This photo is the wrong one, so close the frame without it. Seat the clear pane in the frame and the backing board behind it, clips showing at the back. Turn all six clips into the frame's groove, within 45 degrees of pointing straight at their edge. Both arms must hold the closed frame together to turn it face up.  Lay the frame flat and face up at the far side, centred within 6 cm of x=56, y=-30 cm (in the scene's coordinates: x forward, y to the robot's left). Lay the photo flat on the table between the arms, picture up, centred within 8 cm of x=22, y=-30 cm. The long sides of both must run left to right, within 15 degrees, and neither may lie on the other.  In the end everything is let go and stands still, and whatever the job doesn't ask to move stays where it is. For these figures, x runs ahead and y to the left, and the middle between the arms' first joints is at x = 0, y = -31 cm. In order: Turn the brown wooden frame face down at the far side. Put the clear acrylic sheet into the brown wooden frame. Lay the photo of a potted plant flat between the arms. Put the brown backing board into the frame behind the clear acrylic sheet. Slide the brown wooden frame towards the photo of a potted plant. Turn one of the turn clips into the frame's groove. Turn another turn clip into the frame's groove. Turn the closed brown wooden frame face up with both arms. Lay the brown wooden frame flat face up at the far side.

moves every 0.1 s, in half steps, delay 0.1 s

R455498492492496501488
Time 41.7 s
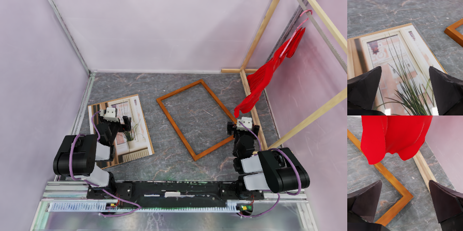C559 R594708364532507594592475470088 L435714378515519597599493486088

R413496483486494501488
R376492478479492501480
R376496478473498501488
R389520484454502499486
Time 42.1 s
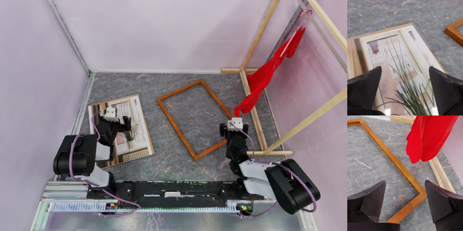C559 R577705363521510597595476482070 L435714378515519597599493486088

R394538488441500496494
R396546498430496494495
R392556505420488494500
R391564504414482492500
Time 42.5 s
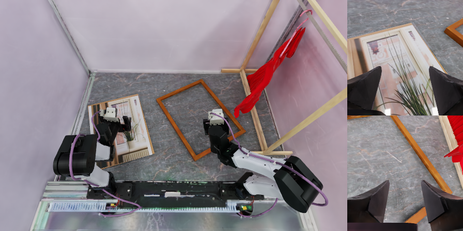C559 R556705365514532594597475494060 L435714378515519597599493486088

R383566500410474496500
R374564496410470499500
R370558492409468501500
R368552490411466502500
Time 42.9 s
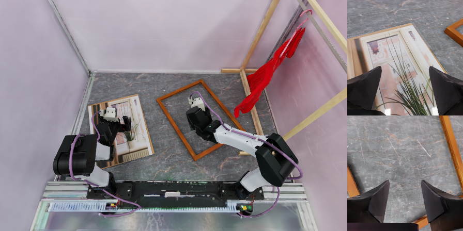C559 R536711371505565576596475516060 L435714378515519597599493486088

R369548486411466502500
R372544483411466502500
R376542478409466501500
R424530466430474497500
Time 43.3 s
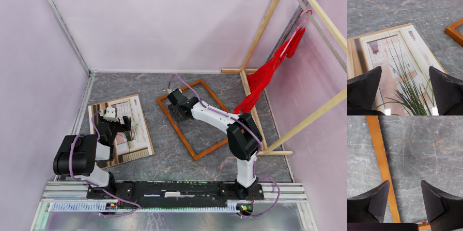C559 R513717378492589545592489537060 L435714378515519597599493486088

R474520453451482496500
R515508440468488492500
R514492460484492495500
R508488478493494496500
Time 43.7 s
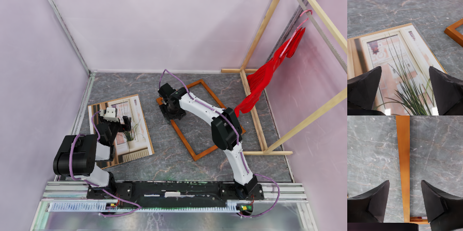C559 R505722374489597522589499545060 L435714378515519597599493486088

R506486487496496499500
R502486491
R500486497
R499484502
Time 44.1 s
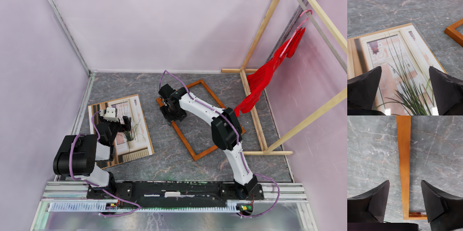C559 R507722372491598519588499547060 L435714378515519597599493486088

R496484505
R496484505
R495486506
R495486506
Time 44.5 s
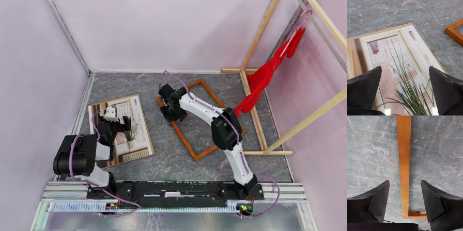C559 R507722372491598519588499547060 L435714378515519597599493486088

R496490505
R497496503
hold
R500504500
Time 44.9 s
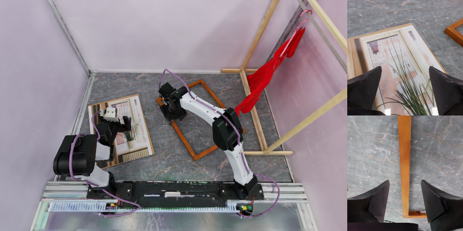C559 R506720373490597520588499547060 L435714378515519597599493486088

R500504500
R500504500
R498504499
R500504500
R500504500
R500504500
R500504500
R500504500
R498526499
R498542499
R500556497
R500548497
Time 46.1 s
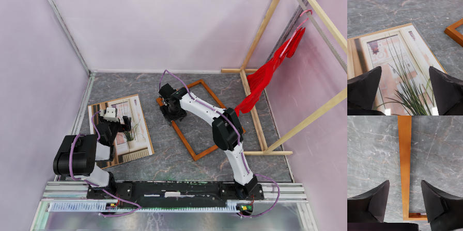C559 R507723372490597520588499547060 L435714378515519597599493486088

R497542500
R496540502
R498542499
R500536497
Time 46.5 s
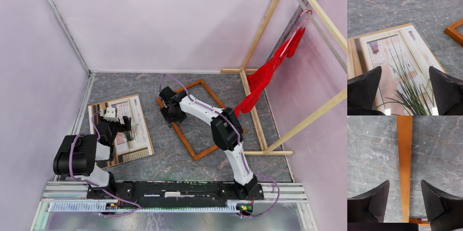C559 R506726373489597521588500547060 L435714378515519597599493486088

R500536497
R501538496
R502544494495500496500
R504548493494498495500
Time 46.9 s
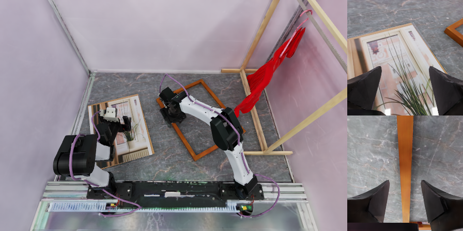C559 R506728373488597523588500547060 L435714378515519597599493486088

R504546493495498496500
R505544494495500493500
R508544491495500493500
R506538492495500493483
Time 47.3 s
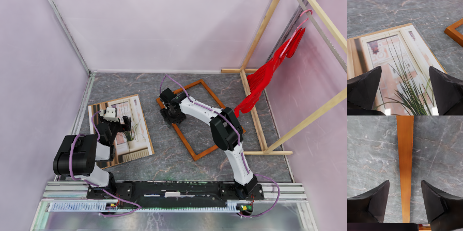C559 R506729373487596523588500547060 L435714378515519597599493486088

R505538491494498495483
R505538491492498494487
R506536489492498494500
R505530491494498495500
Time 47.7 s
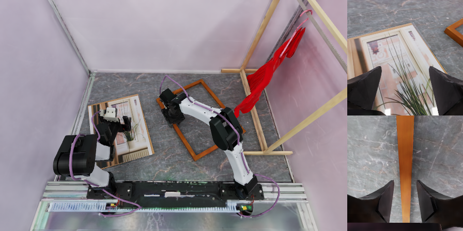C559 R506732373489597522588500547043 L435714378515519597599493486088

R502516494
hold
R500500500500500500486
R500500500500500500486
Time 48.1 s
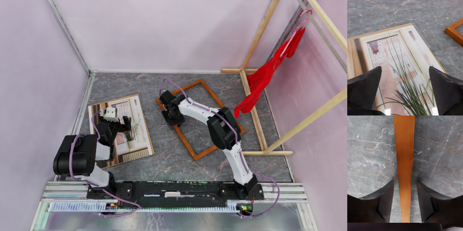C559 R506734372490597520588499547041 L435714378515519597599493486088

R501500498500500500489
hold
hold
hold
R500500497500500500486
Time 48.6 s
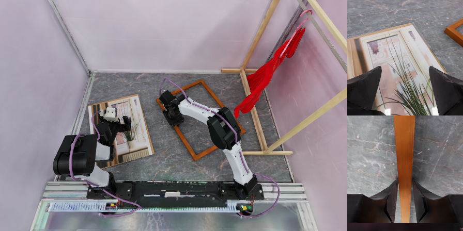C559 R506734372490597521588499547029 L435714378515519597599493486088

R501500498500500500486
R501500498500500500489
R501500498500500500495
R501500498500500500495
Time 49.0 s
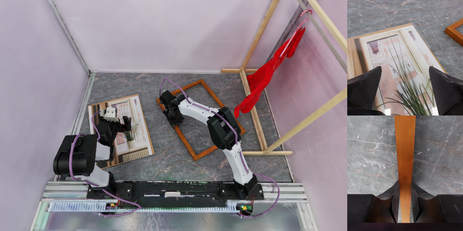C559 R506734373490597521588499547020 L435714378515519597599493486088

R501500498498500499495
R501500498498500499481
hold
hold
hold
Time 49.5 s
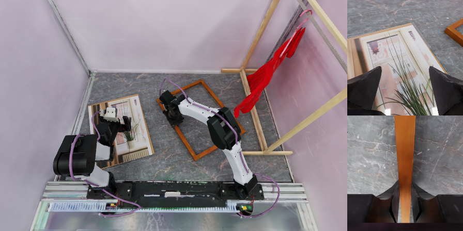C559 R506734373490597521588499547020 L435714378515519597599493486088

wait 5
R501472498497500503490 L502500488490498500495
R500446497495500506490 L505502475480496499495
R501416498494500513490 L507500467476494498491
R502392504492502519490 L508504465473492498494
R506392505494502521490 L504520470470492496500
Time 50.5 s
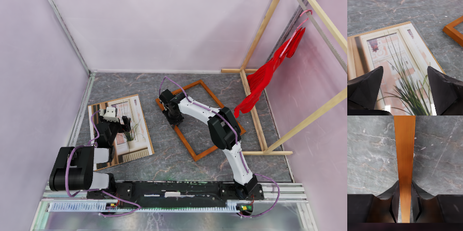C559 R505730371487598516587504548020 L436711375515523596599492487078

R508374506493502528490 L501530470467490496494
R513362506492502532490 L502520476468490497494
R512352505492502535490 L505506478474490497500
R507344501492506538490 L504498480477492497495
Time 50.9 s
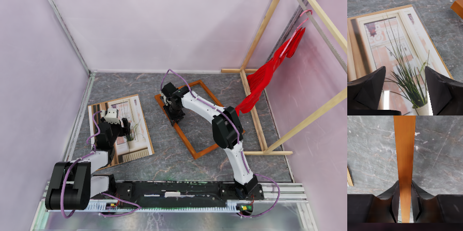C559 R505719371477597508587517547020 L437715370512537592599490491072

R505342494492510538490 L502500478477490497495
R504348493494514536490 L501502480476490498500
R501344493494520539490 L504500480477492497500
R499342494495528540490 L502498481478492498500
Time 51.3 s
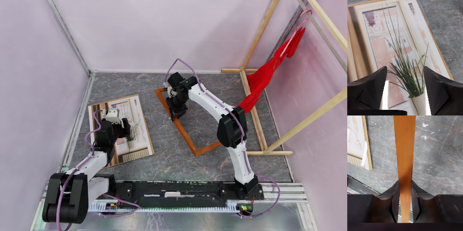C559 R504706370464593501585532541020 L437716366510547588599489495068

R501358496496528536490 L500496484483492499500
R500352497500532538490 L503494484483492499493
R497348497500536541490 L503490484484492497493
R498366499502530535490 L503486490488492498495
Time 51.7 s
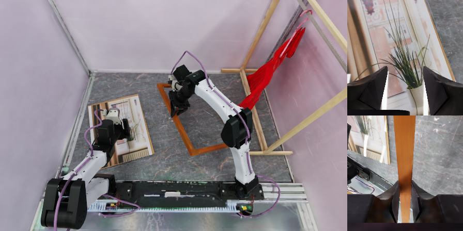C559 R503695369454589500585544530020 L438717363508554584599488498063

R499362502504534539490 L502486488488492498500
R499362504504538542490 L503488487486492499500
R498358506504542549490 L503488484484492497493
R498350512504544552490 L504484483484492497493
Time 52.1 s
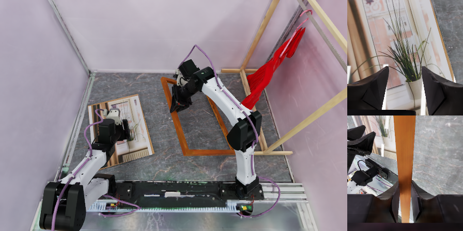C559 R503682367443582505582556513020 L438718360506561579599488501059

R499346523508544556490 L504486480481490498491
R499346530510544560490 L505488475480490499500
R504352539513542560490 L505488475478490498494
R509352546515542561490 L503490474478490498500
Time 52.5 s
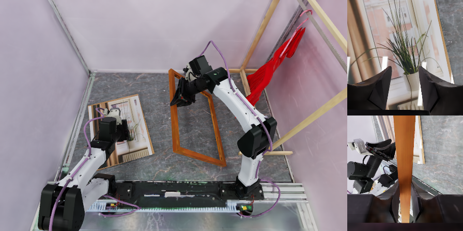C559 R503669369431570517571571495020 L439717356505568573599487505049

R513350554519540562490 L502490473478490498494
R516350557522540562490 L502492473480490499500
R519352559526542560490 L503492471479490501494
R520354561530542558490 L503492471477490499500
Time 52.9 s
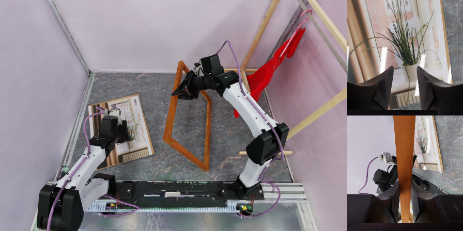C559 R505661375424558530556581483020 L440717353504575567599487509043

R525360561533544555490 L502492473477490499494
R529364565536548550490 L502494473477490499500
R535368570539552547490 L503496471477490499494
R540368571541556544490 L503496471477490499500
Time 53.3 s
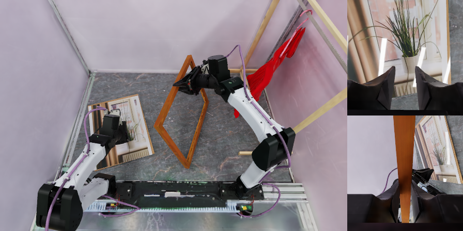C559 R506655383424544547538590477020 L440717349503581559598487513037

R546370574544558544490 L502494473479490501494
R550368575547560541490 L502494473479490501500
R554368573548562539490 L502492473479492501494
R543368551545548534490 L501492480485494503500
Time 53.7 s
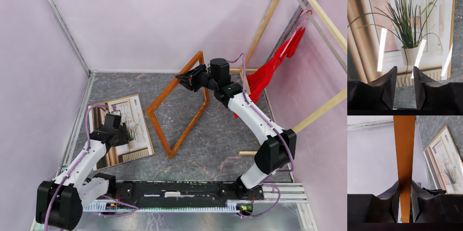C559 R510653393434534567524594475020 L441717345502586550598488517030

R548366549546548532490 L501492480486494501500
R546366551547550531490 L503492477483492502500
R549370561550556531490 L503492474479492501500
R548380570548558529490 L504492473476490501492
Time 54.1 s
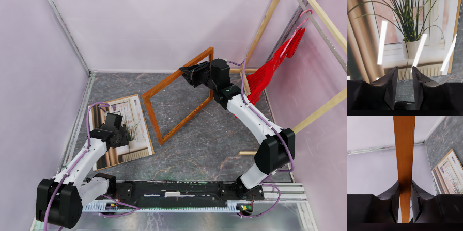C559 R515649402451524584513597480020 L442717342501590543597490520027

R551390580548560529490 L504492467474490500492
R552406594545562527490 L506494461472490500490
R553408600547564525490 L506492458470490499495
R545388571545550524490 L507492467477494499500
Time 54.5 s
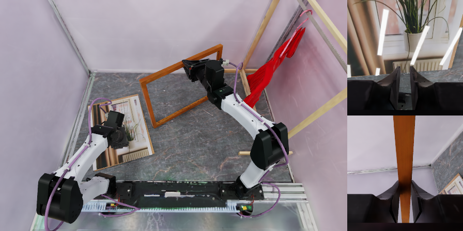C559 R518651413470517594509598485020 L442717338499594534597492524017

R548368565551548526490 L506492464476494498494
R543362535546534522490 L507492472483494499495
R546368551548540521490 L507492469478494498500
R540380540543534520490 L509492474480494499500
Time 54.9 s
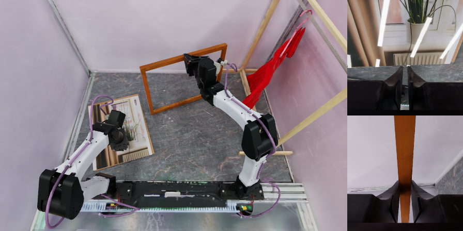C559 R521651424487510599505599490020 L442717335499597525596494527010

R541386557544538518490 L508492468476494498500
R541396564546542517490 L510492462473492498500
R539392553544538515490 L508490465476494498500
R538398554544538515490 L509490461473492498490
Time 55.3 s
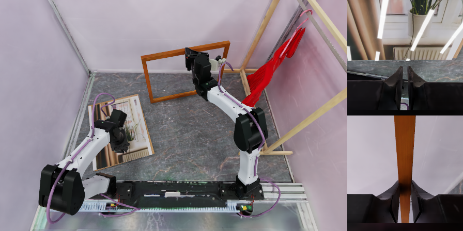C559 R523651437504502600504600498020 L443718331499599515595496530010

R540406556543540514490 L509490458470492499490
R537426562542540511490 L508490465476494498500
R536450558542538511490 L506490474483496499500
R534448528535528511490 L504488480489498501500
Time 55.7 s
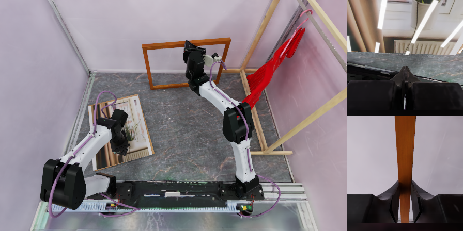C559 R524652449518492598502600508020 L444718328499600507594499533000

R533464507528520507490 L504488485492498501500
R529478493520514504490 L503488487492498501500
R526490490517510501490 L503488490494498501500
R522492492514508501490 L502490491
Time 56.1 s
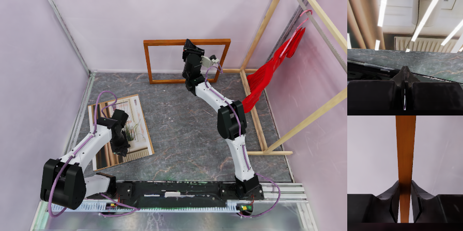C559 R526653450524486596500599514020 L444717327499600505594499534000

R522500492513506500490 L501496493
R522510492508506499490 L499498494
R522516492507506501490
R522522495504506498490
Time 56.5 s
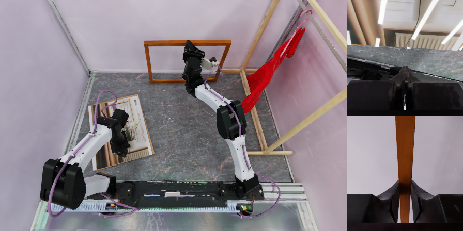C559 R526653449525481595499598520020 L444716326499600503594500534000

R523528498501506498490
R521534499497506497490
R522538502494506498490
R522544502493506496490
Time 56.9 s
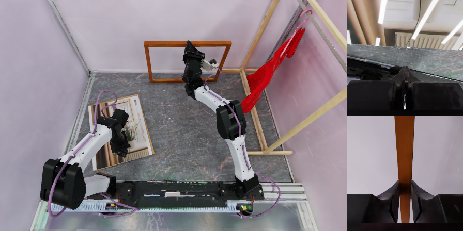C559 R526653448525478594499597524020 L444716326499600503594500534000

R522544505493506496490
R519544505490506497490
R518544507488506495490
R518544507488506495490
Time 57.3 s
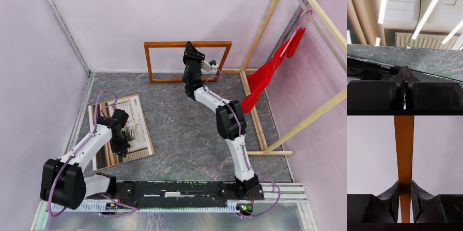C559 R526653447525476594498597525020 L444716326499600503594500534000

R519544508488506495490
R519544508487506494490
R519544508487506494490
R518544510487506494490
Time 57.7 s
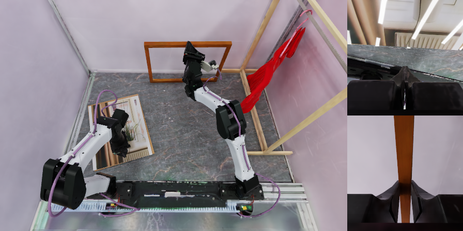C559 R526653447525475594498597526020 L444716326499600503594500534000

R516540508488506495490
R515540510488504495490
R515540510487504497490
R515540510487504497490
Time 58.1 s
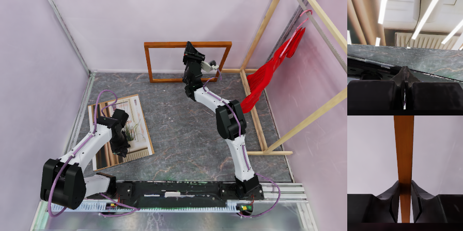C559 R526653447525475594498596527020 L444716326499600503594500534000

R515540510485506496490
R515540510485506496490
R515540510485506496490 L528506510
R515540510485506496490 L556512520
R515540510485506496490 L575518528
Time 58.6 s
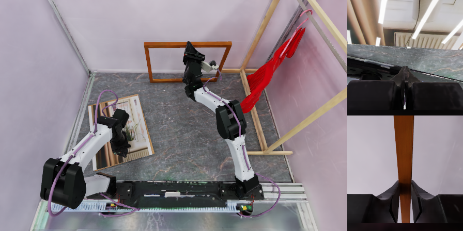C559 R526653447525475594498596527020 L447717326498600501595501532000

R515540510485506496490 L583520537501494498500
R515540510485506496490 L585520541504490498500
R515540510485506496490 L585518541505490497500
R515540510485506496490 L588520541505490497500
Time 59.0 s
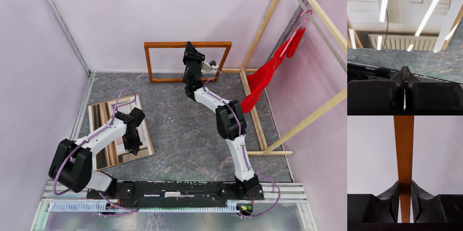C559 R526653447525475594498596527020 L458720330498600500595502530000

R515540510485506496490 L586520540505490497500
R515540510485506496490 L586518540505490497500
R515540510485506496490 L583526537505490497500
R515540510485506496490 L583532534504492498500
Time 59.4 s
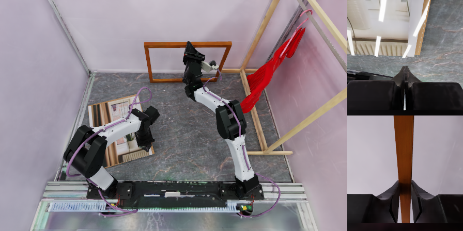C559 R526653447525475594498596527020 L472723335498600501595502531000

R515540510485506496490 L561528527504492498500
R515540510485506496490 L537530518503492500500
R515540510485506496490 L515530510504492498500
R515540510485506496490 L505534507503494500500
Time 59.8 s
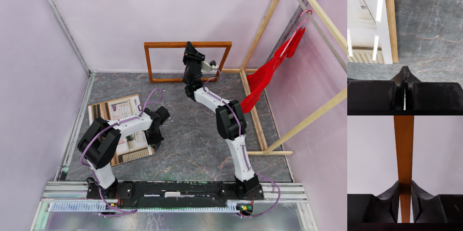C559 R526653447525475594498596527020 L481728339498600501595501532000

R515540510485506496490 L500542503
R515540510485506496490 L482538493
R515540510485506496490 L465532486
R515540510485506496490 L453520485
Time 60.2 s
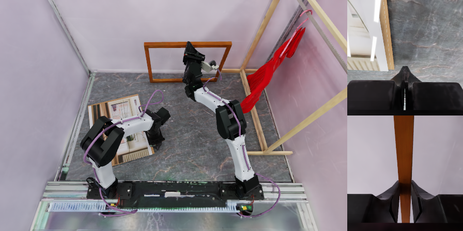C559 R526653447525475594498596527020 L481732339499600502594500533000

R515540510485506496490 L448510488
R515540510485506496490 L444500493
R515540510485506496490 L441498490
R515540510485506496490 L436498486
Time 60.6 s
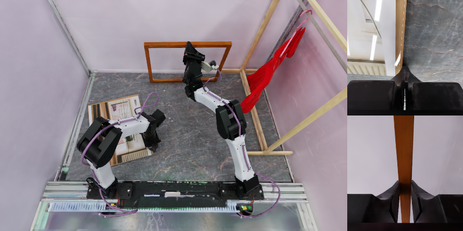C559 R526653447525475594498596527020 L475734338500600501594500535000

R515540510485506496490 L436498486
R515540510485506496490 L439496486
R515540510485506496490 L440496485
R515540510485506496490 L456476487
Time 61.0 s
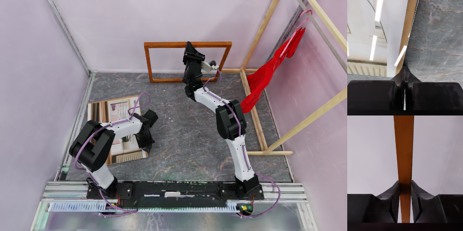C559 R526653447525475594498596527020 L469733337500600502593499536000

R515540510485506496490 L472456490
R515540510485506496490 L484438492
R515538510485506496490 L489426494
R515540510485506496490 L488444495
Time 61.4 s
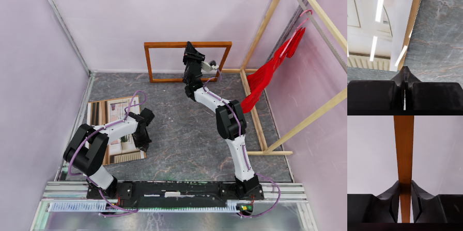C559 R526653447525475594498596527020 L467727337501600503594498535000

R515540510485506496490 L483466489
R515538510485506496490 L480486484498502506500
R515540510485506496490 L481492485498502506500
R515540510485506496490 L485494490
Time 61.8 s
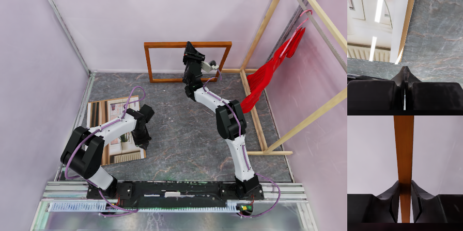C559 R526653447525475594498596527020 L467723337501600502594498535000

R515538510485506496490 L485494493
R515540510485506496490 L487494494
R515540510485506496490 L489498494
R515540510485506496490 L494502495
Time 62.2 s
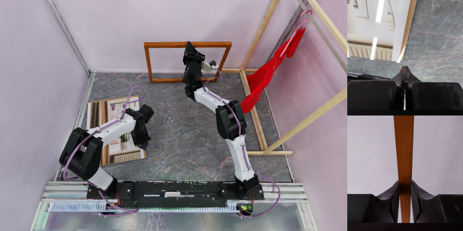C559 R526653447525475594498596527020 L466722337500600503594499534000

R515540510485506496490 L495504496
R515540510485506496490 L495506496
R515540510485506496490 L497506495
R515540510485506496490 L498506496
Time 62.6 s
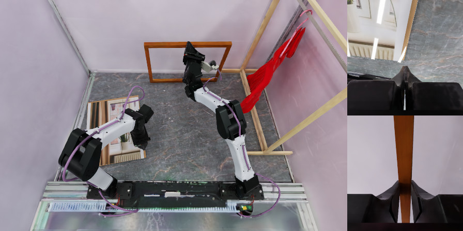C559 R526653447525475594498596527020 L465722336499600503594500534000

R515540510485506496490
R515540510485506496490
R515540510485506496490
R511540480490506497490 L480500509500500497514
R506540451493506496490 L458498517500502497505
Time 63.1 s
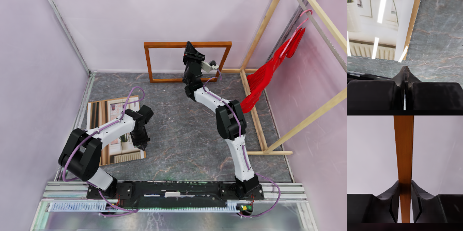C559 R526653447525475594498596527020 L465722336499600503594500533000

R504540426495506496490 L439498525501504496500
R507538447494508495490 L455496520502506494500
R505532455489508494514 L452494520502510491505
R505528460487506494500 L444492524502512491506
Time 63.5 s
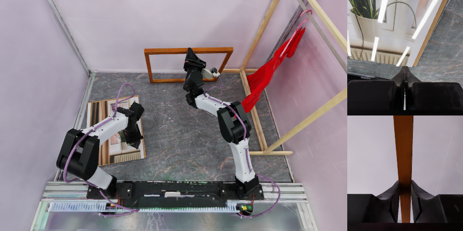C559 R527655437525473593497596529020 L456723339498600502594501535000

R501526457485506493500 L439492527503510490505
R502508460481504495505 L429492530503510490505
R501502467475504495500 L431492531503514490505
R503498474473502496500 L434490534503514490505
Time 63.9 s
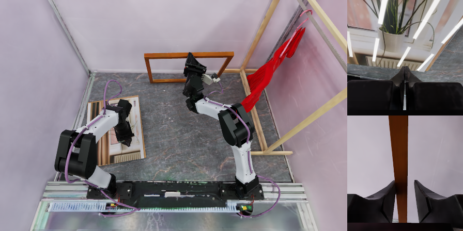C559 R527659430527480594499598521038 L443723342500600501594500534002

R503500474470500496506 L431490540506516489500
R502506473470500499506 L430490544505516488500
R500508472472500500500 L435492542503516490500
R498516462473498501500 L432492542503516490500
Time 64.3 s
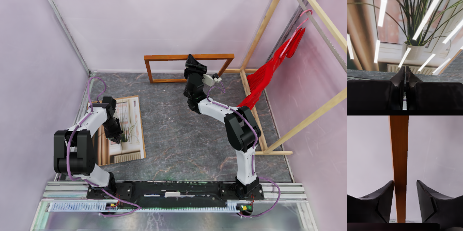C559 R527660428526491596501600509044 L432722346502600502595497531003

R498526455472498500500 L430492541503516490500
R498532452474496500500 L431490540503514490500
R499544445474498500500 L429492540502514488505
R498556439474498500500 L429492540502514488505
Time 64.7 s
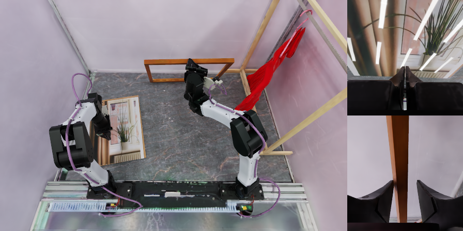C559 R527666421525506597501600494044 L418722351504600502596495528004

R501542439480498502500 L433492538502514488500
R502504437494500511500 L428494537503514487500
R504470439505502519500 L428492537503514487500
R503454446511502522500 L431494537503512487500
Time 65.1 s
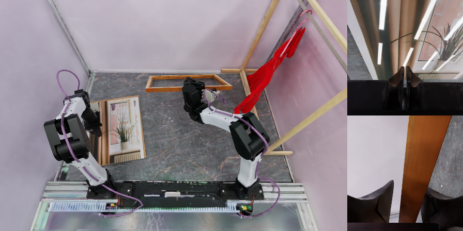C559 R527686412524524594510596473044 L407721355507600502597493525005

R501464454509504523500 L430494535502512488500
R501476464508504522500 L430494535502512488500
R503482471509504520500 L434494534502512488500
R502492478506504521500 L436494531503510487500
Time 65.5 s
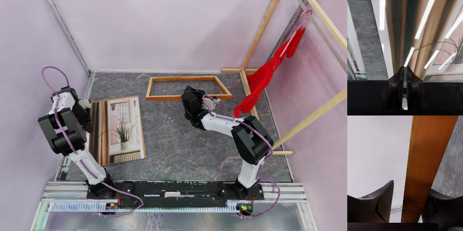C559 R527695404523531592509594466044 L394721361509600501597491521005

R499498486506504521500 L443496526503510487500
R492490494508504522500 L454496522502508488500
R490506497506502521500 L476496517502506488500
R486524499502500520500 L495498509500506490500
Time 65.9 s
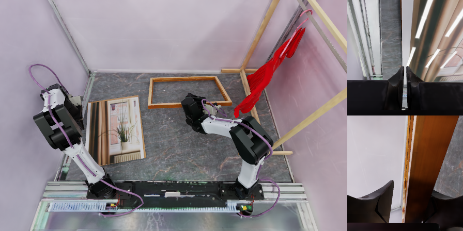C559 R529703400524537590507591460044 L384721364511599501598489518005

R483532502500500518500 L508498506502504491500
R482540503499500517500 L506498508502502491500
R481538505499500517500 L507498511504500493500
R481526508502500517500 L505498512504500493500
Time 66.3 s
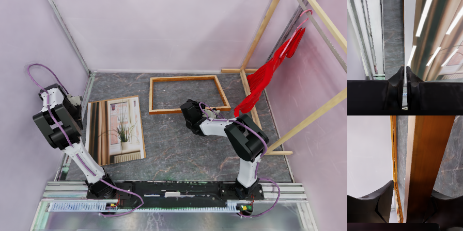C559 R530716397524545586506588452044 L383720364512599500598488516005

R481522508505500517500 L504500511505500494500
R481512510507500516500 L502502507
R481504513510502516500
R479490516514502517500
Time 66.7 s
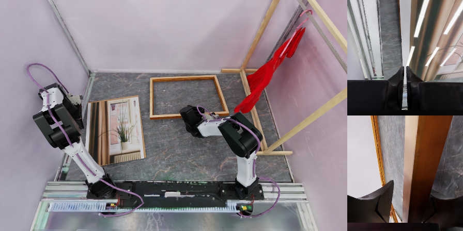C559 R530726395524551582506584446044 L384720365515599502598485516005

R478480521516502518500
R478476521517500517500
R479482519516500515500
R479488516514500514500
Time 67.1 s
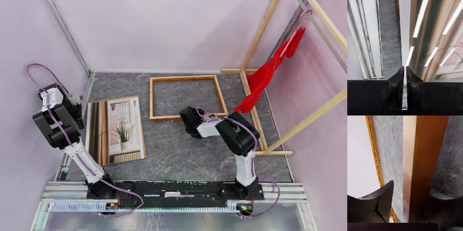C559 R530728395524551583504585447044 L384720365516599502597484516005

R481494513511500512500
R484500510508500509500
R485504506506498508500
R486504504503498505500
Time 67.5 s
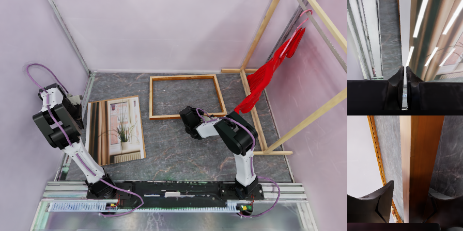C559 R529729397523549584500587450044 L384720365516599502597484516005

R487504503
R489504501
R489504501
R489504501
R489504501
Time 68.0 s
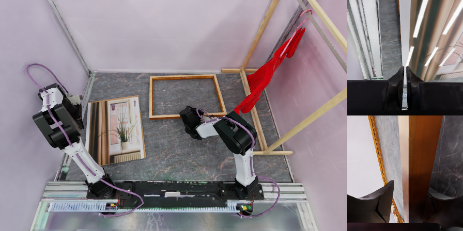C559 R529729397522548585499587451044 L384720365516599502597484516005

R489504501
R490504500
R492504501
R493504499
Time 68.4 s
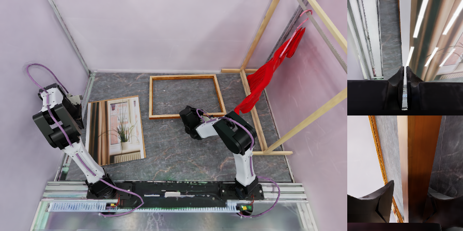C559 R528729397522548585499587451043 L384720365515599502598484516005

R492506494485490506500 L500522500
R493510489471484510500 L498546499
R494510479465478515500 L501562496
R492510465458474517500 L501570496
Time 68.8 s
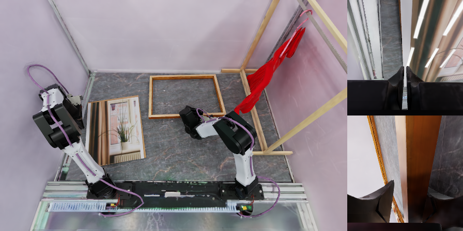C559 R527729397519551584498586449043 L384723366515599503598485516005

R497508446462474515500 L498558499
R499506432469476513500 L496546502
R499502419477472507500 L495528503
R499496419484470500500 L497518500
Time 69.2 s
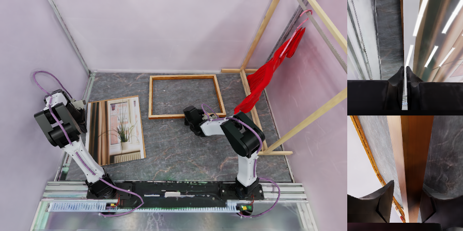C559 R526730391503564576497576436043 L384732365515599502597484516005

R494488435493462489500 L498510499
R485480452502456481500 L501508496
R478472467510450475500 L502508494
R474468471516446471500 L502508494
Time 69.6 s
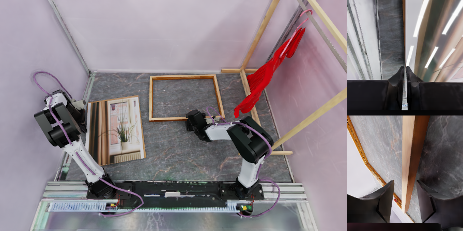C559 R525730383495567574509574433043 L383732366515599503598485516005

R471462476520444472500 L502508494
R468456479523444472500 L502508494
R468450482526444475500 L502508494
R466444485527444476500 L502508494
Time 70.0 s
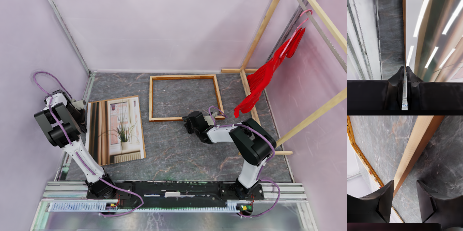C559 R521729378484566574538573443043 L383732366515599503598485516006

R466440488532444477500 L502508494
R464434494533444478500 L502508494
R463430498538446479500 L502508494
R462424500539448480500 L502508494
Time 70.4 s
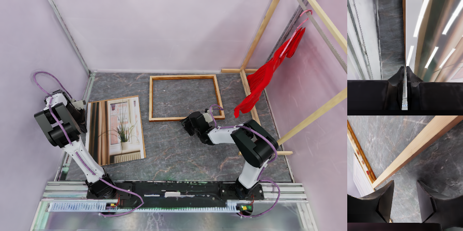C559 R519729375475565571558569457043 L383732366515599503598485516006

R461420504542448483500 L502508494
R459416505544450484500 L504508495
R460412511548450485500 L502508494
R459408515551452488500 L502508494
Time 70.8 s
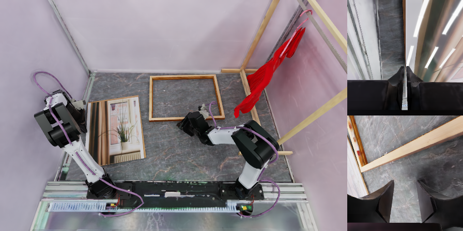C559 R515729371465565567577561482043 L383732366515599503598485516006

R456406519553452489500 L502508494
R455402520554454490500 L502508494
R454400524557454490500 L502508494
R453398526559454491500 L502508494
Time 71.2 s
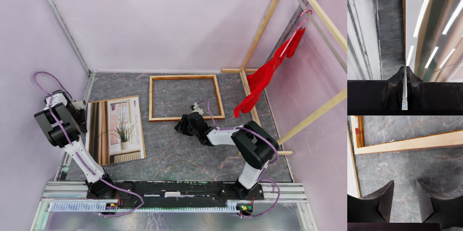C559 R512729368456563564585551508043 L383732366515599503598485516006

R452394530560454493500 L502508494
R451392532562456494500 L502508494
R447392534563456495500 L502508494
R445390535563456495500 L502508494
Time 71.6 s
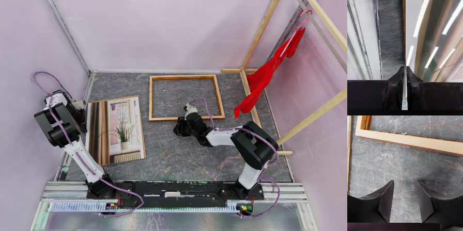C559 R509728366450561562587540530043 L383732366515599503598485516006

R451392540554468503500 L502508494
R454396540553470505500 L502508494
R456400539553472505500 L502508494
R457404537550474505500 L502508494
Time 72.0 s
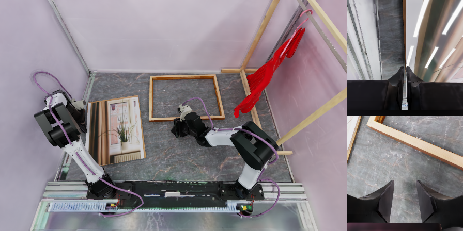C559 R506726366443557559581526552043 L383732366515599503598485516006

R452404536552472503500 L502508494
R452404536552470503500 L504508495
R454406537550472505500 L504508495
R460412537542480509500 L502508494
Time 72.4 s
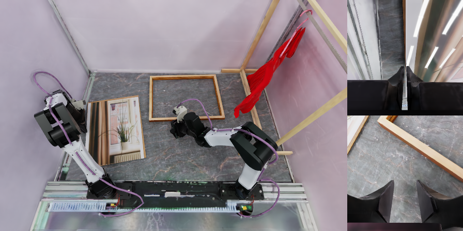C559 R503724366439555557574514566043 L383732366515599503598485516006

R465416536535488514500 L502508494
R468418536530494517500 L502508494
R471420536526498519500 L502508494
R471420536525500520500 L502508494
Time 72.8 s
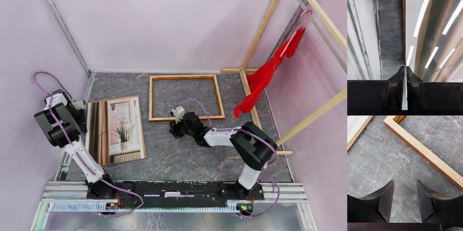C559 R503724366437554556571509570043 L383732366515599503598485516006

R471420536525500520500 L502508494
R473424533523500519500 L504508495
R478436526520500516500 L502508494
R486452517513500513500 L502508494
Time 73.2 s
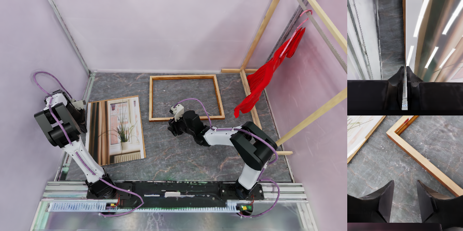C559 R500719369434547559570508571043 L383732366515599503598485516006

R492466509508500509500 L502508494
R496476505505500507500 L504508495
R500484503 L502508494
R502494501 L502508494
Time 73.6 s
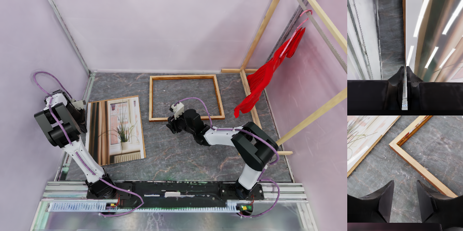C559 R499714370432542561569508572043 L383732366515599503598485516006

R504504498 L502508494
R504508498 L504508495
R504508498 L502508494
R504508498 L502508494
R504508498 L502508494
R504508498 L504508495
R504508498 L502508494
R503508497 L502508494
R503508497 L502508494
R503506497 L502508494
R503506497 L502508494
R504506498 L502508494
R495506496509490489500 L504508495
R487504494520480482500 L507508495
R481502492529470474500 L508506496
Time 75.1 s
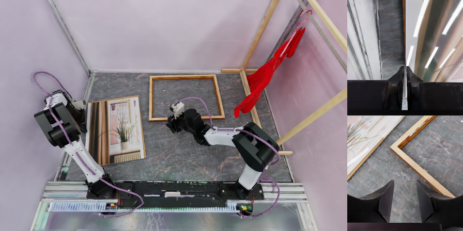C559 R498713370432541560568506573043 L383732366515599503598485516006

R475500493534462471500 L510506498
R468498492538458469500 L513506497
R464496494540456470500 L513506497
R465502495541456469500 L514506499
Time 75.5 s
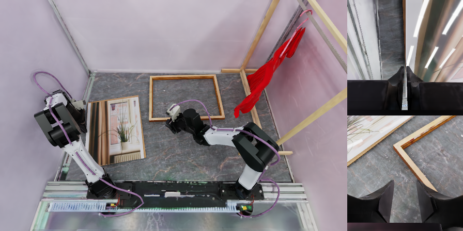C559 R496712370427540555554486583043 L383732366515599503598485516006

R467510493541456469500 L514506499
R467516493539456468500 L515506497
R465516492539456468500 L517506498
R465516492541456469500 L518506500
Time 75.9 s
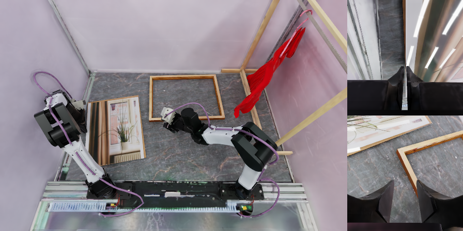C559 R493711369422540548535465587043 L383732366515599503598485516006

R465516492542456470500 L521506499
R465520492542456470500 L523506501
R464522494541456472500 L524506502
R464522494541454472500 L527506502
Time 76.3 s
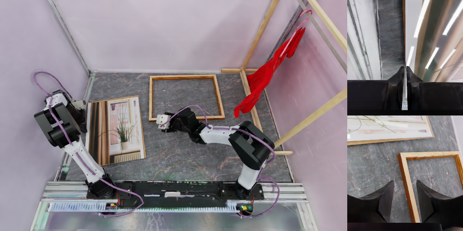C559 R489711369419541541514445582043 L383732366514599503598485516006

R465520495542454475500 L527506502
R465524495543454476496 L529506503
R465526495542452477500 L530506504
R465530495543452479495 L533506504
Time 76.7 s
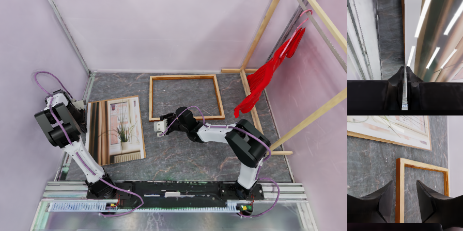C559 R485712369415542533493430571040 L384732366513599503598486515006

R467530496542452480500 L535506505
R470532499544452484500 L536506506
R470534502543452486500 L535506508
R470536502543452489500 L535506508498498493500
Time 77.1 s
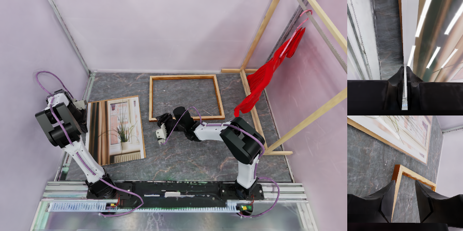C559 R481715369413543524476420555038 L384732365513599502598487515006

R471534507544452490500 L536506506498498493500
R476534511545454493494 L538504508498500493500
R476534511545452493494 L539504509499500494500
R477536507542452493494 L539504509499500494500
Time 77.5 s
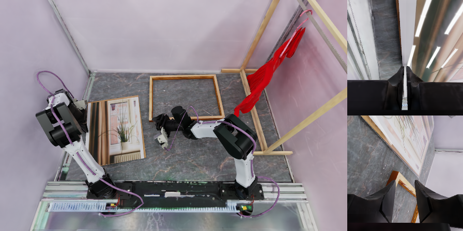C559 R477718370411542514463412531035 L385732366513599502598487515006

R478536505542452493500 L539504509499498494500
R486532499529464493500 L535504508499498494500
R492530494517474495500 L536504509499498494500
R498528490507484495500 L539504509501498493500
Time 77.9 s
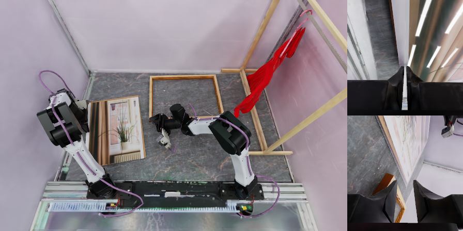C559 R474720372409542506458409507032 L386732366512599501598487515006

R498526493501490496500 L542504511501498493500
R500528497498494496500 L545504511501498493500
R501528498495494496500 L545504514501498493500
R503526497495496496500 L545504514501498493500
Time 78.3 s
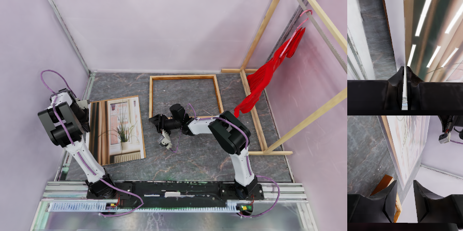C559 R474721371409542503458409502032 L388732366513599501598487515006

R504518498 L545504514501498493500
R503504500 L545502514501498493500
L541502513501498493500
L536502509501498493500
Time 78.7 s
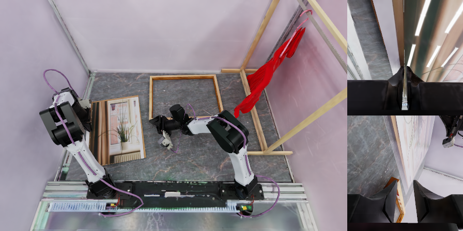C559 R474723370410544501456410503032 L390732367513599501598487515006

R499496502 L532502508501496493500
L529502508502496494500
L529502508502498494500
L529502508502498494500
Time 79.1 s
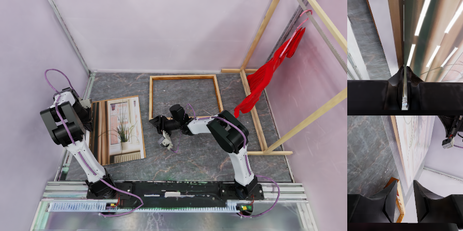C559 R474723370410544501456410503032 L391732367513599501598487515006

L529502508501498493500
L529502508501498493500
R487512500 L529502508501498493500
R476524501 L529502508501498493500
R473530501 L529502508501498493500
R476534501 L529502508501498493500
R477528497500504500500 L529502508501498493500
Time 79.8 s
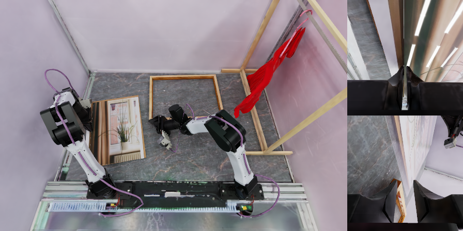C559 R473727372410544501456410503032 L391732367513599501598487515006

R473520496 L529502508501498493500
R474514497 L529502508502498494500
R478510498 L529502508501498493500
R486512499 L529502508501498493500
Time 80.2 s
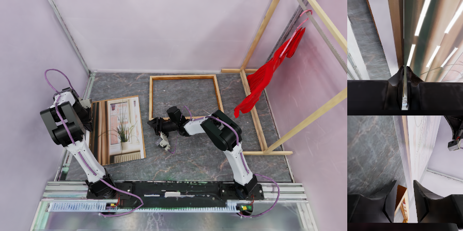C559 R470730371410544500456410503031 L391732367513599501598487515006

R490516500 L529502508501498493500
R490522497 L529502508501498493500
R491524495 L529502508501498493500
R494524495 L529502508501498493500
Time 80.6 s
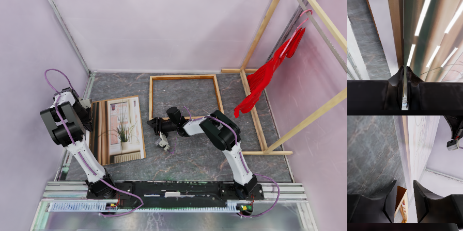C559 R470730372409542502458409502031 L391732367513599501598487515006

R496524492498504496500 L529502508501498493500
R496524492497504495500 L529502508501498493500
R498524490497504495500 L529502508501498493500
R498524490497504495500 L529502508501498493500
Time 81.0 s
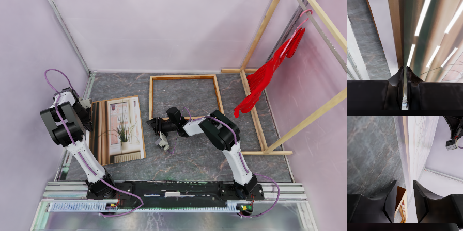C559 R470730372409541502459409501031 L391732367513599501598487515006

R498524490495504496500 L529502508501498493500
R500524490494504495500 L529502508501498493500
R504522493494502495500 L529502508501498493500
R506522492492502494500 L529502508501498493500
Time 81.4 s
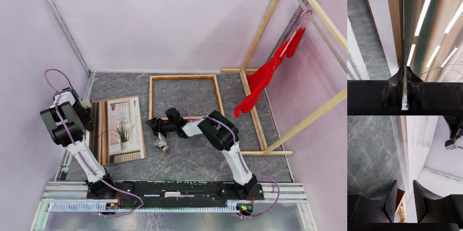C559 R468730372409541504459409500031 L391732367513599501598487515006

R509522492492500494500 L529502508501498493500
R509522492494500495500 L529502508501498493500
R495522488494500495500 L529502508501498493500
R483522483494500495500 L529502508501498493500
R471520479494500495500 L529502508501498493500
R462518477494500495500 L529502508501498493500
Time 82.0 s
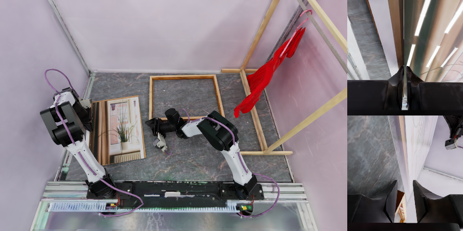C559 R466730372409540504460408500030 L391732367513599501598487515006

R474518481494500495500 L529502508501498493500
R487518487495500493500 L529502508501498493500
R500502490493498502500 L529502508501498493500
R503484490494496511500 L529502508501498493500
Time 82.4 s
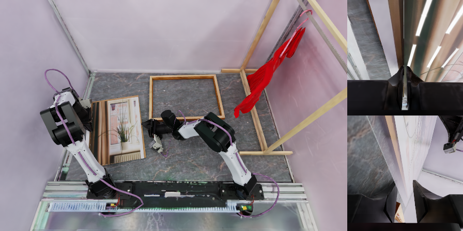C559 R463730370409540505460408500030 L391732367513599501598487515006

R505470488495494519500 L529502508501498493500
R507456485497490526500 L529502508501498493500
R506438487500488531496 L529502508501498493500
R505422488502486535500 L529502508501498493500
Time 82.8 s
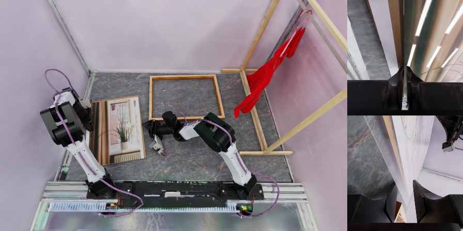C559 R463730368407536503464407504029 L391732367513599501598487515006

R493412489505486538495 L529502508501498493500
R485400493510486542500 L528502507502498494500
R477402497515488538500 L528502507502498494500
R473406498519490534500 L529502508502498494500
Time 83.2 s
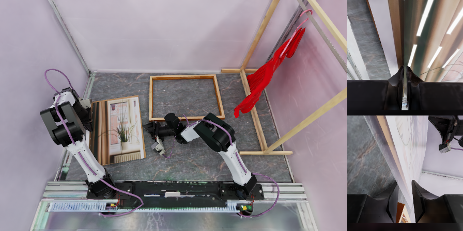C559 R464730366405530500470405509025 L391732367513599501598487515006

R473412498520490529500 L529502508501498493500
R472414500521492528500 L528502507501498493500
R470414499523492526500 L528502507501498493500
R470414499523492526500 L528502507501498493500
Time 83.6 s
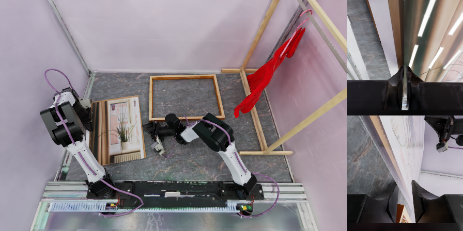C559 R463730366404528500473404511025 L391732367513599501598487515006

R470410502524492525500 L528502507501498493500
R475410505524492525500 L528502507501498493500
R477410509524494525500 L528502507501498493500
R477410509524494525500 L528502507501498493500
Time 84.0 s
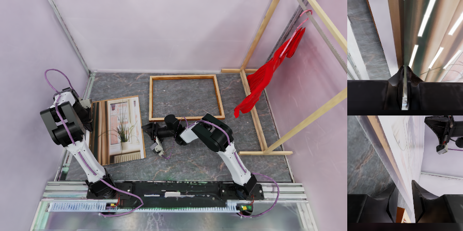C559 R462730365404527499473404511025 L391732367513599501598487515006

R477410509524494525500 L528502507501498493500
R477412509522494523500 L528502507501498493500
R481420508521494522500 L528502507501498493500
R488436505517494517500 L528504507501498493500
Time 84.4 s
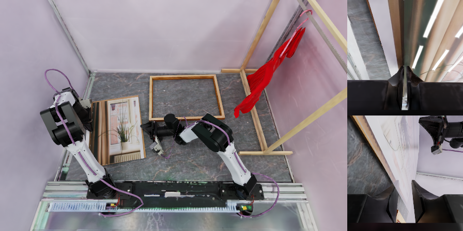C559 R461726365403523499477403507025 L391732367513599501598487516006

R495452503514496511500 L528504507501498493500
R497466503509498508500 L528504507501498493500
R500474503506500505500 L529504508501500493500
R502482504 L528504507501498493500
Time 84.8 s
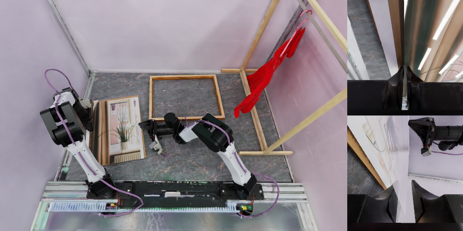C559 R459721365402518497482402502025 L391732367513599501598487515006

R503490505 L528504507501498493500
R503500505 L528504507501498493500
R503506505 L528504507501500493500
R505508504 L528504507501500493500
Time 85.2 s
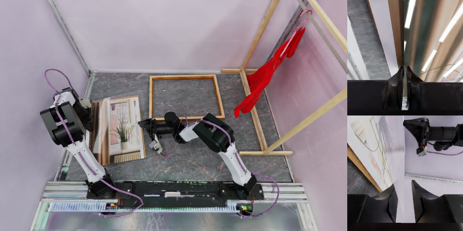C559 R459718365401516497484401500025 L391732367513599501598487516006

R505508504 L528504507501500493500
R505508504 L528504507501498493500
R503508503 L528504507501498493500
R503508503 L528504507501500493500
R503508503 L528504507501500493500
R503506503 L528504507501498493500
R502506501 L528504507501498493500
R502508501 L528504507501500493500
R502514501498502499485 L528504507501500493500
R502520501498502499485 L528504507501500493500
R501524498498500499480 L523488506501498493500
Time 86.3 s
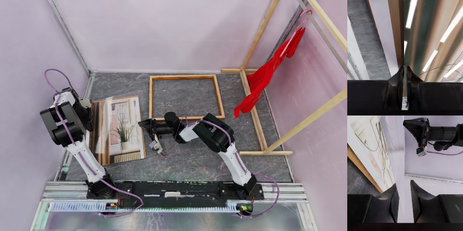C559 R459718365401516497484401500016 L391732367513599501598487516006

R501526498498500499490 L519476505501498493500
R501530498498500499495 L515468504501500493500
R501528498 L513468506
R501528498 L511462506
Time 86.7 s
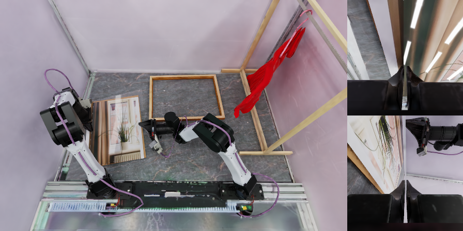C559 R459718366401516498484401500003 L391731367513599501598487516006

R501528498 L506458508
R500528497 L504454508
R501528498 L502452510
R503526497 L502452507
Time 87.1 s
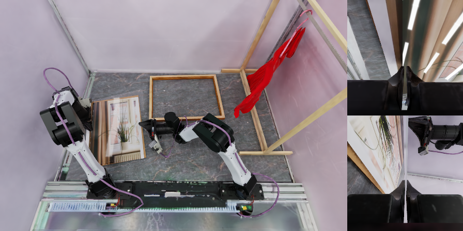C559 R459719366401516499484401499003 L391730367514599500598486516006

R501520498 L501450506
R500512497 L499454504
R500508497 L501458506
R501508496 L502462507
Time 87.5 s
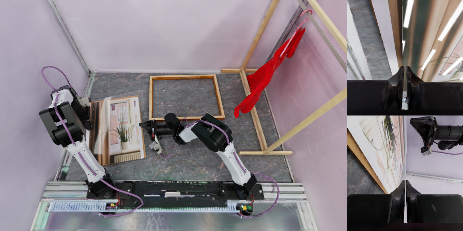C559 R459721366401516499484401499002 L391727367515599499598486516006

R500506497 L504464508
R500506497 L504464508
R500506497 L504466511506498499500
R500506497 L502468510
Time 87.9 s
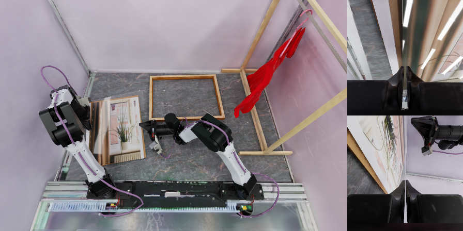C559 R459721366401516499484401499002 L391727367515599499598485516006

R500506497 L503474505
R500506497 L503482503
R500506497 L503486503
R500506497 L500494503
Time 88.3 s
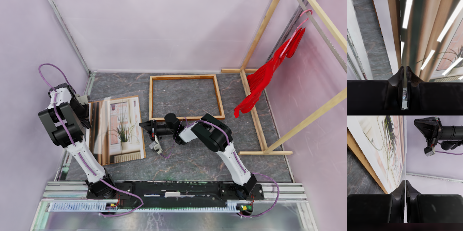C559 R459721366401516499484401499002 L391723368516599501598484515006

R500506497
R501506498
R501506498
R501506498
R500506497
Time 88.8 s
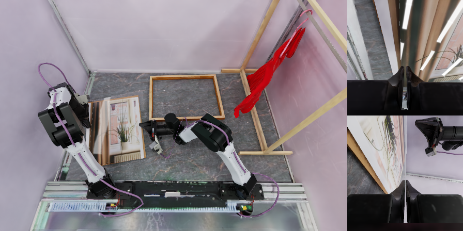C559 R459721366401516498484401499002 L391723368515599501598485516006

R501506498
R501506498
R500506500
R500504500
R501504498
R500504500
R500504500
R500504500
R500504500
hold
R504480498496502507499 L478472495
R510456498496504515499 L456444490
R518440497496508520499 L437418482
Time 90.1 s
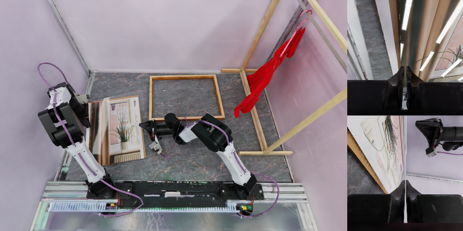C559 R459721366401515498485401500002 L389720369514599504598485516006

R525424495498512524499 L430410469
R538410495502528523499 L459446461489506494500
R548394498505542522499 L490484461482508490500
R565386506509570520499 L514518465479510488500
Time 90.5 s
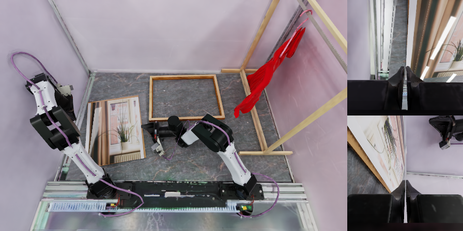C559 R464719363401513503487401507002 L379705369511599510598488518006

R572380510515588520499 L510524475483508489500
R580386522519604518499 L505520481488506493500
R588388538522612521499 L504518485489506494500
R604392559524616522499 L503516487491504495500
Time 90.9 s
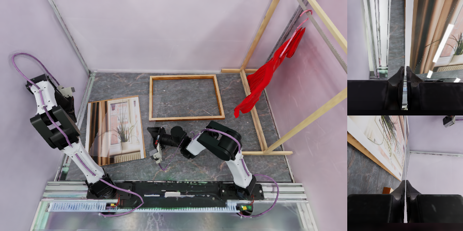C559 R472717358409519537484402511002 L380707367514599505598486516006

R622394569526616522499 L502512491493502496500
R640394576526616522499 L499506494
R648390575526614522499
R650394576525608523499 L496500499
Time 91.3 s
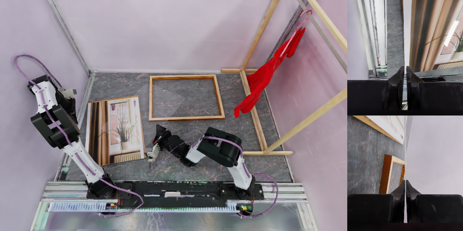C559 R484716365432520570483402512002 L381708366516599501597484516006

R648404578521606522499 L494498501
R637414581518600520499 L496498502
R628420587515598520499
R620436590512590517499 L496500502
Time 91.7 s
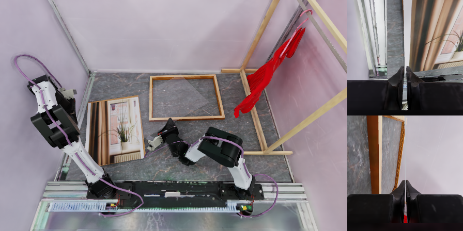C559 R501712376472517594487402514002 L381708365516599501598484516006

R615462584507580514499 L496500502
R593488563501562508499 L496500502
R573506547496546505499 L497500503
R548496524499532504499 L497500503
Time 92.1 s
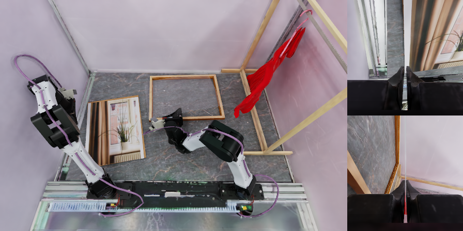C559 R514712388500520598492402520002 L381708365516599501598484516006

R530480511506522508499 L497500503
R526474503507518504499 L497500503
R526474500509516502499 L497500503
R524472502510516500499
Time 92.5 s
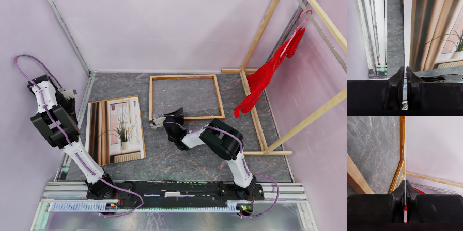C559 R515713389502522598495402522002 L381708365516599501598484516006

R524472502510516500499
R524472502510516500499
R519474502509512502499
R512476505509508502499
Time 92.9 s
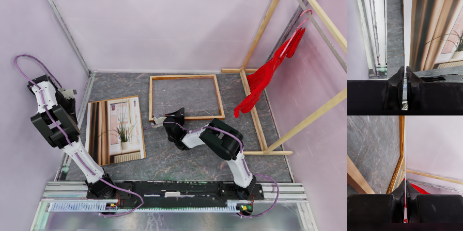C559 R517712389508520598495402521002 L381708365516599501598484516006

R503478503506504505499
R497480503508500506499
R493482502506498508499
R492484504505498507499
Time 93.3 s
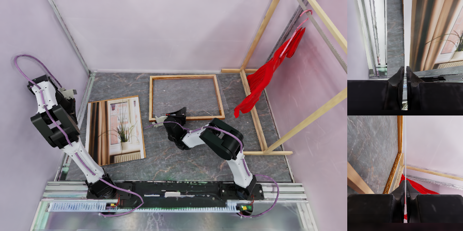C559 R519711389510518598495402519002 L381708365516599501598484516006

R493490502503498505499
R494492501
R494494501
R496496499
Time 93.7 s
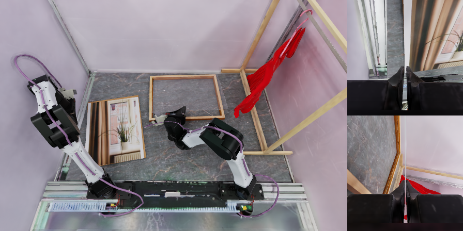C559 R518710390510517598496402518002 L381708365516599501598484516006

R496498499
R497498500
R497498500
R497498500
R497498500
R497498500
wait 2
R502514501
R506530505
R511544506500500503499
R515562507
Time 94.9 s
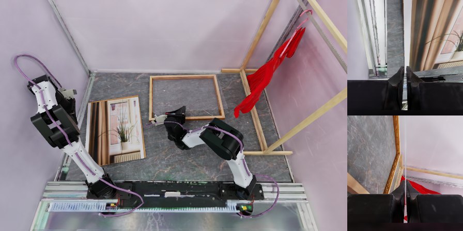C559 R518709390509515598499401516002 L381708365516599501597484516006

R519568505
R517566501492500494499
R514554499492500494499
R507544495494500495499
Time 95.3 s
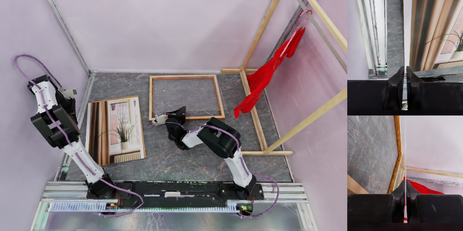C559 R518712391509515598501401515002 L381708365516599501597484516006

R504544495492500494499
R498546493494500492499
R491546495494500492499
R487546494492500494499
R485542496492502494499
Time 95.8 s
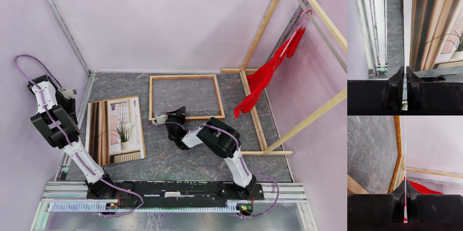C559 R518713392508515599501401515002 L381708365516599501597484516006

R488538493492502494499
R486542491492502491499
R486550489490502490499
R489552488490502490499
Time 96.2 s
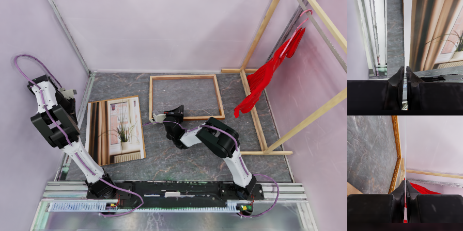C559 R515711393507514599503401514002 L381708365516599501597484516006

R495552488490504490499
R500550487490504490499
R505548488490504490499
R506548489490504490499
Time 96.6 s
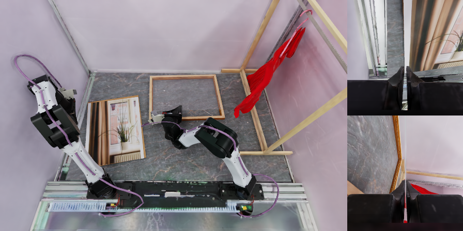C559 R513712393507514599502401514002 L381708365516599501597484516006

R506546489493504489499
R506546489493504489499
R506542489492504491499
R504526493495502493499
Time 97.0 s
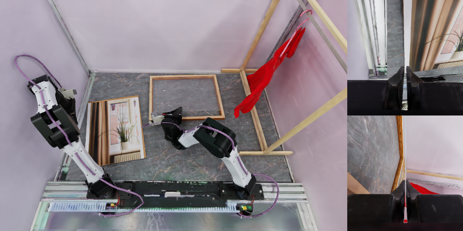C559 R514717392509517598499401517002 L381708365516599501597484516006

R502508494
R503504497
R503504500
R503504500
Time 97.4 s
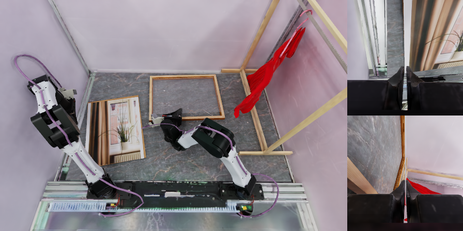C559 R514717391509517598499401517002 L381708365516599501597484516006

R503504500
R503504500
R503504500
R503504500
R503504500
R503504500
R503504500
R503504500
R503504500
R503504500
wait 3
R510496500
R517490501497500497499
R527494502
R531498500
R534504502
R529506506500498500498
R518502507
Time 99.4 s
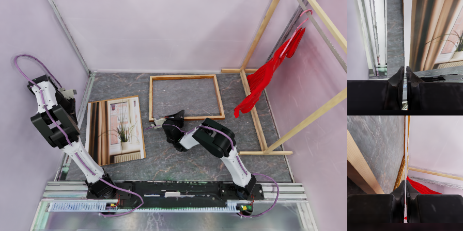C559 R517720390510519598496402519002 L381708365516599501597484516006

R511502506
R506502508
R502504507
R498504506
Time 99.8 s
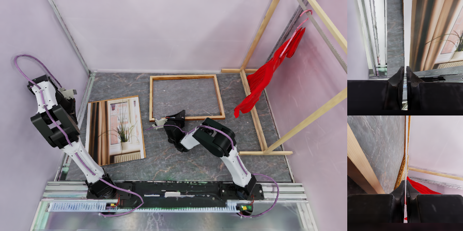C559 R518720390510519598496402519003 L381708365516599501597484516006

R491504505
R485502506
R479502506
R481500505
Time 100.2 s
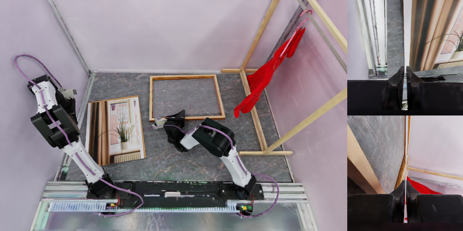C559 R517720391510518598497402519003 L381708365516599501597484516006

R481500505
R477500502
R476502501
R480502499
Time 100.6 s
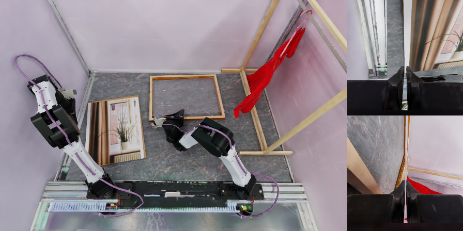C559 R516720392511518598497402518003 L381708365516599501597484516006

R484502497
R486502499
R486502499
R486502499
R486502499
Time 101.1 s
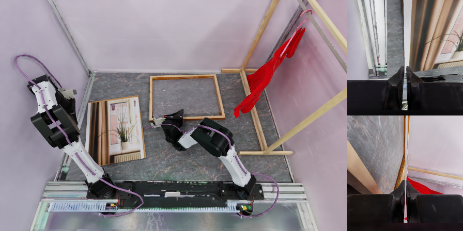C559 R516720391512518598496402518003 L381708365516599501597484516006

R486502499
R487502500
R490502500
R492500501
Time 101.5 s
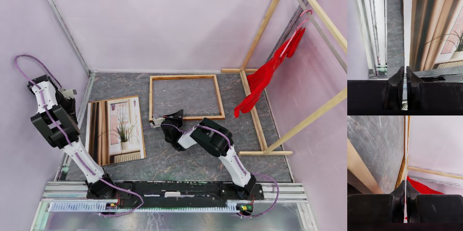C559 R515720391512518598497402518003 L381708365516599501597484516006

R493500499
R493500499
R494500501
R494500501
R496500502
R496500502
R496500502
R496500502
hold
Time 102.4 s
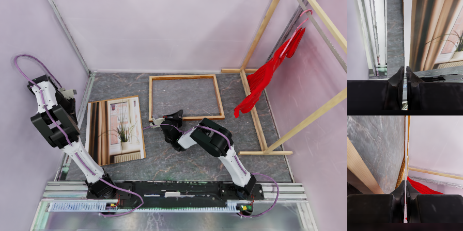C559 R515721391511518598497402518003 L381708365516599501597484516006

hold
hold
hold
hold
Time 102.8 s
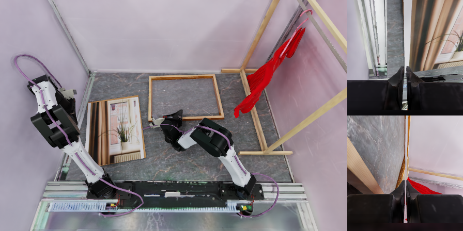C559 R514721391510518598498402518002 L381708365516599501597484516006

hold
R504498514
R507496526
R507490532497502497515
R511484534493502496515
R516482531477504497529
R526478532466510498517
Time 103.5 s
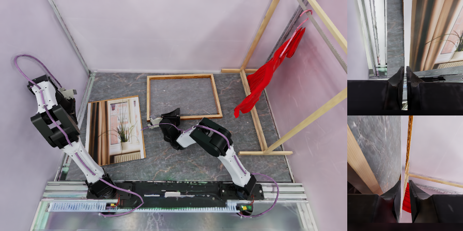C559 R510722394505522597494403522018 L381708365516599501597484516006

R532470531456514503526
R534462528452516505515
R539470519449518505518
R541480510446518503508
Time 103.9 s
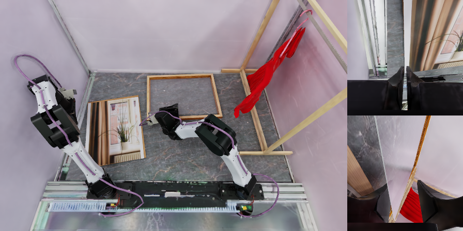C559 R509723398505546589490412546048 L381708365516599501597484516006

R543492501446518500506
R544500497447516498500
R545504486454516499500
R547514474460516495500
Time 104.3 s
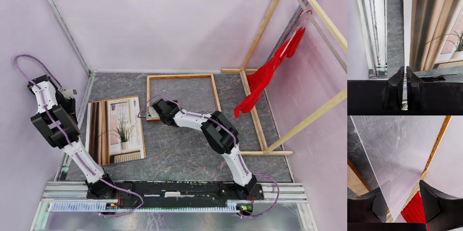C559 R508721399505565576492425565054 L381708365516599501597484516006

R549518462472516493500
R546512463482516493500
R541498466495516496500
R539490468503516497500
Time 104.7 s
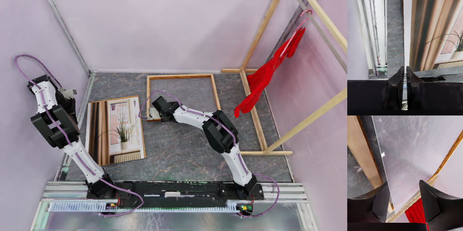C559 R510725394507577564491437577054 L381708365516599501597484516006

R537478461505516497500
R533470450505514497500
R504438441505514497500
R474404437504514498500
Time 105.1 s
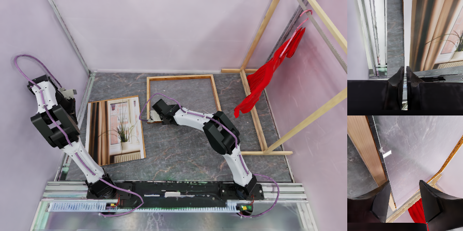C559 R511726389508577563491438578054 L381708365516599501597484516006

R478408454507514498500
R494418479512514502500
R531452497510518498500
R552466509509520495500
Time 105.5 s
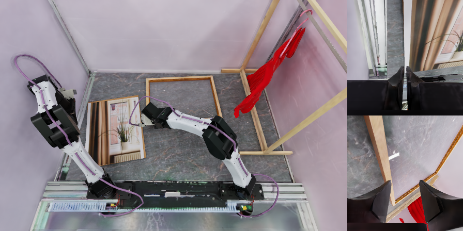C559 R501719380505579561489440579054 L381708365516599501597484516006

R550462515513520497500
R546460520514520499500
R542462519514518499500
R531464513513512497500
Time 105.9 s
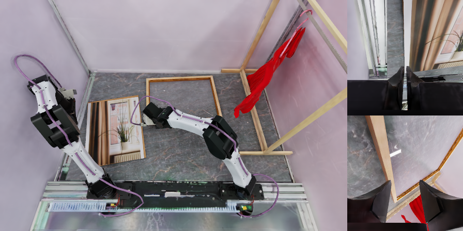C559 R505718381509579561492439579054 L381708365516599501597484516006

R516474505510506498500
R506488499505502497500
hold
R495508496
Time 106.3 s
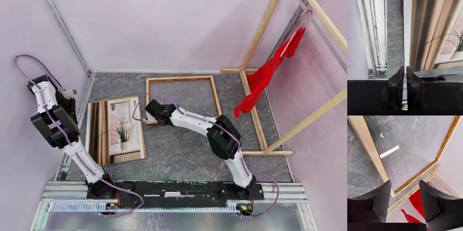C559 R508713383512575565496435576054 L381708365516599501597484516006

R495510496
R496510499
R497510500
R497510500
R497510500
R497508500
R497508500
R497508500
R497508500
R497508500
R497508500
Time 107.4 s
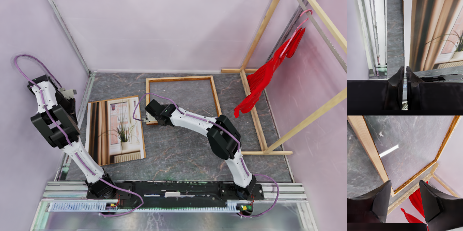C559 R508713383513575565496435576054 L381708365516599501597484516006

R497504500
hold
R497498500
R497498500
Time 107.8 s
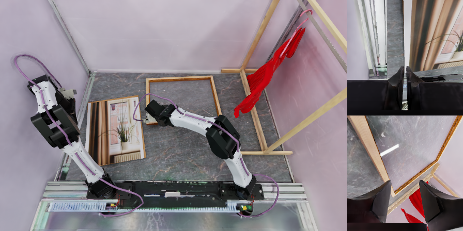C559 R508714383513575565495435576054 L381708365516599501597484516006

R491506495480494515500
R485516493462488528500
R480524489446484541494
R482524490438484545494
R481526485432482548492
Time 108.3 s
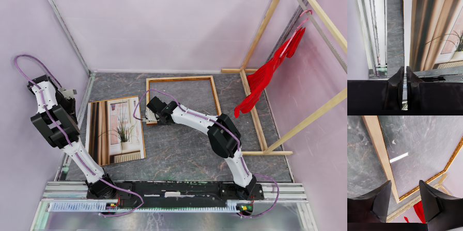C559 R506717382502585552499448585051 L381708365516599501597484516006

R472526477431478550500
R467536468430474548494
R468542461428474547500
R472548459436476541500
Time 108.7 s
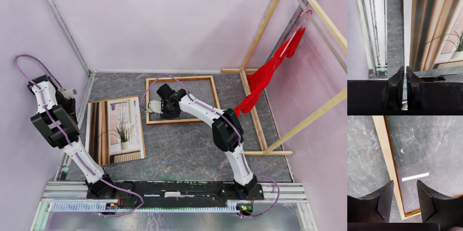C559 R505721382477595521502479598042 L381708365516599501597484516006

R475550461448480535500
R479548465464484525500
R479544472478488518500
R482528480487492513500
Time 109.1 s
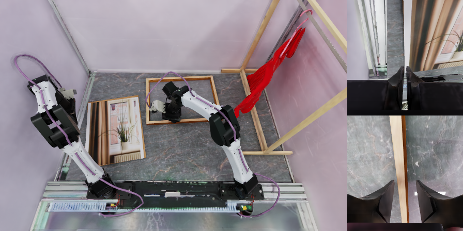C559 R503728380467594502498497600042 L381708365516599501598484516006

R487516487491494511500
R490512490494496511485
R492510491495496509485
R494510492495496509489
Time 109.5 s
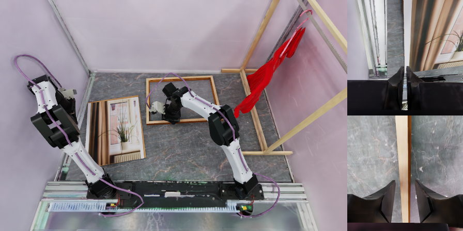C559 R502730378465594499496500600028 L381708365516599501598484516006

R492506494496498507500
R494502495496498507500
hold
R500498500500500503487
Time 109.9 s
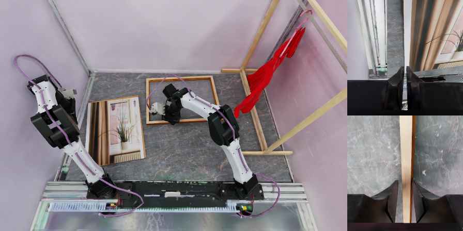C559 R501731377462592496495502600027 L381708365516599501598484516006

R502496501502500501487
R500496500500500500490
R501496496
R503496497
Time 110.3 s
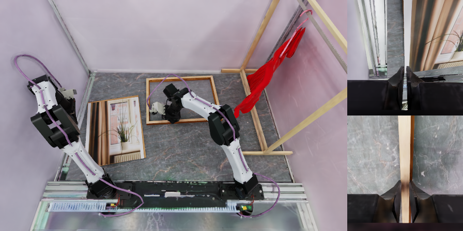C559 R501731378461592497495501600015 L381708365516599501598484516006

R503496497
R503496497500500497485
R503496497500500497486
R503496497500500497488
R503496497500500497487
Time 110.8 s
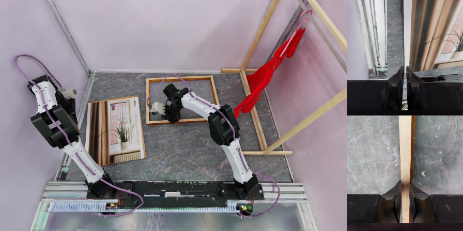C559 R501731378461592497495502600014 L381708365516599501598484516006

R501496498501500498487
hold
hold
R502496501
R503496503
R502496501
R503496503
hold
R503498503
R502498501
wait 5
R512498507500502500490
R520498516499504502490
R517498514
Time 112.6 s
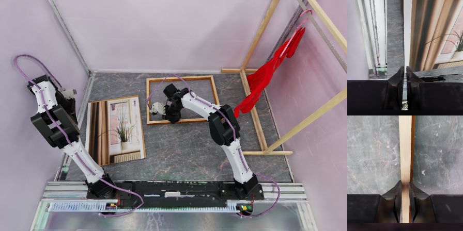C559 R502731378462592497495501600014 L381708365516599501598484516006

R523496519499506502490
R525496523499506502490
R525496523499506502490
R520496519499506502490
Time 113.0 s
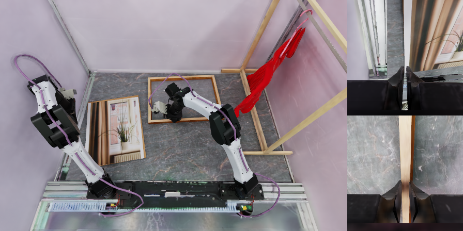C559 R505731380462593498496500600014 L381708365516599501598484516006

R517496517497506503490
R517496517497506503490
R517496517497506503490
R518496520497506503490
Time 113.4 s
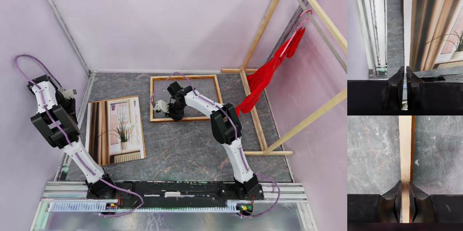C559 R507731382462593499497500600014 L381708365516599501598484516006

R516494518497506503490
R511494514497504503490
R505494512
R502494510
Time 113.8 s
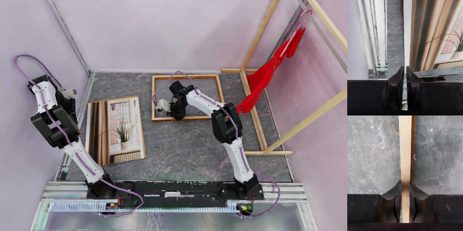C559 R509732383463593499498500600014 L381708365516599501598484516006

R501494508499504504490
R501496508497504503490
R501496508497504503490
R501494508
R498498509
R495502503
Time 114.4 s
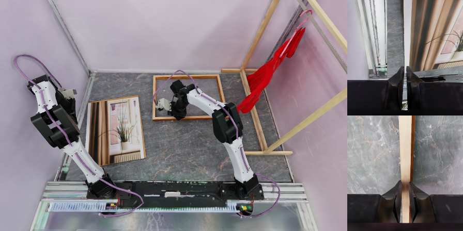C559 R510730383463593498499502600014 L381708365516599501598484516006

R490504502
R489506501
R489506501
R489506501
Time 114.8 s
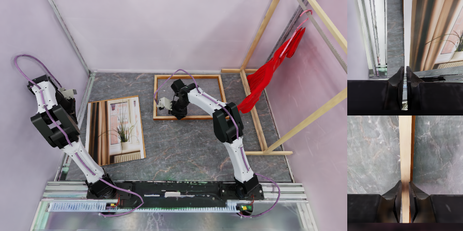C559 R511730383463593498500502600014 L381708365516599501598484516006

R489508501
R489508501
R492506501
R493506499
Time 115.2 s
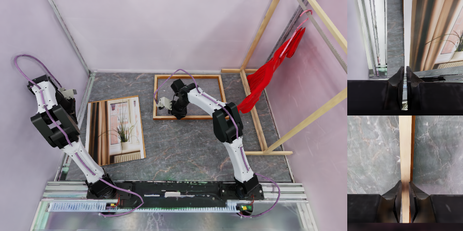C559 R510730384463593499501502600014 L381708365516599501598484516006

R496504499
R497504497
R498504499
hold
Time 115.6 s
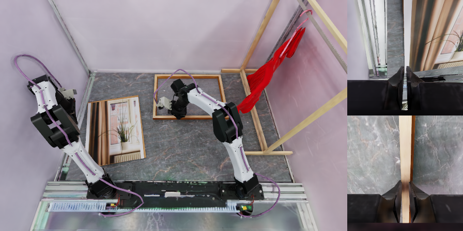C559 R510730384462593499501501600014 L381708365516599501598484516006

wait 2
R500502497
hold
R500502497499498502514 L501508498
R500502497499498502510 L503516500
R500494497499498502516 L506524499
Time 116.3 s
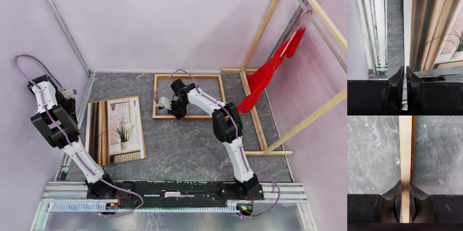C559 R509730384461592499501502600019 L381708366516599501598484516006

R507488498500498497507 L507532498
R500452497514486501505 L512536492
R491416495528474507500 L517536486495500496500
R464414491547458515500 L521538481492500494500
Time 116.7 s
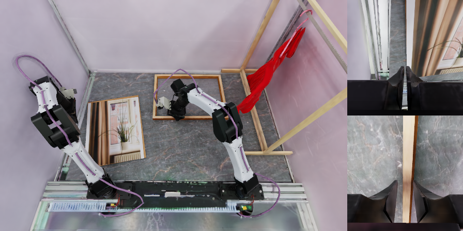C559 R508730383459591497496501600030 L379712368513599505598487515006

R435414488562446525500 L525534476491500492500
R404428488574438532500 L527532476491500492500
R386444497580432537500 L530532473488500493500
R384458506582434539500 L533532473488500493500
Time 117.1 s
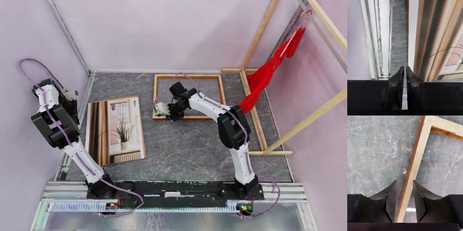C559 R501724379449586504474480594030 L379716369512599507598487515006

R388460514584434540500 L534530474486500491500
R388454517585436544500 L537530474486500491500
R385446514587434545500 L538528472486500491500
R386448510589434547495 L540524470485500490500
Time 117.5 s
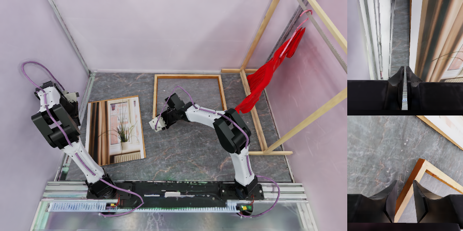C559 R486727376433574508452449571030 L379720369511599508598488515006

R385458504587434545495 L540518470485502490500
R389480500584434546493 L540510473485502490500
R395506492581434540500 L540510470485502490500
R429506491560454528500 L538510472485502490500
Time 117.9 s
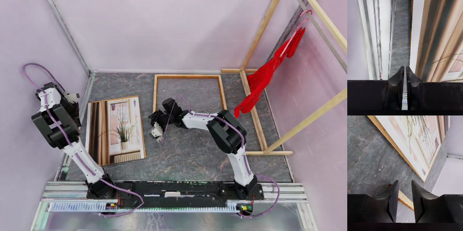C559 R470724376416553506450418530024 L379721369511599508598488516006

R455490495542472519500 L540510470485502490500
R473464501527488514500 L537506474486504491500
R482458506520496511500 L529500480491502492500
R488470505513500506500 L523494488494504495500
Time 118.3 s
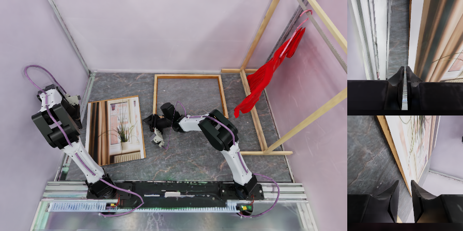C559 R464727375411546500455411508023 L381723366513599504598486517006

R492476506510502503500 L518492494495502496500
R493480505509502502500 L511492496
R496484507506504502500 L504494498
R499486507 L500494500
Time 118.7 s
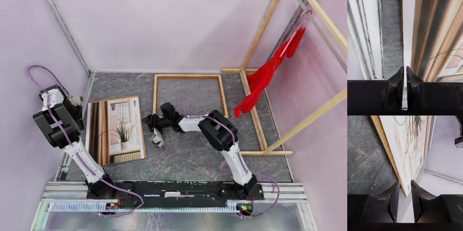C559 R463726374410544499456410504023 L383723365515599501597485516006

R501488508 L497494503
R502490507 L497496503
R503492505 L497496503
R502492501 L497496503
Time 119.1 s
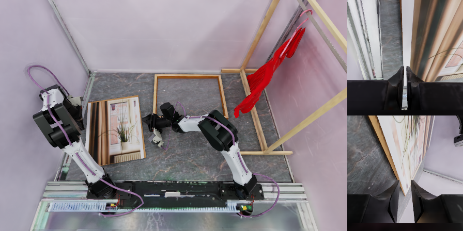C559 R463725375410544502456410503023 L383723365516599501597484516006

R502492501 L497498503
R501494498 L497500503
hold
R501504498 L496500502
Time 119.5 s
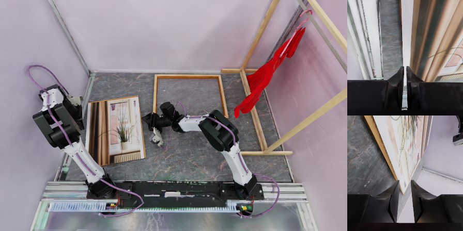C559 R463724376410543503457410502023 L384722365516599501597484516006

R503508497
R503508497
R503508497
R501506498
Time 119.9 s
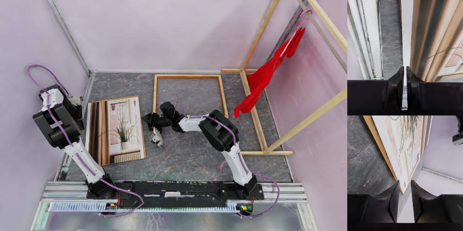C559 R463724376410543503457410503023 L384722365516599501597484516006

R501504498
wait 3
R497524497 L499516504
R497538497 L499530504
R495550496 L499540504
R495560496 L501548498
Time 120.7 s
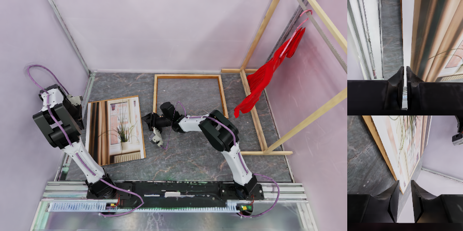C559 R462723376409542503458409502023 L383723366515599503598485516006

R497570495497500495500 L505554494
R501572493495500493500 L506554492
R501564496497500495500 L505552494
R503552497 L505546491495502496500
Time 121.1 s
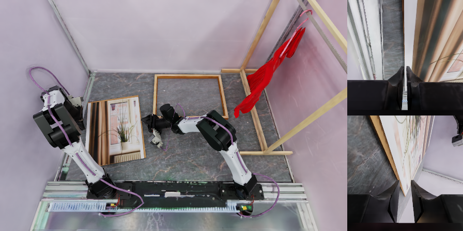C559 R462727375409542503458409502023 L383726366514599504598486516006

R504548498 L506548489493502496500
R504546498497500495500 L507552488493502496500
R504544498497500495500 L507554488491502495500
R504544498497500495500 L509554486491502495500
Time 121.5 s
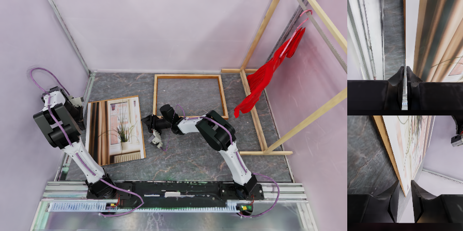C559 R462728375409541503459409501023 L382727367513599505598486516006

R504544498497500495500 L509548486491500495500
R504540498497500495500 L509542486491502495500
R503524500 L509538486491502495500
R503516500 L509538486491502495500
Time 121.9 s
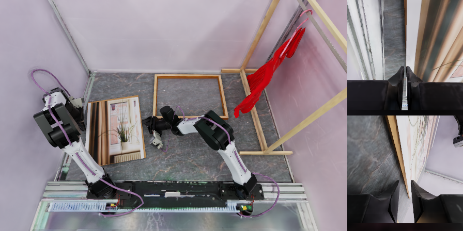C559 R462731375409542502458409502022 L382729367513599505598486516006

R504516498 L509536486491502495500
R504516498 L509534486491500495500
R504514498 L506522489494500498500
R504514498495500496500 L503508497
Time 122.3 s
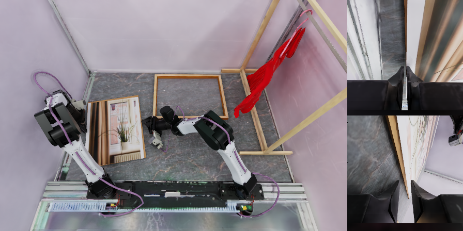C559 R462731375409542503458409501022 L383733366515599503598485516006

R504514498495500496500 L504506495
R504514498495500496500 L502506494
R504514498495500496500 L502506494
R505512497495502496500 L502506494
R499512494495502496500 L517506498
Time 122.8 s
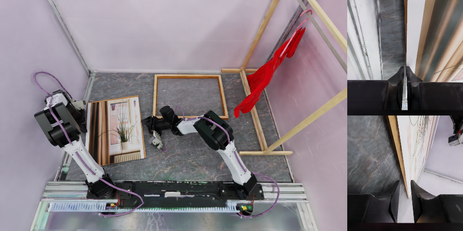C559 R461731375409542503458409501022 L383733366515599503598485516006

R496512492495502496500 L530506501
R492512491495502496500 L543506504
R488512490495502496500 L553506507
R483512489495502496500 L561506511
R481512485495502496500 L558504514
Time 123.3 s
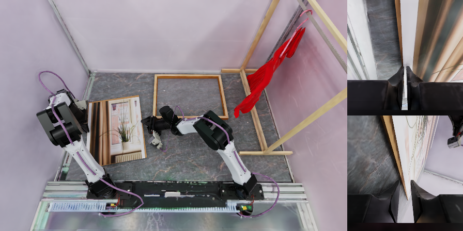C559 R460731376409542503458409501021 L387733366513599501598487515006

R484512485495500496500 L548504511501498493500
R487512484494500495500 L550504512501498493500
R488512483493500496500 L550504512502498491500
R490512481494500498500 L552504512502498491500
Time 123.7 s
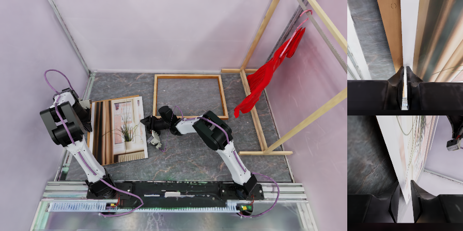C559 R460731376409542504458409501021 L390733367511599500598489515006

R490512481494500498500 L548504511502498491500
R490512481494500498500 L547504512503498490500
R490512481494500498500 L545504511503496490500
R490512481494500498500 L547504512503498490500
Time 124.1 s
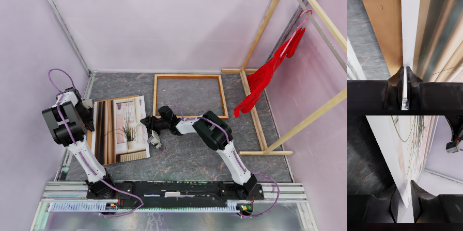C559 R460731376409542504458409501021 L393733368511599500598489515006

R490512481494500498500 L550504512503498490500
R490512481494500498500 L547504512503498490500
R490512481494500498500 L542504511503498490500
R490512481494498498500 L536504509502498491500
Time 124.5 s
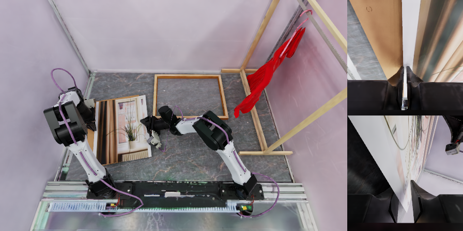C559 R460731376409542504458409501021 L396733368511599500598489515006

R490512481494498498500 L532504508502498491500
R490512481494498498500 L532504508502498491500
R490512481494498498500 L531504507502500491500
R490512481494498498500 L529504508502500491500
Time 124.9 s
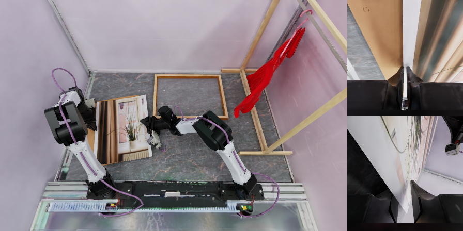C559 R460731376409542504458409501021 L396733368511599500598489516006

R490512481494500498500 L529504508502500491500
R490512481494500498500 L529504508502500491500
R518508494494502498500 L517504504502500491500
R545502505494506498500 L504504501502500491500
R551502508494506498500 L502504501502500491500
R543502501494504498500 L502504501502500491500
R536504504493504496500 L503504503502500491500
R527506502494504495486 L503504503501500493500
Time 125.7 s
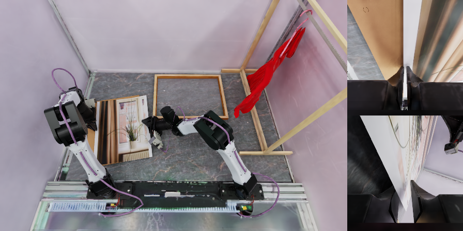C559 R462731376409541504459409500021 L396733369512599501598488516006

R523508501494504495486 L503504503502500494500
R520504501494504495484 L503490503502500494500
R518506500491506495489 L503476503502500494500
R516472500490506510491 L503456503
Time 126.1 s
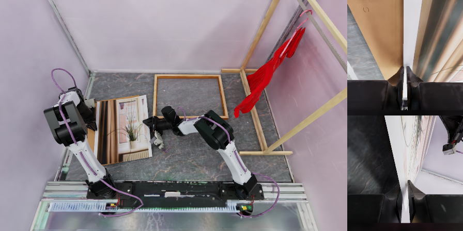C559 R462731376408539503461408497009 L396733369513599501598487516006

R514442501488504524493 L503436505
R513418500488502534495 L505422504
R512402502488500540500 L503416503
R509408505488500534500 L500430500
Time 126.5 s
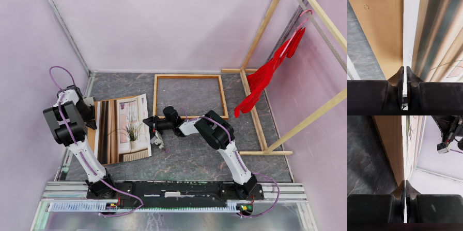C559 R463727375405530502470405500002 L397728369516599500597485516006

R505414507493500528500 L498442499
R502422507499500523499 L497450500
R501426506503500518499 L496452505507502504500
R502428507506498518499 L494454508507502504500
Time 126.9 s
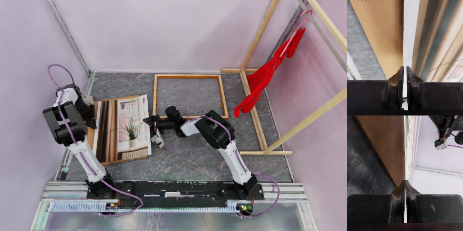C559 R463725375403526502475403506002 L397727368517599498597484517006

R502430507507498516499 L494454508509502505500
R502432507509498515499 L492458509509502505500
R499436504510498513499 L496468505507500504500
R495444503511498512499 L496482502
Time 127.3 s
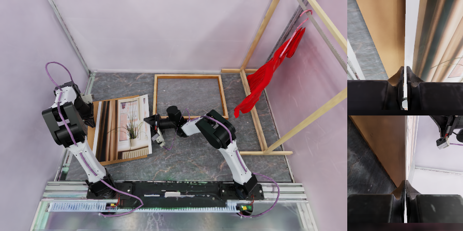C559 R464721376403523501478403508002 L397721369515599502598485516006

R495460503511498509499
R496482502507500504499 L500508497
L498510499
R499504502 L498510499
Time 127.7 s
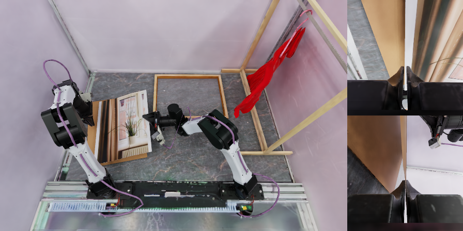C559 R463716376402518501482402504002 L397720369515599503598485516006

R499506502 L498508499
R499504502 L498508499
R499504502 L498508499
R499506502 L500508500
R499506502 L500508500
R499506502 L500508500
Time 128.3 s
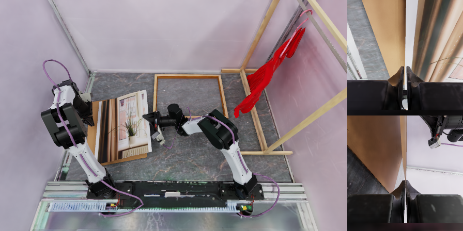C559 R463716376402518501482402503002 L397720369515599503598485516006

R499506502 L500508500
R500506503 L500508500
R502506501 L500506500
R500504500 L499504502
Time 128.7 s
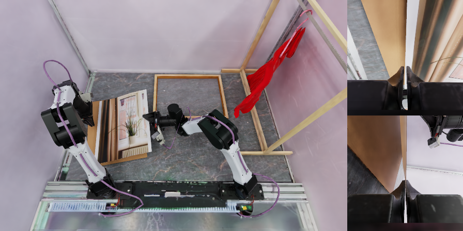C559 R464716376402518502482402503002 L397720369515599502598485516006

R500506500
R500504500
R500504500
R500504500
R508476494500506503499 L500500484499498502500
R516448487502514507499 L500500469497494503500
R522418482504520511499 L501498454495490503500
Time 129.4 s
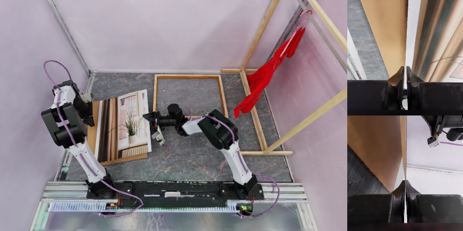C559 R465717376402520504480402504002 L397722368516599501597484516006

R516408487506518515499 L500490459499492504500
R511388486509520518499 L495474462504490508500
R515392481506524518499 L493470461504488511500
R529400474501530514499 L495472449501486511500
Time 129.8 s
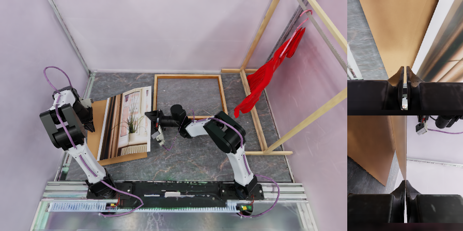C559 R468705374402516515484401502002 L397723361516599498597484520006

R521416481500524513499 L496478461502488510500
R526414480501528514499 L497480453500486510500
R538420479501536511499 L496482445500484510500
R539440478500534510499 L497482446500484510500
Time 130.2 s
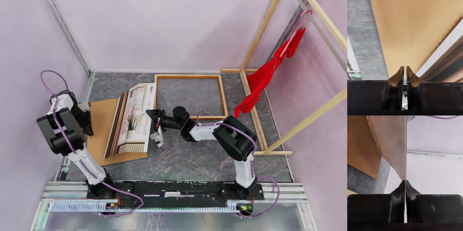C559 R471695371404513525487401503002 L397723355515599498596486524006

R547438468501540508499 L496480435498482512500
R558444470501546506499 L495480434498482512500
R553468476497540503499 L496484445498484512500
R561472475496542499499 L496484442498484512500
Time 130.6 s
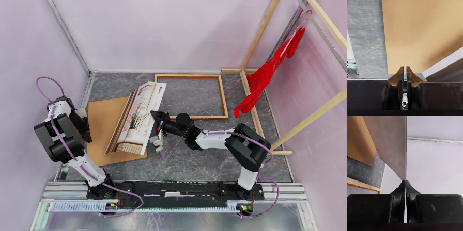C559 R479686364410511543489401502002 L397721344513599496594489533006

R569478476494546498499 L497486441498484512500
R565494478491540495499 L499488448497486510500
R568490470491542495499 L497486443497484510500
R575492471491548492499 L497488441495484512500
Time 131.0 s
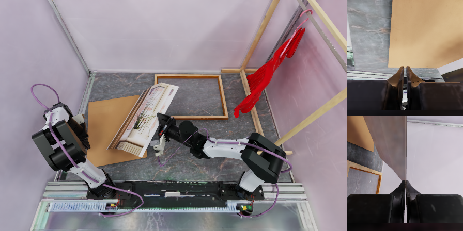C559 R485682360418513556487401504002 L397721337511599496592491538006

R567504475491542492499 L500492446495486509500
R572504469489544491499 L499490438495486509500
R579506469488550490499 L499488435495484509500
R587514463485558487499 L510498418497486510500
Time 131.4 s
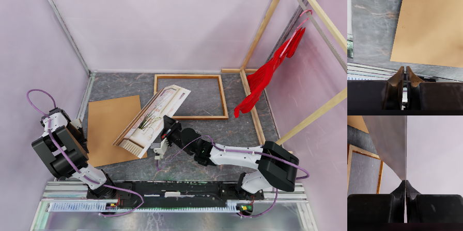C559 R494679355430517569485402509002 L397720330509599496590494544006

R589512457485560487499 L520502413500492513500
R585518466483562489499 L538518422506504515500
R578518474485562490499 L546530437513514516500
R564506482489554494499 L541532456514518514500
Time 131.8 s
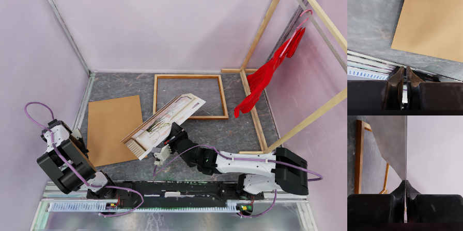C559 R504681347452528583480404520002 L403723316505600497587496548006

R562502478491554498499 L527538473513516513500
R563506474491556498499 L514540489510516510500
R561512467490558497499 L506544499506512508500
R558518464489560494499 L500540503505508507500
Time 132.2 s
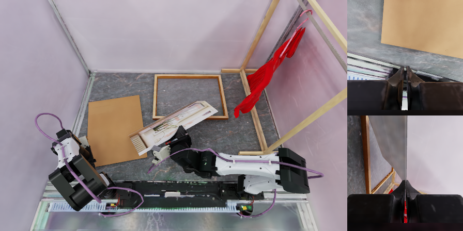C559 R510680343468532589484405528002 L407728311502600501590497544006

R557528459488558490499 L490532512505506507500
R556534453488554490499 L489530517503506505500
R555542442488550490499 L484522523502506504500
R552548434489546488499 L482514529502506504500
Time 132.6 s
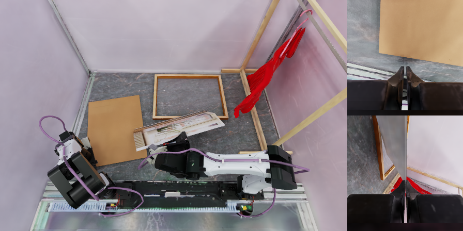C559 R514684336492542590491410542002 L406733312501600502590498543006

R547556430490542490499 L481506533502504504500
R546562431490538490499 L476498539503504505500
R543550445494530492499 L474494541505504507500
R535554448492524494499 L474494541505502507500
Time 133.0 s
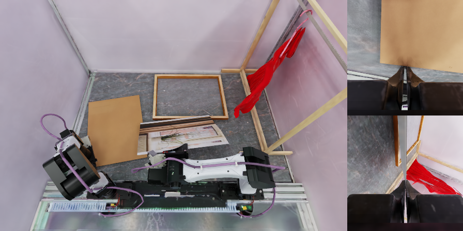C559 R517693326508549587495413549002 L405734315503600501591497542006

R526558446490518497499 L474496541505502507500
R517550454493514496499 L477496538505502507500
R513562456491510495499 L476492539506500508500
R514570457489508494499 L477486541506500508500
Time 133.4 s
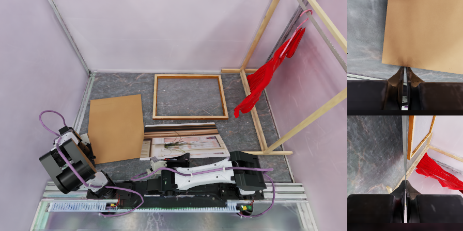C559 R518700320513553584499415553002 L403734318503600500591498541006

R515556469494504492499 L479486535506500508500
R515566469494502492499 L486472527505500507500
R512566473494502492499 L493464515503500505500
R510570475494502492499 L497456510
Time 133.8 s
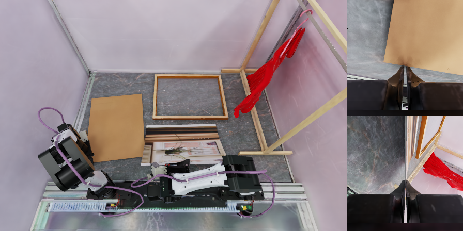C559 R519708315514557581500418557002 L400733321501600502591498540006

R511554480495502493499 L502462504
R513548485498502493499 L506464499
R512542489498502493499 L508466496
R512542489499502492499 L507466498
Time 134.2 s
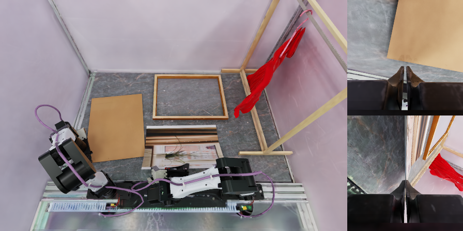C559 R518715313514560579500420560002 L400729322500600503592499540006

R513542490499500492499 L504466501
R513536490501500493499 L504468501
R515532491501500493499 L504472501
R515532491501500493499 L506472499
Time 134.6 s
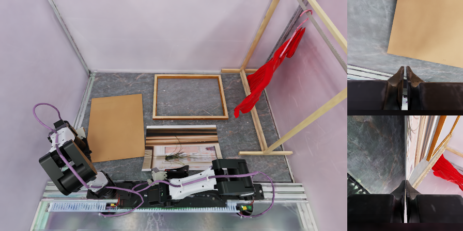C559 R518719312515561578500421561002 L400726322500600503592499540006

R515532491499500492499 L503472500
R515530491500500490499 L504474501
R514524493502500491499 L502478501
R515518494502500491499 L503482503
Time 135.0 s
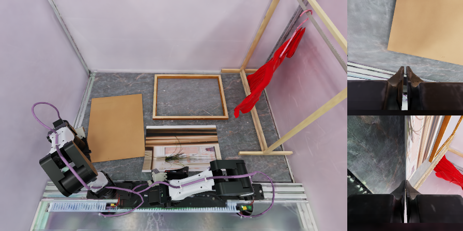C559 R518721311515562577500422562002 L400725322501600502592498540006

R515514497502500491499 L503484503
R515512497502500491499 L502484504
R515512497502500491499 L502484504
R515512497502500491499 L500486503
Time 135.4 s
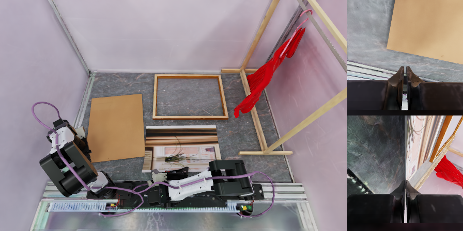C559 R518722311514562577501422562002 L400724322501600502592498540006

R515510497502500491499 L500490500
R514508499502500491499 L500496497
R512502502502500491499
R512500502501500493499
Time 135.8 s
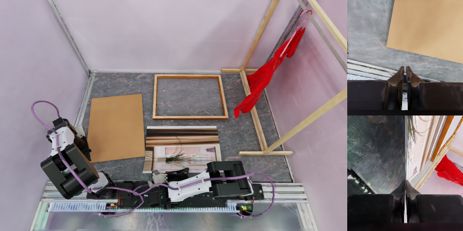C559 R519724310516561578500421562002 L401723322500600503591499541006

R509496502
R506494502
R506494502
R506494502
R504494501
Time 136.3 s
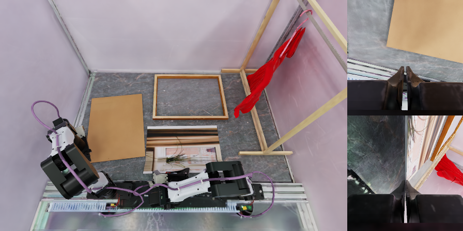C559 R520724310516561578499421562002 L401723322500600503591499541006

R504496501
R502496501
hold
hold
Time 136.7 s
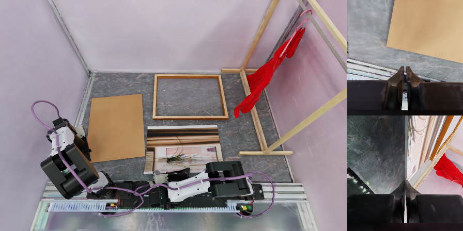C559 R520724310517560578498421561002 L401723322500600503591499541006

hold
R498506512 L485504509494492498500
R499512523 L470506514488486493500
R499508520500498500517 L459510518482480490500
R495500516499498502517 L457514514479476488500
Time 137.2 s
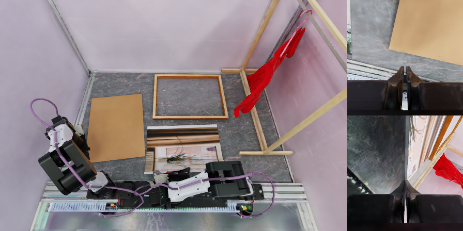C559 R521724311518560578497421561003 L398723325500600501591499542006

R489498488493500505521 L474510500482480490500
R482500465488500511507 L492504491488486493500
R481500441481502513505 L505502484491492495500
R477498424477502515500 L508500484494494495500
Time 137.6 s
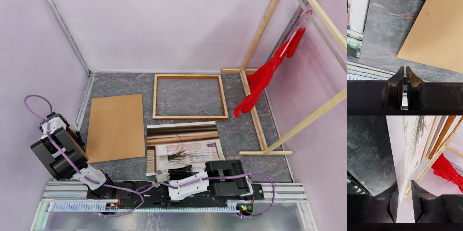C559 R524725310521562576491424564024 L393724328504600495587499549006

R473490419472504518500 L505502484495494496500
R475484423470508517500 L504502485495494496500
R481446448476494517500 L505502488495496496500
R480410468483480517500 L505502491
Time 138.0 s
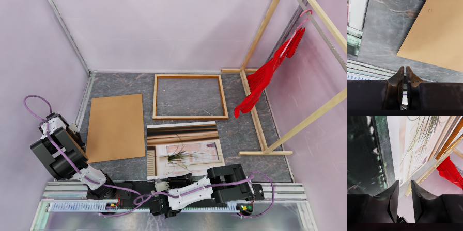C559 R522724301520569569490431572024 L393724327504600494586499550006

R470386502490460518500 L505502494
R463378526495448519500 L503504497
R443412572500444518500 L503504497
R427448608506442518500 L501504498
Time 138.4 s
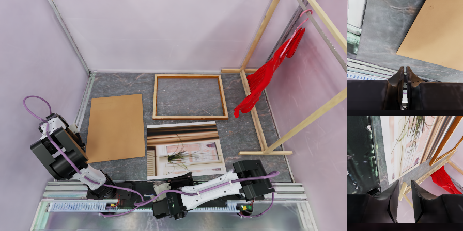C559 R521709300503575566481436575024 L394724326505600493586499551006

R409474637511444522500 L501504498
R391480643511442527500
R372476638512438536500
R359468635510434542500
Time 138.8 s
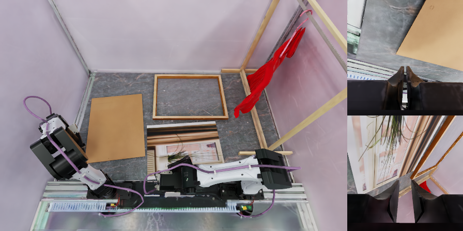C559 R517708322487576564462437568024 L394724326506600493586499551006

R347476630509428546500
R341482625509422546500
R334492620510416547500
R329500614512414546500
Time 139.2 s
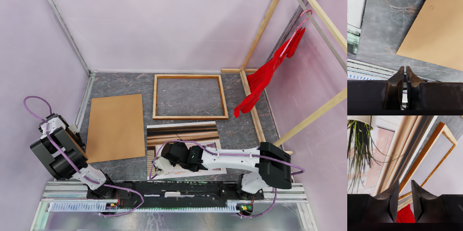C559 R505711341463576554451435558024 L394724326506600493586499551006

R331506612514412545500
R333498609516412547500
R327476614518412551505
R322456620521412556505
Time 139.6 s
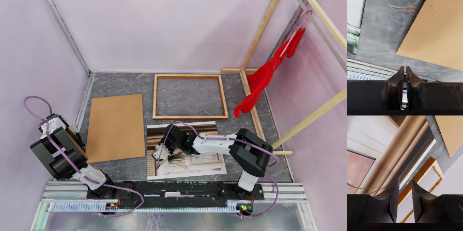C559 R493725355447576536438436545024 L394724326506600493586499551006

R327452620521412556505
R342464614521412553500
R384460573519434544500
R425456529513454534500
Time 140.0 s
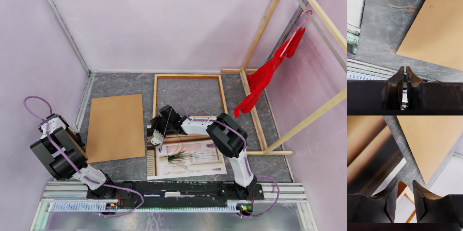C559 R473728375426565515438424522029 L394724326506600493586499551006

R455452495508470525500
R458444491508480522500
R463446501509486520500
R464444506509490520500
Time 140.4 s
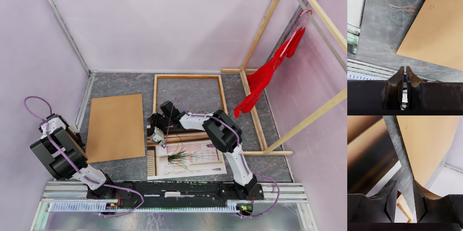C559 R471729376422562506439422515029 L394724326506600493586499551006

R467448509510494519500
R474460510509496515500
R482472509507498511500
R488482505505500507500
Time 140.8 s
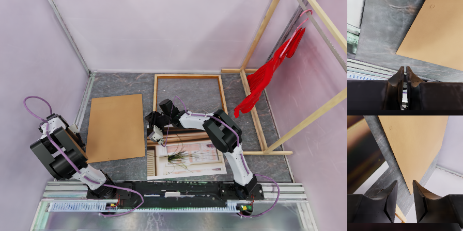C559 R467724377418557504444418511029 L394724326506600493586499551006

R495490503
hold
hold
R504504501
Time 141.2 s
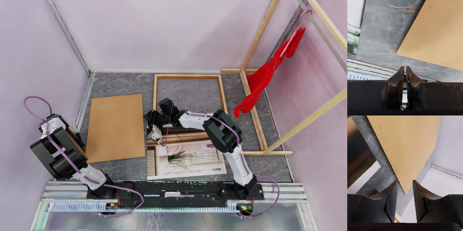C559 R466722377416554505447416508029 L394724326506600493586499551006

R504504501
R504504501
R504504501
R504504501
R504504501
R504504501
R504504501
R503504500
R503504500
R503504500
R504504498
R504504498
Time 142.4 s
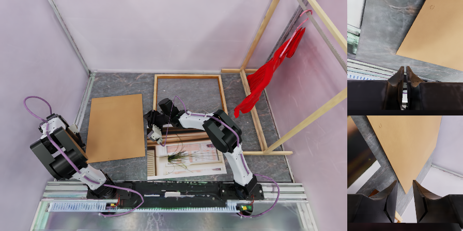C559 R466722377416554506446416509029 L394724326506600493586499551006

R503504497
R495522496503498500500 L498522499
R488538495503496500500 L500542497
R487538497504496501500 L500540497
R486546499506496499500 L496538502
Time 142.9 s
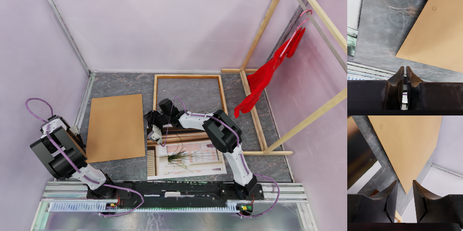C559 R465723377416554506447416508029 L395729324507599491586498551006

R487554500506496499500 L490530510
R492552501506496499500 L491530511505500504500
R493548502506496499500 L494532508
R496538502 L496528505
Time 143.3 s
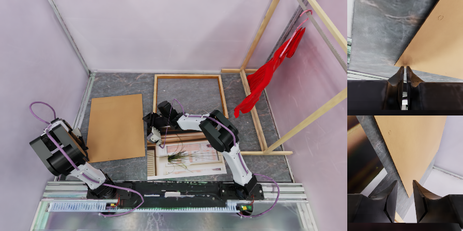C559 R465728377416554505446416508029 L394733325507599492586499551006

R496528502 L496526505
R497524500 L499530502
R497524500 L500534500
R498524499 L500538500
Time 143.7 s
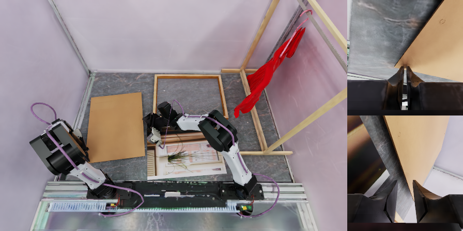C559 R464729377416554506446416508029 L394734325506599492586499551006

R498526499 L501544498
R498524499 L501546498
R500518497 L499544502
R500508497 L499544502
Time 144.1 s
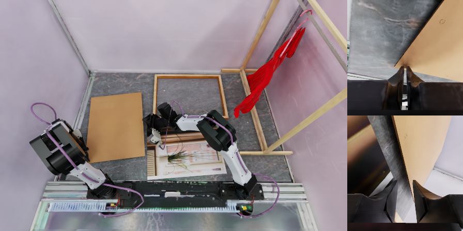C559 R464731377416554506446416505029 L394734325506599492586499551006

R501508496 L499544502
R501508496 L499544502
R503508497 L499544502
R503508497 L499544502
R503508497 L499544502
R503508497 L499544502
R503506497 L499544502
R503506497 L499544502
R503506497 L499544502
R503506497 L499544502
R503506497 L499544502
R503506497 L499544502
R503506497 L499544502
R503506497 L499544502
R503506497 L499544502
R488506493 L499544502
R473506488 L499544502
R459506484 L499544502
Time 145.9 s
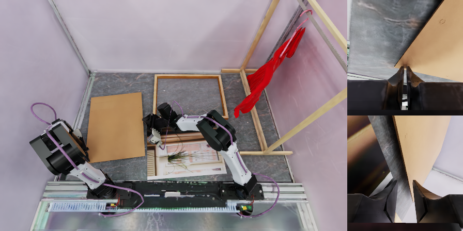C559 R463731377416553506447415504029 L394734325506599492586499551006

R449506484 L499544502
R465506489 L499544502
R483506499494504498500 L499544502
R500490503494500511500 L499544502
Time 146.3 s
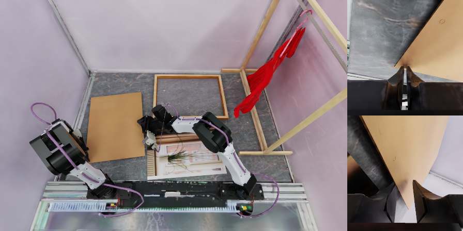C559 R457731375415553505447415502029 L394734325506599492586499551006

R503472500495496525500 L499544502
R504456498495492537500 L499544502
R505440497496488546500 L499544502
R504424498497486552496 L499544502
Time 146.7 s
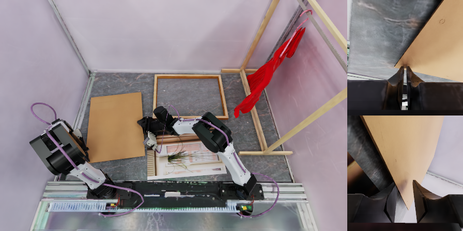C559 R457731373412547503453412502029 L394734325506599492586499551006

R503408505500486557500 L499544502
R488404511505488553500 L499544502
R476402517512490549500 L499544502
R472404516514492543500 L499544502
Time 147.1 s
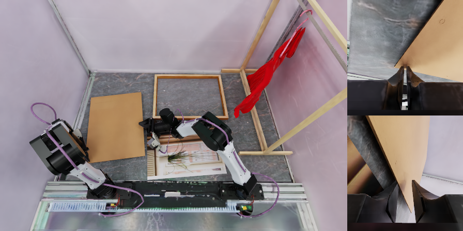C559 R458730371405532497468406508026 L394734325506599492586499551006

R469404516515494535500 L499544502
R468404517517496532500 L499544502
R465408518517496527500 L499544502
R460410517517496527500 L499544502
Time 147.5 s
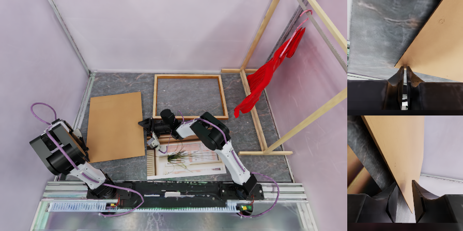C559 R457729371404527497472404509026 L394734325506599492586499551006

R457412514518494525500 L499544502
R461412510518494525500 L499544502
R465412508517494524500 L499544502
R468414505517494524500 L499544502
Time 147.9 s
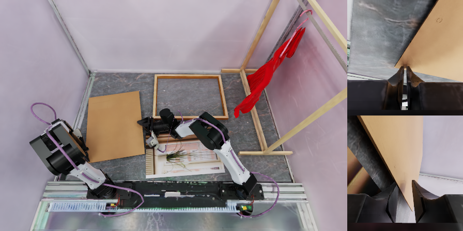C559 R456729373404527498473404509026 L394734325506600492586499551006

R468412505518494522500 L499544502
R468412505518494522500 L499544502
R468412505518494522500 L499544502
R469414503518494522500 L499544502
R473418501516494521500 L500544500
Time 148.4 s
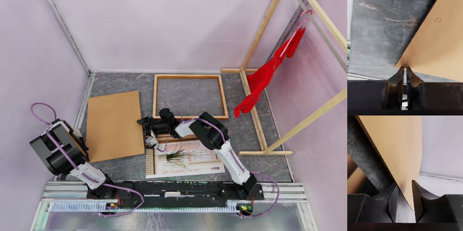C559 R455728373403526498474404509026 L394733325506600492586499551006

R480430496516494518500 L500544500
R485442493513494516500 L500546500
R491454495511496512500 L500546500
R496462499508496509500 L500546500
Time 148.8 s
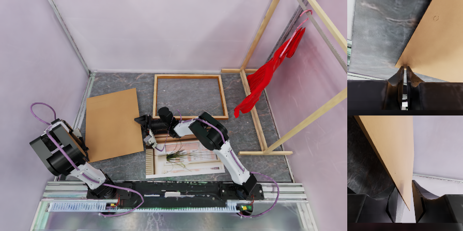C559 R453723374402521498479402504026 L394733325505600493586499551006

R497470497505496507500 L500548500
R497476497503498505500 L502548501
R498480496 L502548501
R500482497 L502548501
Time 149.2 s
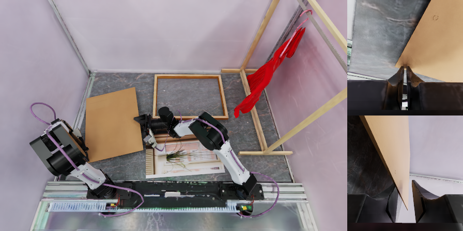C559 R452721374402518498482402502026 L394733325505600493586499552006

R500484497 L501548498
R500488497 L500548500
R501494498 L502548501
L502548501
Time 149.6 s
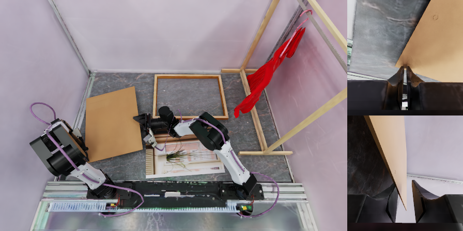C559 R452719373401516497484401501026 L394733325505600493586499552006

R502508501 L502548501
R502510501 L502548501
R502510501 L502548501
R496510499 L502548501
R490512500 L502548501
R484512497 L502548501
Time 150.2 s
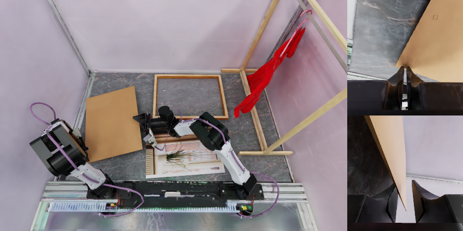C559 R452718373401516497484401501026 L394733325505600493586499552006

R480512496 L502548501
R482516500 L502550501
R492522509498504496500 L502550501
R500528516499506494500 L502550501
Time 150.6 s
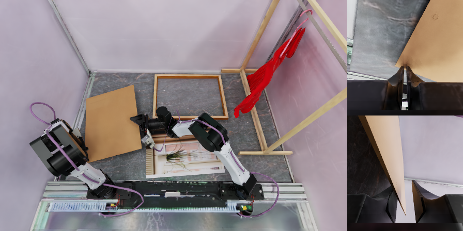C559 R448716371401515494485401500026 L394733325505600493586499552006

R502528517499506494500 L502550501
R502530517499506494500 L502550501
R502530517499506494500 L502550501
R502530517499506494500 L502550501
R503530515499506494500 L502550501
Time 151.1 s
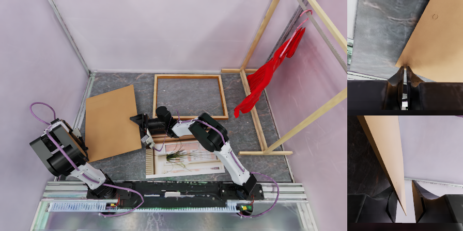C559 R448716371401515494485401500026 L394733325505600493586499552006

R504530514499506494500 L502550501
R505532512499506494500 L502550501
R505530509499506494500 L502550501
R505524507 L503550500
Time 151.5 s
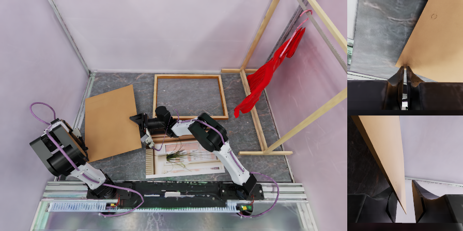C559 R448718372401516496484401500026 L394733325505600493586499552006

R505514504 L503548500
R504506501 L503548500
R504504501 L503550500
R504504501 L503550500
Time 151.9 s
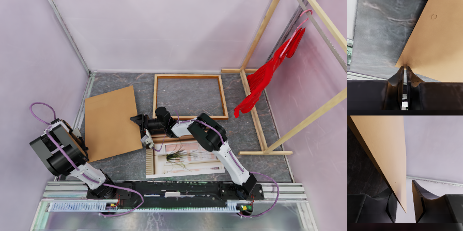C559 R448719372402517497483401500026 L394733325505600493586499552006

R504504501 L503550500
R504504501 L503550500
R504504501 L503550500
R504504501 L503548500
R504504501 L503550500
R504504501 L503550500
R504504501 L503550500
R503502500 L503550500
L503550500
L503548500
L503548500
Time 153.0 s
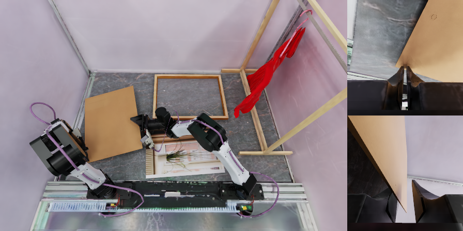C559 R448720372402518497482402501026 L394733325505600493586499552006

L503548500
L503548500
R502504501499498502484 L503548500
R502510501499498502484 L503548500
R500514500499498502478 L503528500
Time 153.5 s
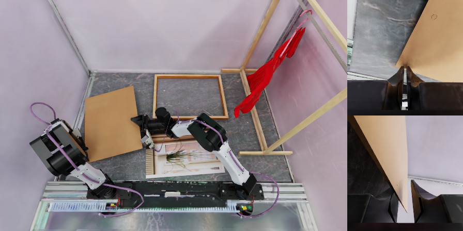C559 R448720372402518497482402501017 L394733325505600493586499552006

R500518500500498503489 L503510500
R500518500500498503495 L501494498
R502518501 L505484497
R502518501 L504474495
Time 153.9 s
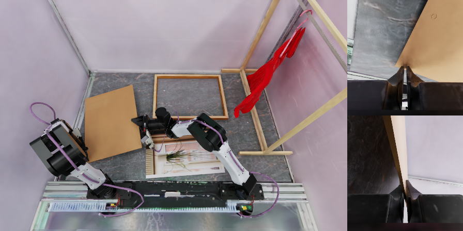C559 R448720372402517497483402500004 L394733325505600493586500552006

R502520501 L503476497
R502520501 L503470497
R502520501 L502466501
R502518501 L499460504
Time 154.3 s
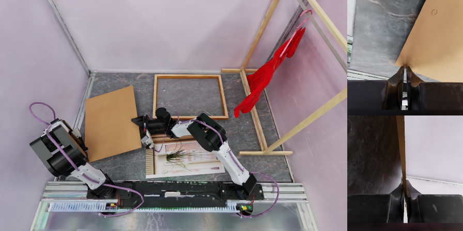C559 R448721372401517497483401499003 L395732324506599491586499552006

R500512500 L496458507
R500506500 L496458507
R498504499 L495458506
R498504499 L495462506
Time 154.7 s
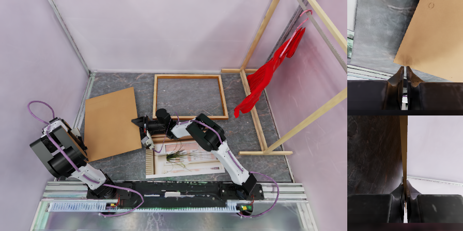C559 R448722372401516497484401500003 L395729324507599491586499552006

R498504499 L494468508
L496472507
L496476507
L495476509
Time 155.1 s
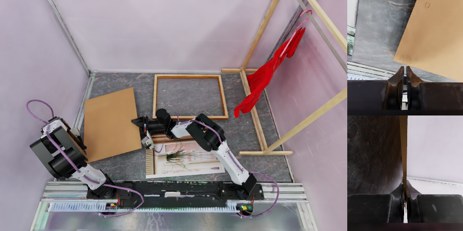C559 R448722372401516496484401500003 L395728323507599490586499552006

L492476509505502504500
L492480509505502504500
L496488505
hold
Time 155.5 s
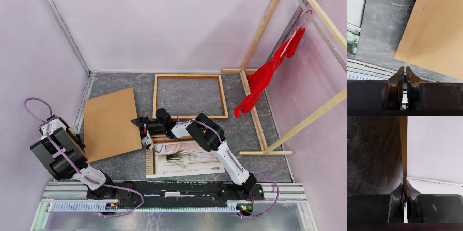C559 R448722372401516496484401500003 L393725325505600493586500552006

hold
hold
hold
hold
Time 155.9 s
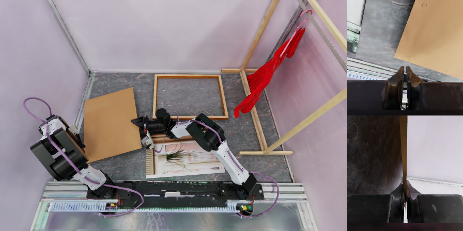C559 R448722372401516496484401500003 L394724324505600492586500552006

R503478500497502503498 L500460490
R506456499497502510498 L500418482
R527424499496510517498 L505378478505490504500
R548392501497518526498 L511360478508482506500
R594338505499536533498 L526362472507472504500
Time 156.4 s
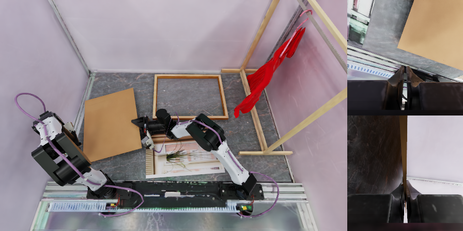C559 R450721370401515496485401503003 L392709324500600498585501553006

R627284524502556538498 L537368471504464501500
R658236544507576542498 L533416475501468496500
R670200564516590547498 L528458482496478492500
R656194565516592557498 L521494486493486489500
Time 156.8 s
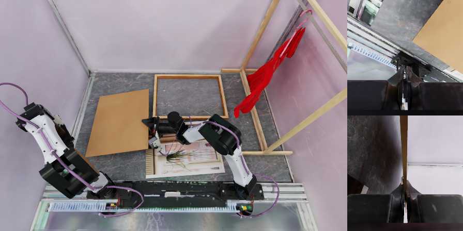C559 R466708368402514514488402515003 L394693322496600502579502561006

R642214554508588563498 L512506495495490491500
R622266540487576570498 L504506501498490493500
R613316533470566574498 L502506504499492494500
R596352524457548581498 L502506504500494497500
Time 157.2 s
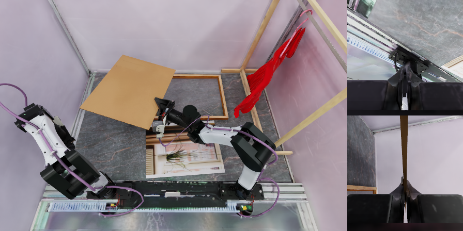C559 R485668377416491553519403515003 L396692320499600500577500564006

R582362513453532589498 L501504506
R569358504450516602498 L500502503
R564344498452506613498
R562340497450500622498
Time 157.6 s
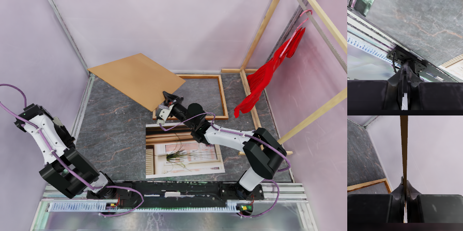C559 R492664379427488567549422540003 L397693320500600500576500565006

R565340496450496627498
R577354501446494629498
R586372506442496631498
R589388508441494632498
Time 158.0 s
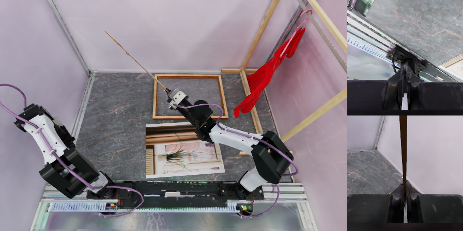C559 R498656380434481573575470559003 L397693320500600500576500565006

R586404506442492634498
R574432501439492631498 L504500521506510502511
R562452499436494629498 L509498543513520503511
R554470497436500626498 L513498563519530505516
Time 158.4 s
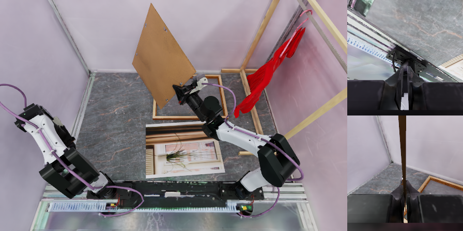C559 R506657384445482582575533558003 L397693321500600501577499564016

R551482501434506622498 L513496575524534509509
R555522509435512617498 L509494580526536509514
R560556518433518613498 L507490580528538510509
R565592528439526606498 L504488583530538511514
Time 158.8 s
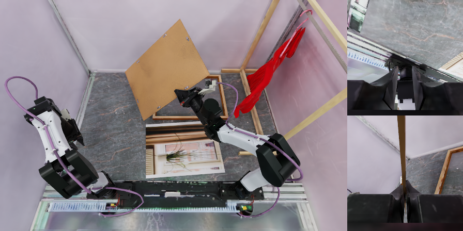C559 R509666384453493588554577535003 L400693330499600509585496552030

R561618537446532598498 L504486586531538513509
R562610538459538585498 L505486589531540513514
R562582538472542575498 L505484592531540513509
R566534539490542566498 L504484593531540513514
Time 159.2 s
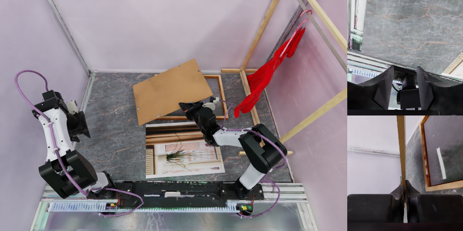C559 R517703386467524591529595485003 L403693341498598521594494534049

R570502544503542562498 L505482595534540512509
R580488542510538547498 L505482595534540512514
R592496536509534536498 L507480596534540512509
R592492526513528526498 L508480597535542514514
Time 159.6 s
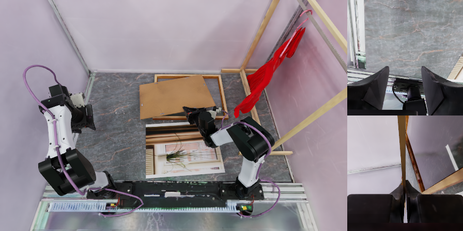C559 R524711391474526593507597475003 L405693351499595532598495517065

R586492518515520520498 L509478600535542514509
R559484510515514513498 L504478578530532511506
R536476506515510510498 L500480557522522508500
R522470502515508507498 L495480537518514507500
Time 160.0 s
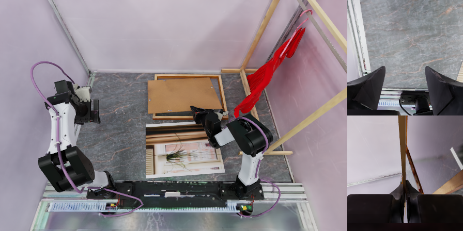C559 R532713393478525594500597474003 L407693359502592540600497504074

R519468502516508505498 L496480530513510506500
R519468502516508505498 L496480527513508506500
R519468502516508505498 L497482526512506505500
R516468505515508504498 L498484522510506503500
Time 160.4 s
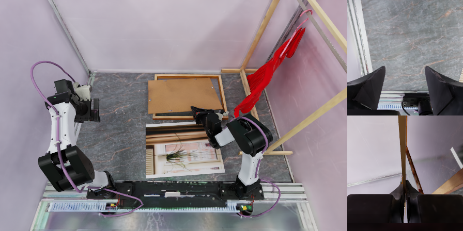C559 R532714392478525594499597475003 L406692361502591542600498501074

R512466507515508504498 L500490516507504501500
R508466509515506504498 L501494508
R506466508513506506498
R502468507512502505498
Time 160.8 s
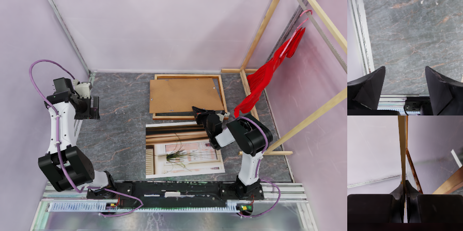C559 R534713392481523596498597477003 L406690364502589546600499498074

R499472504509500505498
R496480502507498504498
R496486502
R494490501
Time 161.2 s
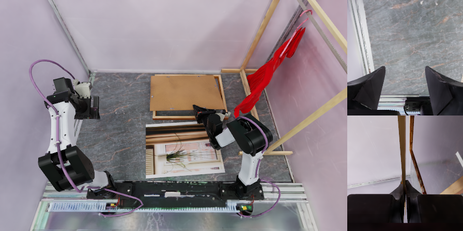C559 R535711393482519596497598480003 L406690364502589546600499498074

R496496499
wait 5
R498514499498502499498
R501528498498506499498
R501542498498508499498
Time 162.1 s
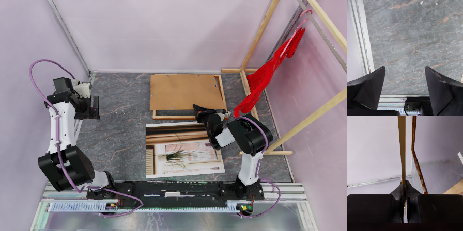C559 R535710393482518597496598482003 L406690364502589546600499498074

R503554497498512499498
R510554498500510497498
R508542496501508498498
R507522498503504500498
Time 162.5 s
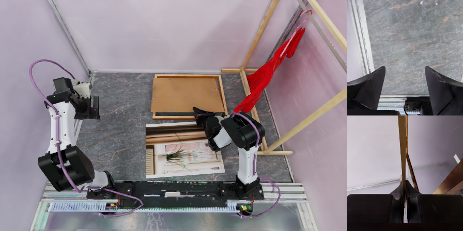C559 R536717393485519597497598480003 L406690364502589546600499498074

R508520496
R510518498
R511518496
R512518495
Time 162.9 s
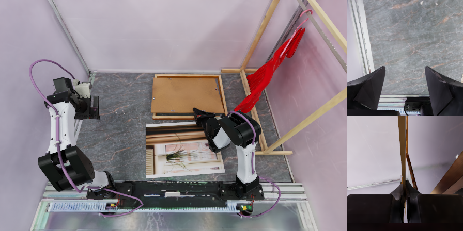C559 R536719393485518597496598482003 L406690364502589546600499498074

R517516495
R519516495
R523514498
R522514495
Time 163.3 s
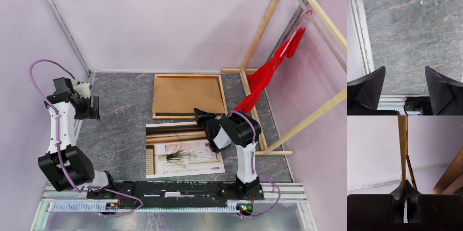C559 R538719393486517598496598482003 L406690364502589546600499498074

R515514494
R515514494
R515514494
R512514495
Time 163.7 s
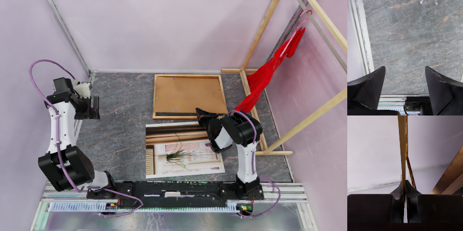C559 R540719393487517598496598482003 L406690364502589546600499498074

R509512495
R502510494
R501510496
R502510494
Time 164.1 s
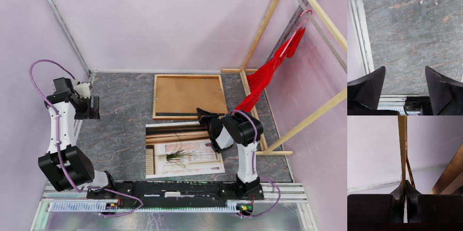C559 R541720393487518598497598482003 L406690364502589546600499498074

R502510494
R503510497
R503508497
R501508498
R501506498
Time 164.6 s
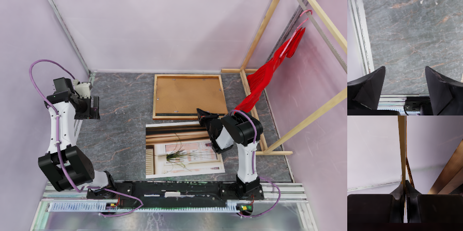C559 R541720393487518597497598482003 L406690364502589546600499498074

R501506498
R501506498
R501504498
R501504498
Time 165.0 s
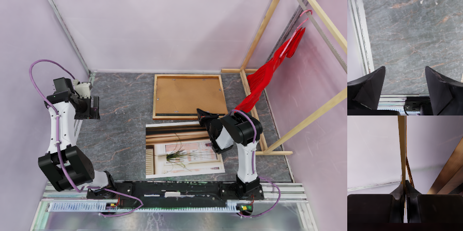C559 R541720393486518598497598482003 L406690364502589546600499498074

R500504500
R500504500
R500504500
R500504500
R500504500
R500504500
R500504500
R500504500
R500504500
R500504500
R500504500
R499504514
R496502530
R496498536496504499514
R498494540491506498513
R502494530479514494524
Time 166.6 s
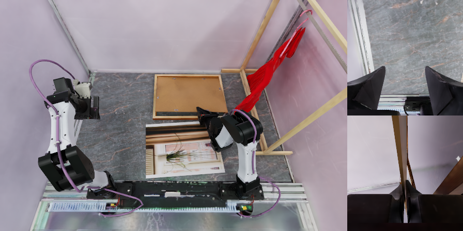C559 R541720396487518598495598482009 L406690364502589546600499498074

R505494522469522490513
R509484520462528487521
R512486520459532484512
R511508512450530479519
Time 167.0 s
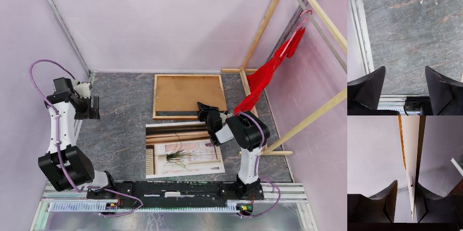C559 R542717400495529596493595471035 L406690364502589546600499498074

R514530501441528477511
R515544491435522475513
R515546484434518477505
R515542476437512479500
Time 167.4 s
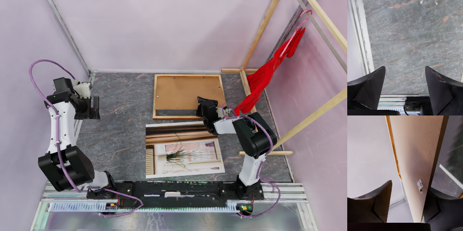C559 R542718404508552585492585448054 L406690364502589546600499498074

R514538467440506482500
R513532456446502484500
R512528448452500486500
R507526438463496488500
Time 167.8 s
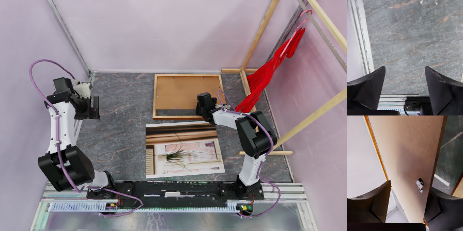C559 R542720403513568572491573432054 L406690364502589546600499498074

R507520438473496488500
R504506441483496489500
R505496440489496491500
R502486434492494491500
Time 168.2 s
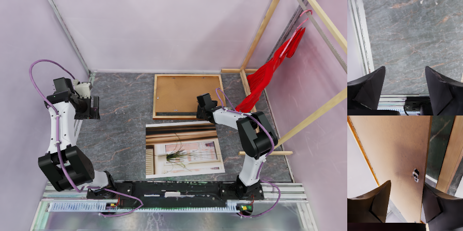C559 R544723398514574566491567426054 L406690364502589546600499498074

R499480432493494489500
R487444440495494491500
R475412448496496489500
R482424462495498488500
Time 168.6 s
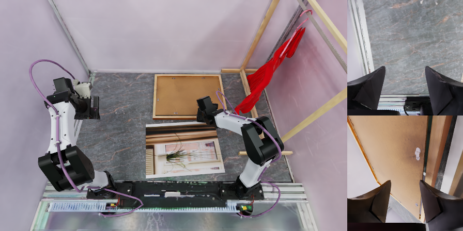C559 R541717390511574566491567426054 L406690364502589546600499498074

R496454471494498485500
R514496470488500483500
R522522467484500479500
R520520470485498480500
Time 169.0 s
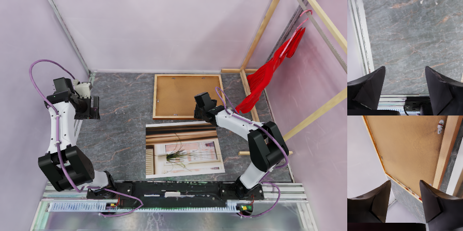C559 R538709391510573568489569428054 L406690364502589546600499498074

R517516473488498480500
R513512477491496482500
R510508482493496486500
R505502488495496491500
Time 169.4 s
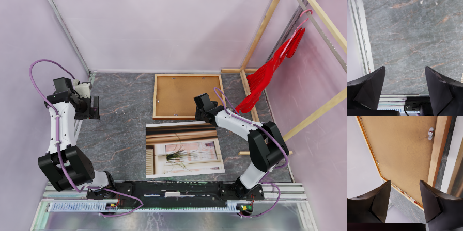C559 R540711388514575565493566425054 L406690364502589546600499498074

R504498493497496495500
R500496497
R497492503
R496490505
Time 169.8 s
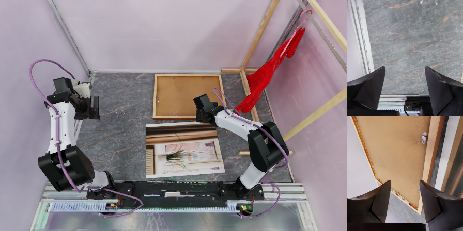C559 R541712386516576563496564423054 L406690364502589546600499498074

R496492505
R497496503
hold
hold
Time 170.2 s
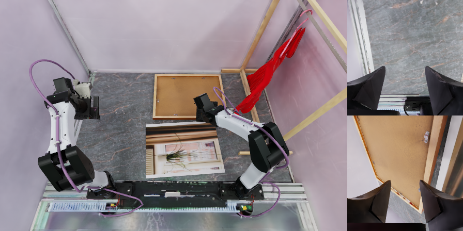C559 R541711387516576564496565424054 L406690364502589546600499498074

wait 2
R492502501487464487504 L540518527
R486504501474428471500 L580534557502500501500
R486508501462396458508 L612552584504500501500
R497522495454380449505 L617564593504494501500
R506550479446370440508 L607568593506486502500
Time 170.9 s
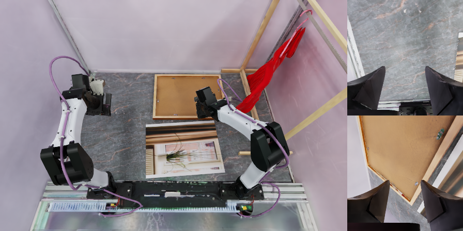C559 R538705390505577563525560424060 L420694372506589546600498492074

R514568460438364437505 L602564596507482504500
R524568455443360438507 L604558600510482503500
R534560453444356442500 L606550607513484503500
R539558452452354445505 L607540616517484501500
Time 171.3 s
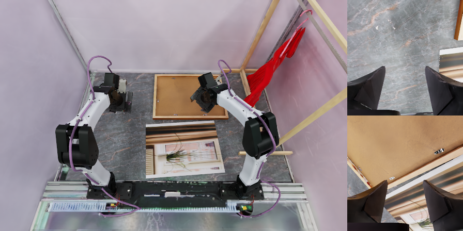C559 R538708391496588546579531447068 L440706383505590543600498492074

R542554455457352449500 L608536617519486502500
R544556456463350457500 L609538613517486501500
R543554460466350462500 L610540608516486503500
R541552466474348471500 L610542606514486501500
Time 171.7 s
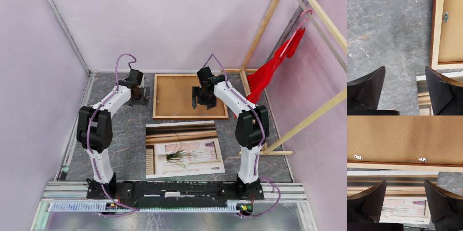C559 R543711389493595529600504509072 L460714399504589546600499494074

R534550474478348479500 L610544603514488501500
R529550477480346486500 L568528571512488502500
R524552483484346492500 L525514539507490504500
R523554485484346495500 L490498512505490504500
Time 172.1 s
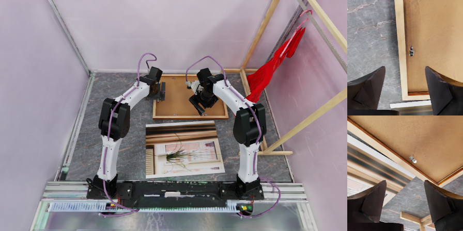C559 R548715387489598515563495578072 L479723412504587549600498495074

R521554484484346497500 L483486512505490504500
R515548481483388499500 L483486512505492504500
R509544479482428500500 L483488512505494504500
R503540477482464503500 L484494507502494504500
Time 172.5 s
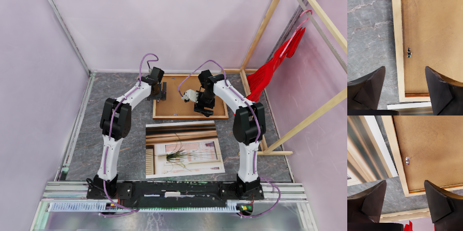C559 R551717388486599507508494599072 L478721413503586551600499497074

R501536477482482503500 L485498503
R501534477483492505500 L489498501
R502534476482498503500 L494500501
R502532478483500505500
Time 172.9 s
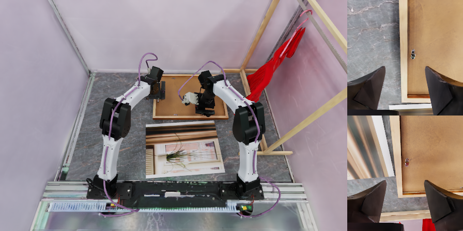C559 R550718388485599505500495600072 L476721413500586551600500500074

R504524480486502501500
R503512487492502501500
R500504490
R499500494
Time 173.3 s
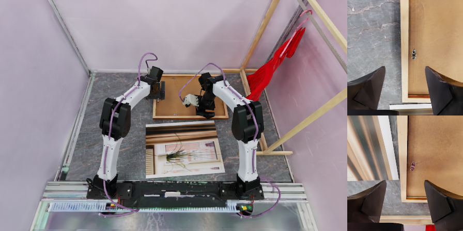C559 R551721386484599499500501600072 L476721413500586551600500500074

hold
hold
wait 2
R500518500 L502518501
R503534500 L500534503
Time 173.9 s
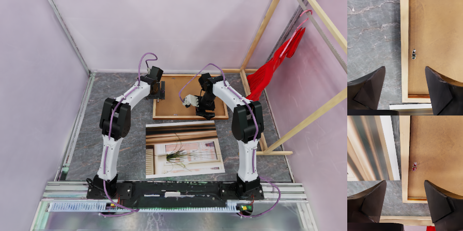C559 R551722385484599498500502600072 L476721413500586551600500500074

R502536501 L499540504
R500532513507502501500 L499550504
R498526522510502503500 L497560500
R498528522509502502500 L496562499
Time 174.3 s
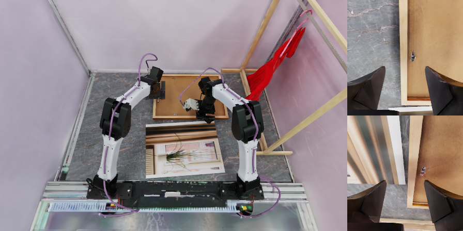C559 R552728382485599495500505600072 L477723415500585552600500500074

R499524520509502502500 L496556499
R499518520507502501500 L496544499
R499520517507502501500 L497540500
R499522517506502502500 L496542499
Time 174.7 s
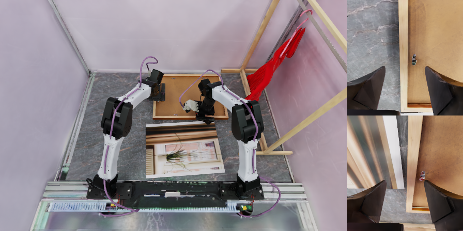C559 R552730382485599496500504600072 L477727415500585552600500500074

R500526516 L497546497
R500524516 L495550493
R500520516 L495544493
R500520516 L495536493
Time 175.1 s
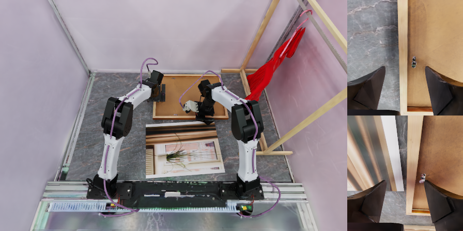C559 R552731382485599496500504600072 L477729415500585552600500500074

R500520516 L495530496
R500518516 L495528496
R500520516 L494528495
R500520516 L495528493
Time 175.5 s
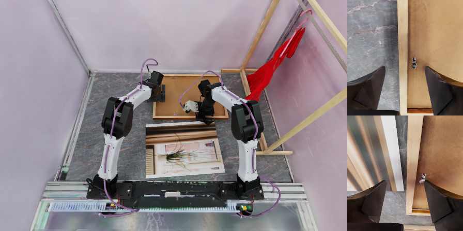C559 R552731382485599496500504600072 L477730415500585552600500500074

R500520516 L495526493
R500518516 L497524495
R500520516 L496524492
R500520516 L496522489
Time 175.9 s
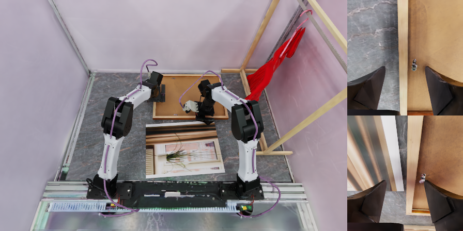C559 R552731382485599496500504600072 L477730416501584554600499500074

R500520516 L496522486495500503500
R500520516 L496522486495500503500
R500518516 L496522486495500503500
R500520516 L494522485492500504500
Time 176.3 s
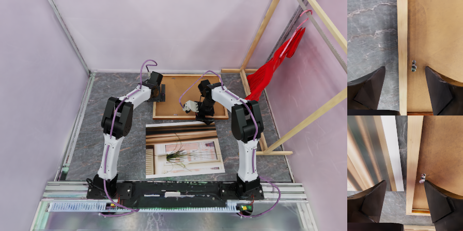C559 R552731382485599496500504600072 L477730416502584555600498500074

R500520516 L493522484492500504500
R500518516 L493522484492500504500
R497520513504502501485 L491522482492500504482
R492518509504502501485 L488522480492500504482
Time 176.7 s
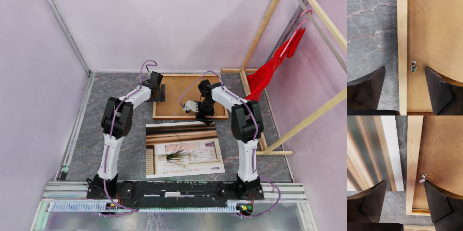C559 R552731382484599497500503600070 L477730417502584555600497500071

R494518508503502500474 L485522480492500506473
R494518501500502500485 L478522477490498510485
R497518497498502499489 L475520477490498512490
R499516492 L472522474489498514500
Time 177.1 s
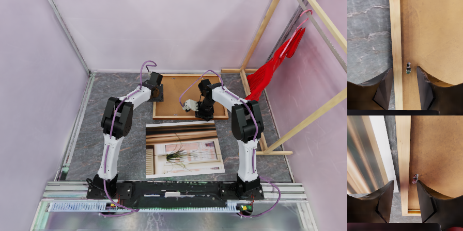C559 R551732385484599501501499600043 L479730417506583556600493499043

R499516492 L471520476489498514500
R501516493 L472522474489498514500
R501516493496502499487 L472522474489498514487
R501516493496502499487 L471520476489498514487
R500516490496502499491 L472522474489498514490
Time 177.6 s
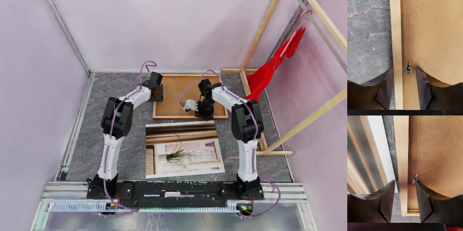C559 R551732386484599503501497600032 L478730418505582557600494500033

R501516483493502499500 L474518471487498513500
R501516483491502498500 L477518471487500513500
R501514483491500498500 L478518469487500513500
R501514483491500498500 L480518471487500513500
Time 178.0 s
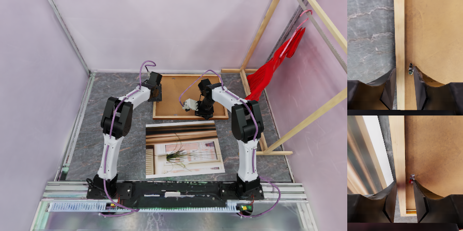C559 R551732386483599503502497600031 L478730418505582557600494500031

R501514483491500498488 L478518469487500513488
R501516483491500498488 L478518469487500513488
R501514483491500498490 L478518469487500513488
R501516486493498499494 L480518471487500513491
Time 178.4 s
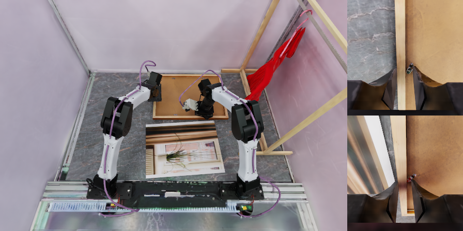C559 R551732386484599502503498600023 L477730418504582557600495499026

R502516488494498501500 L483520470487498510493
R502516488 L487520471487500510500
R500516490 L487520471487500510500
R500516490494498501507 L487518471487500510500
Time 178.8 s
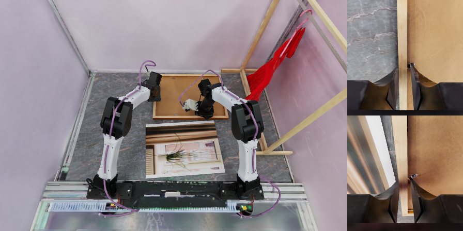C559 R551732385484599502503498600022 L477730418504582557600496500022

R500516490496498499490 L487520471487500510478
R500516490 L487520471487500510490
R500516490 L490520471486500507484
R501516493496498499484 L496520471486502504487
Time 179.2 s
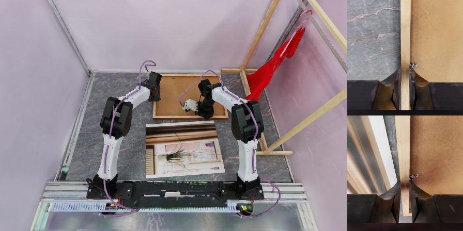C559 R551732385484599501503499600016 L476730418502582557600497500014

R501516496496498499485 L496520471486502504487
R501516496497500500487 L494518472486502504487
R500516497497500500487 L493518474488500505490
R500516497497500500487 L493518474488500505490
R500516497 L492518475489500504490
R500516497 L492518475488500505490
R500516497 L492518475488500505490
R500516497 L492518475488500505490
R500516497 L492518475488500505490
R500516497 L492518475488500505490
R500516497 L492518475489500504490
R500516497 L492518475488500505490
R498490499492500501490 L495496488482500503490
R500466500484500500490 L498476499476500504490
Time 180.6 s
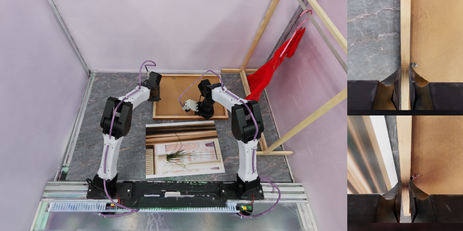C559 R551732384484599501502500600014 L476730418502582557600498500014

R491454485482500500490 L491470482473500504490
R483444470483500502490 L487464466477500502490
R470440442489500504490 L475460439486500499490
R461436424491502505490 L465458420487500500490
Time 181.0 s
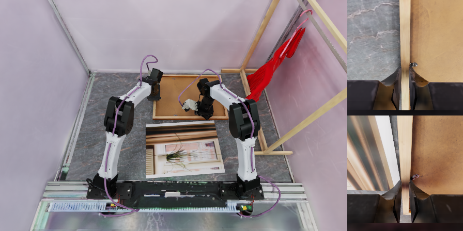C559 R551731382486599491502509600014 L476730415500589547600500499014

R465438435496502505490 L469458431491500498490
R462438436501504506490 L468456435
R464440440508506506490 L470456442
R466440447511506506490 L472456449508502496490
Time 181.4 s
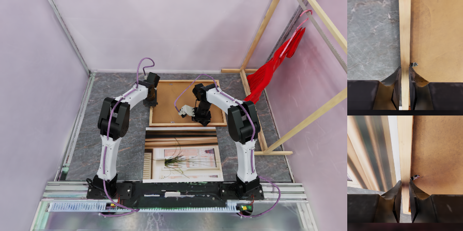C559 R546731371487598484500517599015 L471730404499592540600501500014

R462442446513506506490 L469456446510502498490
R460444451518506507490 L468456453514502499490
R458446447519506508490 L465456448515502497490
R455442445519506508490 L462454446515502497490
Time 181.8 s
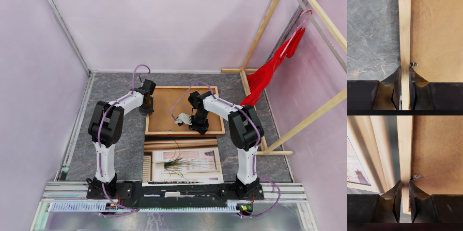C559 R541730355487597480501520598015 L466730388499593536600501500014

R453442446521506506490 L461454450518502497490
R454446452522506508490 L460456454520502498490
R463448475522506508490 L471454479520502498490
R463450475522508508490 L472454480521502499490
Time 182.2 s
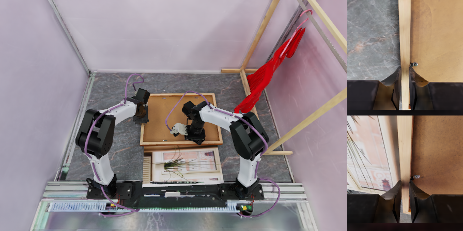C559 R536729343488597479500521598015 L460730375500594534600500501014

R462452471522508508490 L472456477521504499490
R458454460522506508490 L467458465523504498490
R452452451522508508490 L463456457521504499490
R452454451521508509490 L462456458521504499490
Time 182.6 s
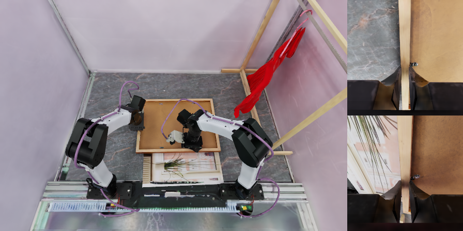C559 R531728332488597480500520598015 L456729365500594534600500501014

R462456471521510509490 L472458480521504499490
R463464472521510509490 L474462481523504501490
R463470475522510508490 L476466485526506500490
R467472483522508508490 L479468494527504499490
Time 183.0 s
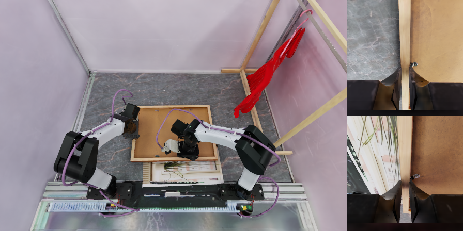C559 R526728321488597481500519598015 L451729354500594534600500501014

R470478489525510507490 L482472500528504500490
R474484500526510509490 L486476511530504501490
R478486505528508510490 L490476518531504500490
R485488516529508508490 L494478526531504500490
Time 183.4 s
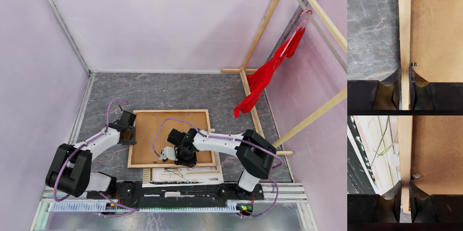C559 R523730314488598484500516599014 L448730347501593537600499501014

R487490523528508507490 L496480533530504501490
R490496528526508506490 L500482538530504501490
R490502528525506505490 L500486538529504503490
R494504526523506503490 L498488537529504503490
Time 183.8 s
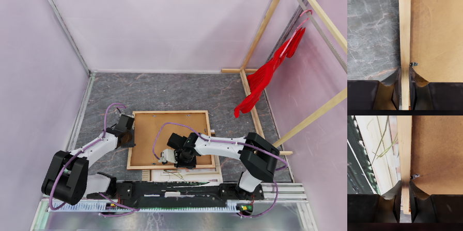C559 R523730313486598489501511599014 L447730345502591542600498501014

R494510526524506502490 L498492537527504504490
R494516526524506502490 L498494537527504504490
R494518526522506502490 L498496537526502506490
R494518526520506501490 L498498534522502505490
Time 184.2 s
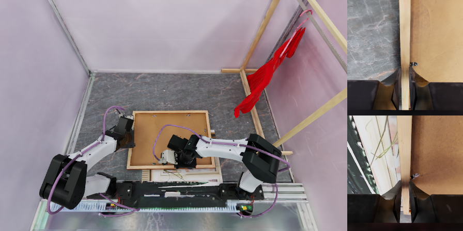C559 R523730313485599494501506600014 L447730346502589546600497500014

R495518525516504500490 L497498532519502505490
R497516523514504499490 L497496529517502504490
R497516523513504500490 L497496529516502503490
R497516523513504500490 L497496526516502503490
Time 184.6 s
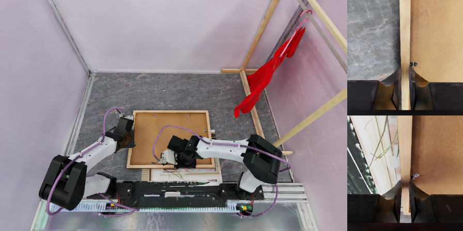C559 R522730314485599496502505600014 L447730347502588548600498500014

R497516523513504500490 L497498523515500504490
R498516522513504500490 L498496524515500504490
R498516522513502500490 L497498523513500503490
R498516522513502500490 L497498523513500503490
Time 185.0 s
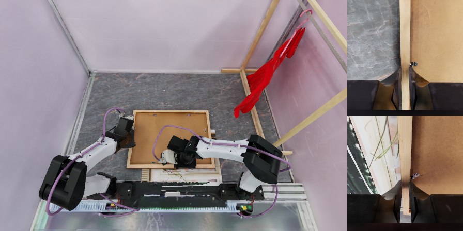C559 R522730314485599496502505600014 L447730347502587549600498499014

R497516513513502500514 L497498513513500503490
R499514507513502500500 L499500507513500503490
R500512500513502500500 L499500502513500503490
R499510507513502500491 L500500500510500503490
R498510509511502499492 L500500500507500504490
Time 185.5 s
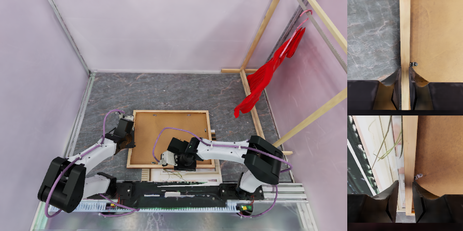C559 R522731313485599498503502600024 L447730347502585552600498499014

R497510510508502499495
R492510504
R489510504
R486510504
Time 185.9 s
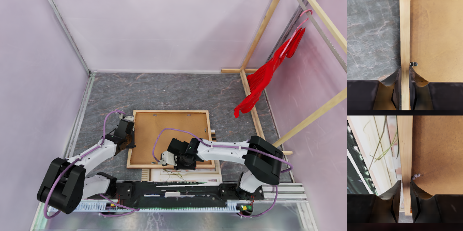C559 R522731313485599501504500600018 L447730347501585553600499499014

R481510505
R482510503
R482508503
R482508503
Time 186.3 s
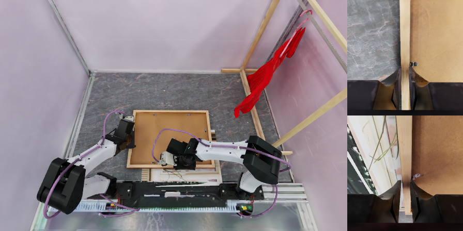C559 R522731313487599501505500600018 L447730347501585553600499499014

R482508503
R482508503
R482508503
R482508503
R482508503
R481504505
R481498505
R481498505
R481498505
R481498505503498505500
R481500505503498505500
R481500505503498505500
R481500505503498505500
R481498505503498505500
R481500505503498505500
R485496506503498505500
R491494505503498505500
R496492505503498505500
R501490506503498505500
R506488505503496505500
R505490504
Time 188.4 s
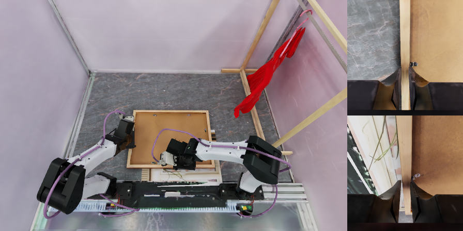C559 R522731313486599501505499600018 L447730347501585553600499499014

R500490503502496504500
R500490503
R500490503
R500490503
R500490503
R500490503
R500490503
R500480503
R500470500
R500470500
R500472500
R500472500
R500472500
R502472501
R500472503
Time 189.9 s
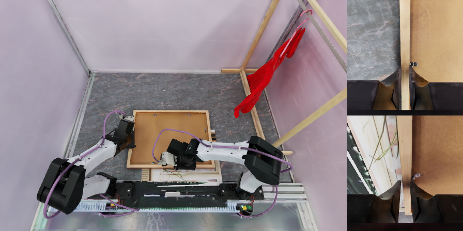C559 R523731313486599502504499600019 L447730347501585553600499499014

R497472503
R493476502
R486484504502500507500
R485492506502500507500
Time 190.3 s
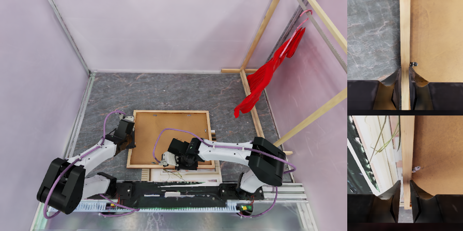C559 R524728313488599501503500600019 L447730347501585553600499499014

R482496509505500507500
R481498513506500508500
R481500513506502508500
R484500513506502505500
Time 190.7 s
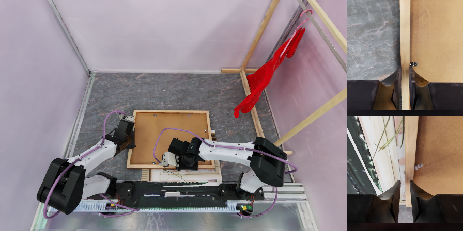C559 R525727312488599499503501600019 L447730347501585553600499499014

R487500510506500505500
R491500508
R498502506
R500502503
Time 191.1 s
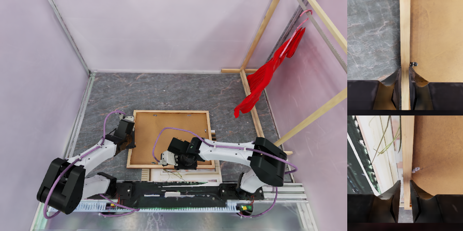C559 R522727313484599501503500600019 L447730347501585553600499499014

R503502503
R504502501
R506502499
R504502498
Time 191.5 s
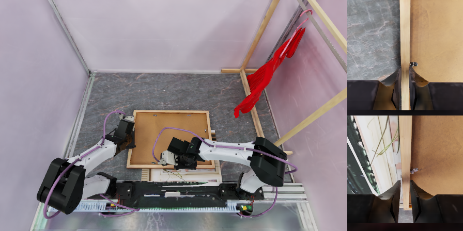C559 R522727313484599502503499600019 L447730347501585553600499499014

R504502498
R504502498
R504502498
R503512497
R503520497
R501524498
R501526498
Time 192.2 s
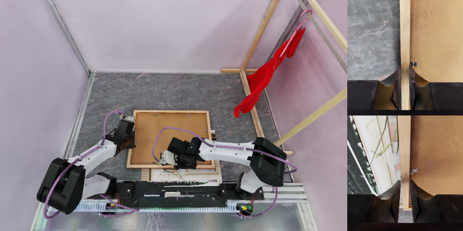C559 R522727314483599502503498600019 L447730347501585553600499499014

R500526497
R498524496
R495520496
R491516495
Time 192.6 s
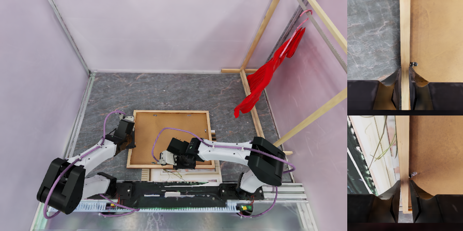C559 R521729314484599502504498600019 L447730347501585553600499499014

R488514495
R485510496
R486506499
R487504500
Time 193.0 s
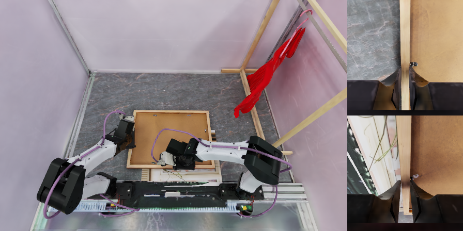C559 R521730313485599502504499600019 L447730347501585553600499499014

R488504498
R490504500
R490504500
R491504498
R494504498
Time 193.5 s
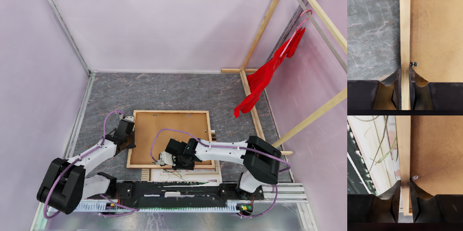C559 R520730314485599502504498600019 L447730347501585553600499499014

R497504497
R498504499
R498504499
R499496502497500500508 L498500499502500501514
R500488503497500500508 L498500499503500500507
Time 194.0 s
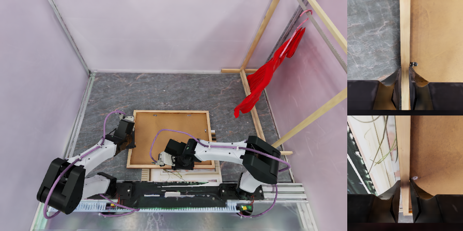C559 R520730314486599503503498600020 L447730347501585553600499499014

R503470503497500500514 L500476500503500500508
R509452502497500500509 L506452499
R516440503498500499520 L506432502503502497514
R524430502497500497515 L508414509505500497513
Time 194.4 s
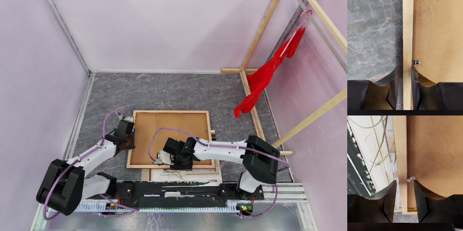C559 R518727315485599503503497600038 L445730343499588548600502499026

R526442500497500497510 L514416530515500494509
R527460499 L519426544523500491500
R527478496 L520442545525500492500
R527486496 L520446548526500490500
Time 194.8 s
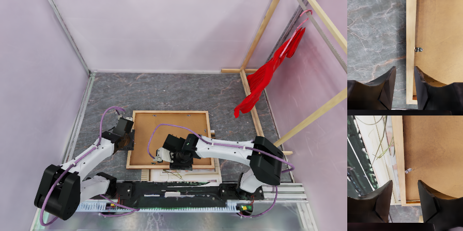C559 R518721315484599503504497600048 L444726341497590543600504499034

R523486498 L524446553527500489500
R520486498 L524444556530500488500
R517486498 L523448555529500490500
R510490498 L519460544523500491500
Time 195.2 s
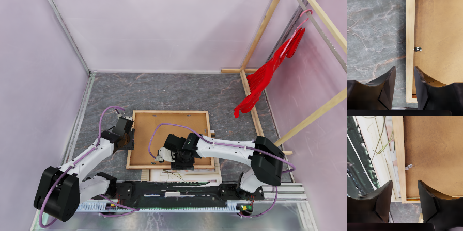C559 R520721315486599503504498600048 L445723342498589546600503499034

R505496497 L512478530515500494500
R503502497 L505492517507498498500
L502500507
hold
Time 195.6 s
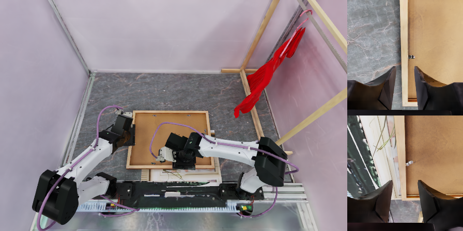C559 R521719315486599502503499600048 L447719347501585553600499498034

hold
hold
L497504497
L498502499
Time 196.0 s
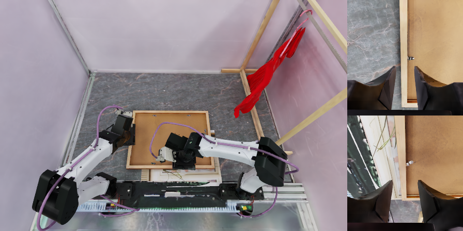C559 R521719315486599502503499600048 L447719347501584554600499499034

hold
hold
hold
hold
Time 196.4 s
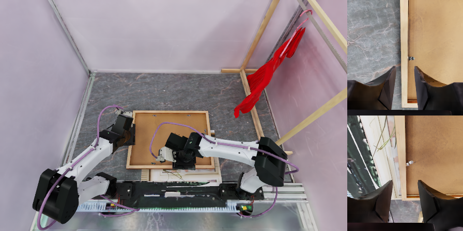C559 R521719315486599502503499600048 L447719347501584554600500499034

hold
R522504536503530503505 L522502476496530505507
R541504573503560505505 L545504454491560508507
R560504603506586508508 L566506435488588511511
R564498614510596510505 L569508422484600513507
R558494612512598510508 L567510418483606514511
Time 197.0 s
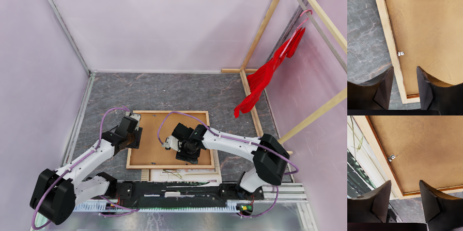C559 R529721327486599506536500593056 L456719342514586550595503469047

R557492614515598510505 L565512414480608518507
R557494617515600510508 L567508415482608516511
R558494622515602507505 L568506416482608516507
R555496625515604507508 L566510417480608515512
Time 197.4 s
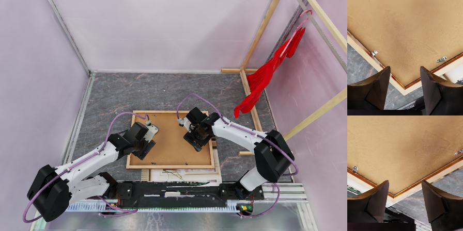C559 R540721342488598515576499565065 L468719332528590533567507426060

R553496631515604507505 L562510414479608516508
R554494632516604508508 L561510416479608516512
R557494632516604505505 L561508413480608515507
R537492597515576504500 L538508435484578510505
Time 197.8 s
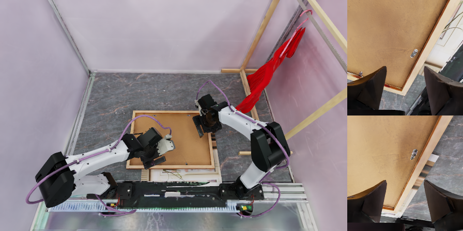C559 R550722360496597522598500519074 L480720321532594511521505402074

R517492561513548500500 L513506456486550507500
R503492528510522498500 L492504475489524504500
R496490520508512499500 L488502483490514502500
R496490517508508496500 L490504484490510502500
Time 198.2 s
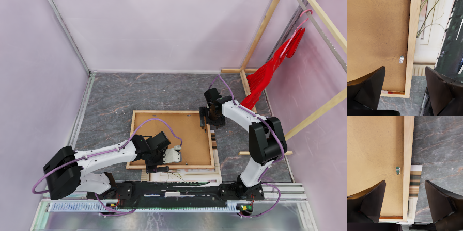C559 R553722366499597524600500501074 L483720318531595504503503400074

R498490519508506496500 L490504484492508501500
R497492516507504498500 L492504488492506501500
R495496512 L494502492494502501500
R495500506 L494502495
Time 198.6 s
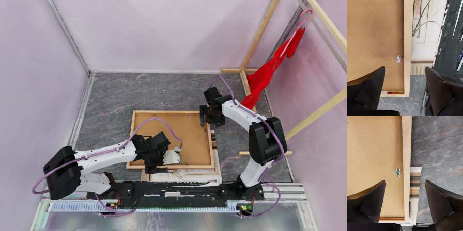C559 R553721367501596527600500498074 L482720316531595500499500400074

R497502503 L495502496
hold
hold
hold
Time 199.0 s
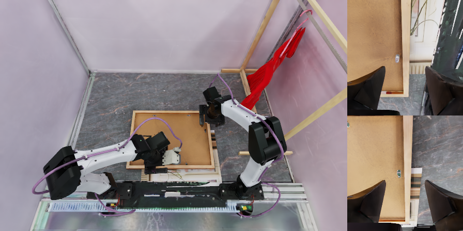C559 R553721368501596528600499498074 L482720316530595499499499400074

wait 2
R504520495 L497520500
R505536494 L496536499
R505542491 L497538500
R508548484 L503538503
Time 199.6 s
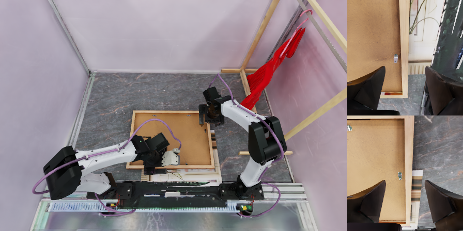C559 R552723369501596529600500498074 L480724314529596498499498400074

R510544485 L509532508
R507540488 L509534508
R507536488 L508530506
R507530488 L509522508
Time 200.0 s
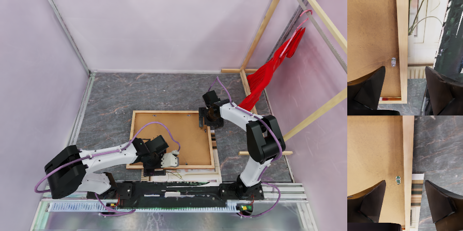C559 R553728368501596529600500498074 L480728314529596498499498400074

R507528488 L509520508
R507528488 L508522506
R507530488 L505526504
R509532486 L505526504
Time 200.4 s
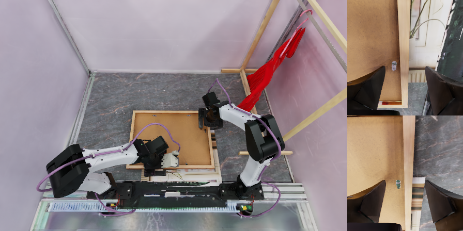C559 R552730368501595530600500498074 L480730315530595498499499400074

R509526486 L506520505
R509522486 L506518505
R510522485 L506518505
R511522483 L505518504
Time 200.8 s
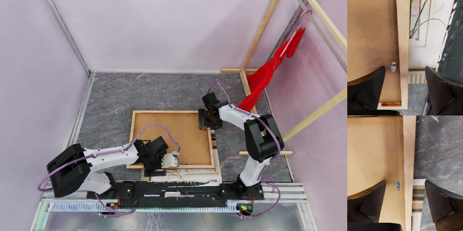C559 R552731369500595530600500498074 L480730315530595498499499400074

R510522482494498498500 L505518504
R507522482494498498500 L505518504
R507522482494498498500 L505518504
R510522482494498498500 L505518504
R512522482494500498483 L510518500500500500482
R516522480494500498483 L515516497500500500482
R516522480494500495473 L512516495500500500473
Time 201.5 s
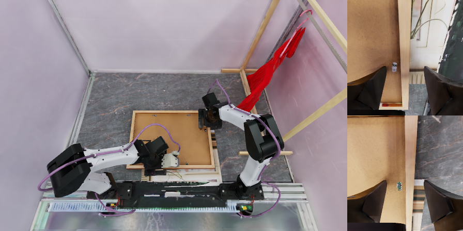C559 R551731369498595531600503498058 L481730316531595501500501400057

R522520476494500492484 L506516489496500502485
R525520476492500491489 L504516485495500503490
R526522472490500490500 L501516483492500504500
R526520472490500490500 L500516482492500504500
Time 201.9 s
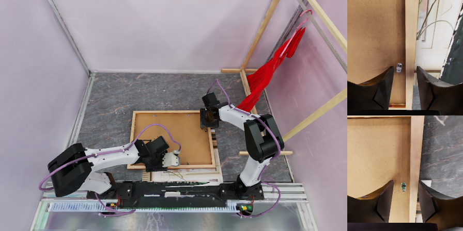C559 R551731369497595532600504498045 L482730317532595502500502400043

R526520472490500490500 L500516482492500504500
R524520473490500490485 L501516483492500504487
R524520473490500490485 L500516482492500504487
R524522473490500490488 L500516482492500504491
R518522471489498494500 L498516483493500505500
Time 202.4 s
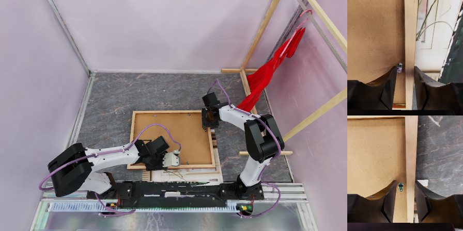C559 R552731370499595533600502498034 L482730317532595502500502400032

R517522470489498494500 L498516483493500505500
R517522470489498494500 L498516483493500505500
R516522471489498494486 L498516483493500505487
R516522471489498494486 L498516483492500504487
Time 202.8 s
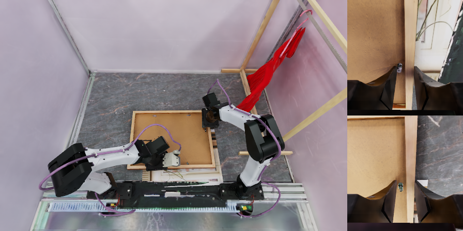C559 R552731370499594533600502498032 L482730317532595502500502400031

R514522470488498495488 L497516485492500504489
R510518469487498497500 L496516486493500505490
R510518469487498497500 L497516485493500505490
R510516469487498497500 L497516485495500503490
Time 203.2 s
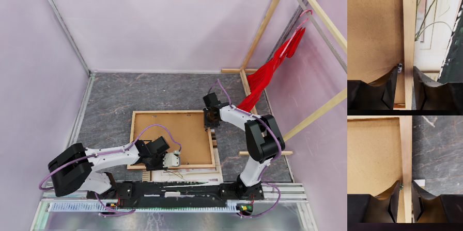C559 R553731370501594533600500497022 L482730317532595502500502400029

R510516469487498497500 L496516486495500503490
R510516469487498497478 L496516486493500502490
R510518469487498497478 L496516486493500505490
R507518469487498500485 L497516485493500505490
R503518468486498501487 L497516485495500503490
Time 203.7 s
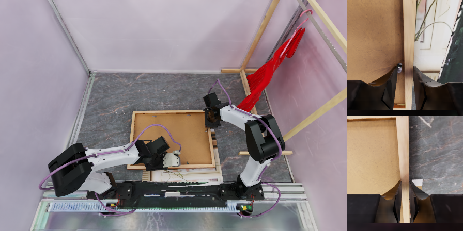C559 R554730370502594534600499498014 L482730317532595502500502400029

R504518470486498501487 L496516486495500503490
R504518470487500500487 L496516486495500503490
R504518470487500500490 L497516485495500503490
R503518468487500500490 L496516486493500505490
R504518470487500500490 L496516486493500505490
R504518470487500500490 L496516486493500505490
R504518470486500501490 L497516485495500503490
R504518470486500501490 L496516486495500503490
R504518470487500500490 L496516486493500505490
R503518468487500500490 L497516485493500505490
R503508484487500500514 L496506489493500505516
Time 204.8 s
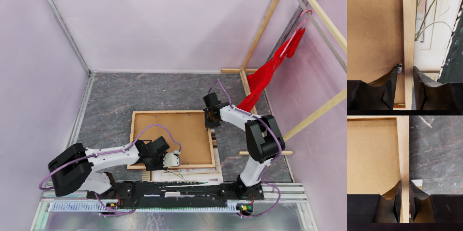C559 R554730370502594534600499498014 L482730317532595502500502400029

R501498498487500500507 L494494495495500503515
R501474498487500500508 L495476493495500503531
R494450498489498504500 L497458500499500504520
R494440498493500505514 L499462502500500503515
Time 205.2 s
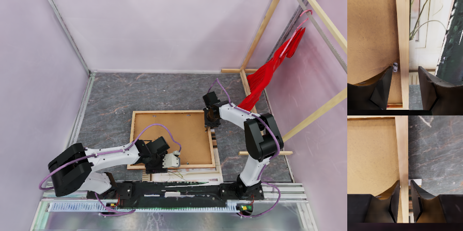C559 R554730369503596528600497498021 L481730314530596497500497400061

R495436503499500504514 L506468505
R496438505502500504510 L505482507
R496442505503500505500 L506488505
R496440507506500505500 L509488508
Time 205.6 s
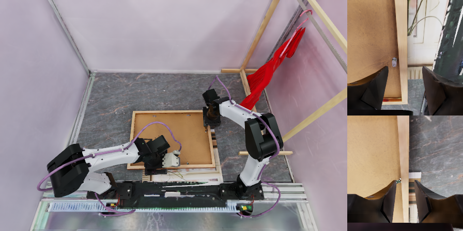C559 R554727368504597525600497499035 L481727314529596497500497400063

R495444512508500506500 L509488508
R493446515511500506500 L509494508
R493448515512500507500 L511500509
R492450516512500507500 L511504509
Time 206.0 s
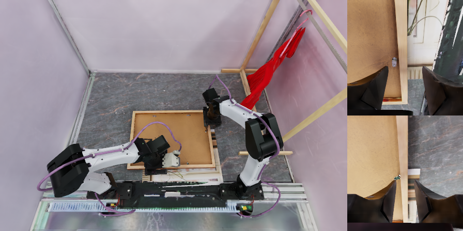C559 R555726367504597523600496499035 L481727314529596497500497400063

R493450518512500507500 L511504509
R493452518512500507500 L509504508
R495458516511500506500 L508502506
R495472512506500505500 L505502507
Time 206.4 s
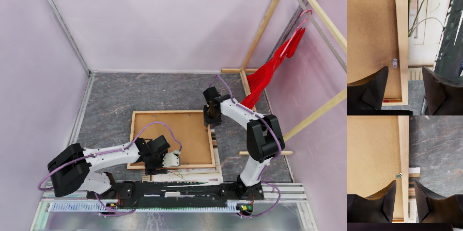C559 R554722369503597526600498499035 L482728314529596497500497400063

R499492504 L505502507
R503506497 L505502507
R504510495 L503502505
R503510497 L502502504
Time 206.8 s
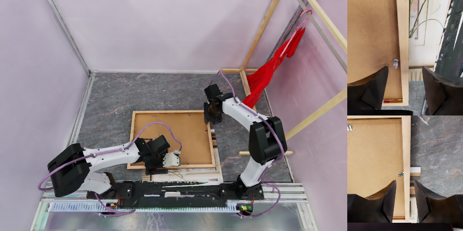C559 R553718370501596529600500499035 L482728315530595498499498400063

R501510498
R501508498
R501508498
R501508498
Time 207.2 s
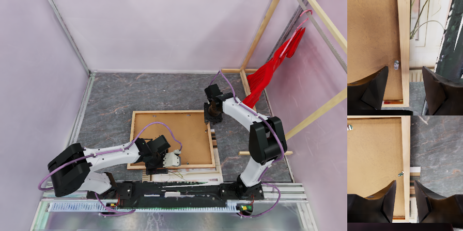C559 R553718370500596529600500499035 L483728315531595498500498400063

R501508498
R501508498
R501508498
R501506498
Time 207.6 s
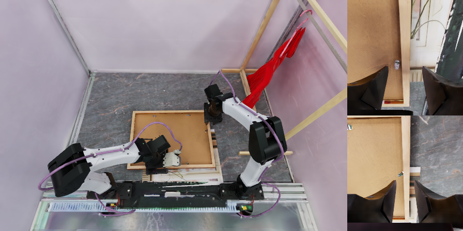C559 R553719370501596528600500499035 L482728315530595499500499400063

hold
hold
hold
R501522493500502500515 L504502498
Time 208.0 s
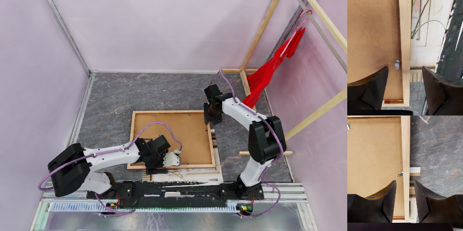C559 R554719370501596528600499499035 L482728315530595499500499400063

R501540486500502500515 L508502496
R500540487501502498511 L510502498
R498538493504502501515 L510502498
R493530505509502502515 L510502500
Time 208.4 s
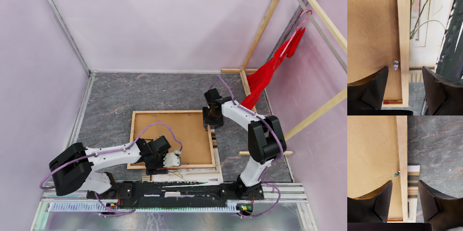C559 R555725366502597524600498499053 L482729315529596498500498400063

R493532505509502502511 L509502502
R493522505507502501500 L507502501
R492518509507502501500 L506504499
R491518511507502501500 L504506498
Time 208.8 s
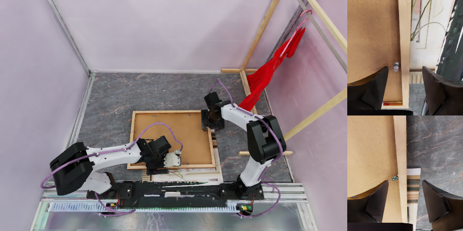C559 R555729365502597526600499499064 L483729315530595499501498400063

R492520509506502502500 L504506498
R495520506 L504506498
R495514506 L501508498
R492510506 L498510496
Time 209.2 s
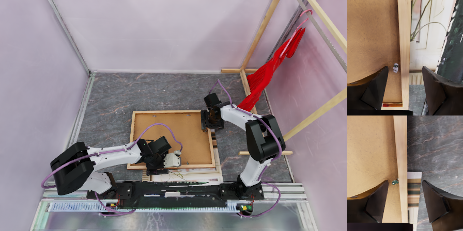C559 R555731366501597526600499499064 L483730315530596499501498400063

R492510506 L497512495
R492510506 L498510496
R492510506 L498510496
R492510506 L498510496
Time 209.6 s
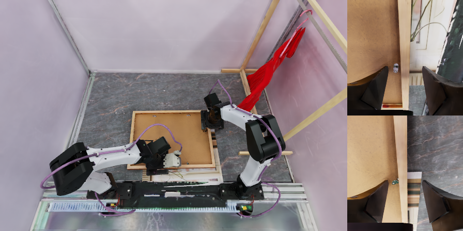C559 R555731366501596526600499499064 L483730315530595499501499400063

R492510506 L497510495
R493510505 L497510495
R495510503 L497510495
R496510502 L497510495
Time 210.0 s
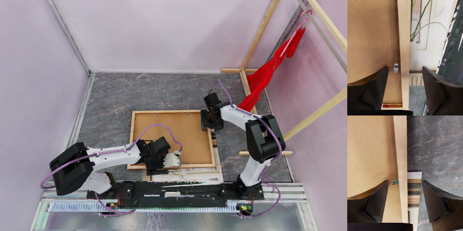C559 R555731366501596527600499499064 L483730315530595500501499400063

R496510502 L497510495
R497484503 L501486496
R499460504 L504464498
R500462510 L510466498
R497466516 L518470500
R496472517 L520478501
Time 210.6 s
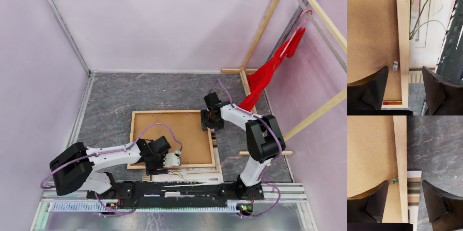C559 R555729367501596527600499499064 L483728315529596499501499400063

R498484512 L514490499
R499494507 L510500500
R499500504 L510504500
R499500504 L512502502
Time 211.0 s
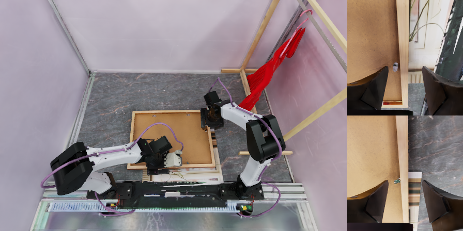C559 R554729368501596528600500499064 L483729315529596498501498400063

R501498506 L512498502
R499496507 L510496500
R499496507 L508496499
R499494507 L508496499
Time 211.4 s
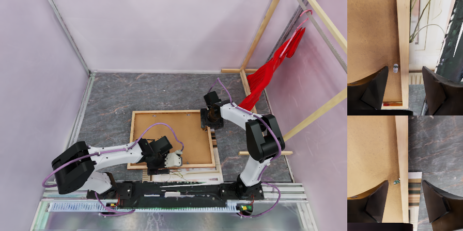C559 R554729367501596527600499499064 L484729315529596498501498400063

R499494507 L508496499
R499494507 L507496501
R499494507 L506496502
R498494506 L504496501
R498494506 L504498501
R498494506 L504498501
R499494504 L504498501
R499494504 L503498503
R499496504 L502498501
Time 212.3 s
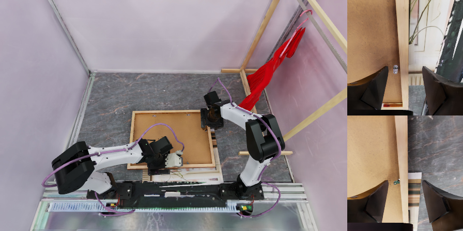C559 R554729368501596527600499499064 L484729315530595499500499400063

R497496503
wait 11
R502504501 L503502500
R502510504 L501506498
R500514503 L501510498
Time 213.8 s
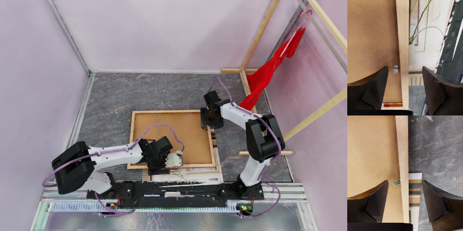C559 R554729368501596528600500498064 L485729315530595499500499400063

R502518501 L501514498
R501524498 L498518496
R504528493 L494522492
R505528491 L491522492
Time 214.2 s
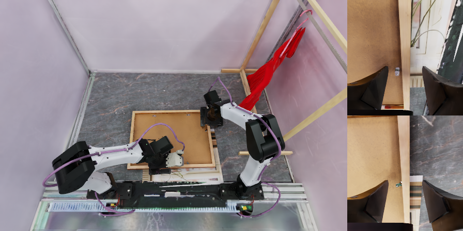C559 R553729370500595531600501498064 L486729316532595500500500400063

R506528487493500496500 L488520490
R508526484493500496500 L485520487498500506500
R507526482493500496500 L482520488496500507500
R507524482493500496500 L482520488496500507500
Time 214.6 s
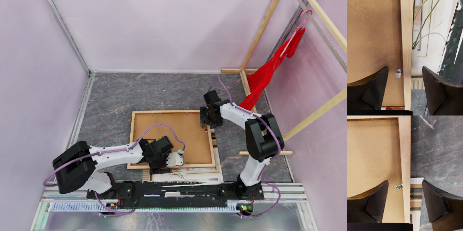C559 R553729371500595531600501498064 L487729316533594500500500400063

R507524482493500496500 L482520488496500507500
R508522484493500496500 L483518489498500506500
R505516488 L491512492
R504510493 L491510492
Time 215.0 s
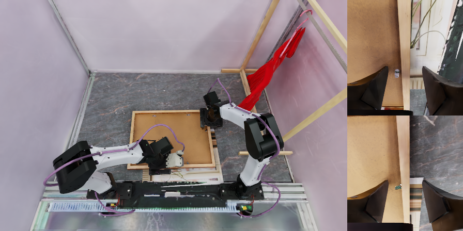C559 R554731369500596529600500498064 L486730316532595500500500400063

R504510493 L491510492
R504510493 L491510492
R504510493 L491510492
R506510487 L484510492
R505510481 L479510491
R505510475 L472512490
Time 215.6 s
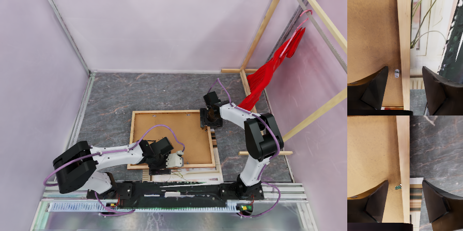C559 R554731369500596530600501498064 L486730316532595501500501400063

R506510474 L472512490496500505500
R507510475495500496486 L472510490495500506487
R509510476493500496486 L473510488494500508487
R509510476492500494489 L475510487492500509490
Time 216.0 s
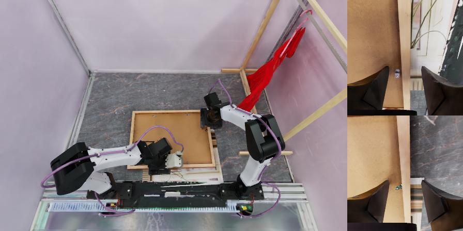C559 R552731369498595532600503498052 L486730316534594502499503400051

R517510476492500491500 L474512484492500509500
R516510474492498491500 L474510484492500509500
R520510475492500491500 L474510484492500509500
R519510477492500491500 L476510485494500508500
R520510475490500490500 L476510485494500508500
R517510476490500490500 L477510487492500509500
R517510476489500491500 L477510487492500509500
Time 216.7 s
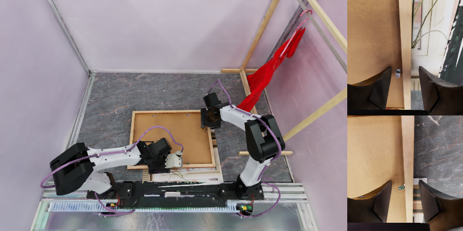C559 R552731369497595532600503497051 L486730316534594503499503400051

R520510475489500491500 L477510487492500509500
R520510475490500490500 L477510487492500509500
R517510476490498490500 L477510487492500509500
R516510474490498490500 L477510487492500509500
R517510476489500491500 L477510487492500509500
R518510468489500491500 L473510486492500509500
R520510462490500490500 L469510485492500509500
R518510456490500490500 L465510486492500509500
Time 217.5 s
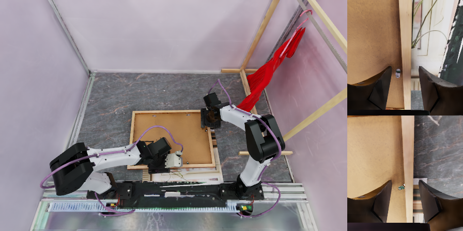C559 R552731369497595532600504497051 L486730316535594502499502400051

R519510451490500490500 L462510487494500511500
R518508450489498491500 L462510487494500511500
R519508446488498490500 L460510488495500512500
R518508450486496489491 L463510488495498512491
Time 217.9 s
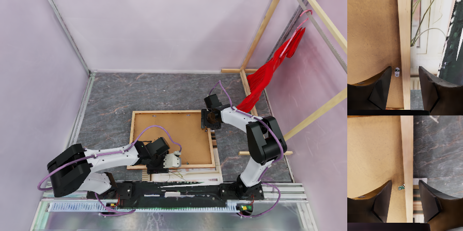C559 R552731368497594535600505496051 L484730315536593501498501400051

R518510453486496489491 L466512491497498513491
R519510458486496489494 L469512490497498513494
R523510459485498487500 L472512490495498512500
R523510459485498487500 L472512490495498512500
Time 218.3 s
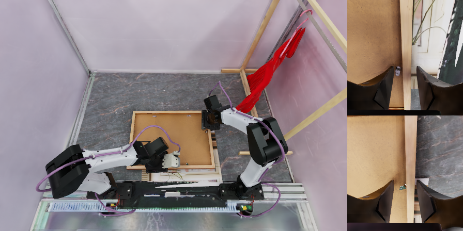C559 R552731367496594535600505497043 L484730315536593501498502400042

R523510459485498487500 L472510490495498512500
R523510459485498487490 L472510490495498512491
R523510459485498487490 L472510490495498512491
R523510459485498487492 L473510488495498512493
R523510462486498489500 L475512487495498512500
R523510462486498489500 L475510487495498512500
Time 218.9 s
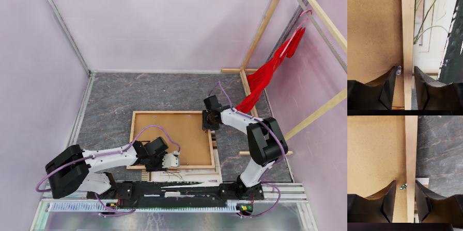C559 R552731367497594535600505496035 L483730316536593501499502400034

R523510462486498489500 L475510487495498512500
R522510464486498489490 L475510487495498512490
R522510464486498489490 L475510487495498512490
R522510464486496489491 L475510487495498512493
R517510467486496491500 L475512487494498511500
R515510469486496491500 L476510488494498511500
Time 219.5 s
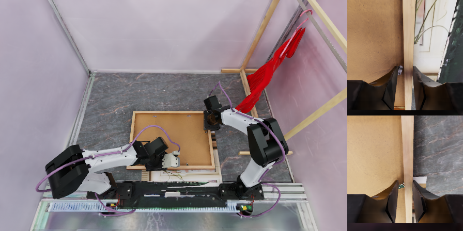C559 R553731366499594535600503496027 L483730316536593502498502400028

R515510469486496491500 L475510487494498511500
R515510469487496494500 L476510485494498511506
R514510467487496494475 L476510485494498511490
R515510469487496494475 L476510485494498511490
R510510469487496494481 L477510487494498511490
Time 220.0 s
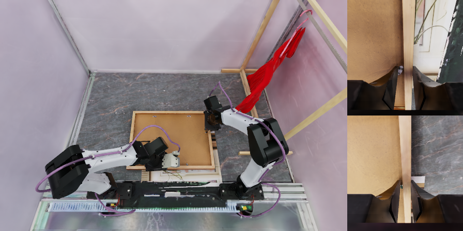C559 R554730366500594534600501496017 L483730316536593501498502400026

R504512473487498497488 L479510491495498512477
R504512473487498497488 L479512494497498510479
R503510474488498498488 L481512498500498510486
R503512474488498498490 L481512498500498510487
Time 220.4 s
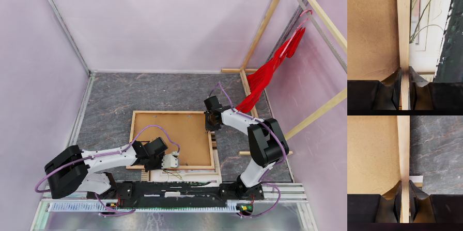C559 R554730366501594534600500497014 L482730314535594499498499400014

R503512474488498498490 L483512499500498510487
R503510474488498498490 L483512499500498510490
R503510474488498498490 L483512499500498510490
R503510474488498498490 L483512499500498510490
R503510474488498498490 L483512499500498510490
R503512474488498498490 L483512499500498510490
R503512474488498498490 L483512499500498510490
R503512474488498498490 L483512499500498510490
R503510474488498498490 L483512499500498510490
R502504488488498498514 L493506499500498510514
R501498506488498498507 L506500499500498510507
R501474508488498498508 L508476499500498510508
R494450511490496502500 L512454507504498508500
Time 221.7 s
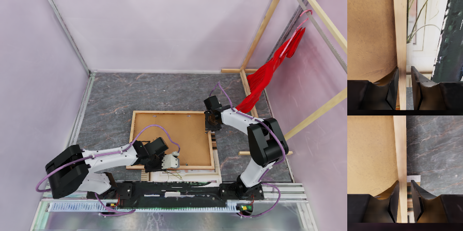C559 R555731366503595532600498496022 L482730313533594497499497400022

R492432506493496505513 L509434508505498504514
R491416514501496506513 L518416512507500498513
R489426522505498507510 L529426518510500490509
R488440521508498509500 L539440524515500484500
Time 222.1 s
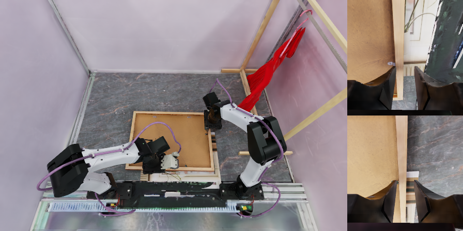C559 R555727364505597524600495498034 L478726311523597493500492400035

R488450521511498509500 L541458526515500481500
R488454524512498510500 L544464528515500481500
R486454530514498511500 L547464531516500480500
R485454531514498511500 L549464532516500480500
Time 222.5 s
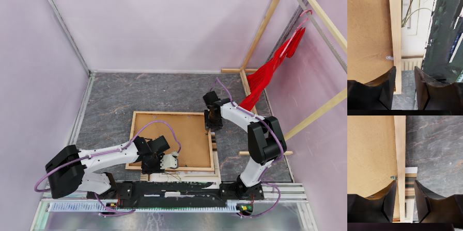C559 R556725362506597522600494498034 L477724310522597492500492400035

R485458531514498511500 L547466531516500480500
R487470523511498509500 L539474524514500483500
R492488509505500504500 L526488516509500489500
R496500502 L512498507504500495500
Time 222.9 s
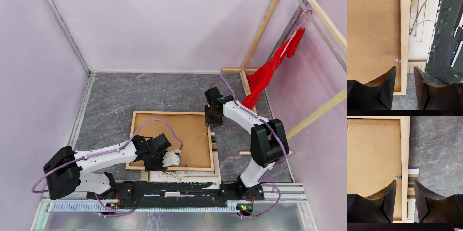C559 R554719366502596528600499498034 L482719314529596498500498400035

R497504500 L505500504
R497504500 L503500503
R499504502 L500502500
R499504502
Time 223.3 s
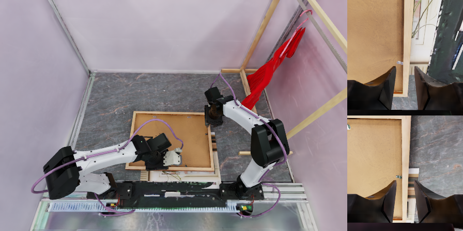C559 R554719366502596528600499498034 L483719314530595499500499400035

R499504502
R499504502
R499504502
R499504502
R499504502
R500504500
R500506500
R501506498
R501506498
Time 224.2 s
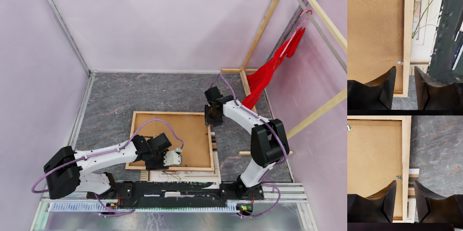C559 R554719366502596528600499498034 L483719314530595499500499400035

hold
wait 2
R487502515492528509507 L496498536497460503509
R472502531483558517507 L493496572496420505509
R456502544477584525512 L492492605495386506515
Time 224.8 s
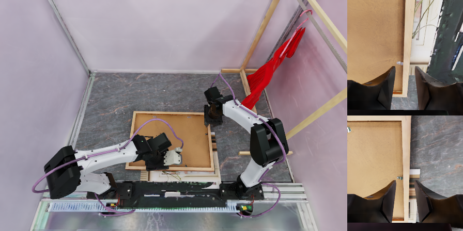C559 R553720368502596527600500493038 L483720316529596500506498400040

R451500540470598530507 L491488619495368506509
R456500526466604532512 L492488617498362506515
R457498521462606534507 L489488615496360507510
R455498520461608532512 L484490611494358508515
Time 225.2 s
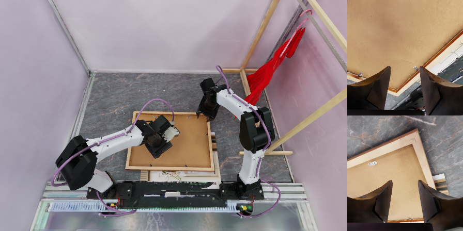C559 R545720379499598519587510451051 L482719333522597513563496422057

R452498520459608534507 L480490610491356508509
R452498520459610534512 L475494606485354506510
R452496520459610534508 L473498602480356502500
R453494523457610534512 L473502597473358496500
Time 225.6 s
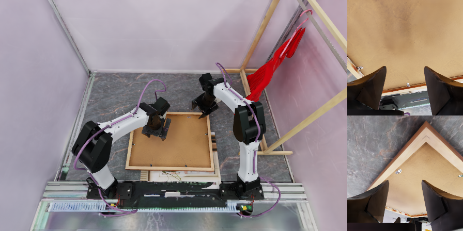C559 R537721387490599509550513414064 L482718352510598519598494480072

R449494528458610535507 L475506591468358489500
R466494513466580526505 L480506587464360481500
R481496498473552517500 L485508581461362476500
R493494486481526510500 L491506580460362473500
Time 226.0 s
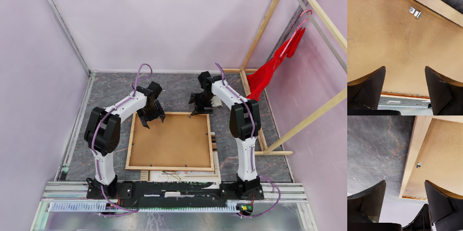C559 R531722393478598503503504400073 L478719373507599511583488555073

R499492486485514506500 L494504580459364471500
R500494484489508504500 L497504583458364469500
R503494484489504504500 L498504584457362467500
R503498484490502502500 L499502551465400477500
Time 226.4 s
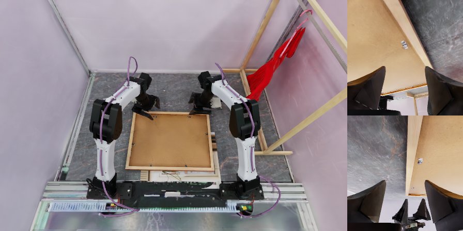C559 R530721393477597502497501400074 L477721387517599504538490592073

R503498487493500502500 L502498520475436487500
R502498494 L504494493482470493500
L504492485487484497500
L503494484491492498500
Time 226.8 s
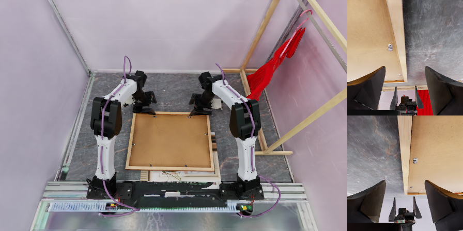C559 R531721391476597498496497400074 L477722394524597502505497600073

L501494486493496499500
L500494487494498501500
L499494489
L501494493
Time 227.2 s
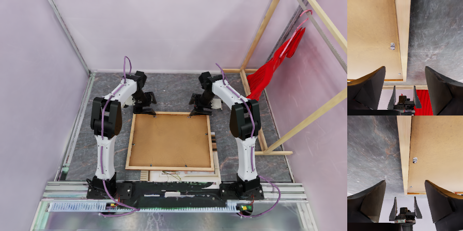C559 R530721391475597498496497400074 L477722392524597499502501600073

L501494498
L502494501
L502494501
L503494503
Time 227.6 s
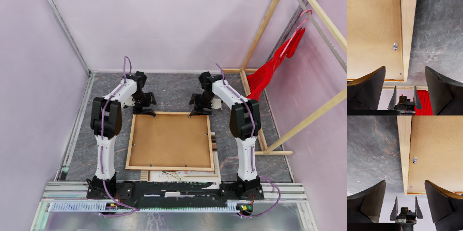C559 R530721391475597498496497400074 L477722391523597498502502600073

L503494503
L503494503
L500494503
L500494503
L500496503
L500496503
L500496503
L500496503
L500496503
L499496502
L500496503
L500496503
hold
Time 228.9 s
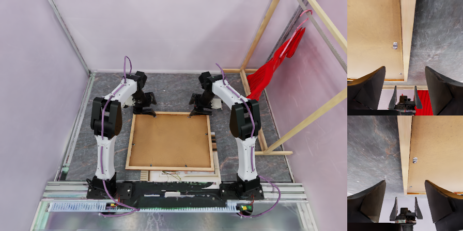C559 R531721391475597498497497400074 L477721392524597498502501600073

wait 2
R505522497 L500520500
R507540495 L500536497
R508544494 L498542496
R509548489 L498550490
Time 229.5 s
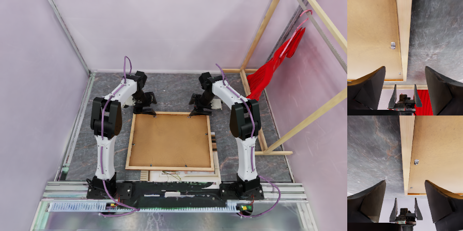C559 R531723391475597499497498400074 L477723392524597500502499600073

R506542492 L498550490496502502500
R506544492 L498550490
R506542489 L497552487494502501500
R506536489497502497500 L497550485493502502500
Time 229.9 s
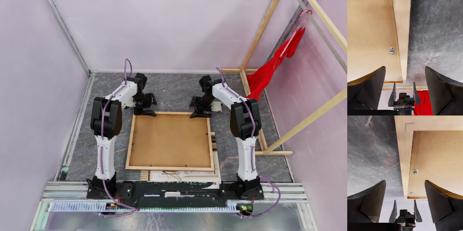C559 R532727391475597499497498400074 L478725393524597501502498600073

R506536489 L497552482490502502500
R505534488 L497552485490502502500
R505536488 L497556482490502502500
R503538487 L495562481490502502500
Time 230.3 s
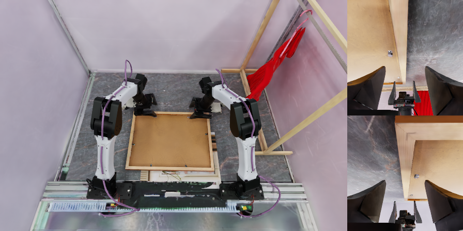C559 R532729391475597500496499400074 L478726393525597503502497600073

R503534487 L495562478487502503500
R503528487 L496556479487502503500
R504522485 L495550481487502503500
R504520485 L495550481487502503500
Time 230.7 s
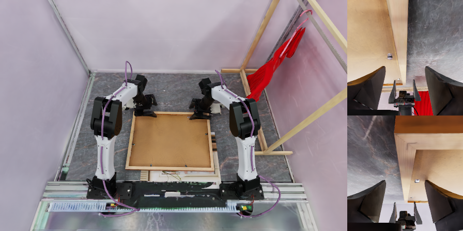C559 R532731391475597500496499400074 L478727393525597503502496600073

R504520485494502498500 L496550479487502503500
R505520484494502498500 L496550479487502503500
R504516485 L496548479487502503500
R503514490 L495538483490500502500
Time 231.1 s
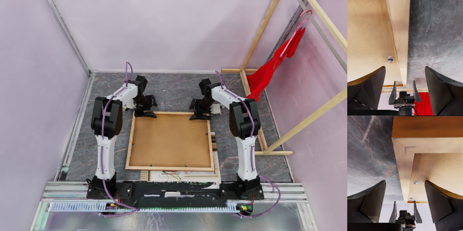C559 R532732391474597500496498400074 L477731392524597500503499600073

R503512490 L498518490
R503512490 L499510494
R503512490 L497510495
R503512490 L497510495
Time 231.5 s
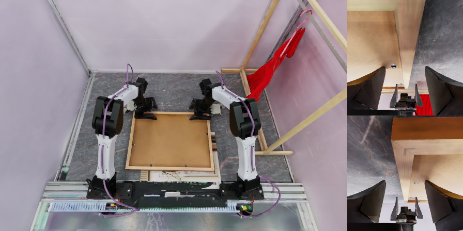C559 R532732391474596499496498400074 L478732391525597499503500600073

R503512490 L497510495
R503512490 L497508495
R503512490 L497508495
R505512491497500495483 L490508497497500503483
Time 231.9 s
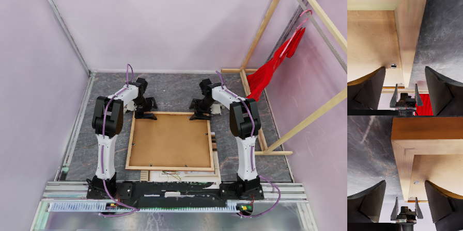C559 R532732391474596499496498400074 L478732391526597499503500600073

R506512492497500495483 L484508497497500503483
R507512495498500496487 L477508502499500504487
R506512502 L474508510
R507512504 L471508510
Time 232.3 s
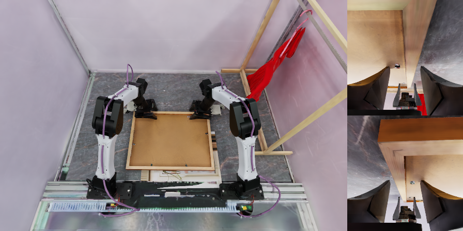C559 R532732389473596498496496400058 L478732390526596497505502600056

R507512504501500496485 L471508510502498504486
R507512504501500496485 L471508510501496506486
R507512504501500496489 L474508510501496506490
R509512505 L476508511502496507500
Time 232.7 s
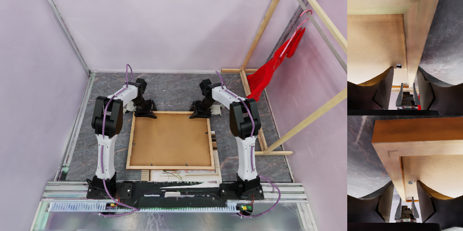C559 R532732389473596497496496400043 L478732390527596497506502600043

R509512505502500494500 L476508511502496507500
R509512505 L476508511502496507500
R507512504502500494487 L476508511502496507487
R507512504502500494487 L478508511501496506487
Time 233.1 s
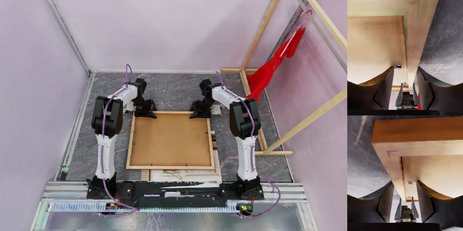C559 R532732389473596497496496400040 L477732390527596497505502600039

R509512505502500494490 L482508509502498507491
R507512498498500493500 L489508501499500507500
R507512498498500493500 L490508500499500507500
R507512498498500493500 L490508500499500507500
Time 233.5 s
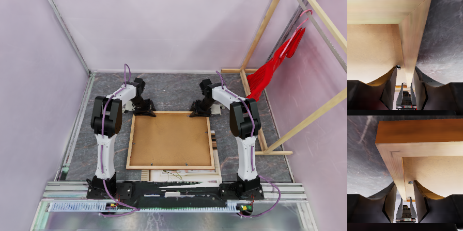C559 R532732390473596499496498400032 L476732391527596498504501600031

R507512498498500493488 L489508501499500507488
R507512498498500493488 L489508501499500507488
R508512496497500495490 L492508501499500507488
R505512491495500496500 L492508501501500506490
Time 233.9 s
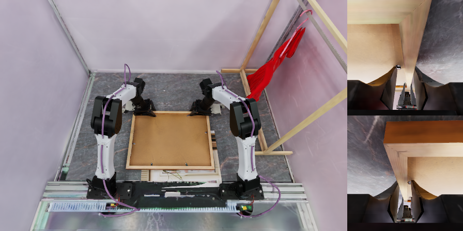C559 R532732391473596500496499400023 L476732391527596498504501600031

R505512491495500496500 L492508501501500506490
R505512491495500496500 L492508501499500507490
R505512491494500495500 L490508500499500507490
R506512489494500495479 L490506500499500507490
R506512489494500495479 L492508501499500507490
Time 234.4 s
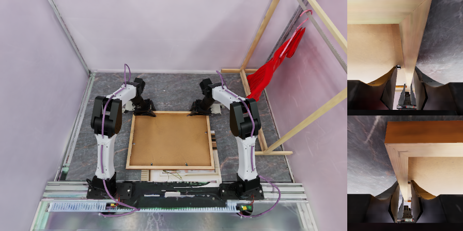C559 R532732392473596502496501400014 L476732391527596498504501600031

R504512485493500496487 L492506501499500507490
R504512485493502496487 L492508501501500506490
R504512485493502496487 L490506502501500506490
R504512485493502496490 L490508502501500506490
R504512485493502496490 L492508501499500507490
R504512485493502496490 L492508501499500507490
R504512485493502496490 L492506501499500507490
R504512485493502496490 L492506501501500506490
R504512485493502496490 L490506502501500506490
R504512485493502496490 L490506502501500506490
R504512485493502496490 L492508501499500507490
R504512485493502496490 L496502499499500507516
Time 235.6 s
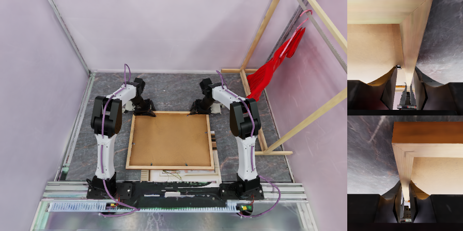C559 R532732392473596502497501400014 L476732391527596498504501600031

R504512485493502496490 L500496497499500507516
R504512485493502496490 L505480497501500506530
R504512485493502496490 L513466487496500505518
R504512485493502496490 L517470483495500503514
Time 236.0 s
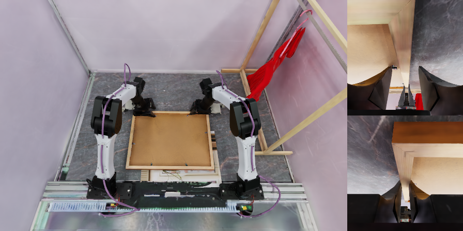C559 R532732392473596502497501400014 L475732394524597501503498600061

R504512485493502496490 L522476479493500499500
R504512485493502496490 L525482482494500495500
R504512485493502496490 L528488482494502495500
R504512485493502496490 L528494482494502495500
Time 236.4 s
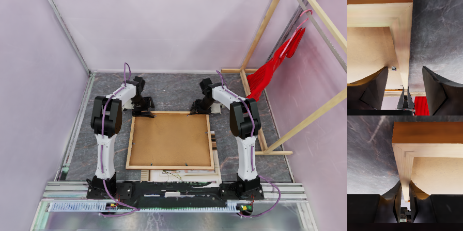C559 R532732392473596502497501400014 L474732393522598501503498600063

R504512485493502496490 L528498482494502495500
R504512485493502496490 L526504480494502495500
R504512485493502496490 L526510480494502495500
R504512485493502496490 L526510480494502495500
R504512485493502496490 L526510480494502495500
R504512485493502496490 L525510479494502495500
R504512485493502496490 L525510479494502495500
R504512485493502496490 L525510479494502495500
R504512485493502496490 L525510479494502495500
R504512485493502496490 L525510479494502495500
R504512485493502496490 L525510479494502495500
R504512485493502496490 L524494481494502495500
R504512485493502496490 L521478481494502495500
R504512485493502496490 L522470479494502495500
R504512485493502496490 L524460481494502495500
R504512485493502496490 L524462481494502495500
R504512485493502496490 L525462482495502493500
R504512485493502496490 L530462486498502490500
R504512485493502496490 L533460488498502490500
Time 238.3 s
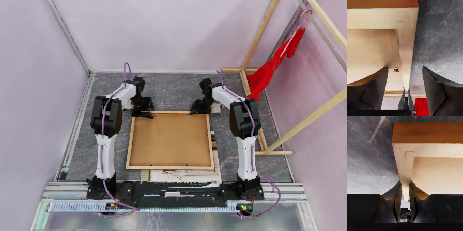C559 R532732392473596502497501400014 L473732392520598499503500600063

R504512485493502496490 L531462487498502490500
R504512485493502496490 L531462487498502490500
R504512485493502496490 L532462493499502489500
R504512485493502496490 L527464499502500488500
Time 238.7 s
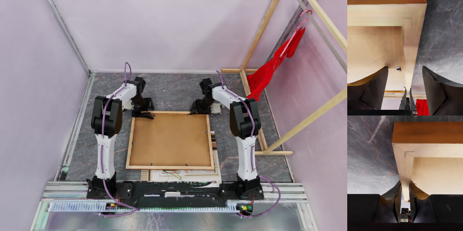C559 R532732392473596502497501400014 L474731390520598497504503600063

R504512485493502496490 L520468504503498490500
R504512485493502496490 L510476503504498493500
R504512485493502496490 L505480504504498495500
R504512485493502496490 L503484505
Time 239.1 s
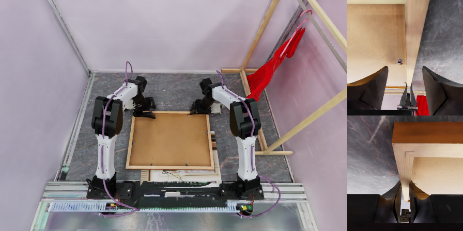C559 R532732392473596502497501400014 L476729391523597497504502600063

R504512485493502496490 L500492503
R504512485493502496490
R504512485493502496490 L499504502
R504512485493502496490 L499504502
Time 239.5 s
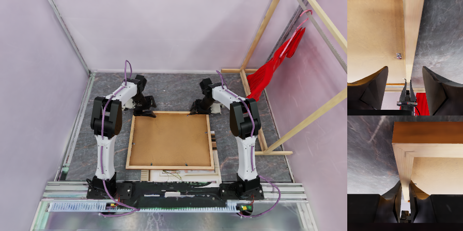C559 R532732392473596502497501400014 L477727391524597498503501600063

R504512485493502496490 L499504502
R504512485493502496490 L499504502
R504512485493502496490 L499504502
R504512485493502496490 L499504502
R504512485493502496490 L499504502
R504512485493502496490 L499504502
R504512485493502496490 L499504502
R504512485493502496490
R504512485493502496490 L499504502
R504512485493502496490 L499514502
R504512485493502496490 L499522502
R504512485493502496490 L497526500
R504512485493502496490 L497532497
R504512485493502496490 L497538495
R504512485493502496490 L495538491
R504512485493502496490 L496542489
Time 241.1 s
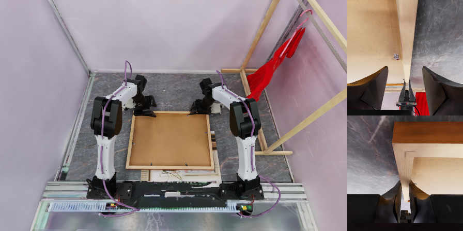C559 R532732392473596502497501400014 L477727392525597500503499600063

R504512485493502496490 L496546489493500502500
R504512485493502496490 L495544488493500502500
R504512485493502496490 L496540489493500502500
R504512485493502496490 L495540488493500502500
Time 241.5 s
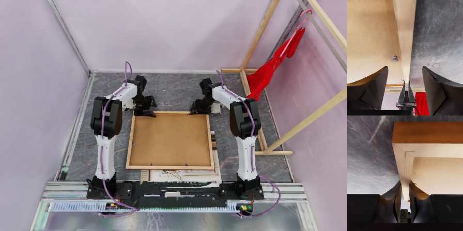C559 R532732392473596502497501400014 L477728392525597501503498600063

R504512485493502496490 L496538486492500504500
R504512485493502496490 L494538485492500504500
R504512485493502496490 L494538485492500504500
R504512485493502496490 L496534486492500504500
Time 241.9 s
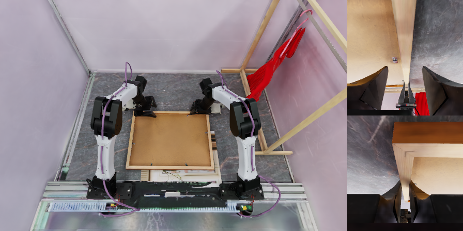C559 R532732392473596502497501400014 L477730392525597501503499600063

R504512485493502496490 L496524492493500502500
R504512485493502496490 L498510499
R504512485493502496490 L500508497
R504512485493502496490 L498508499
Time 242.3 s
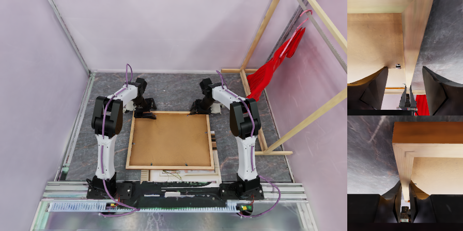C559 R532732392473596502497501400014 L477732391525597499503501600063

R504512485493502496490 L498508499
R504512485493502496490 L496508502499500502486
R504512485493502496490 L495510506499500502486
R504512485493502496490 L495508506499500502478
R504512485493502496490 L494508513504500501487
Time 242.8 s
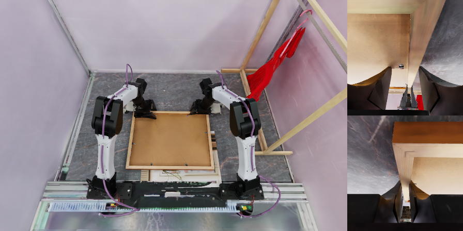C559 R532732392473596502497501400014 L477732389525597496503503600049

R504512485493502496490 L495508516504500501491
R504512485493502496490 L494508513
R504512485493502496490 L495508512
R504512485493502496490 L495508512
R504512485493502496490 L494508513505502504489
R504512485493502496490 L493508512503502503489
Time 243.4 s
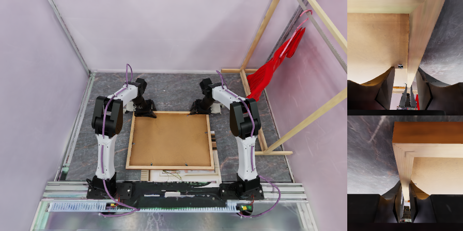C559 R532732392473596502497501400014 L477732390526597496503503600038

R504512485493502496490 L494508511503502503492
R504512485493502496490 L493508505
R504510485493502496490 L493508502
R504512485493502496490 L493508502
R504512485493502496490 L492508504502502504488
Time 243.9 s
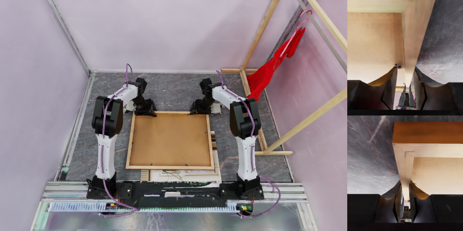C559 R532732392473596502497501400014 L477732391526597497502502600030

R504512485493502496490 L493508502502502504488
R504512485493502496490 L493508502502502504489
R504512485493502496490 L491508498
R504512485493502496490 L491508495
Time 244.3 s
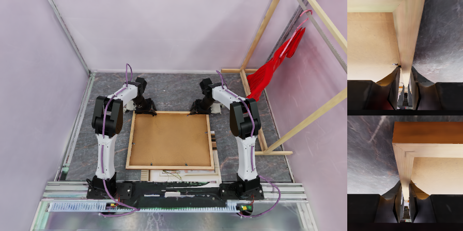C559 R532732392473596502497501400014 L477732392526597499502500600019

R504512485493502496490 L492508494
R504512485493502496490 L492508494
R504512485493502496490 L492508494497502503481
R504512485493502496490 L492508494497502503481
R504512485493502496490 L493510489496502505487
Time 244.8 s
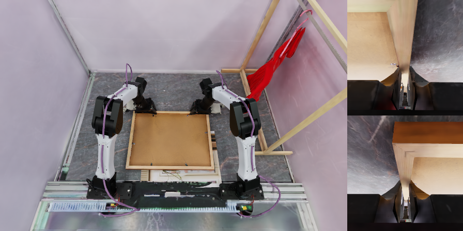C559 R532732392473596502497501400014 L477732393526597501502499600014

R504512485493502496490 L493508489496504505487
R504512485493502496490 L493508489496504505487
R504512485493502496490 L492508491496502505490
R504512485493502496490 L493508489496502505490
R504512485493502496490 L493508489496502505490
R504512485493502496490 L493508489496502505490
R504512485493502496490 L493508489496502505490
R504512485493502496490 L493508489496502505490
R504512485493502496490 L493510489496502505490
R504512485493502496490 L493508489496502505490
R503494500495500496490 L496494502499500504490
R501478514498498496490 L500480513502498504490
R502462523504498495490 L499464523507498504490
R502444530511498496490 L500448531513498503490
R502422533520500498490 L501424534522498502490
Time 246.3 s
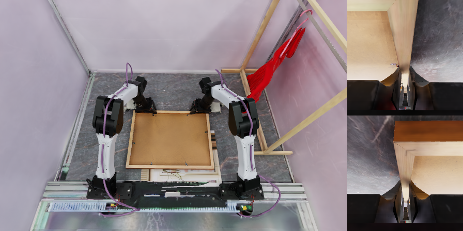C559 R532732393475597500497499400014 L477732394525597500502499600014

R503400541530500498490 L500402541530498501490
R501376540537500499490 L500378538537498499490
R500350538547500500490 L498352537546498501490
R499352536544500500490 L499356536544498500490
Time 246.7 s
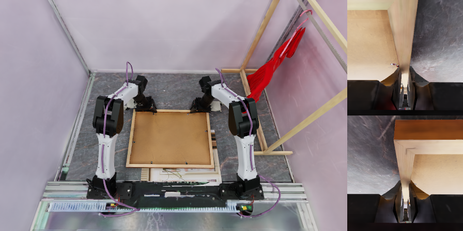C559 R532729395476597503498503400014 L478729396524597505502495600014

R497326523551498498490 L494334523549498496490
R492316506549498496490 L489330507550498492490
R493348496539498496490 L491362498540498492490
R492330488542500496490 L489348488542500490490
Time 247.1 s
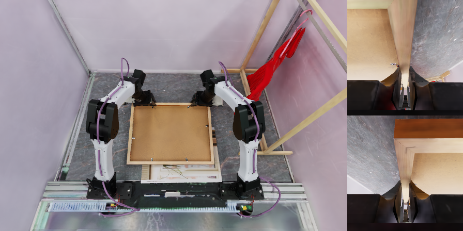C559 R532713397479596521499521402014 L477713397525594522500477597014

R489318476543500494490 L491338480544502487490
R489348476535500498490 L492364478536502488490
R489332463541500497490 L489348466540502489490
R487322453542498499490 L490338456546502488490
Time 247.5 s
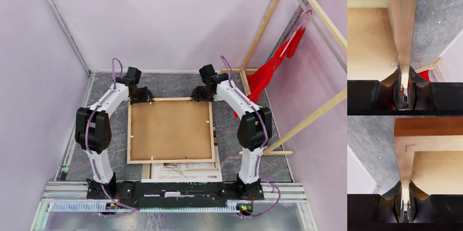C559 R530698396483592534501535406014 L475700396527590535498464593014

R489352457534498499490 L491366457536504491490
R490338446543498501490 L491350448543502491490
R491328438547498502490 L491340441549504491490
R494358444540496502490 L496370448540504492490
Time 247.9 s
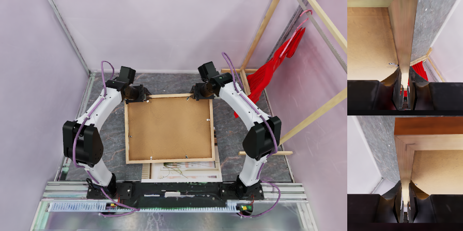C559 R528685391485588545503546411014 L473689390528584546496453588014

R497340441547496502490 L494350441548502492490
R499334435552496503490 L498342439552504493490
R499366445542494503490 L501374449542504493490
R502348444547494505490 L500356446549504494490
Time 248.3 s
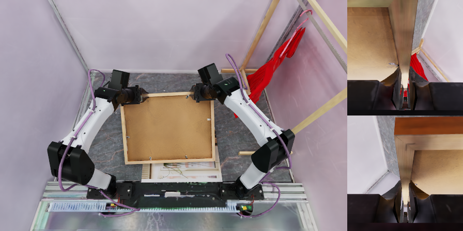C559 R526669382486579560505561421014 L471673381528574561495438578014

R500338446552494503490 L500344446553502495490
R500364453543492504490 L501372457543504494490
R502350460549494504490 L502356460549504494490
R502340466550492505490 L504346467553504495490
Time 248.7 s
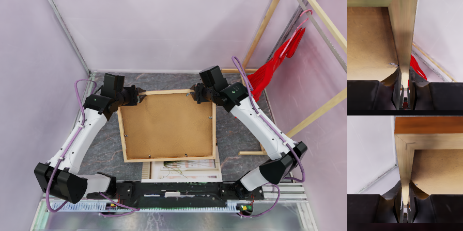C559 R525658377486571569506570429014 L470662377527566570494429570014

R504330485556490504490 L507334488558504496490
R508342491552490506490 L509344492553504495490
R512330502558490508490 L512330505558506496490
R508354496548490508490 L512356502551508495490
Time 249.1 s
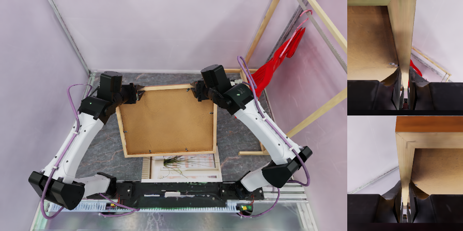C559 R525648378486561578507579439014 L470652377525557578494420560014

R511352514549490509490 L515352520555508496490
R513348531555488509490 L521350541559510497490
R518354554556488510490 L526352563561508498490
R515360570559486510490 L523356576564508498490
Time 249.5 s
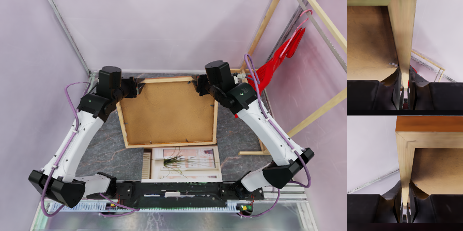C559 R527640383487551585507586449014 L472645383525548584494414550014

R504374549552484509490 L515370551555506499490
R499380551551482511490 L509374552557506500490
R497380554552482512490 L508370553557506503490
R494382552551482513490 L508372550554508503490
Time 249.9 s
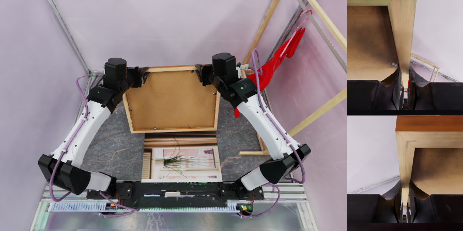C559 R530638395486542590507591458014 L475642395524539589494409541014

R495386560552482512490 L509376559556508504490
R496388561552482512490 L509376562557508503490
R495384553554484510490 L508374553557510503490
R496384559554484510490 L510374560557510503490
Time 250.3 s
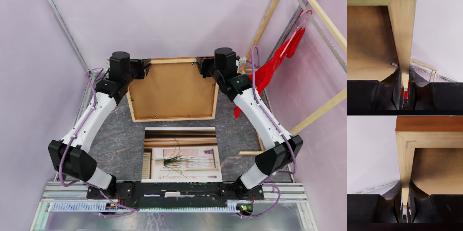C559 R532639406485537592506593464014 L476643406523534591495407536014

R496382559556484510490 L510372560560510503490
R496376556556484510490 L510368557560510503490
R496376559558484508490 L512368559561510501490
R497372560559484507490 L512366561561512501490
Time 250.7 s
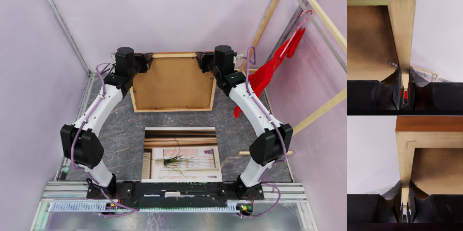C559 R533645421484531594503595470014 L478647421522529593498405530014

R495358535557484506490 L509354536560512500490
R492348506553484505490 L506346508557512500490
R488340480550484505490 L502338481554510497490
R487332471549484504490 L502332473551510498490
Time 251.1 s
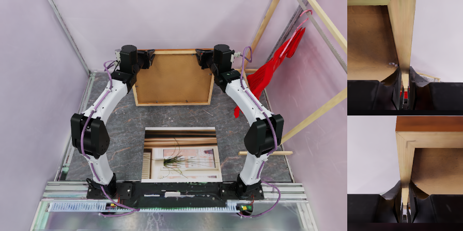C559 R534649429484527595503596473014 L479650429522525594499403526014

R488334470549484504490 L502334473551510498490
R488338470546484504490 L501338470548510498490
R490348471543486504490 L501346470545510498490
R492376494542486503490 L505374494544510500490
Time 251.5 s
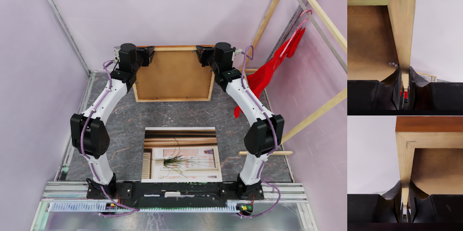C559 R534641429482519597503598481014 L478642429522517596498402517014

R497418523537488505490 L509412523540510499490
R501464555533492504490 L514460558534508499490
R502510574522496502490 L515506577523506501490
R501558597514498501490 L514556597514502501490
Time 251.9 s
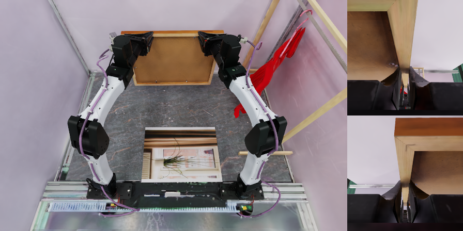C559 R534625430478500598501600501014 L479626431525498597499400498014

R499586602509498502490 L512582603510502500490
R499576590509498502490 L512574587510502500490
R499560574512498502490 L512558574513502500490
R499542558514498501490 L510538557516502500490
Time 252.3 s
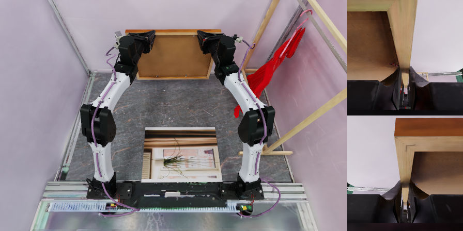C559 R535637445478497597501600504014 L480638446525495597500400495014

R498526547517498501490 L510522547518502500490
R497524542517498501490 L508520540518502500490
R496524530512498502490 L507520529513502500490
R494530526509498502490 L507528526508502499490
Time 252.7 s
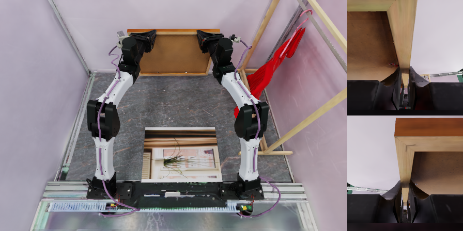C559 R536639451478489597501599511014 L480639451525488596500401488014

R495534525 L507532523507502498490
R495534525 L507532523507502498490
R495538525504498501490 L507536523506502499490
R495540525 L508538525
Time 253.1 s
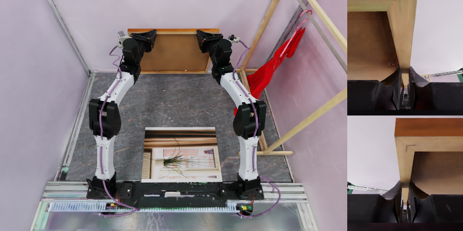C559 R536640452478487597501599513014 L480641452525486596500401486014

R495540525 L507538523506502499490
R495538522504498501490 L508536522
R493534518 L506532518
R494528513 L507526514
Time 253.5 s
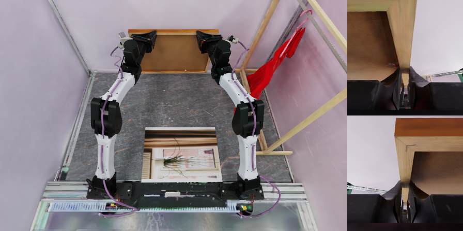C559 R536642454478486597501599514014 L480643454525485596500401484014

R495524512 L505522512
R494524511 L507522511
R494526511 L505522509
R492526509 L504522508
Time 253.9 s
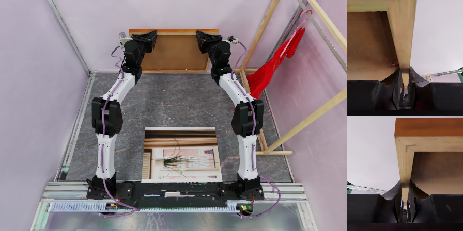C559 R536643455478485596501599516014 L481644455526483595500402482014

R492520506 L503516505
R493510502 L503506500
R494500498 L505498497
R494496498 L504494495
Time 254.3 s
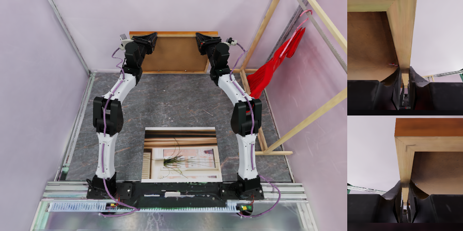C559 R536646456478485596501599515014 L481647457526484595500401483014

R495496496 L503494497
R497496497 L500494497
R497496497 L500494497
R497498497 L500494497
R497498497 L500494497
L500494497
L500494497
L500496497
L500496497
L500496497
L500496497
L500496497
L500496497
L501496498
L500496497
R502524501 L500522500
R502550504 L500548503
R502562491503500500490 L500560490504502498490
R499566479506500499490 L501564477506500499490
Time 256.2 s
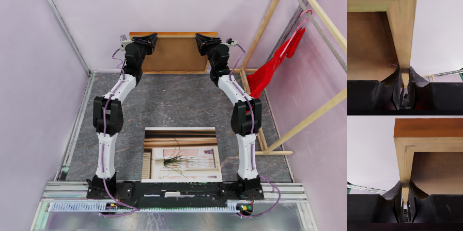C559 R536650456477484596500599516014 L481651456526483595500402483014

R499554458510502500490 L500552456511500499490
R501532442513502497490 L500534440514500499490
R504536436501506498514 L498536436504498498514
R502538437493506499513 L498538439497498497513
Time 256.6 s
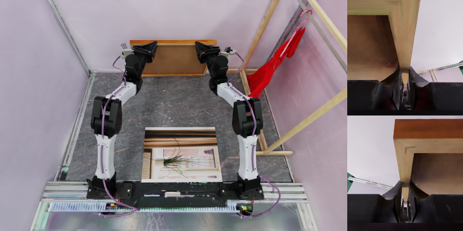C559 R536655448475475594499597525014 L480655448528475593500403474014

R503538446486508499528 L498538449487496497528
R504540454480508499517 L499538458482496493517
R505548465473510498524 L497546466475496493523
R506562471466510498513 L496562473469494493512
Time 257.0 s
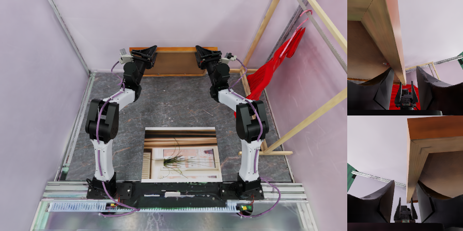C559 R535654438473475593499597526045 L481655438529475592502404473045

R505576465460510498509 L494578469461494494508
R505590455453510498500 L496592461455492495500
R507604444449512499500 L497604446452492492500
R506610435450514501500 L495610439452490492500
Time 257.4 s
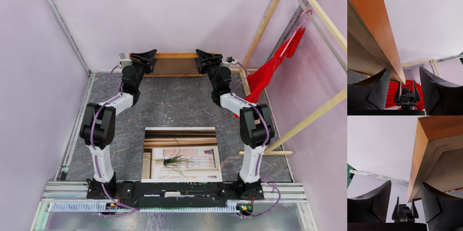C559 R535656432472481594500598520054 L481657431531481593503402479053

R507598457458514501500 L493596461459490490500
R509600458460514501500 L491598464461488491500
R510602454462514502500 L489602460462486490500
R510602454463514501500 L489602460464486491500
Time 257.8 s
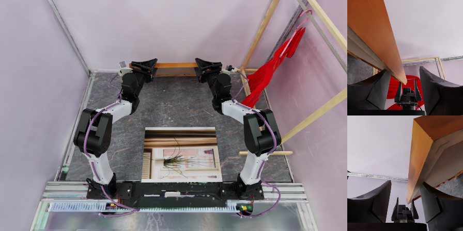C559 R534664422473492596500600508054 L481665421531492595505401490053

R511604449466516501500 L489604457465484489500
R512604450469518500500 L487602456468484489500
R512602450470518502500 L487600459470484489500
R514602452472518500495 L487600456473484488495
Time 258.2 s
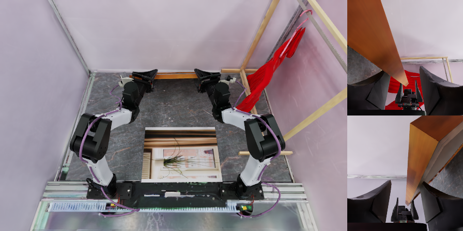C559 R533675413474502597501600498054 L481676412529502596506400501053

R515596453475520503495 L487594459476482488495
R517590454477520502495 L486588460479482488500
R518594456477520502492 L486590463479482488492
R519594458480518502492 L484590466479482488493
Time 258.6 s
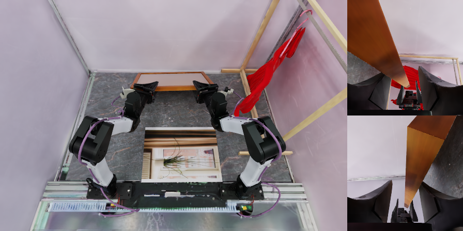C559 R533686407476510597502599490049 L481687406527510596507401508048

R520596460480518502495 L484594469480482486495
R522608464476518501493 L486604470478482489494
R521620468473518501494 L485616475475482490494
R520628472470518499495 L485626477472484490495
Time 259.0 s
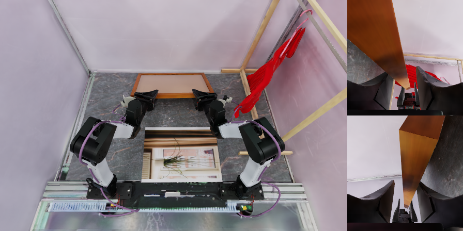C559 R533694400477514596500599486038 L481696400525513596506401512037

R520642472466516498500 L484640479465484492500
R520644472461516497500 L484642479462484492500
R522630476463516498500 L483626483464484494500
R523622478464516496500 L483618483464484494500
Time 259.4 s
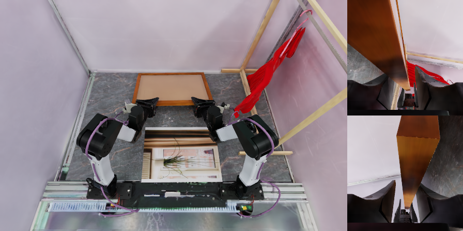C559 R532708397478524595500597476038 L481709397525523594506403522037

R522614479464514496500 L481610485464484494500
R523612478464514494500 L481610485464484494500
R523612478464514494500 L483610483464484496500
R523602478465512492500 L483600483466486498500
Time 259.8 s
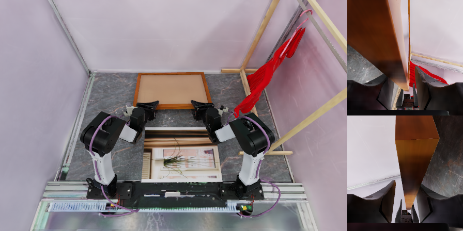C559 R532713397478528593498596471037 L481714397525527593504404527037

R523600478468512492500 L481596485467486499500
R522596479468512492500 L481592485469486500500
R522598479468512492500 L481594485469486500500
R522598479468512492500 L483594486469486500500
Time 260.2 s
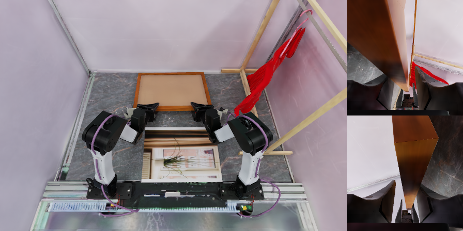C559 R532717396478532592498594467037 L481718396524532592504405532037

R522596479468512492500 L483592486470486499500
R524594481468512492500 L482590488470486499500
R524586481471512492500 L483584489473486498500
R522580482472512490500 L483576489473486498500
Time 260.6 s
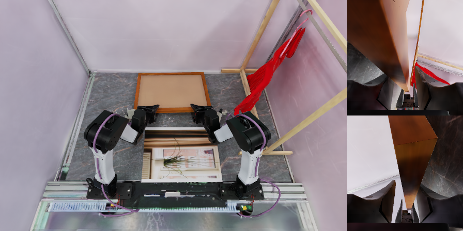C559 R532720396478535591498593464037 L481721395524535590504406535036

R524572483475512490500 L482570490476486498500
R523570485476512491500 L484566492477486499500
R523568485476512491500 L484564492477486499500
R523568485476512491500 L482564493477486499500
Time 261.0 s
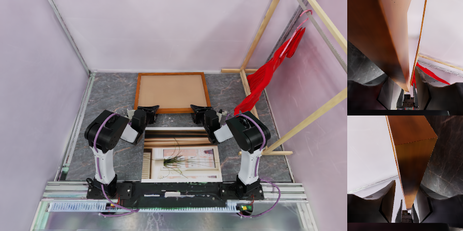C559 R532721396478537591498593462037 L481723395524536590504407536036

R521564486478512492500 L482560493480486499500
R520548488484510492500 L484542495484488500500
R516528493489508494500 L488522498493490499500
R511510496495506496500 L494504501
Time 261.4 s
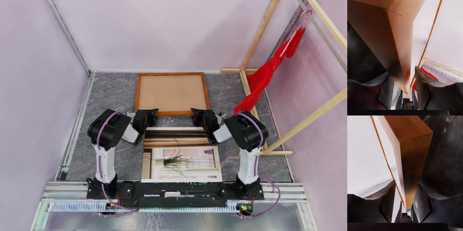C559 R534729394482545587499589454037 L479730394520545587501411545036

R507504498
R505504497
R501504496
R499502494
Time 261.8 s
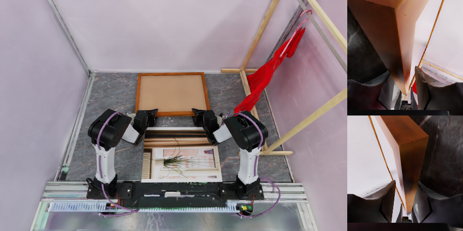C559 R535729394485545588498589454037 L479730394519545587500411546036

R498502496
R497502495
R497502495
R498500496
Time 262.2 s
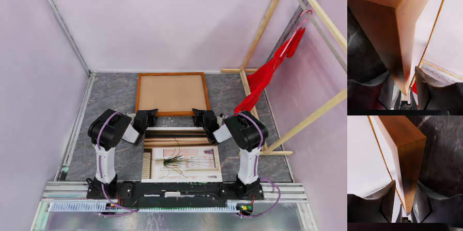C559 R536730394485546588498588453037 L479730394519545587500411546036

R497500497
R497500497
R497500497
R497500497
R497500497
R497500497
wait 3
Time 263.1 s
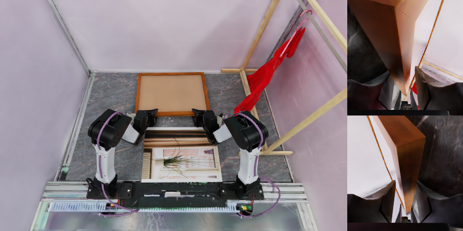C559 R535730394485546587499588453037 L479730394519545588501411545036

hold
R500494500490496502512 L500494500490506497512
R500488503481492505512 L500488503478510495512
R502486504471488507523 L504486501469514493523
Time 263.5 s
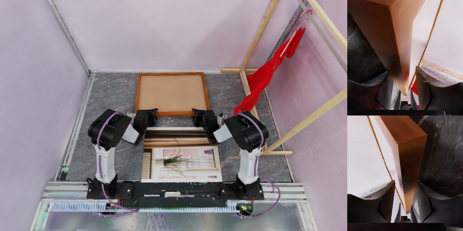C559 R534728393482548586500587451048 L479729395520544587501411545048

R502488507467488509515 L504490495459516493515
R507494501467490509514 L505492481461516491514
R509502486468492510505 L505498465462516490500
R498502470471494510500 L503488448468514489500
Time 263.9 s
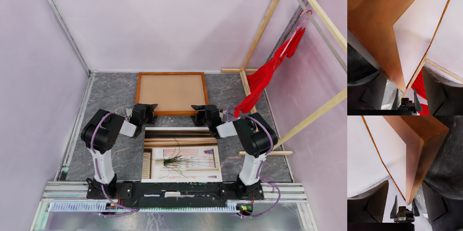C559 R534726393475557578501581441064 L479728396524554580502417555065

R489492466478496511500 L498480439472514490500
R478472461485498509500 L490462430479512491500
R467458455491500508500 L481448420485510490500
R461446437495498503500 L469446402487510497500
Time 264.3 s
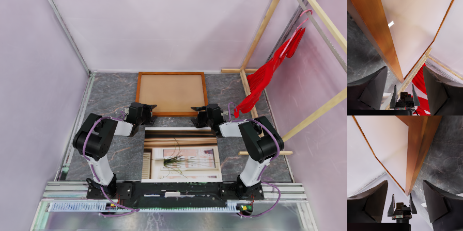C559 R532723388471563572501576435066 L478723391529559576502421561066

R461444427496500499500 L462446394489512501500
R478438420501500493500 L455442388492516506500
R489434419503502490500 L453444384492518509500
R496436414504502485500 L451450380491518511500
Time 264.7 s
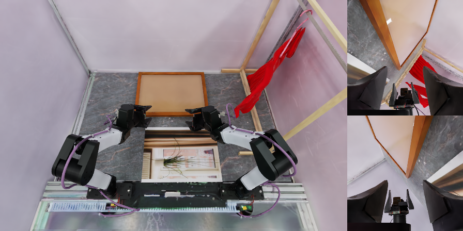C559 R523710375464560572506578438066 L471708380531555578504418557066

R497438415504502485500 L453458374490520512500
R507472444499506486500 L470494398482518509500
R517504476495510488500 L487528425477516507500
R525530505490514487500 L503558448471514504500
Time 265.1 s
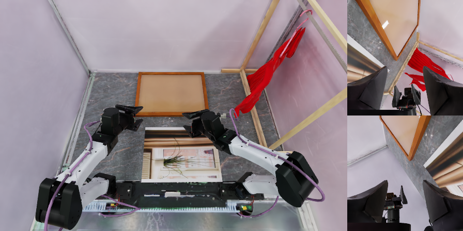C559 R519695361461556573512582444066 L463692368532548582510413548066

R520534511490514490500 L507560459472510503500
R517526514492512494500 L505544465477508499500
R513520516495512496500 L506534471483506499500
R509516515497510497500 L505528475486506499500
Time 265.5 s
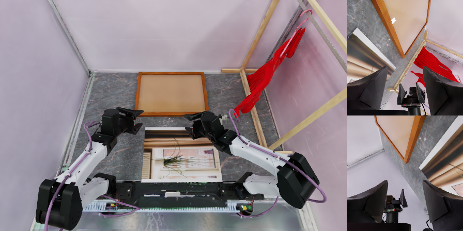C559 R521699361466560572513580441066 L464698365534556576513418555066

R504506511498506499500 L501518483491502498500
R502498507 L502508491
R501492506
R499490504 L499494502
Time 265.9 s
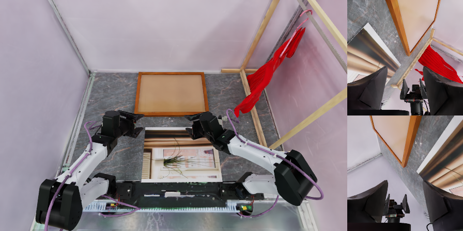C559 R522701362468561572513578439066 L464701362535560572514420559066

R497490503 L499494504
R497490503 L499494504
R497492503 L499496504
R499494502 L500496503
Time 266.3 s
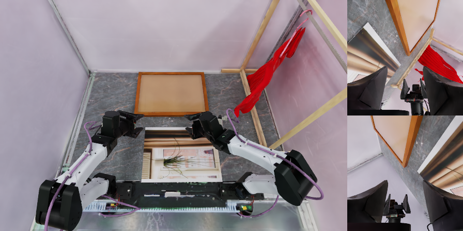C559 R521700362468561573513579440066 L464701362535559573514420558066

L499496504
L499496504
L500496503
L500496503
L500496503
L500496503
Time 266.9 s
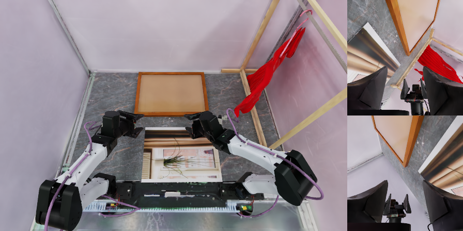C559 R521700362468561573512579440066 L464701362535559573514420559066

L500496503
hold
hold
hold
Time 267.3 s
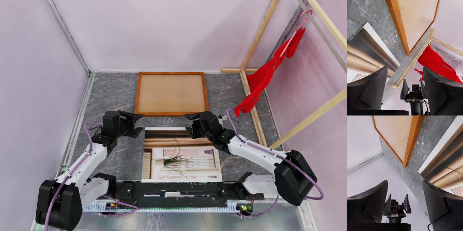C559 R521700362468561573512579440066 L464701363535559573513420559066

hold
hold
hold
hold
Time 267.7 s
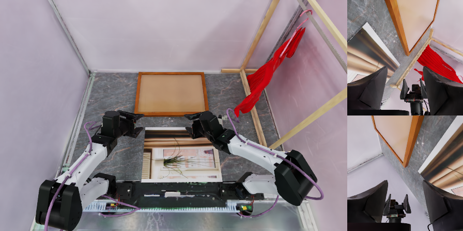C559 R521700362468561573512579440066 L464700363535559573513420558066

hold
hold
hold
hold
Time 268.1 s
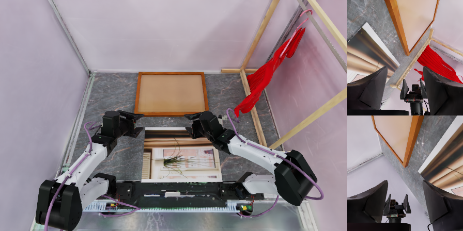C559 R521700362468561573512579440066 L464700363535559573513420558066

done
